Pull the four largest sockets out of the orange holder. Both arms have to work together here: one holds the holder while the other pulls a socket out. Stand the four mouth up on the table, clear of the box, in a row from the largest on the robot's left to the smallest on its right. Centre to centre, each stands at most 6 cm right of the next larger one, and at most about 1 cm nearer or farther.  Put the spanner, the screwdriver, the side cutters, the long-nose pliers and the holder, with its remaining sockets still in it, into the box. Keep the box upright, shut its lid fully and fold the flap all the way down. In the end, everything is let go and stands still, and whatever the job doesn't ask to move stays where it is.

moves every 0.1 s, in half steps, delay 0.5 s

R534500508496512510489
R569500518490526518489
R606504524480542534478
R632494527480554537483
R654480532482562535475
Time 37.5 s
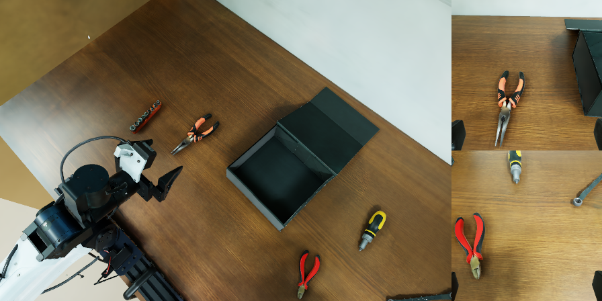C568 R550670215555555563575501434097 L464659308560537571576500435097

R663476532482566533482
R667472533485568530476
R667472533483570528483
R650478528486564523481
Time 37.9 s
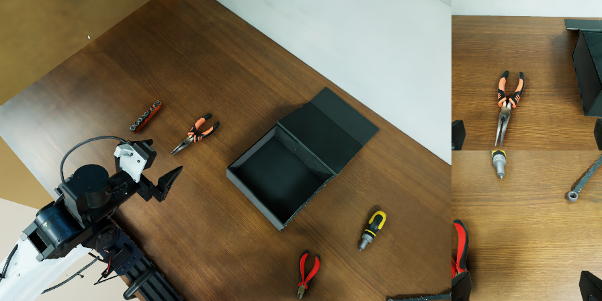C568 R563672220551572547564505424071 L464659308560537571576500435097

R634478527489558517488
R589480512494542506494
R555484504500526497500
R525486494500516494500
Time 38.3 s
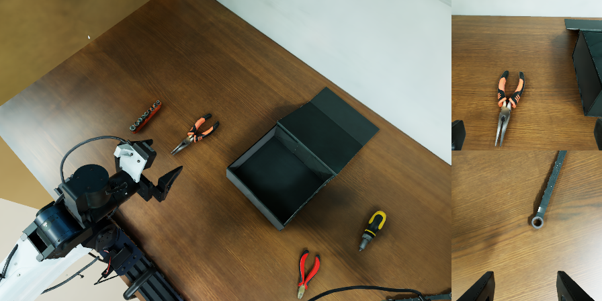C568 R587672227539590519537503407038 L464659308560537571576500435097

R518490493500510494500
R517490494499508496500
R517492494499506496500
R516492496500506497500
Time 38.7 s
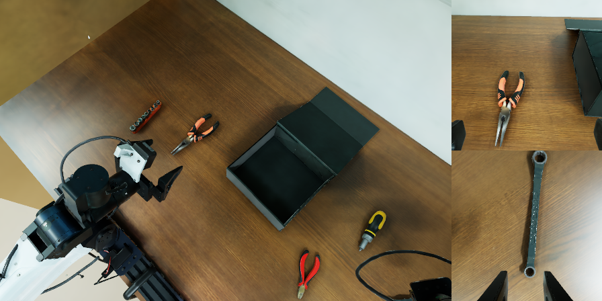C568 R601671231533594505517500401026 L464659308560537571576500435097

R508498497
R504498499
hold
hold
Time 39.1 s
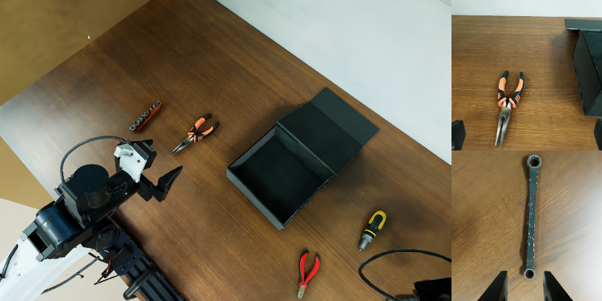C568 R602670231535594504514499401026 L464659308560537571576500435097

hold
hold
hold
R511524500
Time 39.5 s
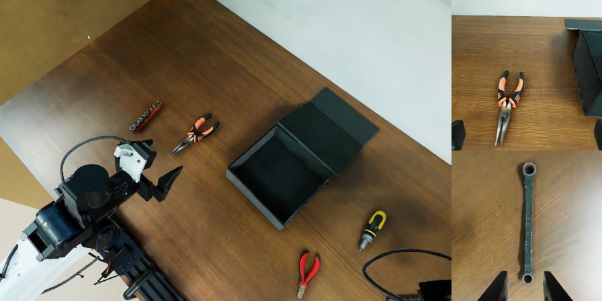C568 R604670230535593503512499401026 L464659308560537571576500435097

R523548500
R537580500500502500500
R537602497
R520608491497500506500
R501606490496498507500
R490580493497496506500
R486560494497496506500
R484536496499496504500
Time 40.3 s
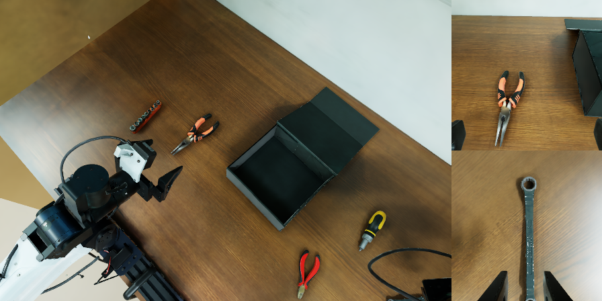C568 R611679231538592504508501400026 L464659308560537571576500435097

R486524494499496504500
R486518494497496503500
R487516496497496503500
R486516497499496504500
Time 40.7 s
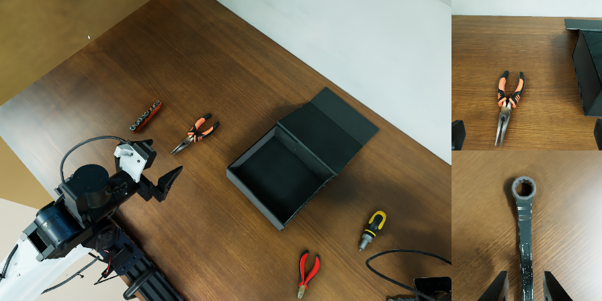C568 R613692231537593503507500400026 L464659308560537571576500435097

R486516497499496504500
R489514497
R492510500
R496504501
R494504500
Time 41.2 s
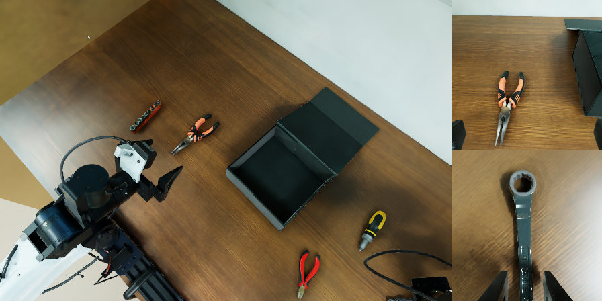C568 R613693230537593502507500400026 L464659308560537571576500435097

R494506500
R494504500501498501474 L507508521484502516487
R494504500501498501474 L514518542470504530487
R493504501500500503491 L523520565451510547475
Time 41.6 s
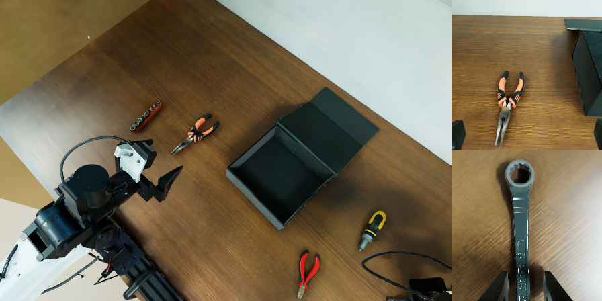C568 R612694230536593502509499400026 L464659308560537571576500435097

R493504501501500501491 L536506578446518551480
R493504501501500501491 L543498590445522552472
R493504501 L544502595446522554480
R492474503 L540498590456518547478
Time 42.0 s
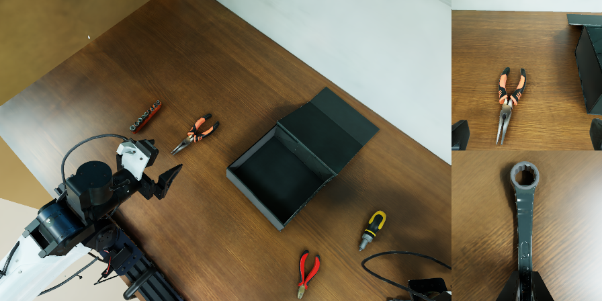C568 R613694230537593502509498400010 L464664311554550568578501437085

R489446506 L536492589466516537486
R456424538501498501491 L521488564485510521494
R435404577504496496491 L511488542500506508500
R421394613511496489491 L501484524507502501500
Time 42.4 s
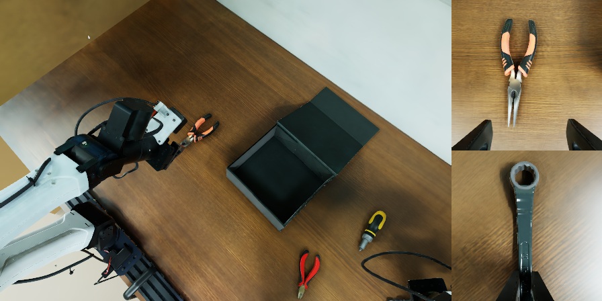C568 R613694230537593502509498400010 L468671322532589534573500431048

R418388628514500483491 L501484518507500501500
R418388622513504482491 L501484518
R420390618513508482491 L501484518
R417394618514508480491 L501488513
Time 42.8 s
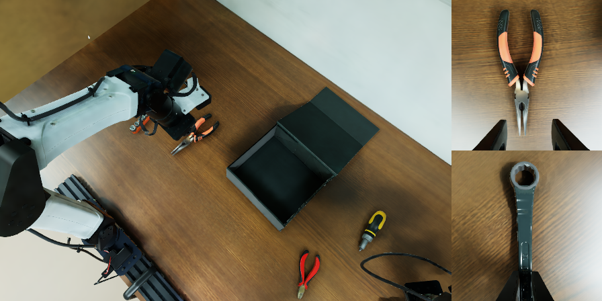C568 R603692230528596498511494401010 L472672331519597515568498427034

R417394618514510480491 L499494507
R413402619516510482491 L499498504
R411416620514510483491
R404448616511510486491
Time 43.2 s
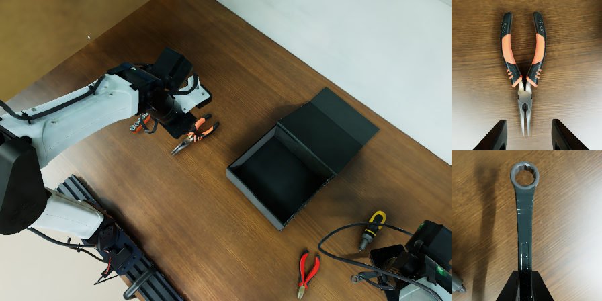C568 R584683249527596499519494402010 L473671332518597517568500427034

R398470613508510489491
R397476615510510490491
R398476616511508489491
R413474602513508490491
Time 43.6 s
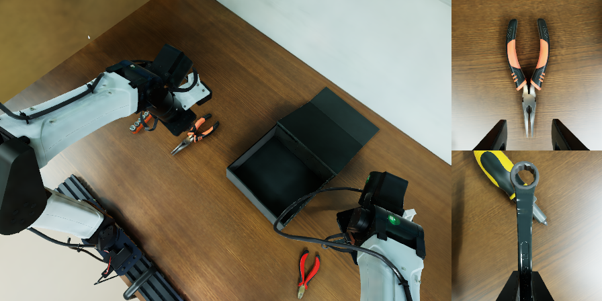C568 R567671268531595503522496402010 L473670333518597519568501427034

R425474589513508490491
R461472557511508491491
R487472533513508490491
R503470514510508490491
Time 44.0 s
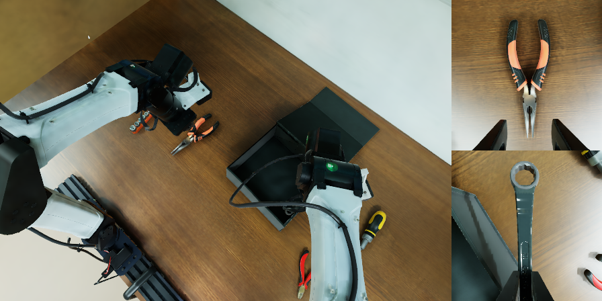C568 R547671286532595502523495403010 L473670333518597519568501427034

R507470510507506490491
R506470511507504490491
R506472511507504490491
R503480508507502493491
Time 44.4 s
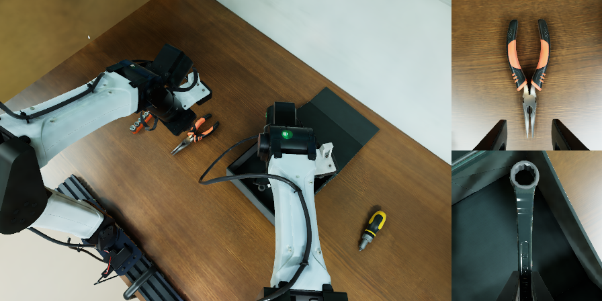C568 R537671295532595504523496403010 L473670333518597518568501427034

R501488504
R499490501
R497492500
R499492501
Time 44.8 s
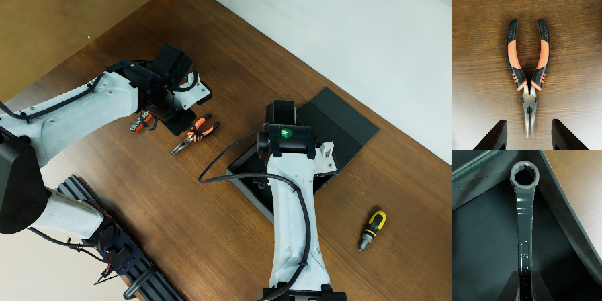C568 R538669296534594505520498402010 L473670333518597518568501427034

R499492501
R500494500
R500494500
R500494500
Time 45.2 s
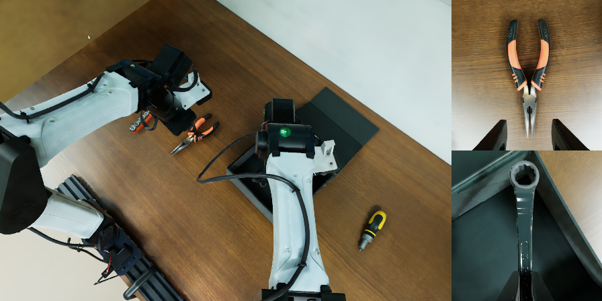C568 R538669296536593505520498402010 L473670333518597518568501427034

R499494499
R500494500
R500494500
R499494499
R500494500
R500494500
R500494500
R500494500
R500496500
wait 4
R499530499 L497524497496500504500
R499556499 L493548493492500509500
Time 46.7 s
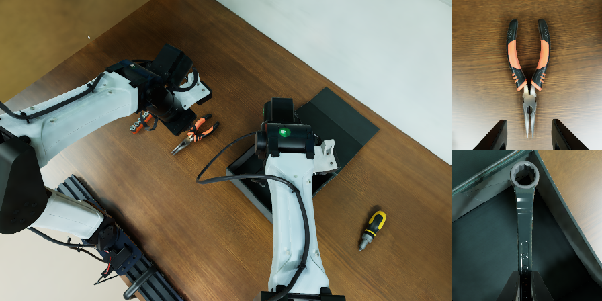C568 R538668297536593506520499402010 L473670333518597518568501427034

R499586499 L489582489486500514500
R499600496494502500491 L484604482483498517500
R499600496 L480610475484498516500
R499606496494502500491 L482602473487500513500
R500602492492502500491 L487574476493500507500
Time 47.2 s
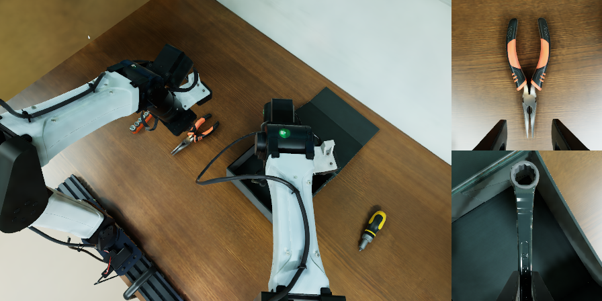C568 R538671297536593507520500402010 L472673333517597517568501427034

R499596484487502501491 L489558477494500506500
R499576484487502501491 L490538479496500504500
R500560489490502501491 L490526479496500504500
R500552492492502500491 L491520477496500504500
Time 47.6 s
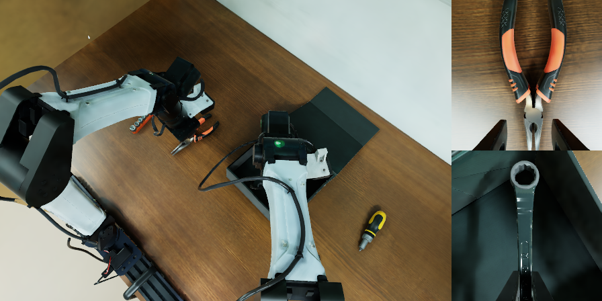C568 R538681298537593510520503402010 L472687334511599511568501427034

R499550490492502500491 L490520479496500504500
R500550489490502501491 L490520479496500504500
R500550489490502501491 L490520479496500504500
R500542489492502500491 L491516483
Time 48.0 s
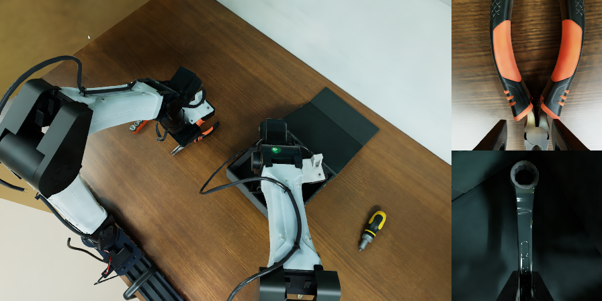C568 R538687297536593509520502402010 L471692333510599511568501427034

R500526494 L496510487
R500508500 L497506492
L500504494
L501502496
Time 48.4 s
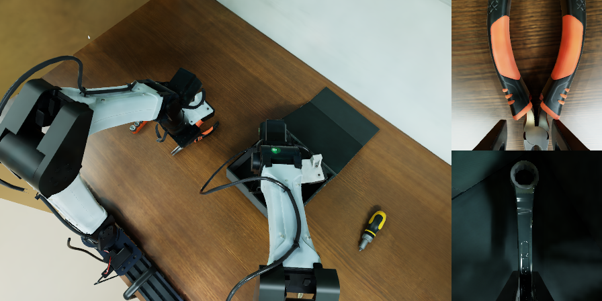C568 R538690297536593507520500402010 L471693332509599510568501427034

L501502496
hold
hold
hold
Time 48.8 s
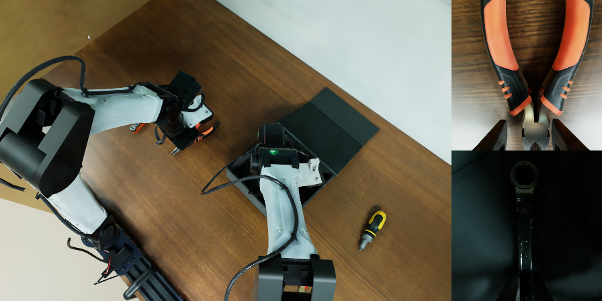C568 R538693296536593505519497402010 L470694331508599509569501427034

hold
R500500503500500500514 L500500500500500500466
R501500501500500500512 L500500500500500500466
R499500501500500500509 L500500500500500500482
R500500500 L500500500500500500482
L501500501500500500482
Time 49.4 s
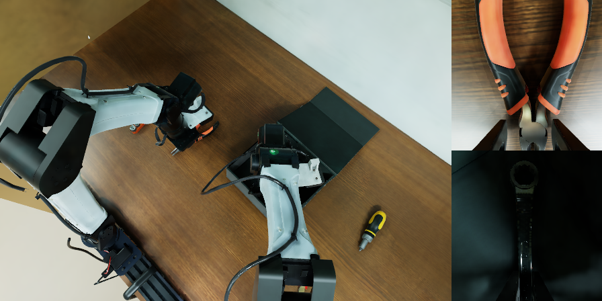C568 R538693296536593505519498402010 L470695331508599509569501427034

hold
hold
hold
R500470500
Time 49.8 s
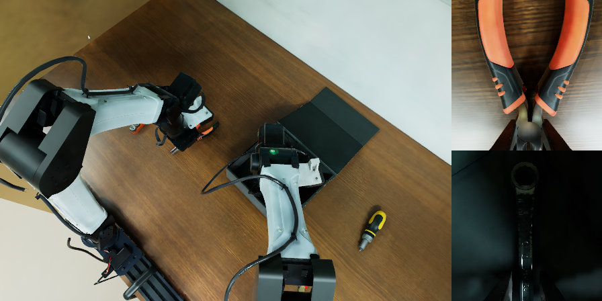C568 R538693296536593505519498402021 L470695331508599509569501427019

R500440500
R499394501 L503470500
R500358506 L504442499
R504356479510482501506 L540408486501510499490
R508366449513466501506 L578380481508520494490
R515406394507440501513 L617364481517528486490
R519438367506424503511 L627364477517528483490
R526470340497414500515 L631382464513530484490
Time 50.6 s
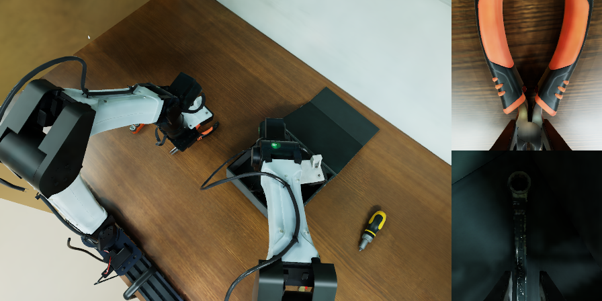C568 R538684295536593500519493402021 L469694329506600505569500427019

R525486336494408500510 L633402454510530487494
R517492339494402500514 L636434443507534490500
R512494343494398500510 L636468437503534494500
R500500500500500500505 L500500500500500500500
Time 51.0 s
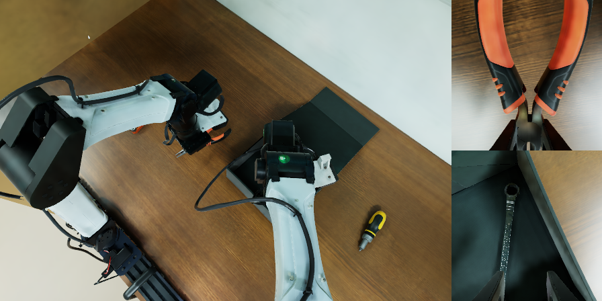C568 R539670284534593515539500408036 L482679321504600504556501417006

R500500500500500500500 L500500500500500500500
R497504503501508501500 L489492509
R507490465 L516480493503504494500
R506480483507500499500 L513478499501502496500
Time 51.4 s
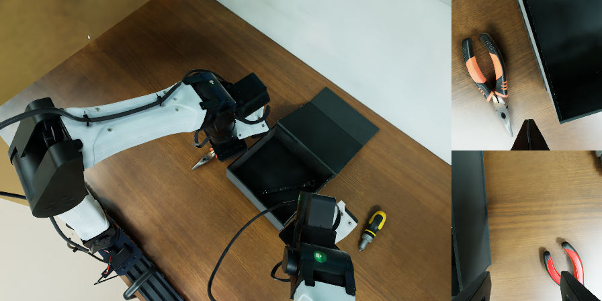C568 R546670256525593525572499431054 L506668311510599505537501407000

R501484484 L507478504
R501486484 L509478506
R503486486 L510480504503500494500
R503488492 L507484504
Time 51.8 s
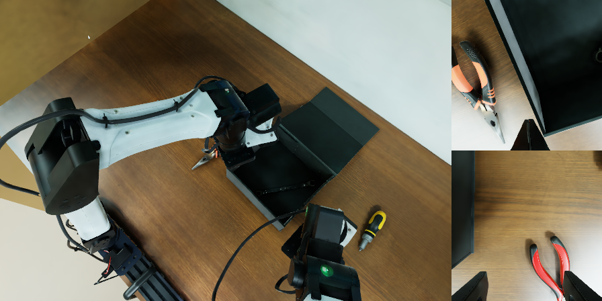C568 R545672258525594523572498431054 L504671310507600505537502407000

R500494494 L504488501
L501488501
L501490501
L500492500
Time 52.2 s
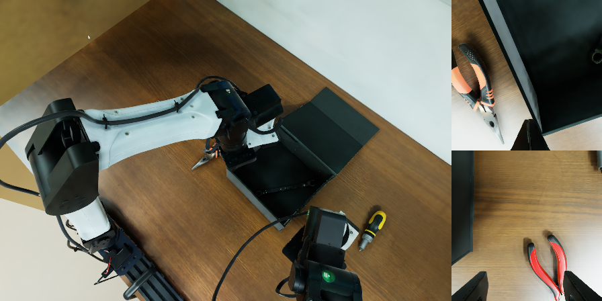C568 R546671256526594524572498430054 L505670311508600505537502407000

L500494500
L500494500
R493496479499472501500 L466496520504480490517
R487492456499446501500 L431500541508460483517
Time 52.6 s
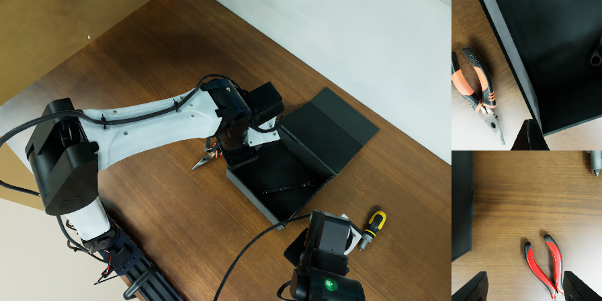C568 R546670256526593525572498431054 L506669311509599506537502407000

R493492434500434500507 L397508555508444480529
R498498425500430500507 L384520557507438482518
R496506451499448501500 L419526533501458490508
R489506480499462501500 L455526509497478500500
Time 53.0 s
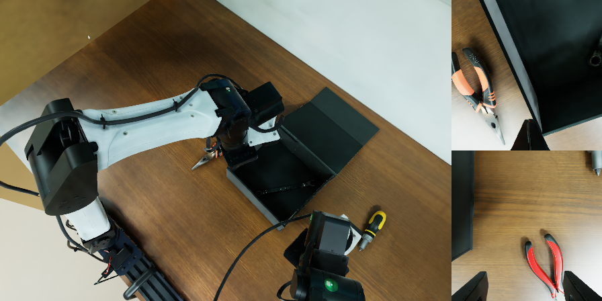C568 R545670254525594525574499432054 L506668311511599507538502407005

R484508499497476503500 L482526499496492504500
R489506500497488503500 L484526496496496504500
R493504499497494503500 L484526496496496504500
R494504500 L486524497496496504500
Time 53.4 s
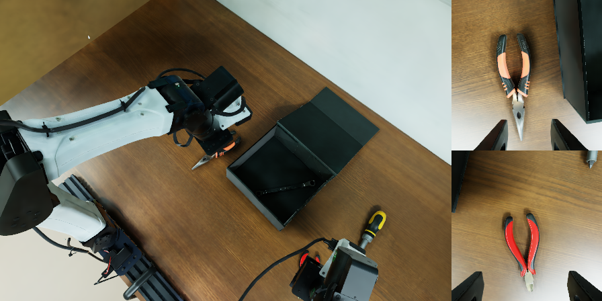C568 R548669242518593532589499454061 L490666321521596519563502422033

R496504499 L490518499
R497504500 L494512500
L496510499
L497506500
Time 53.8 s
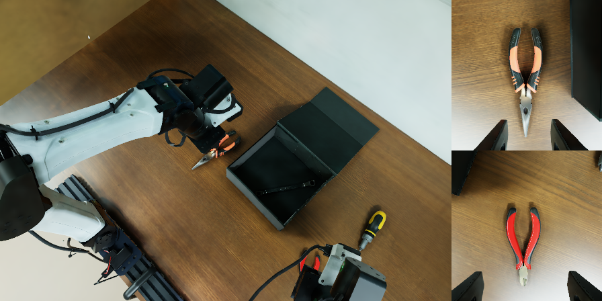C568 R546669242515593534593499462061 L490667321521596519565501424033

L499504501
L500504500
L500504500
L500504500
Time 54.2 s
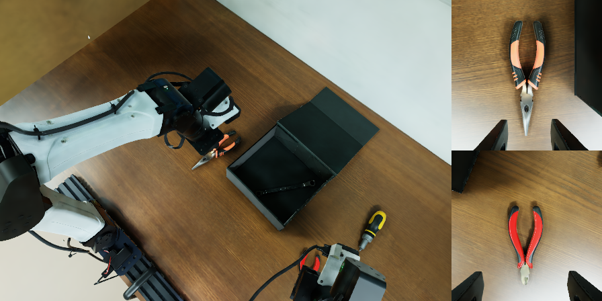C568 R546669242514593533593500463061 L488669321520596518566501425033

L500504500
hold
hold
hold
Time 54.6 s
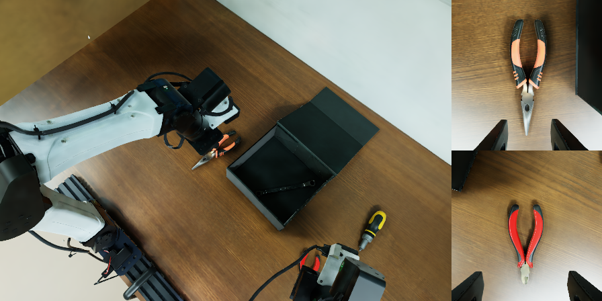C568 R546670242513594533593500463061 L488669321519596518566501425033

hold
hold
hold
hold
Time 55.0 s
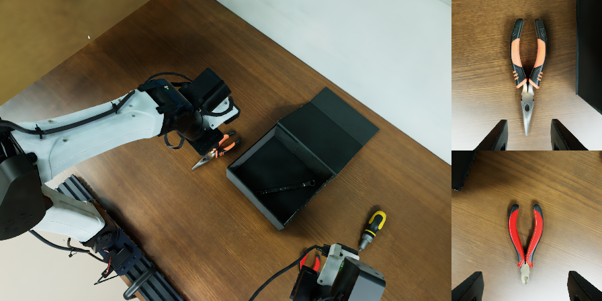C568 R546670242513594532593500463061 L488669321519597518566501425033

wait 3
R506520511 L497524497496502504500
R510542524 L494548494493504507500
R513576535500502500500 L487582490487506516500
R511602531 L484600487484508518500
R504610513492504503500 L489596489487508516500
R499604499492502503500 L490584490492506511500
R494576489 L494558494496504504500
R491560486 L494542494
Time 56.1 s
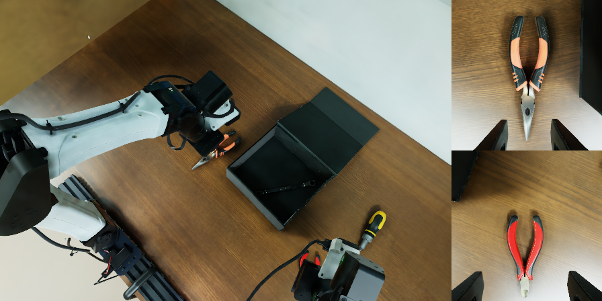C568 R548674248515592536593500462061 L488676321516598515566501425033

R491536486 L496522496
R491522486 L496510496
R491514486 L499502496
R493514487
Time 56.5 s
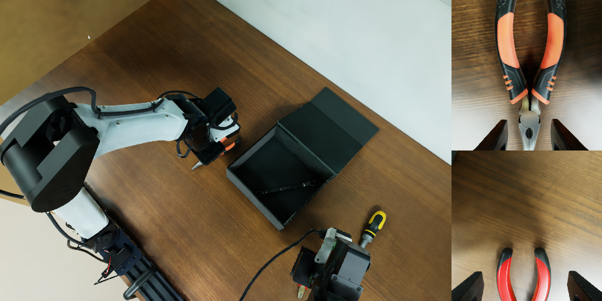C568 R550689251514593534592501461061 L487691320510599509565501424033

R493514487
R493512487
R494510492
R497504497
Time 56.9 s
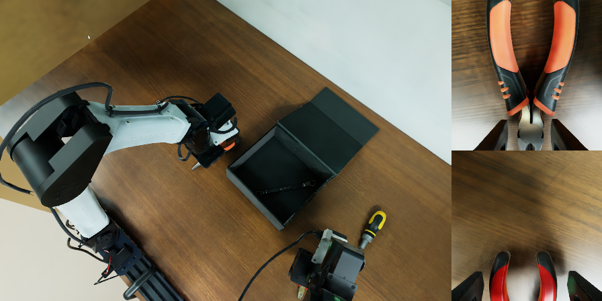C568 R550692251513593533592501461061 L486694320510599509565501424033

hold
hold
hold
hold
hold
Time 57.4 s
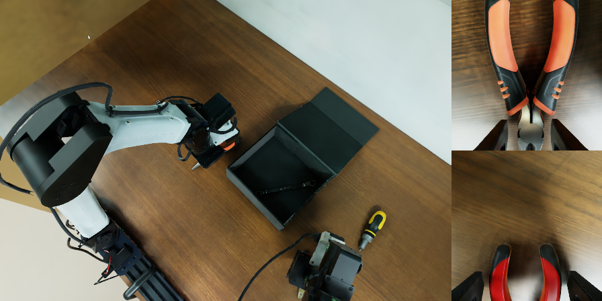C568 R549694250513594533592501461061 L486694319509599509564501423033

R501500499500500500460
R501500499500500500460
R500500500500500500460
R499500499500500500460
R500500500500500500460
hold
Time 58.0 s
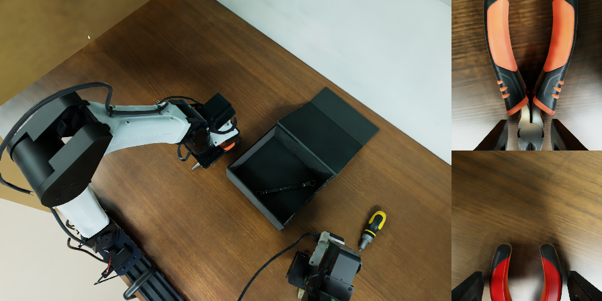C568 R549694250514594532592500461046 L486694319509599509564501423033

hold
hold
hold
R499474501
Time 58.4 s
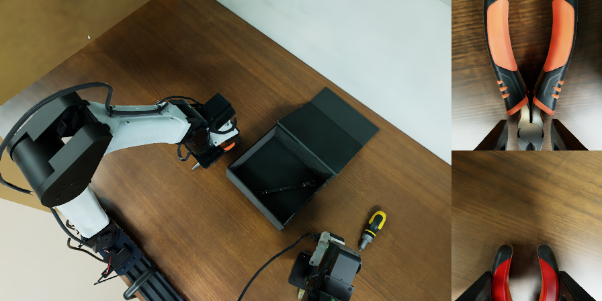C568 R549694250514594532592500461046 L486694319509599508564500423033

R499446501
R499402527503508500490
R506362568511514494490
R509346610518526490490
R507354620517534491490
R503396633513546493490
R502440643507556496490
R496474646503562497490
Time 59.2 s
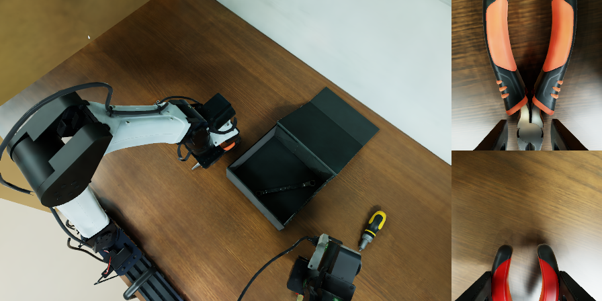C568 R546686249511596525592500460046 L486694319509599508564500423033

R498484647504564496490
R499484651508566494490
R500482653510566493490
R502482634517560491490
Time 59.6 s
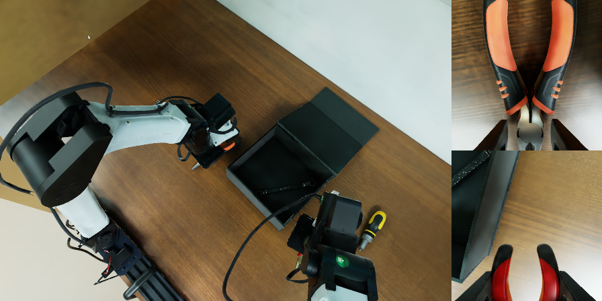C568 R545668271518595527585500447046 L486694319509599508564500423033

R505484617525552491490
R509482568520538491490
R514480531513524493490
R514480508508514494490
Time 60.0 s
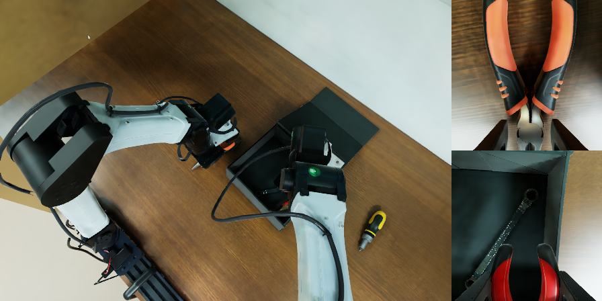C568 R541669295524595517567496426046 L486694319509599508564500423033

R513482504506508494490
R511484503504506496490
R510484504503504494490
R510486504
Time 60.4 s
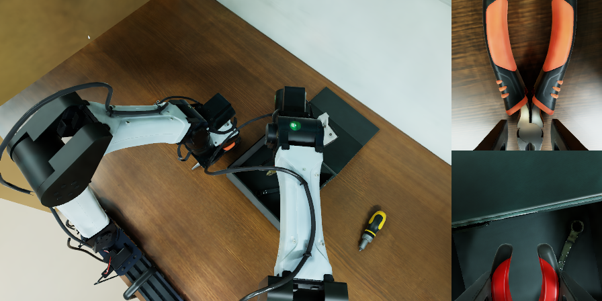C568 R540670309530593519551501414046 L486694319509599508564500423033

R507490504
R504502499
R501504499
R501506499
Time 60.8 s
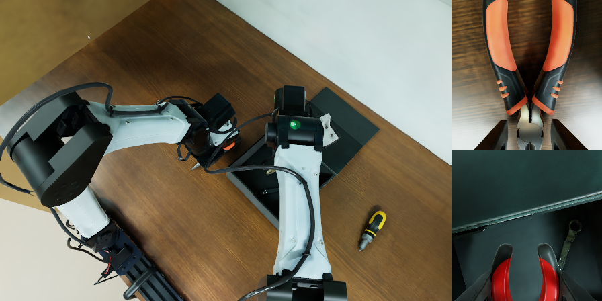C568 R541669310532593519548502412046 L486694319509599508564500423033

R500506500
R500504500
hold
hold
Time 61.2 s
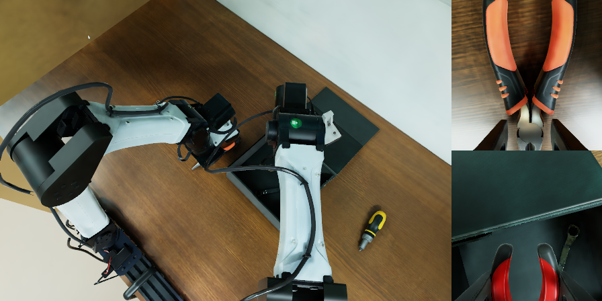C568 R542667310533592520548502412046 L486694319509599508564500423033

R500496500
hold
hold
R500524500
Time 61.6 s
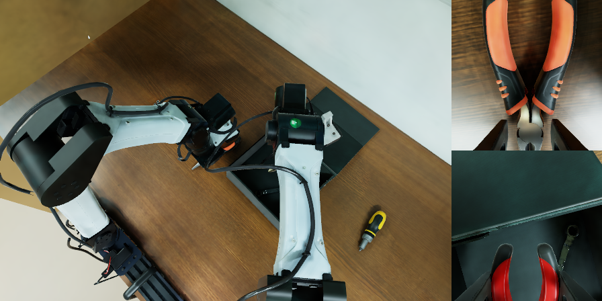C568 R542668310533592519548501412046 L486694319509599508564500423033

R500550500499500501490
R499582496493500501490
R499594493492500503490
R500602494492500503490
R500610489487502504490
R499592487489500503490
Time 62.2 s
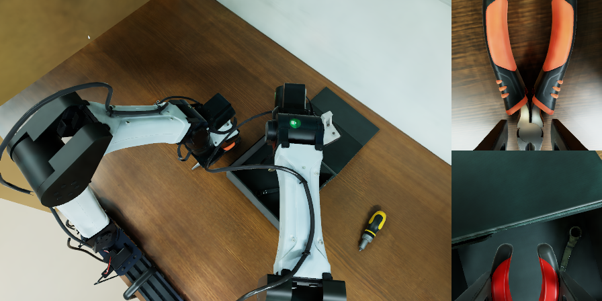C568 R542671311533592520548502412046 L486694319509599508564500423033

R496570490493500501490
R496542493
R499524493
R500520492
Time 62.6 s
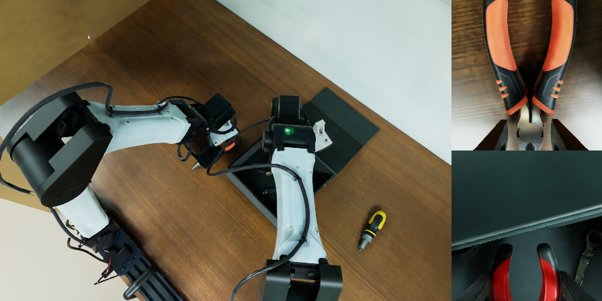C568 R542684311533593518548500412046 L486694319509599508564500423033

R500518492
R499518493
R499516493
R500514494
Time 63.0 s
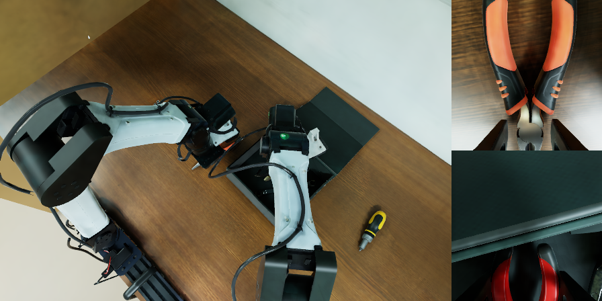C568 R542691311533593516548498412046 L486694319509599508564500423033

R499510496
R499506499
R499504499
hold
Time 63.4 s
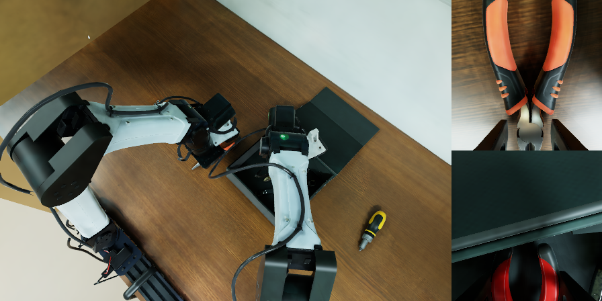C568 R541692311533593516548498412046 L486694319509599508564500423033

hold
hold
R500502500500500503514 L500500500500500500467
R499502501500500503512 L500500500500500500467
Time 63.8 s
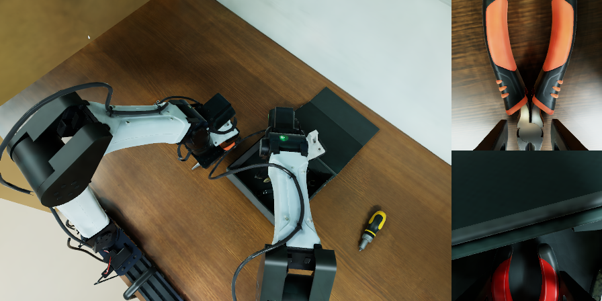C568 R541693310533593515548497412046 L486694319509599508564500423033

R497502500500500503510 L499500501501500501483
L499500501501500501483
L499500501501500501483
hold
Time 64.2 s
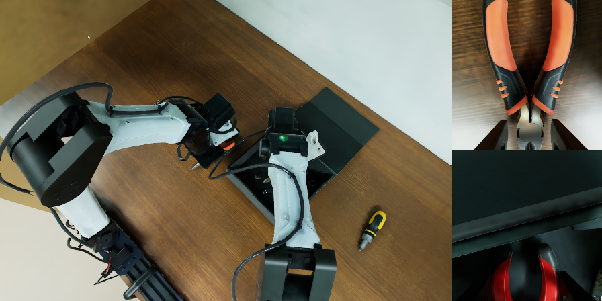C568 R541693310533593515548497412047 L486694319510599508564500423018

hold
hold
R500466500
R500430500
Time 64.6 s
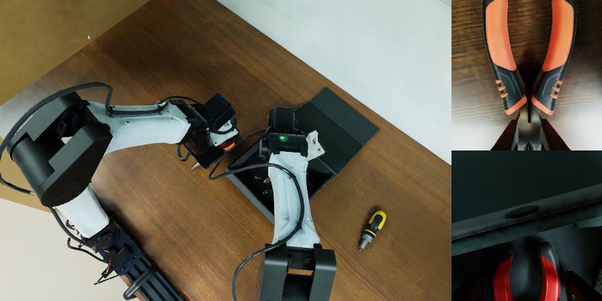C568 R541693310532593515548498412057 L486694319509599508564500423018

R501378507506500497500 L499468501
R504342518516500496500 L497436503
R540356489513490499500 L503382511
R572378456507482501500 L523338531511500489490
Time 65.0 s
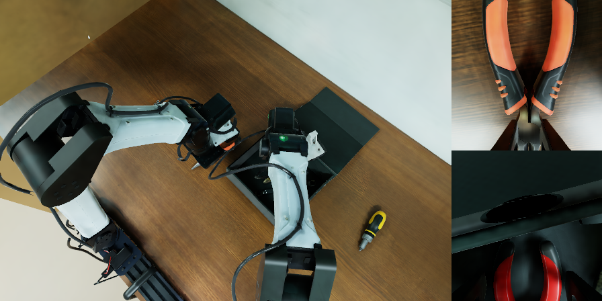C568 R541693310532594515548498412057 L486694319509599508564500423018

R606416413500472503500 L574340522516514482490
R630438398501464504500 L610368503516528482490
R627458387500456506493 L643426467510544487490
R616468387497450506493 L658468446506552491490
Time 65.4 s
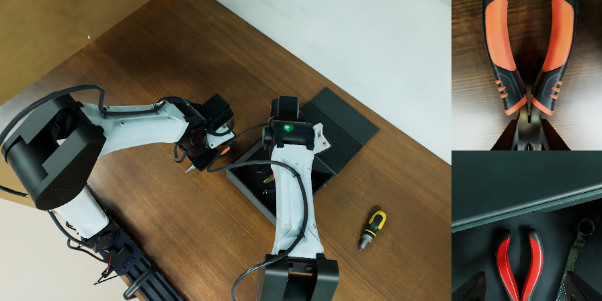C568 R541678309531594513548496412057 L481689314502600501563500423018

R607472392500446506493 L662498439501554496490
R606472396501446504500 L661502435500554497490
R596470409503448503500 L648494444500550494490
R583468422504450501500 L634490450501544493490
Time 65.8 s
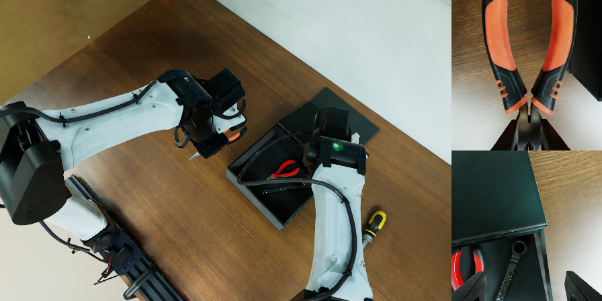C568 R562673293526595514556497417054 L494666314509599507554501416018

R545464460507460499500 L588490471500528492490
R516462487508470497500 L552492487499516493490
R499458504510480496500 L525492497500508494490
R494458509510486496500 L524494501499504493490
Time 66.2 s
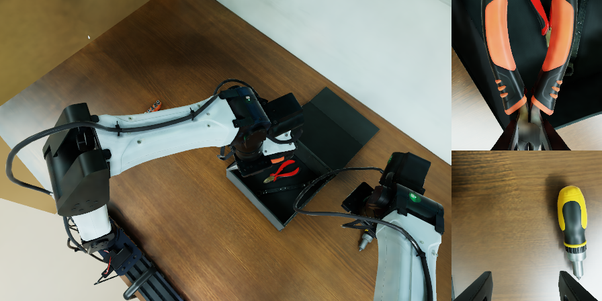C568 R582675273518597514570497429048 L519667302509600504526502404018

R496458507510492496500 L523494503499502493490
R497458506510494496500 L523494503499502493490
R499464504507496496500 L520496500
R499478501506498497500 L514498500
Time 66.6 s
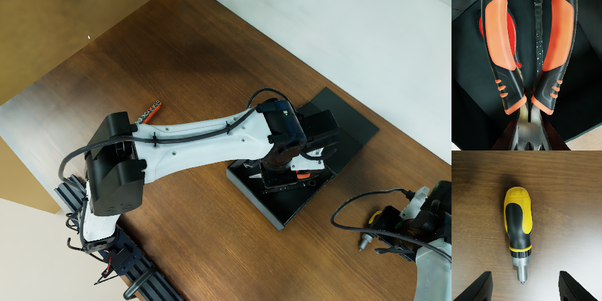C568 R588676267514598515579499438048 L527667298510599503515502401018

R499494501 L508500500
R499502499 L506500500
hold
hold
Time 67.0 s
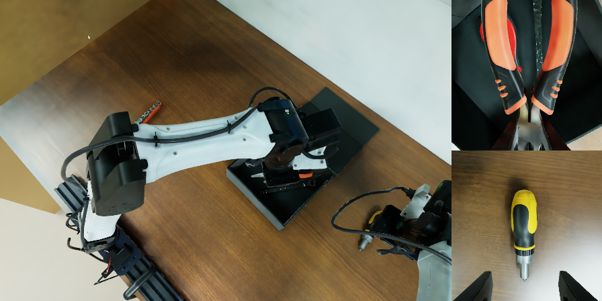C568 R588671267515597519580499441048 L528667298511599503514502401018

hold
hold
R509534511499500501500 L500532500
R517568523 L501568499
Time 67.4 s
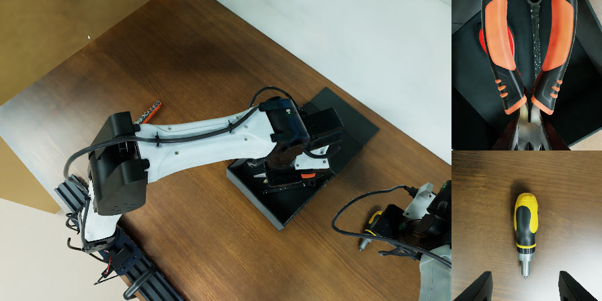C568 R588671267515597520581500441048 L530667298512599503514501401018

R518610527493502504500 L489608494499500507490
R514650520487504510500 L473632490496500516490
R506638506487504510500 L470616490496500516490
R499608496490504507500 L472588492496500513490
R494566492492502506500 L475550494499500510490
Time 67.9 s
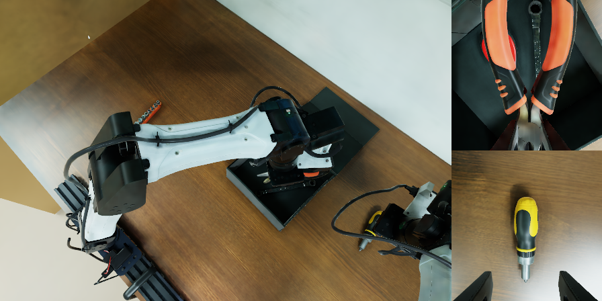C568 R590671270518595524581500441048 L534668300519598505514502401018

R496544493493502504500 L477528494499500507490
R494538492493502504500 L476520493499500507490
R494538492492502506500 L476518493499500507490
R494536492492504506500 L476516493499500507490
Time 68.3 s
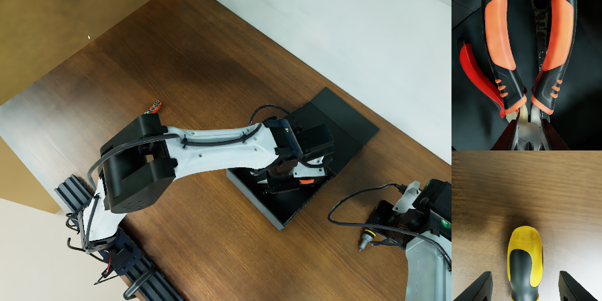C568 R592688273516596522581500441048 L533685299515599503514501401018

R496536493493504504500 L477516494499500507490
R497528494493502504500 L483510497
R499516496 L490502499
R500506500 L494500500
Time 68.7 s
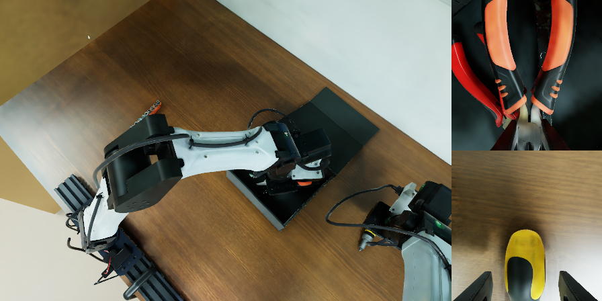C568 R592689273516596522581500441048 L533687299515599503514501401018

L496498499
R501496501
R501496504 L499496501
R501496504 L499496501
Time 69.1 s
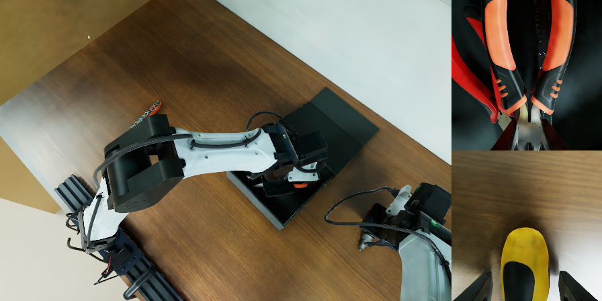C568 R592694272514597519580500441048 L530689298513599502514501401018

R501496504 L499496501
hold
hold
hold
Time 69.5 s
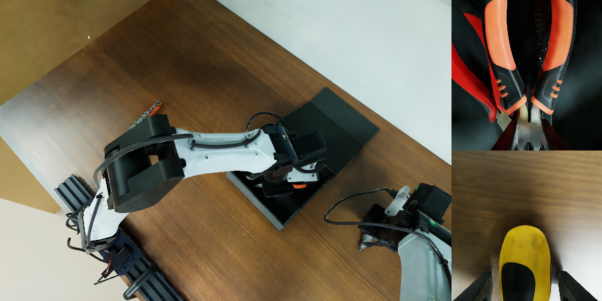C568 R591694272513597518580500440048 L530689298512599502514500401018

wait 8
R501500499500500500460 L501496501501500499514
R501500499500500500460 L501496501500500500513
R501500499500500500471 L501498501500500500510
R500500500500500500470
R500500500500500500470 L501504499
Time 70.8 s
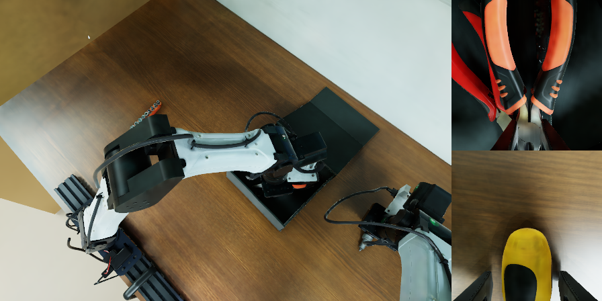C568 R591694273514597519580500440048 L530689298512599502514500401018

L501504499
L501504501
L501504501
L503472500
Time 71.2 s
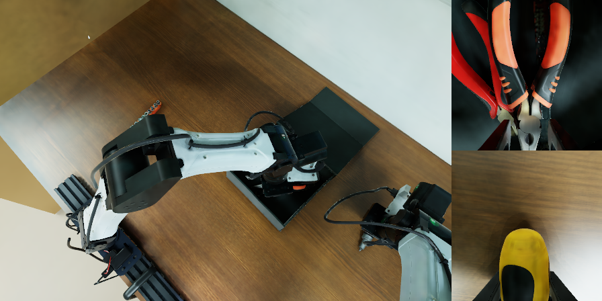C568 R592694272514597519580500440030 L530688298513599502514500401029

L503438500
R499472501 L509390506
R496442501 L514354511504498490500
R468414527503506497490 L477372537506488483500
R437392552508510494490 L435412560508478480500
R405376572511516491490 L384464580504468490500
R396364582516520490490 L364502585503464494500
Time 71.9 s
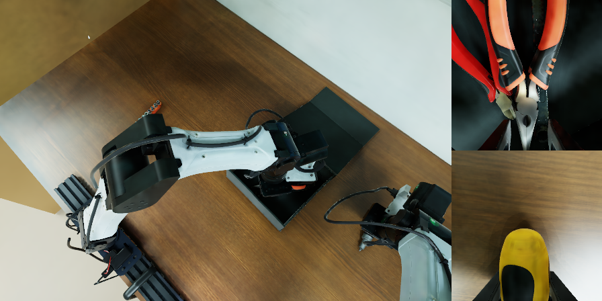C568 R591693272513598517580500440030 L527683297506600500514499401029

R397370581517526489490 L360518581503466497505
R397384575517530489490 L359518577501466499505
R390412574514532489490 L363512575503468497500
R386434575514534491490 L364512577503470494500
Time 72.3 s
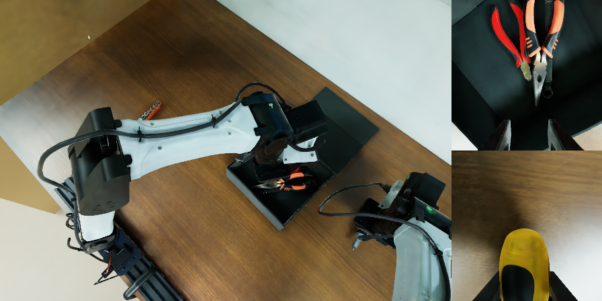C568 R580686276509599511580499440031 L518664305515599505523501403029

R401460565511532494490 L364514574503470494500
R422492550506530497490 L367516571501472493500
R465508524501524496490 L370516568500474492505
R496504510501518496490 L371516570500474492505
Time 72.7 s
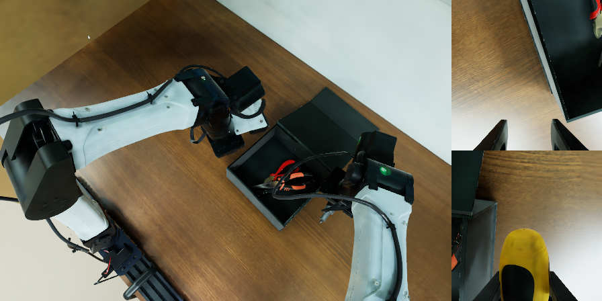C568 R559672289513598512575498434031 L494666320515598510545502411034

R511492503503512494490 L373516568500476492500
R516486504504508496490 L374518567500476492500
R514490503504506496490 L387520563500478492500
R513492501503504497490 L401524560500482492500
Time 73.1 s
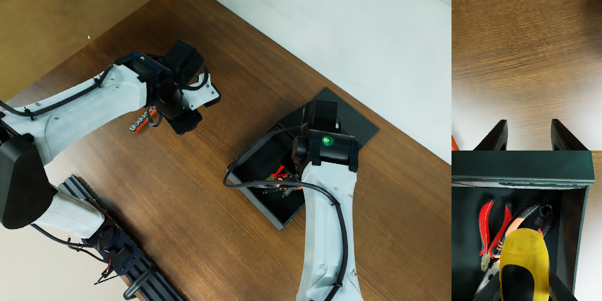C568 R541668298516598514569499427031 L470667335514598516563503423036

R510492501 L446516543500492492500
R507494501 L482506530501500493500
R504494501 L504500518501504493500
R503496500 L509502514500502494500
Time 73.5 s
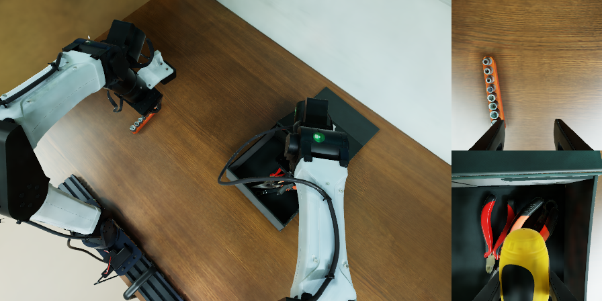C568 R542668299517598514566499425031 L446668347513597520577503437038

R501496501 L507504513
R500496500 L506506511
R500496500 L504504510
R500496500 L501502507
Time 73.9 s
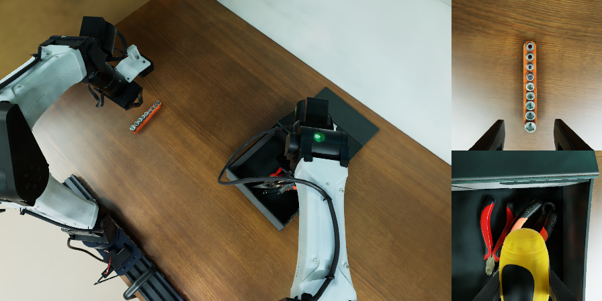C568 R542668299518597514565499424031 L438670350513597521580502440038

L500500506
hold
hold
hold
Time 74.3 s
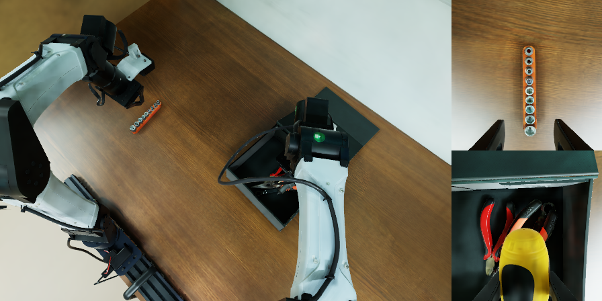C568 R542668299518597514565498424031 L439670351515597520580500440038

hold
hold
hold
R501526501500496500490 L510522513493500507500
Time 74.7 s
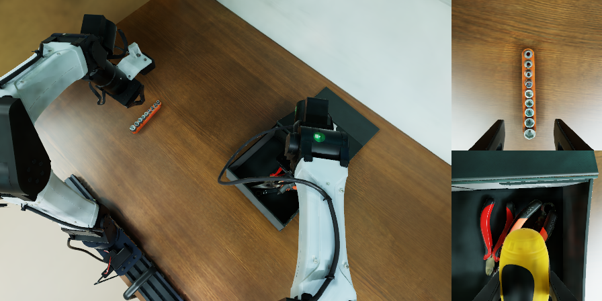C568 R542668299518597514565498424031 L439670352516597520580500440038

R501554501500494500490 L518544524484500513500
R500584492497490500490 L530576532472500523500
R500594486494486500490 L538594535462498530500
R499576484493488501490 L528596528470496527500
R500554486493492501490 L514588520482494524500
R500536489496494501490 L501562504492494517500
R500528489494496503490 L499544501497494511500
R500522486493496501490 L499522499500496508500
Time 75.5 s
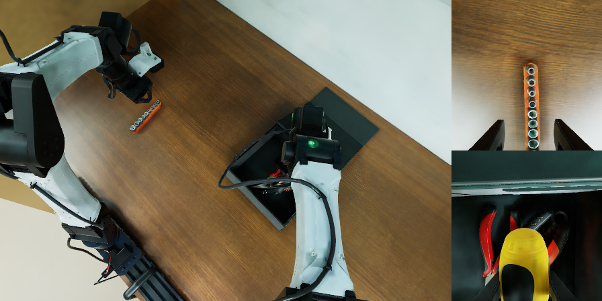C568 R542679300519597517567500426031 L444681359509599507578497438038

R500516489494496503490 L499514490497498508500
R500516489494498503490 L499510487497498508500
R500516489494498503490 L499510487496498507500
R500516492494498503490 L500510486496498507500
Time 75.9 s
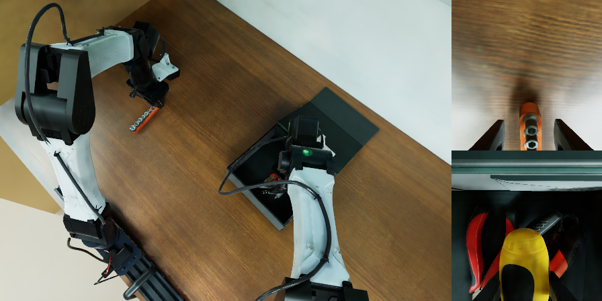C568 R542684300519597518569500427031 L446693362503600499579497439038

R499514493 L501510487497498506500
R497512494 L500508489497498506500
R496512496 L497508489
R496512496 L497508489
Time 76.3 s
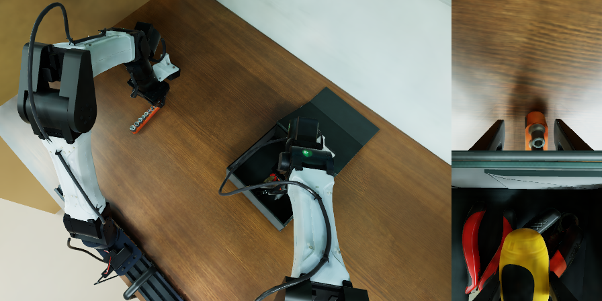C568 R543684300519597517569499427031 L446694362502600500579498439038

R497510494 L497508489
R499510496 L499506490
R500508497 L500502494
R499506499
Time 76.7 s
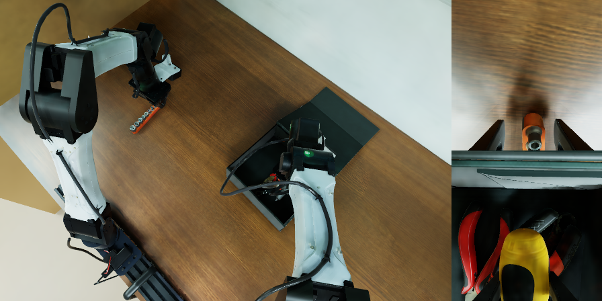C568 R543684299518597517569500428031 L447694362500600500580500440038

hold
hold
hold
L500500500500502500462
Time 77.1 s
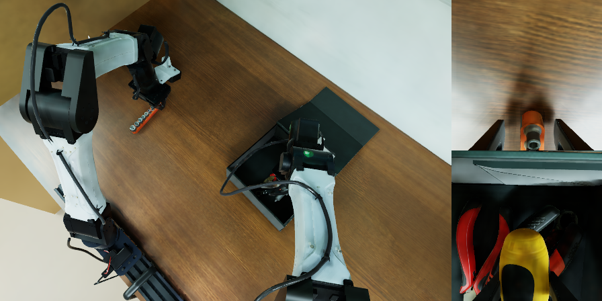C568 R542686299517597515570499428031 L446695361499600499580500440038

L500500500500502500462
L500500500500502500486
L500500500500502500486
L500500500500502500486
hold
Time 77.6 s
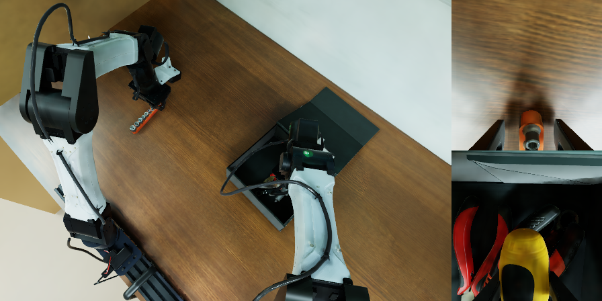C568 R542686299517597515570499428031 L446695361499600499580500440015

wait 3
L501474493500496500490
L503448486500492500490
L517448441501466499490
L531448407510440499490
L541454380511418500490
L543462374510406499490
L539474370508398500490
L538478368507394499490
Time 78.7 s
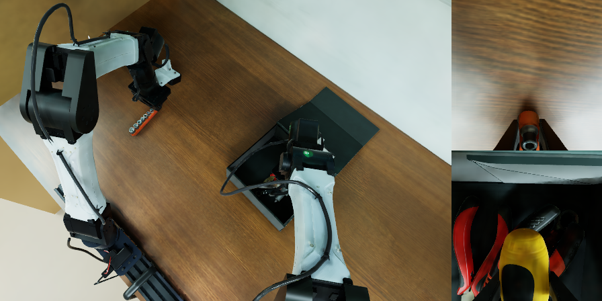C568 R542686299517597515570499428031 L446694355498600494582498442015

L541480371508392497490
L541482374508390497490
L532504408508408497490
L522526443507424496490
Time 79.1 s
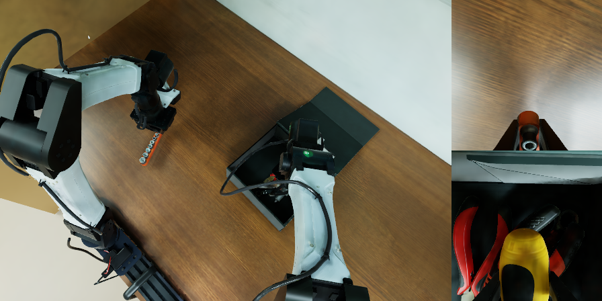C568 R542686299517597515570499428031 L453691331497600494596501474015

L511530477506446497490
L504520493503466497490
L503508503501478499490
L500502503500486500490
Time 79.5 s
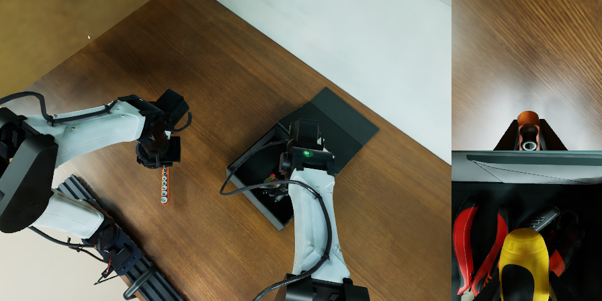C568 R542686299517597515570499428031 L458690308497600496599503515015

L500500503500490500490
L500500503500492500490
L500502503500494500490
L500504503500494500490
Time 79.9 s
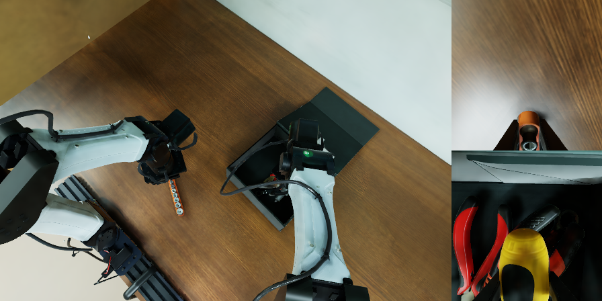C568 R542686299517597515570499428031 L460695305499600498594502534015

L500504503500494500490
hold
hold
hold
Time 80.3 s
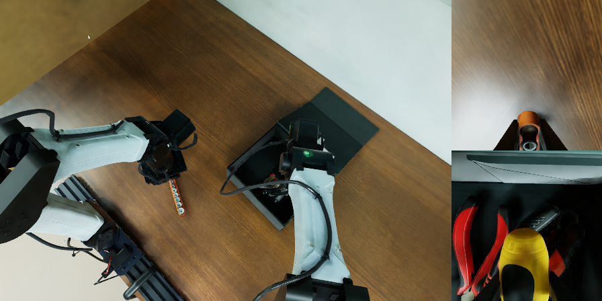C568 R542686299517597515570499428031 L460695305499600498594502535015

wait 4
R500500500500500500514
R500500500500500500511
R500500500500500500509
hold
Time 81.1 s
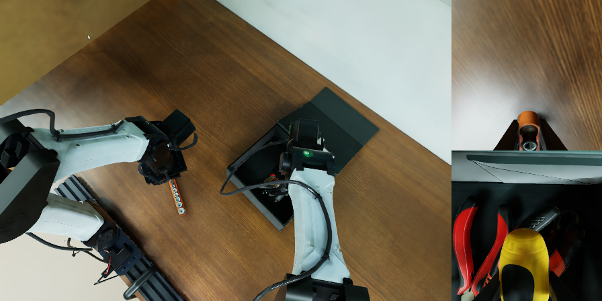C568 R542686299517597515570499428031 L460695304499600498593502536015

hold
hold
hold
hold
R501468501
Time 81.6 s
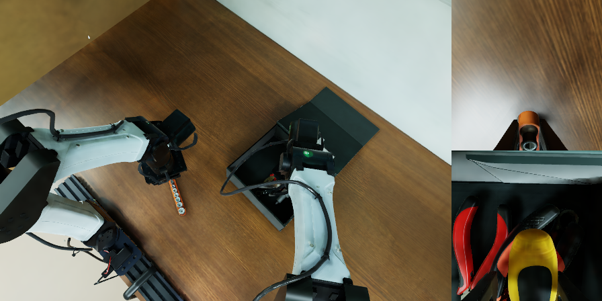C568 R542686299517597515570499428041 L460695305499600498593502536015

R501438501
R492392506507496499500
R483356514517490497500
R438372497534468494500
R392388486554448491500
R351416459555430490500
R341446444548424489500
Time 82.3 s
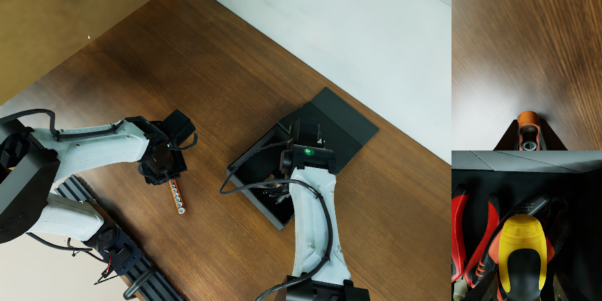C568 R542682297517598511570496428041 L460695304499600498593502536015

R347478438542422489500
R350494438542424489500
R351506440542424489500
R353512441542426489500
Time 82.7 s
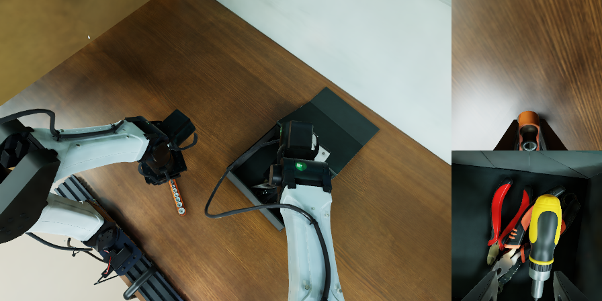C568 R529670294516592535582507444041 L460695304499600498593502536015

R356522441541426487493
R358528441541428487493
R378524447535436487494
R397526454530446487500
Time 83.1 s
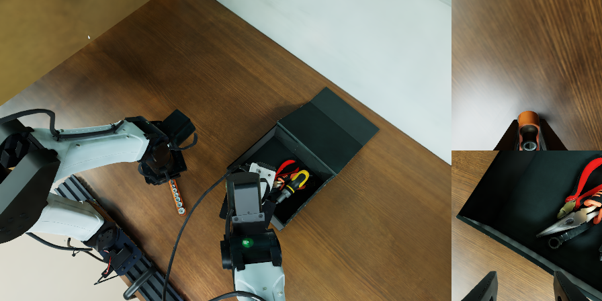C568 R504672285502578562598511483041 L460695304499600498593502536015

R438522469516464490500
R467512482506478491500
R484492496504490496500
R484484501506492500500
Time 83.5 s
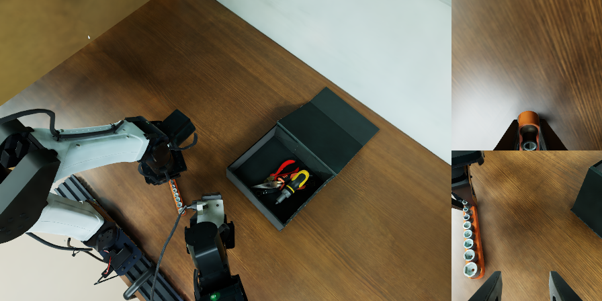C568 R481677277479560577597506521033 L460695304499600498593502536015

R484484501504494501500
R487484501504494501500
R487484501506494503500
R490486504503496503500
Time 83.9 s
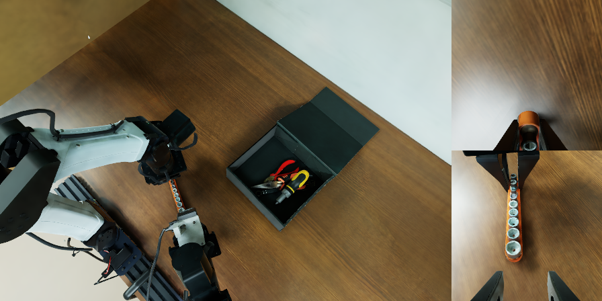C568 R476681273473558576594500534032 L460695304499600498593502536015

R494488503
R494490503
R497490503
R499490504
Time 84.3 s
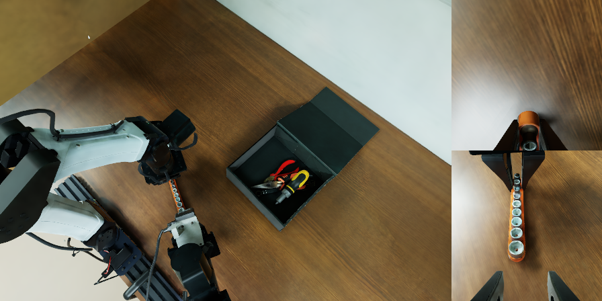C568 R475681273471558576593499536032 L460695304499600498593502537015

R499490504
R500490506
R499494504
R500496503
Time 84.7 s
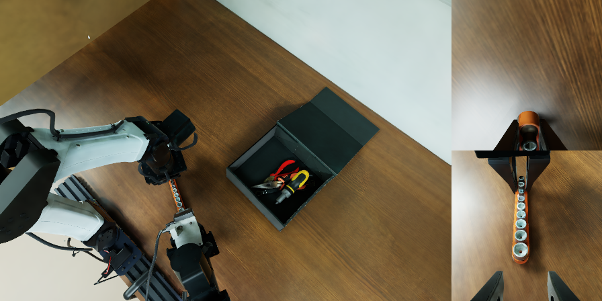C568 R474681272470558576593500537032 L460695304499600498593502537015

hold
hold
R493516513
R485532524
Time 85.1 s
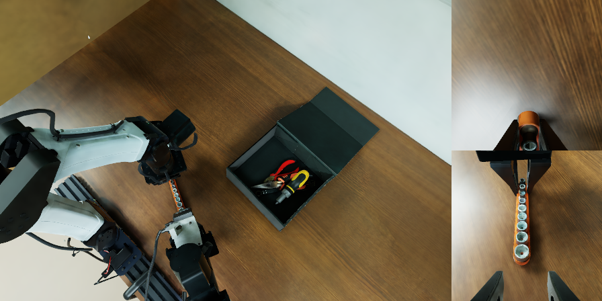C568 R474680273470557576593500537032 L460695304499600498593502537015

R479550533
R480564528
R486554525
R490540524
R496528513
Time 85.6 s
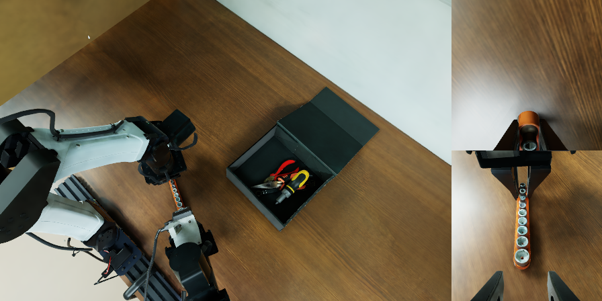C568 R472679275469555578593500537032 L460695304499600498593502537015

R500524506
R503524500
R503524497
R503524497
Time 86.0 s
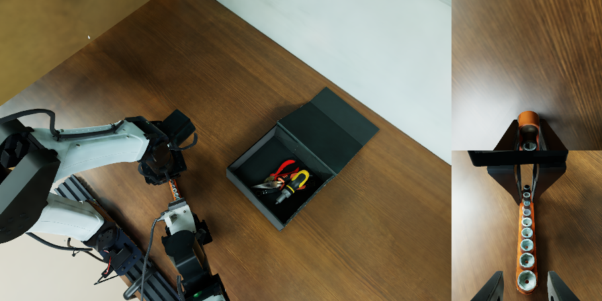C568 R469685280469556577593500537032 L460695304499600498593502537015

R503524497
R504520496
R503512497
R501504499
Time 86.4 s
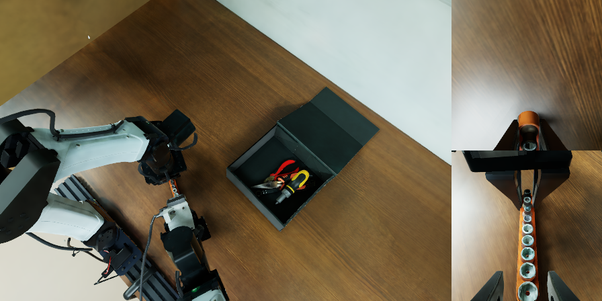C568 R469685281469556577593500537032 L460695304499600498593502537015

R501504499
R501504499
R501504499
hold
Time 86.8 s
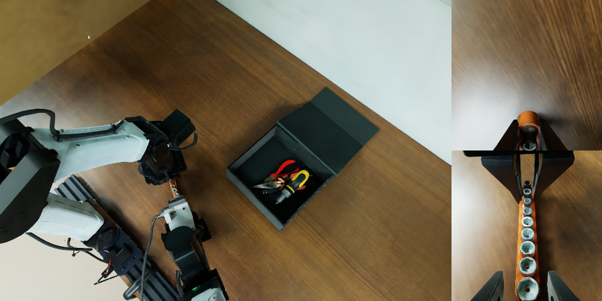C568 R469688281469557576593500537032 L460695304499600498593502537015

hold
hold
R503504497
R506508497
R504508496
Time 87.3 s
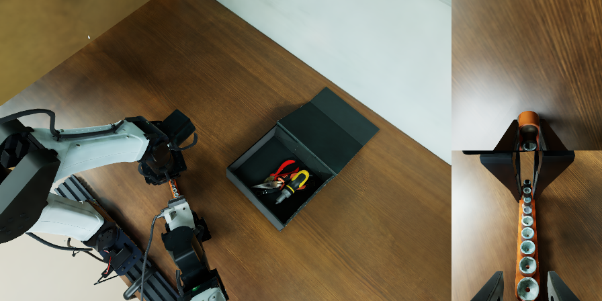C568 R469688281469557576593500537032 L460695304499600498593502537015

R506510494
R506508494
R506508494
R506508494
R506508494
R506506494
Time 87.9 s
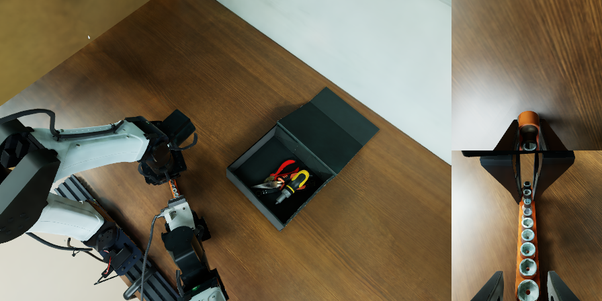C568 R469688281469556577593500537032 L460695304499600498593502537015

R506506494
R504504496
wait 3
R501498501503500500492
R501498504503500500492
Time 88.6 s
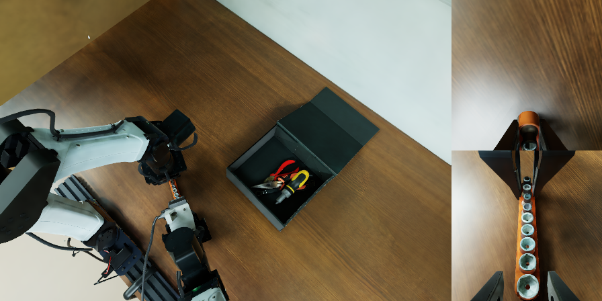C568 R469689280469557576593500537032 L460695304499600498593502537015

R501500501500500500471
R500502500499500499475
R497502500500500500486
R499500501500500500486
R500500500499500499486
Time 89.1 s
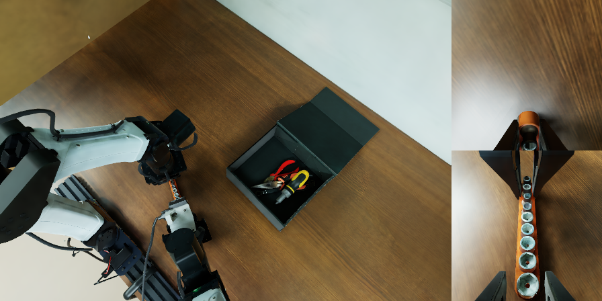C568 R469689281469556577593500537025 L460695304499600498593502537015

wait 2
R501494501
R500486503
R499474501
R499464501
R503450494
R504438490506500503490 L500504503
R524436499507500504490 L496504507
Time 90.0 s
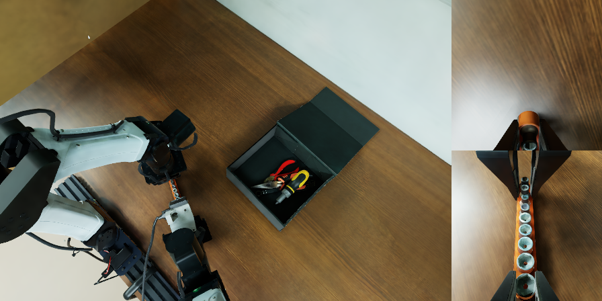C568 R469689281470557577593500537015 L460695305499600498593502537015

R544442510507500504490 L493504510504498504490
R578474515506498503490 L493504510504498504490
R599496514506496503490 L493504510504498504490
R575520504506494503490 L494504509504498504490
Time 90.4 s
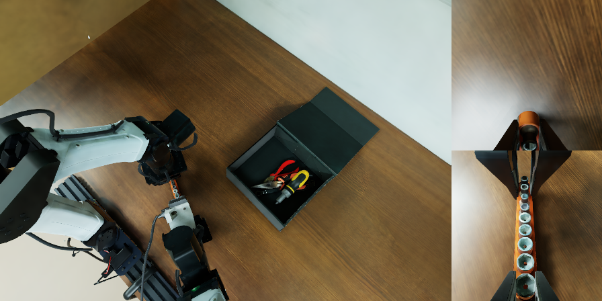C568 R470686280471559575593499536015 L461695304501600495593501537015

R537534497506490503490 L494504509504498504490
R506538491500488500490 L493504510504498504490
R500536486496490499490 L493504510504498504490
R499514496503494500490 L493504510504498504490
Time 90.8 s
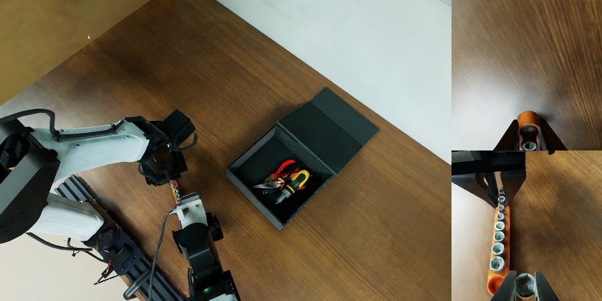C568 R482684282473559576595500533015 L461695304501600495593501537015

R500508500 L494504509504498504490
R503510497 L494504509504498504490
R503506497 L494504509504498504490
R503502497 L493504510504498504490
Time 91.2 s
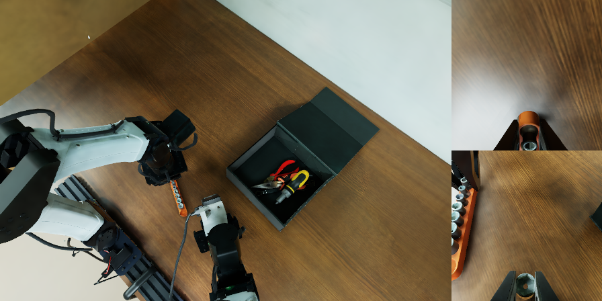C568 R487689281471558576594501535015 L461695304501600495593501537015

R503502497 L493504510504498504490
R503502497 L493504510504498504490
R503502497 L494504509504500504490
R503502497 L494504509504500504490
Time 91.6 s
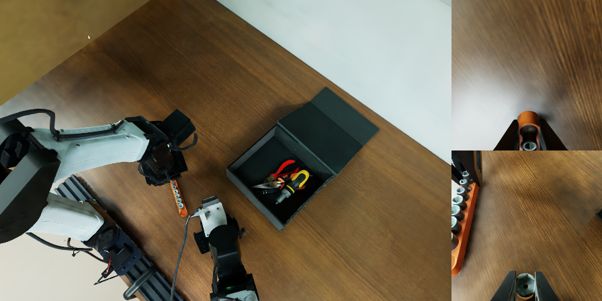C568 R487690282470556577593500536015 L461695304501600495593501537015

L494504509504500504490
L493504510504498504490
R501502499500500500518 L493504510504498504490
R501502499499500501518 L493504510504498504490
R501502499497500500514 L494504509504500504490
L494504509504500504490
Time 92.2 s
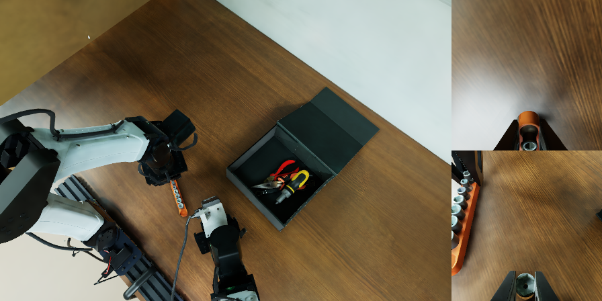C568 R487690281469556577593500537015 L461695304501600495593501537015

R497496503 L493504510504498504490
R499494504 L493504510504498504490
R500470500 L493504510504500504490
R501446496 L494504509504500504490
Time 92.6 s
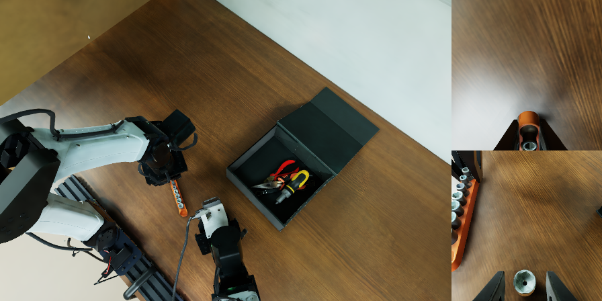C568 R487690281469556577593500537031 L461695304501600495593501537015

R460434494510500501500 L494502509504500504490
R421436495514502503500 L493504510504500504490
R400476493507502501500 L493504510504498504490
R402494505504508501500 L494504509504500504490
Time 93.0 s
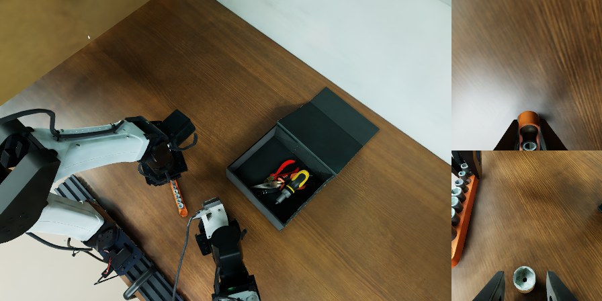C568 R488692279470560574593501537031 L461695304501600495593501537015

R441502534504512501500 L494504509504500504490
R468516547503514500500 L493504510504498504490
R487514547504512501500 L493504510504498504490
R487506541504510501500 L493504510504500504490
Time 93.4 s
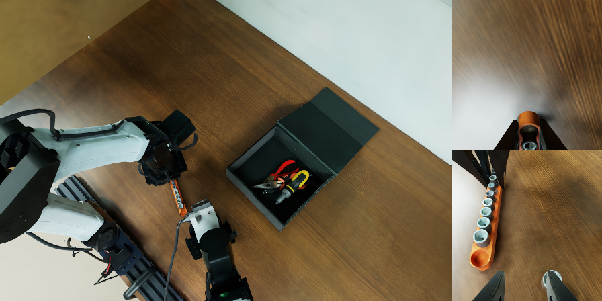C568 R477686276466558574591501542031 L461695304501600495593501537015

R490496530504508501500 L494504509504500504490
R493490521506506503500 L494504509504500504490
R494492514504506501500 L493502510504500504490
R494494511504506501500 L493502510504498504490
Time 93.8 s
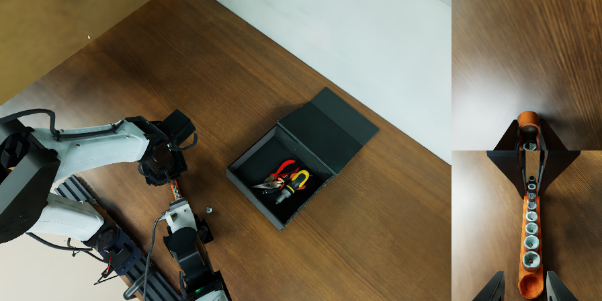C568 R469690281468559574592500540031 L461695304501600495593501537015

R494492511504506501500 L494504509504500504490
R494492511504504501500 L494504509504500504490
R494492509 L493504510504498504490
R494494506 L493504510504498504490
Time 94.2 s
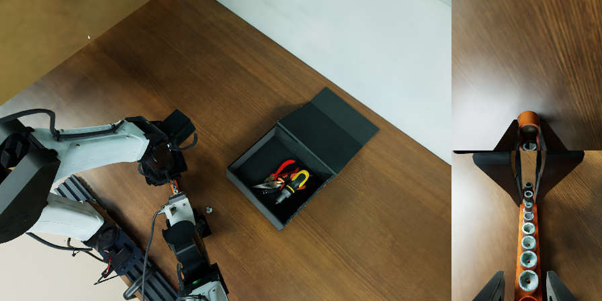C568 R469690283468558575592500539031 L461695304501600495593501537015

R496498501 L493504510504500504490
L494502509504500504490
L494504509504500504490
L493502510504500504490
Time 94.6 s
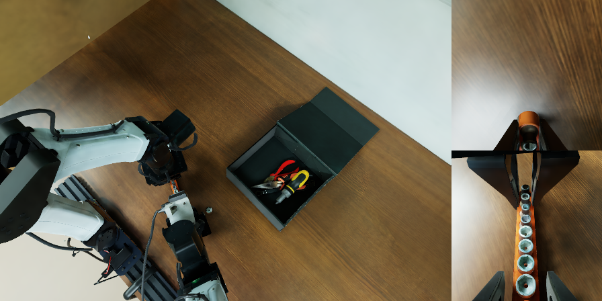C568 R469689284469557576593500537031 L461695304501600495593501537015

L493504510504498504490
R501498499500500500492 L493504510504500504490
R504496496500500500492 L494504509504500504490
R504496496500500500472 L494502509504500504490
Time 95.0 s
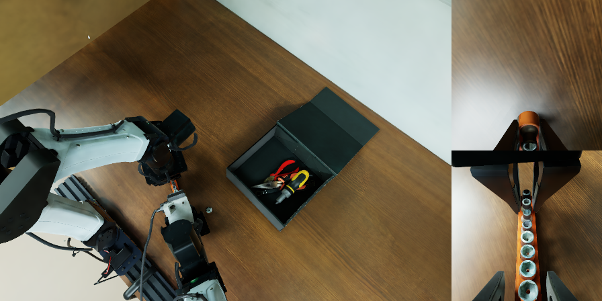C568 R468689284470557577593500537031 L461695304501600495593501537015

R504496496500500500476 L494504509504500504490
R503496494500500500488 L493504510504498504490
R501496496500498500488 L493504510504498504490
R500496494500498500488 L493504510504498504490
R500498494 L494504509504500504490
R503498494 L494504509504500504490
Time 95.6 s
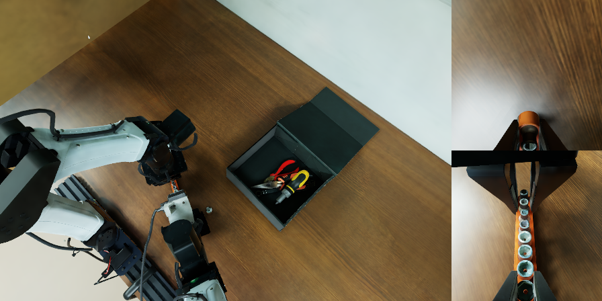C568 R468689285471557577593500536013 L461695304501600495593501537015

R503490494 L493504510504500504490
R503484494 L492504509504498504490
R501474496 L493504507504500504490
R501466496 L493504507504500504490
R504464490 L493504510506500506490
R506458489 L493504510506498506490
R534458480 L493504510504498504490
R561464476 L492504509504498504490
R600484464 L492504509504500504490
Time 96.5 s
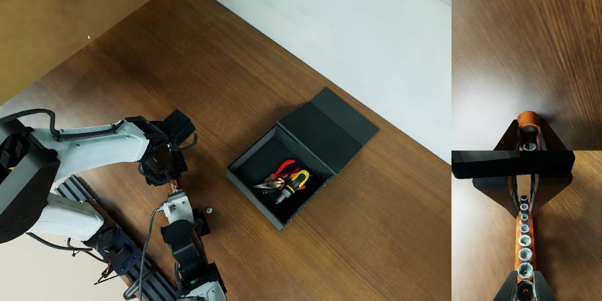C568 R469686284471557577593500536013 L461695304501600495593501537015

R627500457 L492504509504500504490
R606532464 L494504509504500504490
R569548481501490501490 L493504507504500504490
R528556491500488500490 L493504510504500504490
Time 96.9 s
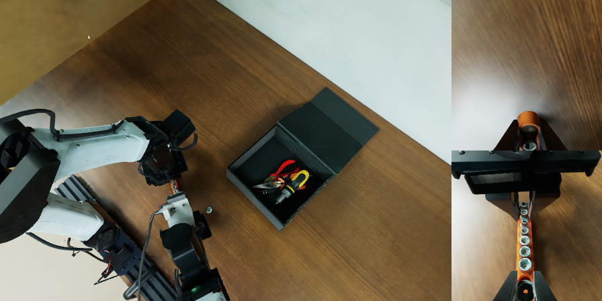C568 R472679280470556577593500536013 L461695304501600495593501537015

R513568490493490499490 L493504510504500504490
R501554490492492497490 L493504507504500504490
R503538494493494499490 L493504507504500504490
R506526497 L492504509504500504490
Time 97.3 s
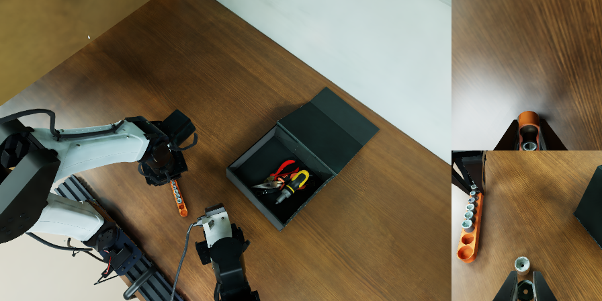C568 R492680276473553580595500532013 L461695304501600495593501537015

R507520499 L492504509504500504490
R506518497 L493504507504500504490
R504516499 L493504507504500504490
R504516499 L492504509504500504490
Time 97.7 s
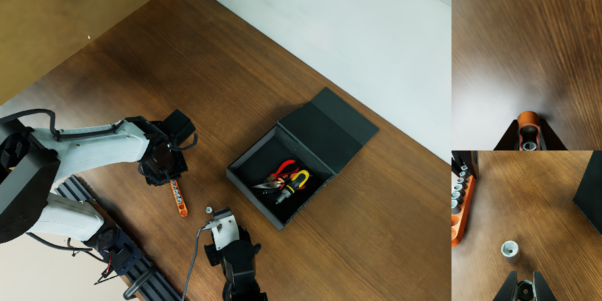C568 R493687275470555578593500536013 L461695304501600495593501537015

R504518499 L492504509504500504490
R504514499 L494504509504500504490
R503506500 L493504507504500504490
L493504510504500504490
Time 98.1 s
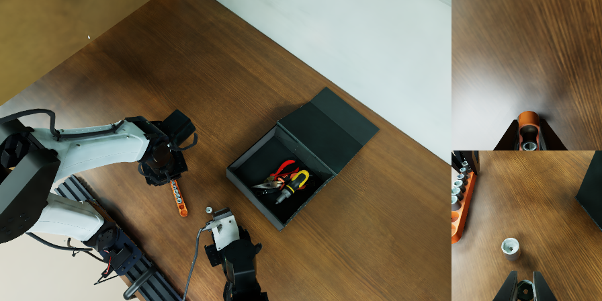C568 R493687275469555577593500537013 L461695304501600495593501537015

L492504509504500504490
L493504507504500504490
R501500501500502500520 L494504509504500504490
R501500501500502500520 L493504510504500504490
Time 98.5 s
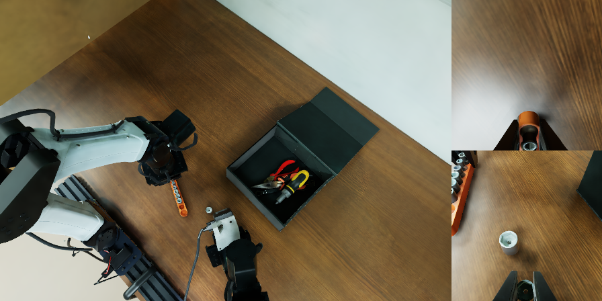C568 R494690274469557576593501537013 L461695304501600495593501537015

R501500501500502500515 L492504509504500504490
L493504507504500504490
L494504509504500504490
L493504510504500504490
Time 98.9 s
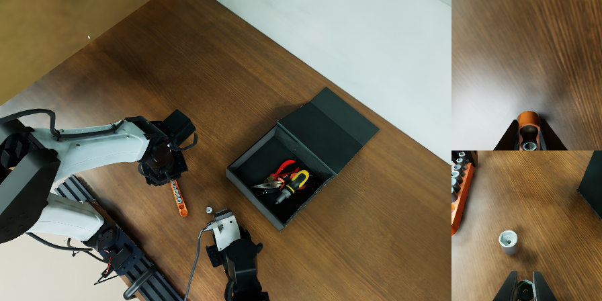C568 R494690274469557576593501537016 L461695304501600495593501537015

R503478497 L493502510504500504490
R506458491 L493504507504500504490
R469448503 L494504509504500504490
R432442520510500501500 L492504509504500504490
R398466529 L492504509504500504490
R387476534 L494502509504500504490
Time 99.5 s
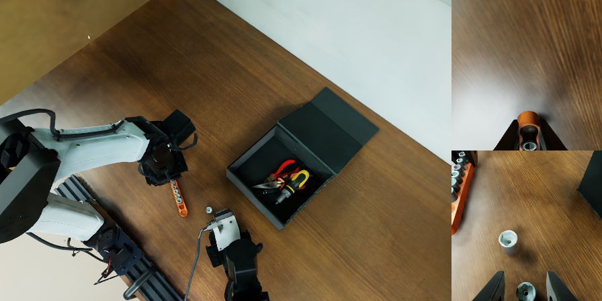C568 R494690274469558576593501537031 L461695304501600495593501537015

R404498543501508501500 L493502507504500504490
R422516544497510500500 L492504509504500504490
R455522545499512499500 L493504510504500504490
R470518544500510500500 L493504507504500504490
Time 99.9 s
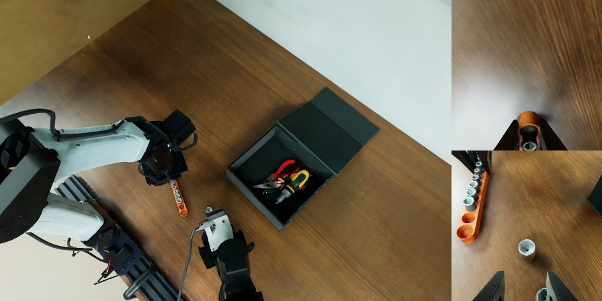C568 R484684275466557575591501540031 L461695304501600495593501537015

R485514538500508500500 L494502509504500504490
R483506534 L492504509504500504490
R486498523 L493502510504500504490
R490496513 L493502510504500504490
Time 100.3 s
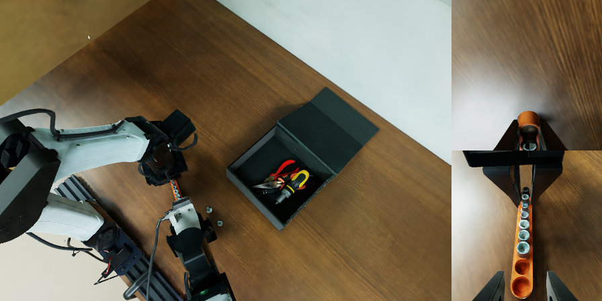C568 R470686281467557575592500540031 L461695304501600495593501537015

R493494507 L494502509504500504490
R492494506 L494502509504500504490
R492492506 L494504509504500504490
R492492506 L493504510504500504490
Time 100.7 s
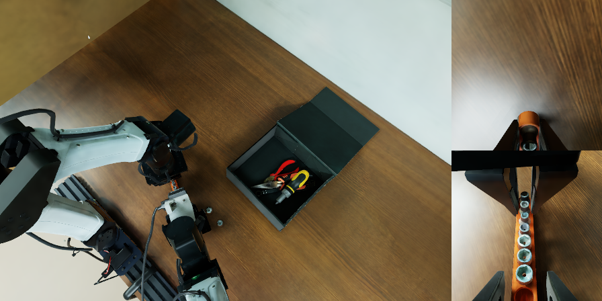C568 R468689286469557576593500538031 L461695304501600495593501537015

R493494504 L493502510504500504490
R494498500 L493502510504500504490
L493504507504500504490
L494502509504500504490
L493502510504500504490
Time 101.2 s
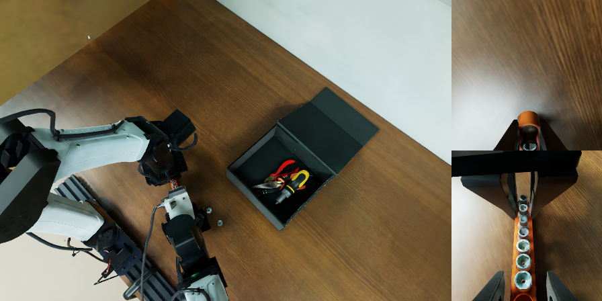C568 R468689287469557576593500537031 L461695304501600495593501537015

R500504500500498500490 L493502510504500504490
R500506500500498500490 L493502510504500504490
R500504500500498500473 L494502509504500504490
R500500500500498500478 L494502509504500504490
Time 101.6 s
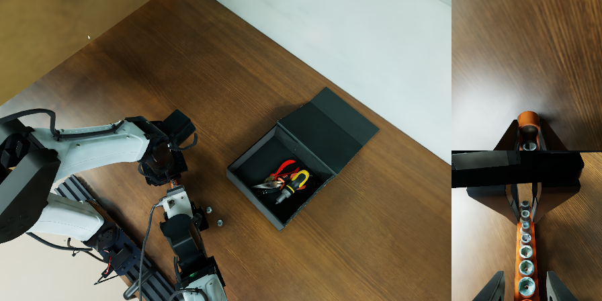C568 R467688287469556577593500537031 L461695304501600495593501537015

R499498501500498500489 L493504507504500504490
R497498500501498501489 L492504509504500504490
R497496500501498501489 L492502509504500504490
L492504509504500504490
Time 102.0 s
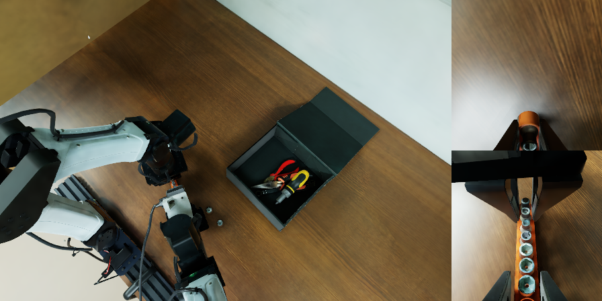C568 R468689287470557577593500536011 L461695304501600495593501537015

L494502509504500504490
R499490501 L493504507504500504490
R499484501 L494502509504500504490
R499472501 L492502509504500504490
R499462501 L493502510504500504490
R503448494 L493502507504500504490
R504436487 L493504507504500504490
R531432474506498503490 L493504510506500506490
R558444462 L492504511506500506490
R593474438 L490504510506500506490
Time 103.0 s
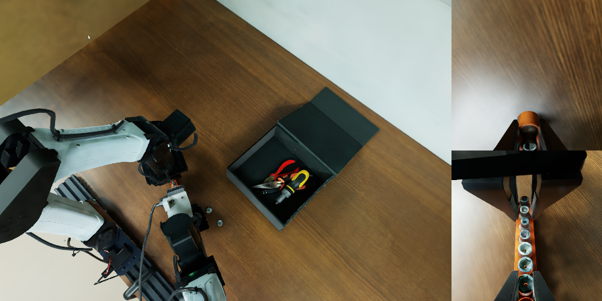C568 R468689287470558576593500536011 L461695304501600496593501537015

R623490428 L492504511506500506490
R631498419 L492504511506500506490
R624498420503494500490 L492504511506500506490
R590520443506490500490 L492504511506500506490
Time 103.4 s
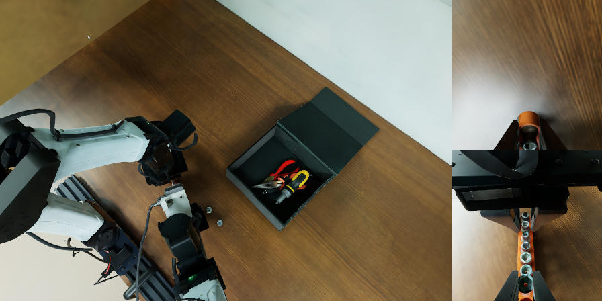C568 R470680284469556577593501537011 L461695303502600495593500537015

R558544462506488500490 L492504511506500506490
R524556473500486500490 L490504510506500506490
R508564472492488500490 L490504510506500506490
R500542480494492500490 L490504510506500506490
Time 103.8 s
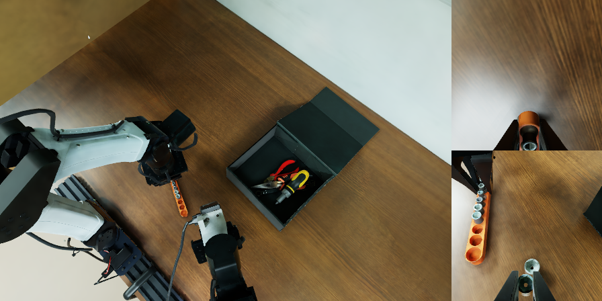C568 R493681273473558577595501532011 L461695303502600495593500537015

R500530483496494499490 L492504511506500506490
R503522483 L490504510506500506490
R504516482 L490504510506500506490
R504510484 L490504510506500506490
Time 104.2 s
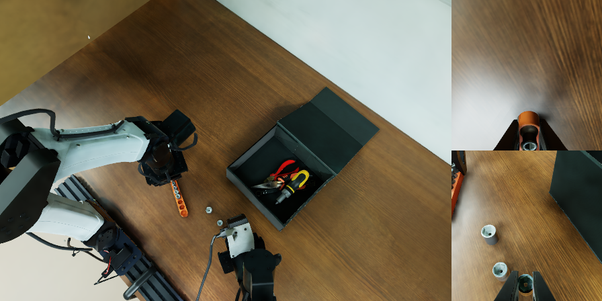C568 R501686271470555578594500535011 L461695303502600495593500537015

R504510484 L490504510506500506490
R504508484 L490504510506500506490
R504510484 L492504511506500506490
R504506487 L492504511506500506490
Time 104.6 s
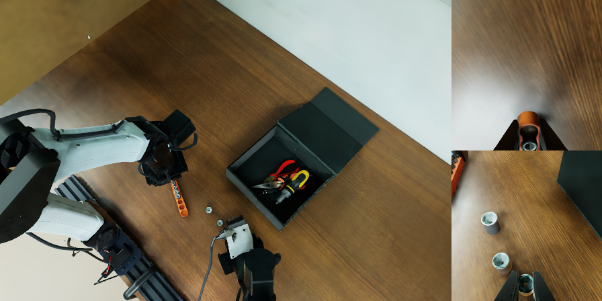C568 R500689271469555577593500537011 L461695303502600495593500537015

R503502494 L490504510506500506490
L490504510506500506490
L492504511506500506490
L492504511506500506490
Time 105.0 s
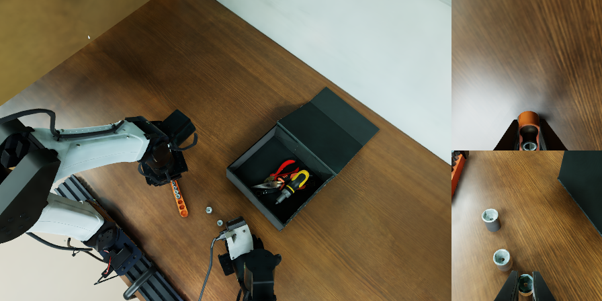C568 R501690269469556577593500537011 L461695303502600495593500537015

R501498499501502501521 L490504510506500506490
R500498500501502501521 L490504510506500506490
R500500500499502501516 L492504511506500506490
L492504511506500506490
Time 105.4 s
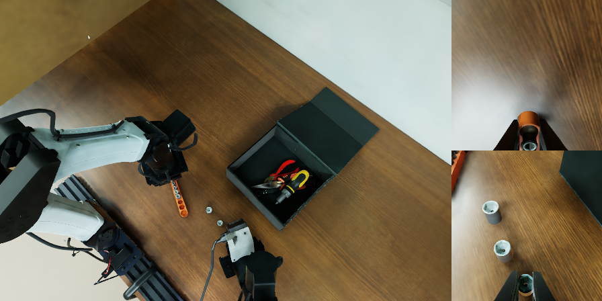C568 R501690269469557576593500538011 L461695303502600495593500537015

L490504510506500506490
L492504511506500506490
R501472496 L490504510506500506490
R500446492 L490504510506500506490
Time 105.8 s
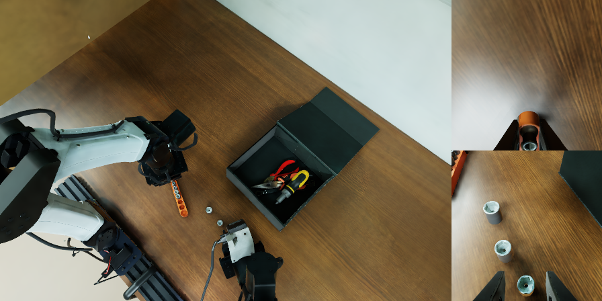C568 R501690269469556577593500538031 L461695303502600495593500537015

R456434524508500500500 L490504510506500506490
R411450553511500500500 L492504511506500506490
R379480565 L492504511506500506490
R379500568500508500500 L492504511506500506490
R391510570499512499500 L492504511506500506490
R397512572500514497500 L490504510506500506490
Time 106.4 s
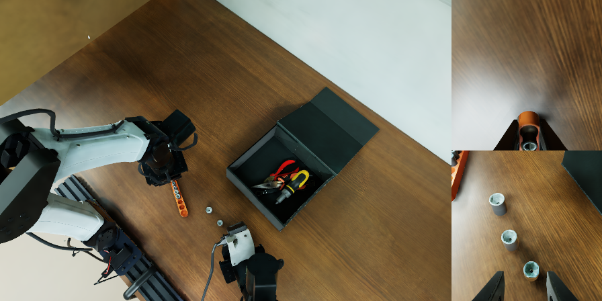C568 R500685267469558575593502537031 L461695303502600495593500537015

R428518569501514499500 L492504511506500506490
R456524567501512499500 L490504510506500506490
R483526554501512499500 L490504510506500506490
R485520544503508497500 L490504510506500506490
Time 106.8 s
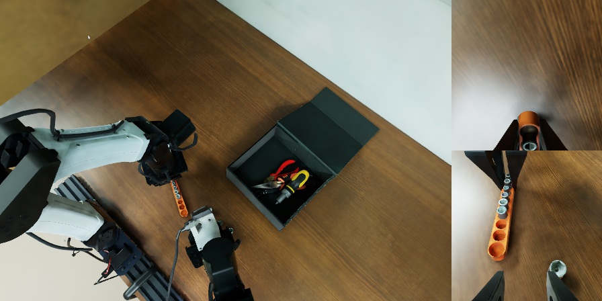C568 R477683277463556574590502543031 L461695303502600495593500537015

R489510528503506497500 L492504511506500506490
R489502520 L492504511506500506490
R490498513 L490504510506500506490
R490500510 L490504510506500506490
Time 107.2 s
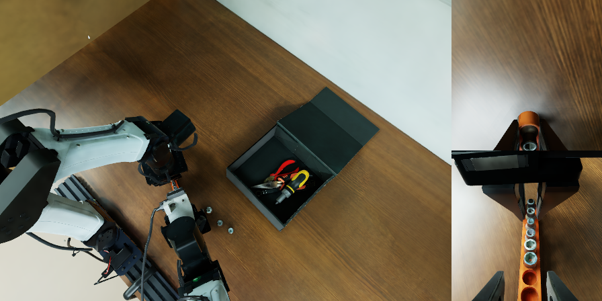C568 R467687286467557575592502540031 L461695303502600495593500537015

R492502509 L490504510506500506490
R492500509 L492504511506500506490
R492502506 L490504510506500506490
R496500504 L492504511506500506490
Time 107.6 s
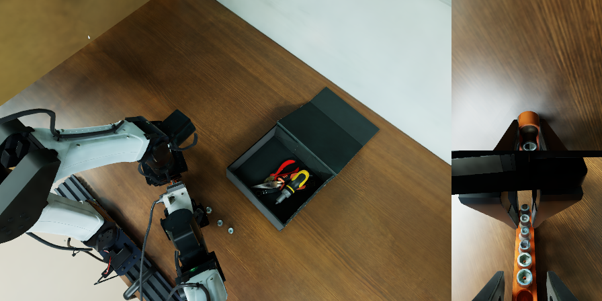C568 R467688289468557576592501538031 L461695303502600495593500537015

L490504510506500506490
L490504510506500506490
L492504511506500506490
L490504510506500506490
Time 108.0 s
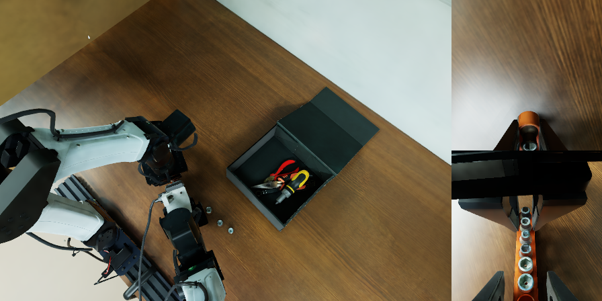C568 R466689290469557576593500538031 L461695303502600495593500537015

R499498501501498501489 L490504510506500506490
R501496501501498501489 L492504511506500506490
R500498500500498500474 L492504511506500506490
R500500500499498501479 L492504511506500506490
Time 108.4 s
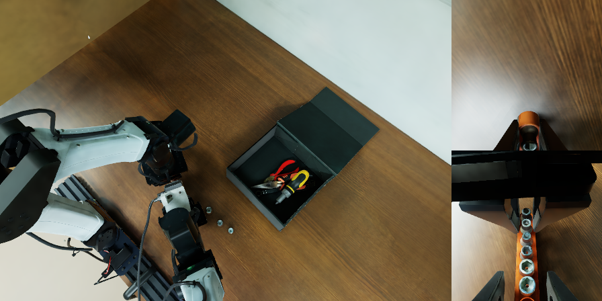C568 R466689290470557576593500537031 L461695303502600495593500537015

R500500500499498501491 L490504510506500506490
R500500500499498501491 L490504510506500506490
R500500500500498500491 L490504510506500506490
R500500500 L490504510506500506490
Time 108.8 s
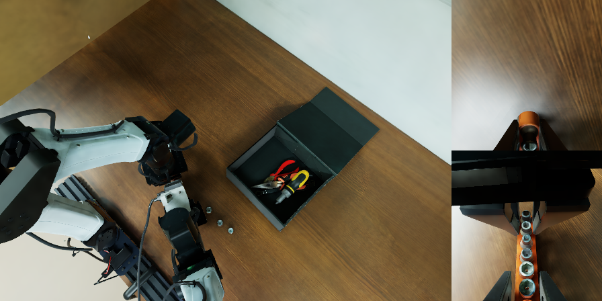C568 R466689290470556577593499537010 L461695303502600495593500537015

L490504510506500506490
R499492499 L490504510506500506490
R496486499 L490504510506500506490
R496474499 L490504510506500506490
R497462497 L490504510506500506490
R500450492 L490504510506500506490
R503436483 L490502510506500506490
R528434469504498504491 L490504510506500506490
R554446455 L490504513507500507490
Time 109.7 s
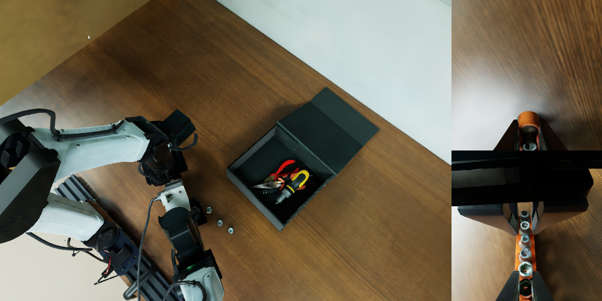C568 R466689290470557576593499537010 L461695303502600495593500537015

R590474432 L489504511506500506490
R616490420 L490504510506500506490
R624494412 L490504510506500506490
R620492411504496499491 L490504510506500506490
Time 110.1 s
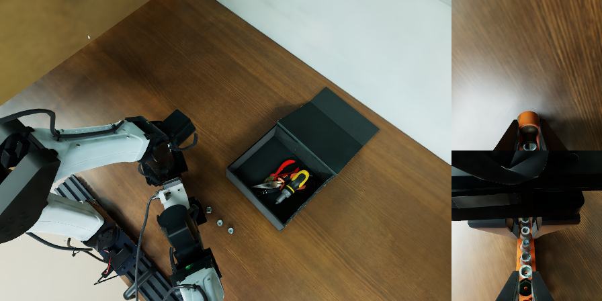C568 R466682289469557576593500538010 L461695303502600495593500537015

R616496409507494499491 L490504510506500506490
R611500411506492497491 L490504510506500506490
R580526433504490499491 L490504510506500506490
R551548457504486499491 L490504510506500506490
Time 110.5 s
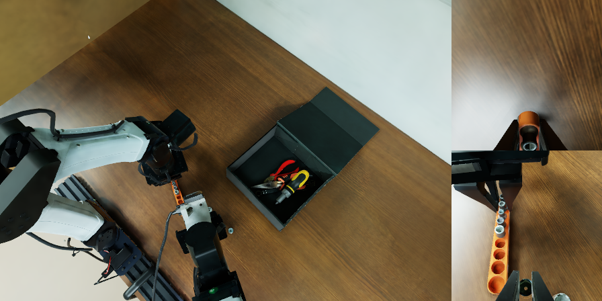C568 R484680278470558576594502535010 L461695303502600495593500537015

R518560470500486497491 L490504510506500506490
R504562470493488499491 L490504510506500506490
R497540477496492499491 L489504509506500506490
R500530483 L490502507506500506490
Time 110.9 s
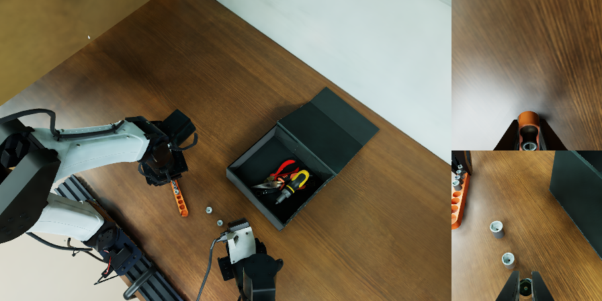C568 R505680266473556578595502532010 L461695304502600495593500537015

R501522482 L490504507506500506490
R503516480 L490504507506498506490
R503512480 L490502507504500504490
R503510483 L490502504
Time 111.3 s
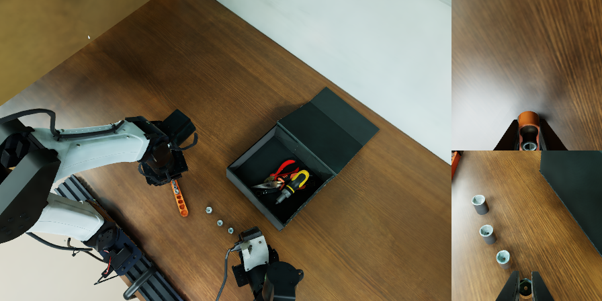C568 R508687265469555577593501537010 L461695304502600496593500537015

R503510483 L492504503
R504510484 L493502501
R504506487 L493502501
R503502494 L493502501
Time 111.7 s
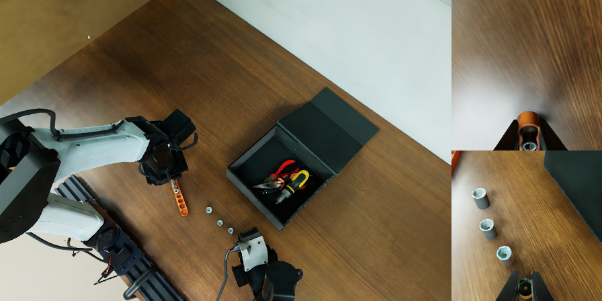C568 R507689264468555577593501538010 L461695304501600497593500537015

L492502503
L493502501
L493502501
R500500500500500500523 L493502501
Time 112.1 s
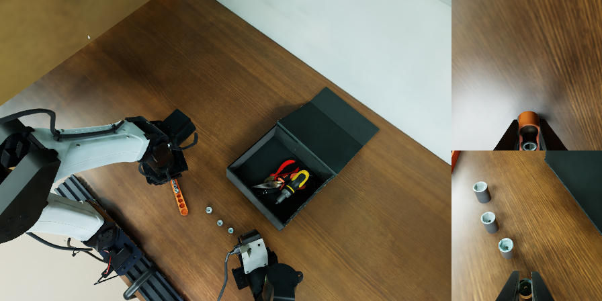C568 R508690263468556576593501537010 L461695304501600497593500537015

R500498500500500500523 L493502501
R500498500500500500516 L493502501
L493502501
L493502501
L493502501
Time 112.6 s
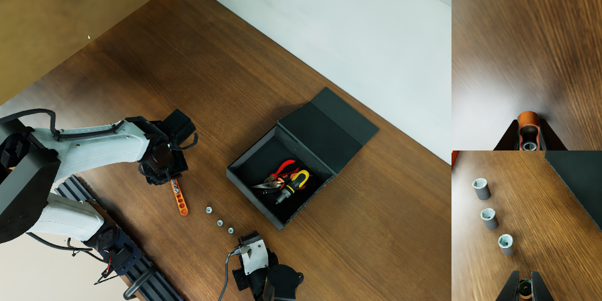C568 R508690262468557576593501538015 L461695304501600497593500537015

L493502501
L493502501
R503474494 L493476501
R507448487500500503500 L493448501
R544426484500514528500 L520408511504512501490
R578426479496526555500 L565374534513522490490
R595438476487534578500 L608362548520538483490
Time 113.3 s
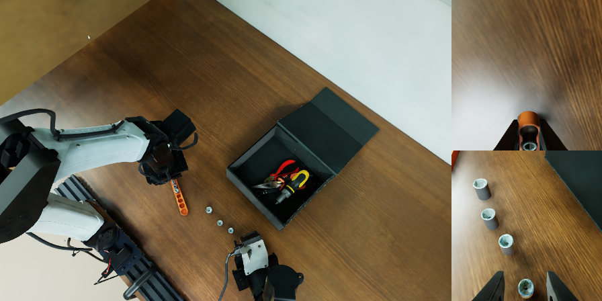C568 R508690262468556576593501538031 L461695304501600497593500537015

R590436483489534591500 L620366541517548483490
R591434508493532595500 L632384538514558486490
R593438528495532596500 L637402535511564489490
R598454561492532596507 L646432532511572491490
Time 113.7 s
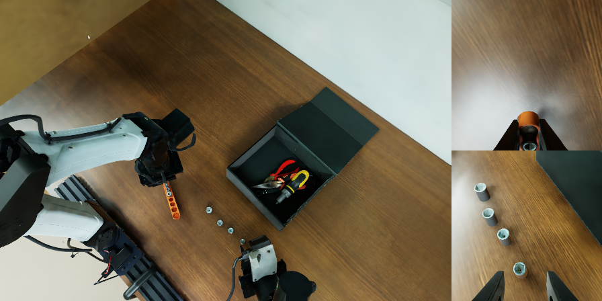C568 R516683257470558576595513527031 L460686303494600494594508534015

R603468583489534596507 L651452532511578491490
R606480606485534595508 L654468532511582491490
R609488617482536595505 L653474531510584493490
R608492621479536595507 L654474529510584493490
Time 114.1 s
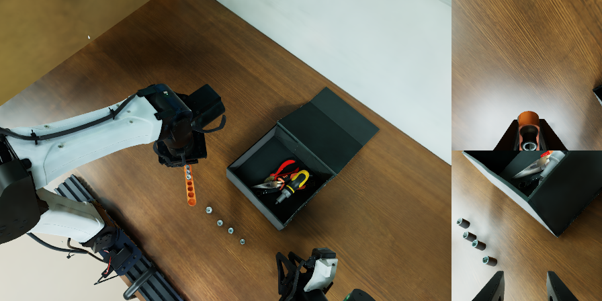C568 R536676255465550579583556501031 L480669309498600502600502508015

R609498620478538596505 L656474528511586491490
R602514624478534588505 L636474522511578491490
R594528630478530579500 L617474518508570491490
R564544617482518558500 L574472508506548494490
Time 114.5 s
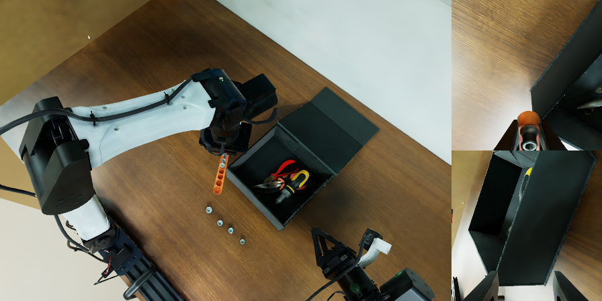C568 R555673271462538584550585485042 L505666315502600507595501470015

R538552606486510537500 L542474503503530492490
R510540572492504520500 L518472496501516493490
R499528541493504510500 L516472496501510493490
R499518521494504506500 L513472496500508492490
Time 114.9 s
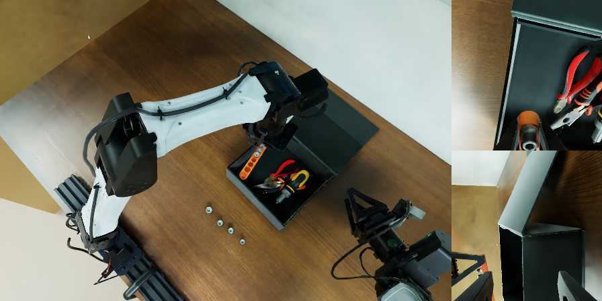C568 R574673291465530589510596472048 L527666320505599510577502437015

R501516518 L514472494500508492490
R500516517 L511476494499506493490
R500518517 L510480493499504493490
R497518514 L506488494
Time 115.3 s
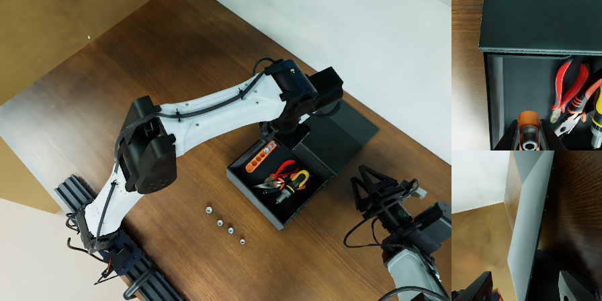C568 R579678302463528589494594467048 L530667320506599511571503429015

R496512510 L503492494
R499506504 L503492497
L501492499
L501492499
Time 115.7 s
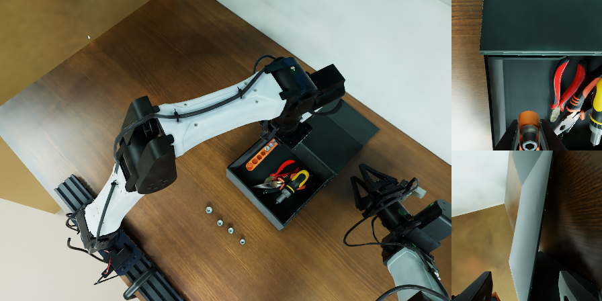C568 R580678303464529589493594467048 L531664321508599512569503427015

L500492500
L500492500
L500492500
L500494500
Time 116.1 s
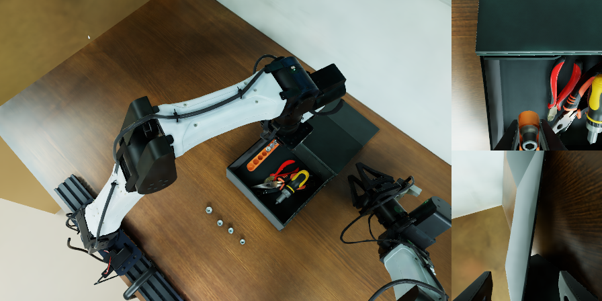C568 R579680304464530589493594466048 L532664320509599510568502427015

hold
hold
hold
hold
R492508520 L500528500
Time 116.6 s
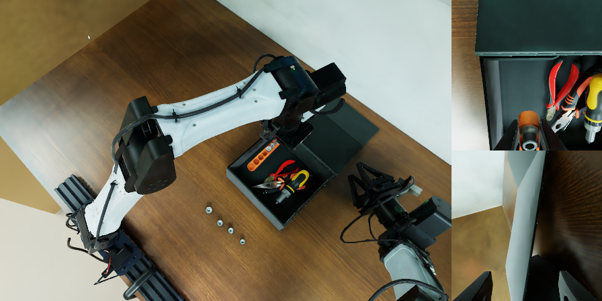C568 R579680304464530589493594466048 L532663320510599511568501427015

R485516538 L500554500
R476524552 L493586496497502506490
R472528557 L489606492497502508490
R478524554 L489606492497502508490
R482520550 L486604492496502510490
R492512531 L486586494496502510490
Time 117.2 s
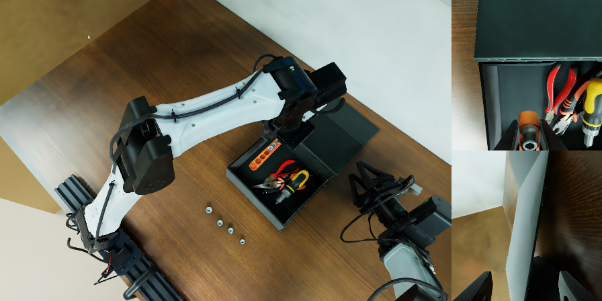C568 R579680307465529589494594467048 L534666321513598512568500427015

R499508516 L484580496496502510490
R503502506 L483568494496500513490
R506500503 L482558493494500514490
R504500501 L483552494496500513490
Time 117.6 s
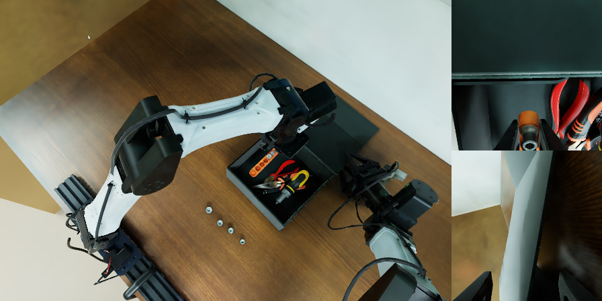C568 R574685316463529588494594467048 L534679320514598512568499427015

L483552494496500513490
L483552494494500514490
L483550494494500514490
L486542494494500511490
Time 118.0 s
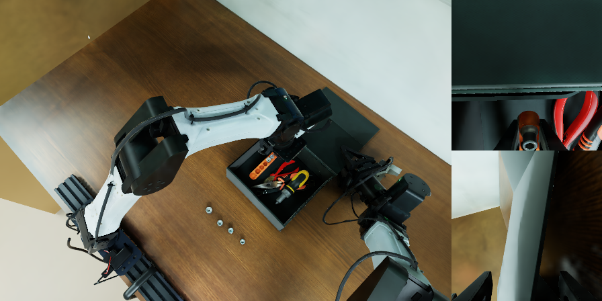C568 R573686318464530588494594466048 L534682320515598513568499427015

L489522497497500506490
L493508499
L497502500
hold
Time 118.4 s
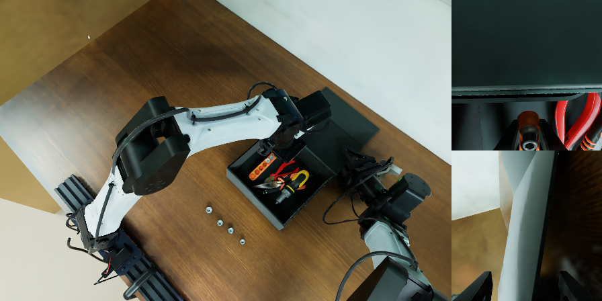C568 R574686318464530589493594466048 L534686320513599511568500427015

hold
L500498503500500500514
L500498503500500500511
L501498501500500500508
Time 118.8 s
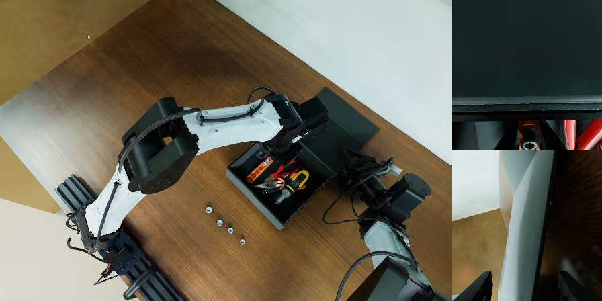C568 R574686318464530589493594466048 L532689319510599510568501426015

hold
hold
hold
hold
hold
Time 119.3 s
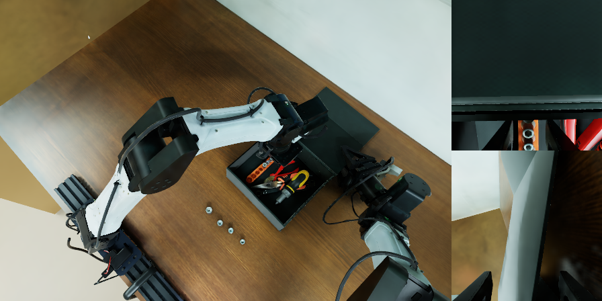C568 R574686318464530589493594466048 L532689319510599510568501426026

L503464503
L503428503
L503382506503502494500
L503348508507502490500
L453366519513504482500
L410386529520506469500
L354422533520506472508
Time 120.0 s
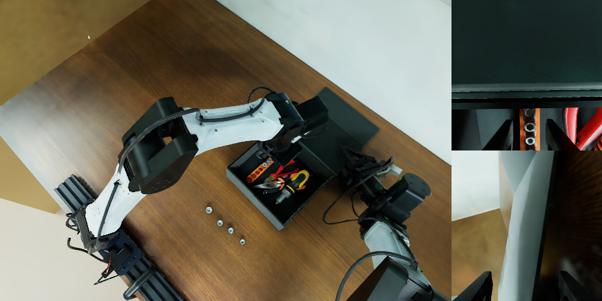C568 R574686318464530589493594466048 L530686318506599508568502426026

L332452533520508477508
L329476525518512482508
L333484517517516483500
L356482515516518482505
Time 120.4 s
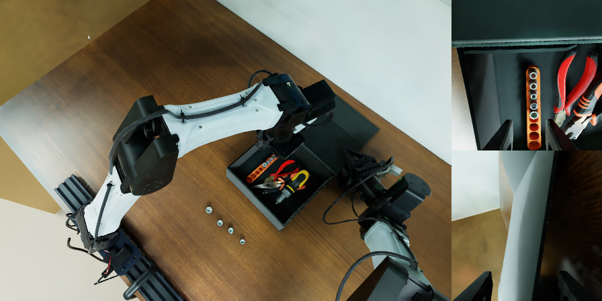C568 R574686318464530589493594466048 L525670319512599512566501425026

L378482512514518483500
L432488500510518487500
L475494492506516491500
L500498489503512494500
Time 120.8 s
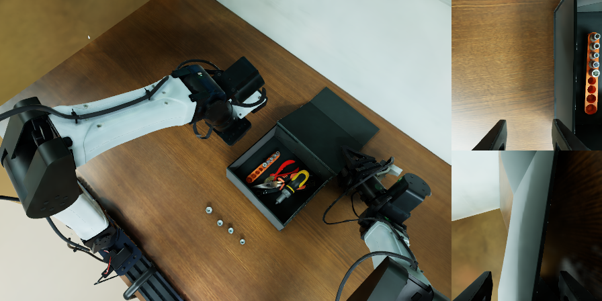C568 R574686318464530589493594466048 L496664326523595522567501426037

L499498490501506496500
L499496493501504496500
L499496493
L499496496
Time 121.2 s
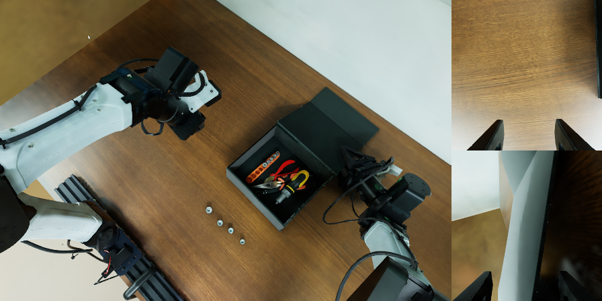C568 R574686318464530589493594466048 L481662329529592526563502422039

L497496497
hold
hold
hold
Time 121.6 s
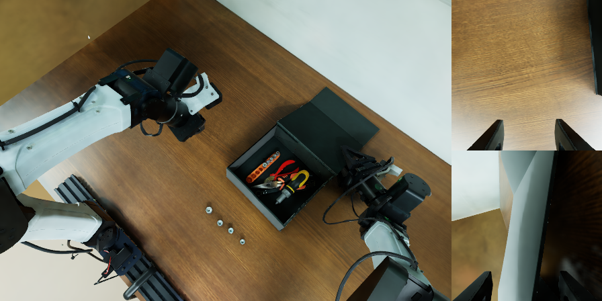C568 R574686318464530589493594466048 L481662328531592524560501420039

hold
R506484506510494484487
R511466511518490467487
R514442514530482448484
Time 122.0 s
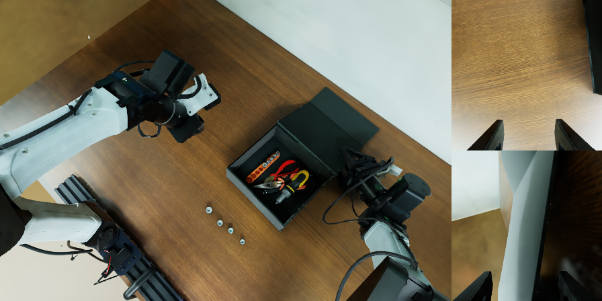C568 R574686318464530589493594466048 L481662328532591525560501420039

R513430513537476432490
R509410508544472419494
R501396504549468414500
R491384494551466409500
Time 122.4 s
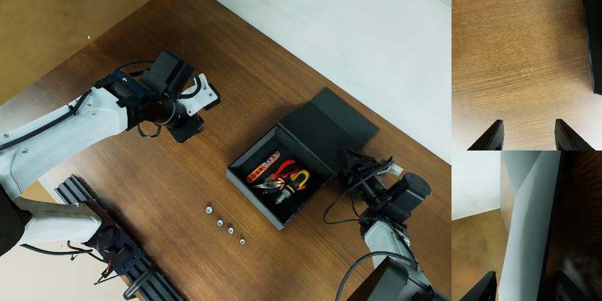C568 R575684319465529589499595469036 L481662328532591525560501420039

R487362490555464405500
R479344482559462401500
R470344473561462399500
R459364462558462402500
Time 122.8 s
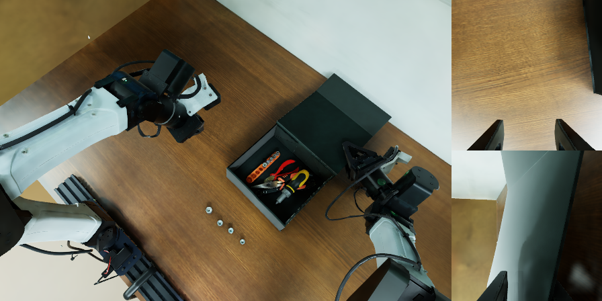C568 R575681321463528589531594483026 L481662328532591525560501420039

R450390453552464405500
R446414446551464407500
R442424442551466407500
R438434438552466408500
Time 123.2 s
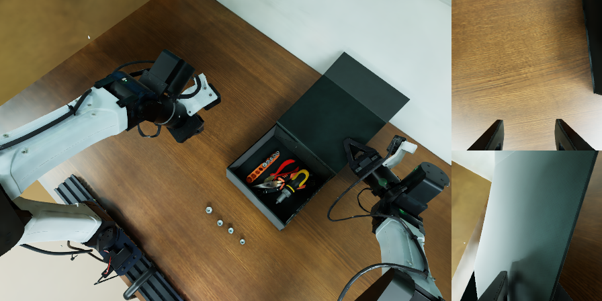C568 R574668320461526588568573509026 L481662328532591525560501420039

R432440435551468409500
R426452432552468408500
R422462431552470408500
R418480432553470409500
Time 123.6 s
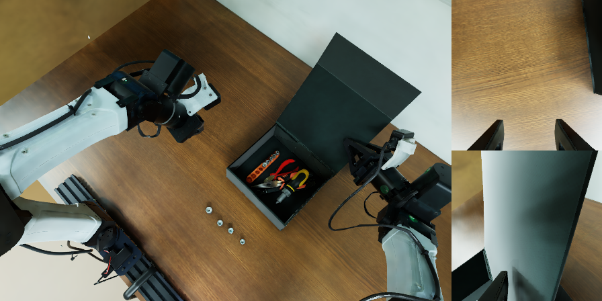C568 R568657313458525588589532533026 L481662328532591525560501420039

R419496431552472411500
R422516431551474412500
R421526432552474414500
R426534441551476418500
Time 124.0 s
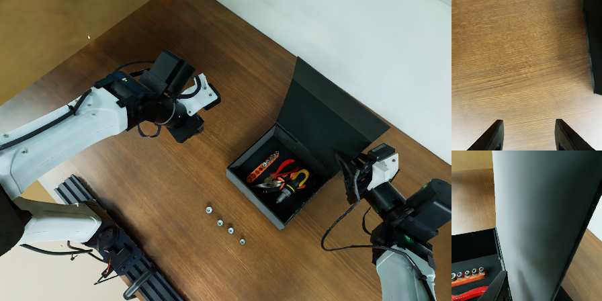C568 R559652304457524587587483547026 L481662328532591525560501420039

R433540445548476424500
R446540455539480435500
R457544461534482446500
R467546468527484456500
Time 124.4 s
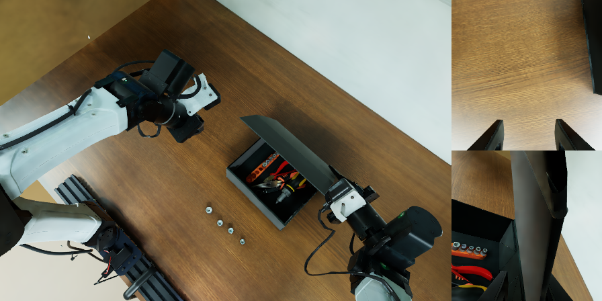C568 R549656293456521588562437546026 L481662328532591525560501420039

R469552469520484466500
R474534475511488477500
R480518480504492490500
R482506484501494496500
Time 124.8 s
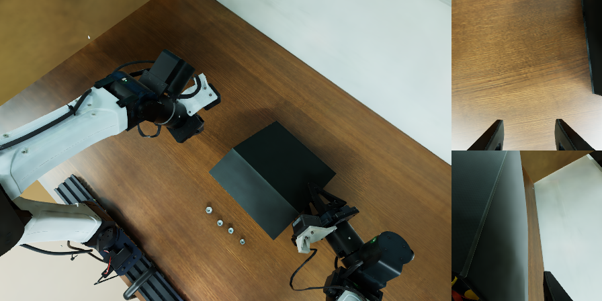C568 R542661287455516588529409531026 L481662328532591525560501420039

R483506486
R483504486
R483504486499494501500
R486500489
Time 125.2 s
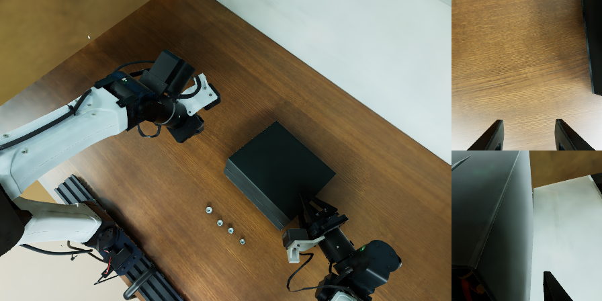C568 R540667285454515587514404524026 L481662328532591525560501420039

R490496493
R493496496
R496494499
R497494500
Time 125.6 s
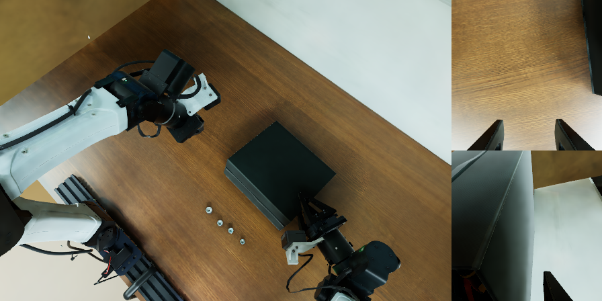C568 R539668284453516587513404525026 L481662328532591525560501420039

R500494500
R500494500
R500494500
R500496500
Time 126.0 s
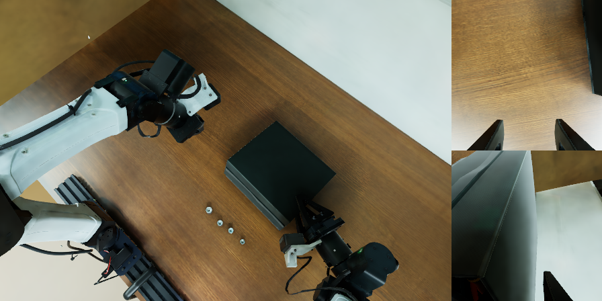C568 R538668283452516586513404525026 L481662328532591525560501420039

hold
hold
hold
R508502491
R516506484
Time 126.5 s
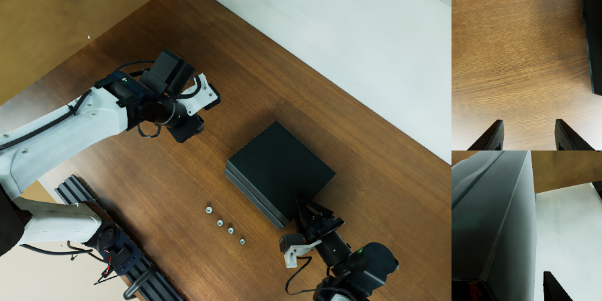C568 R538668283451516586513404525026 L481662328532591525560501420039

R523508480
R528508477
R535510473501504501500
R537512472
R549504459500518500504
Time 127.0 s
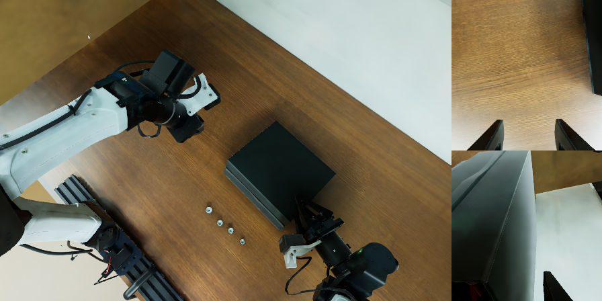C568 R537668283450516585513404525026 L481662328532591525560501420039

R563494448501530499500
R572480442501540499512
R576470446501546499510
R561484467497536500505
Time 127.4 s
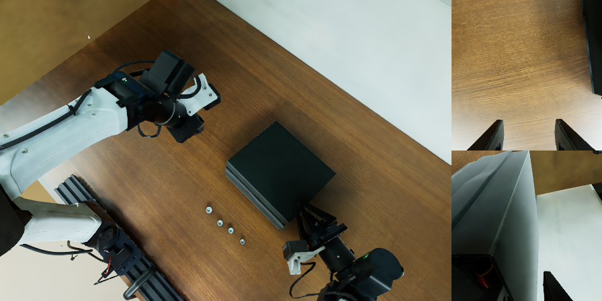C568 R540669279450515585514404525026 L481662328532591525560501420039

R544496487496524501500
R531506497497516503500
R527510499496514504500
R525510497496514504500
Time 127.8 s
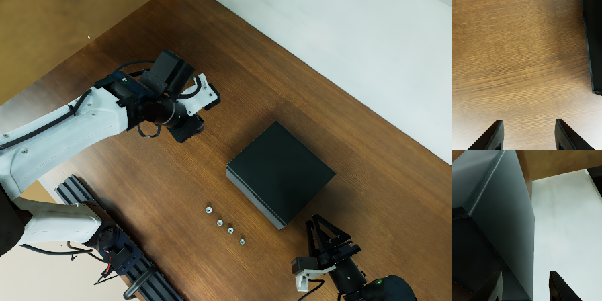C568 R547666269463514592516404521038 L481662328532591525560501420039

R525510497497512503500
R521510499497510503500
R513508499497506503500
R506510500
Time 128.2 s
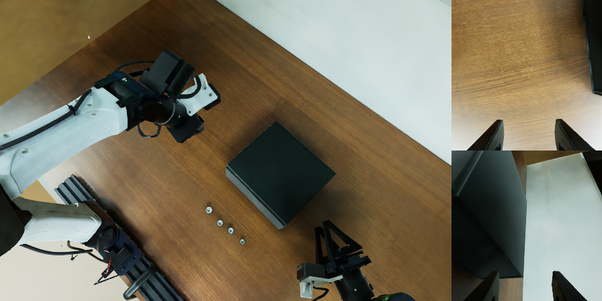C568 R550664268468514594516403520038 L481662328532591525560501420039

R503508500
R500508500
R500504500
hold
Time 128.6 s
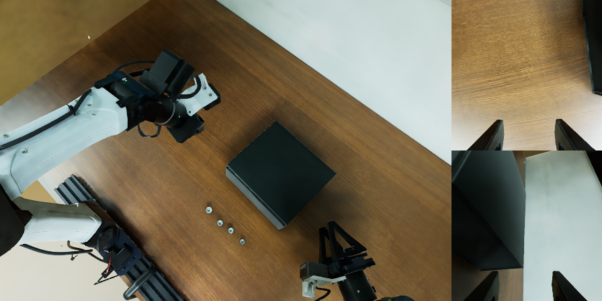C568 R552664268472515595518404520039 L481662328532591525560501420039

hold
hold
hold
hold
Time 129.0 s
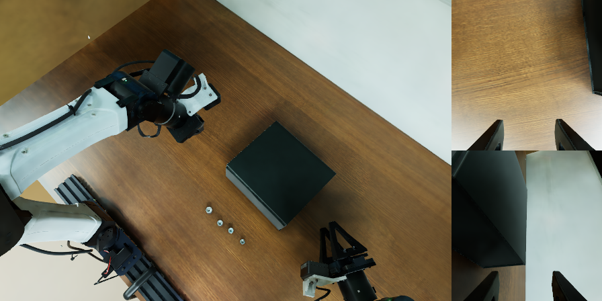C568 R553665268473515595519404521039 L481662328532591525560501420039

hold
hold
hold
hold
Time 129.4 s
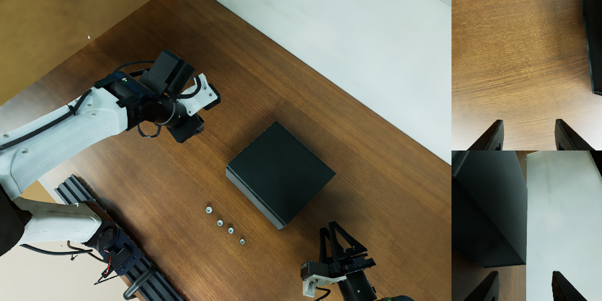C568 R553665268473515595519404521039 L481662328532591525560501420039

hold
hold
hold
hold
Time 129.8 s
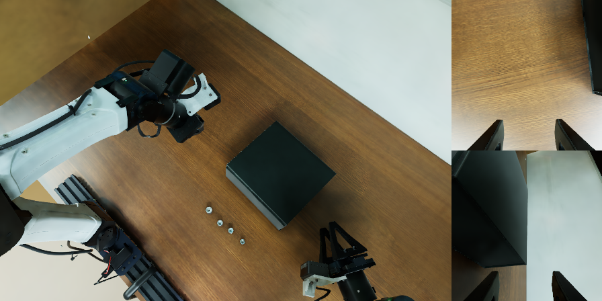C568 R553665268473515595519404521039 L481662328532591525560501420039

done
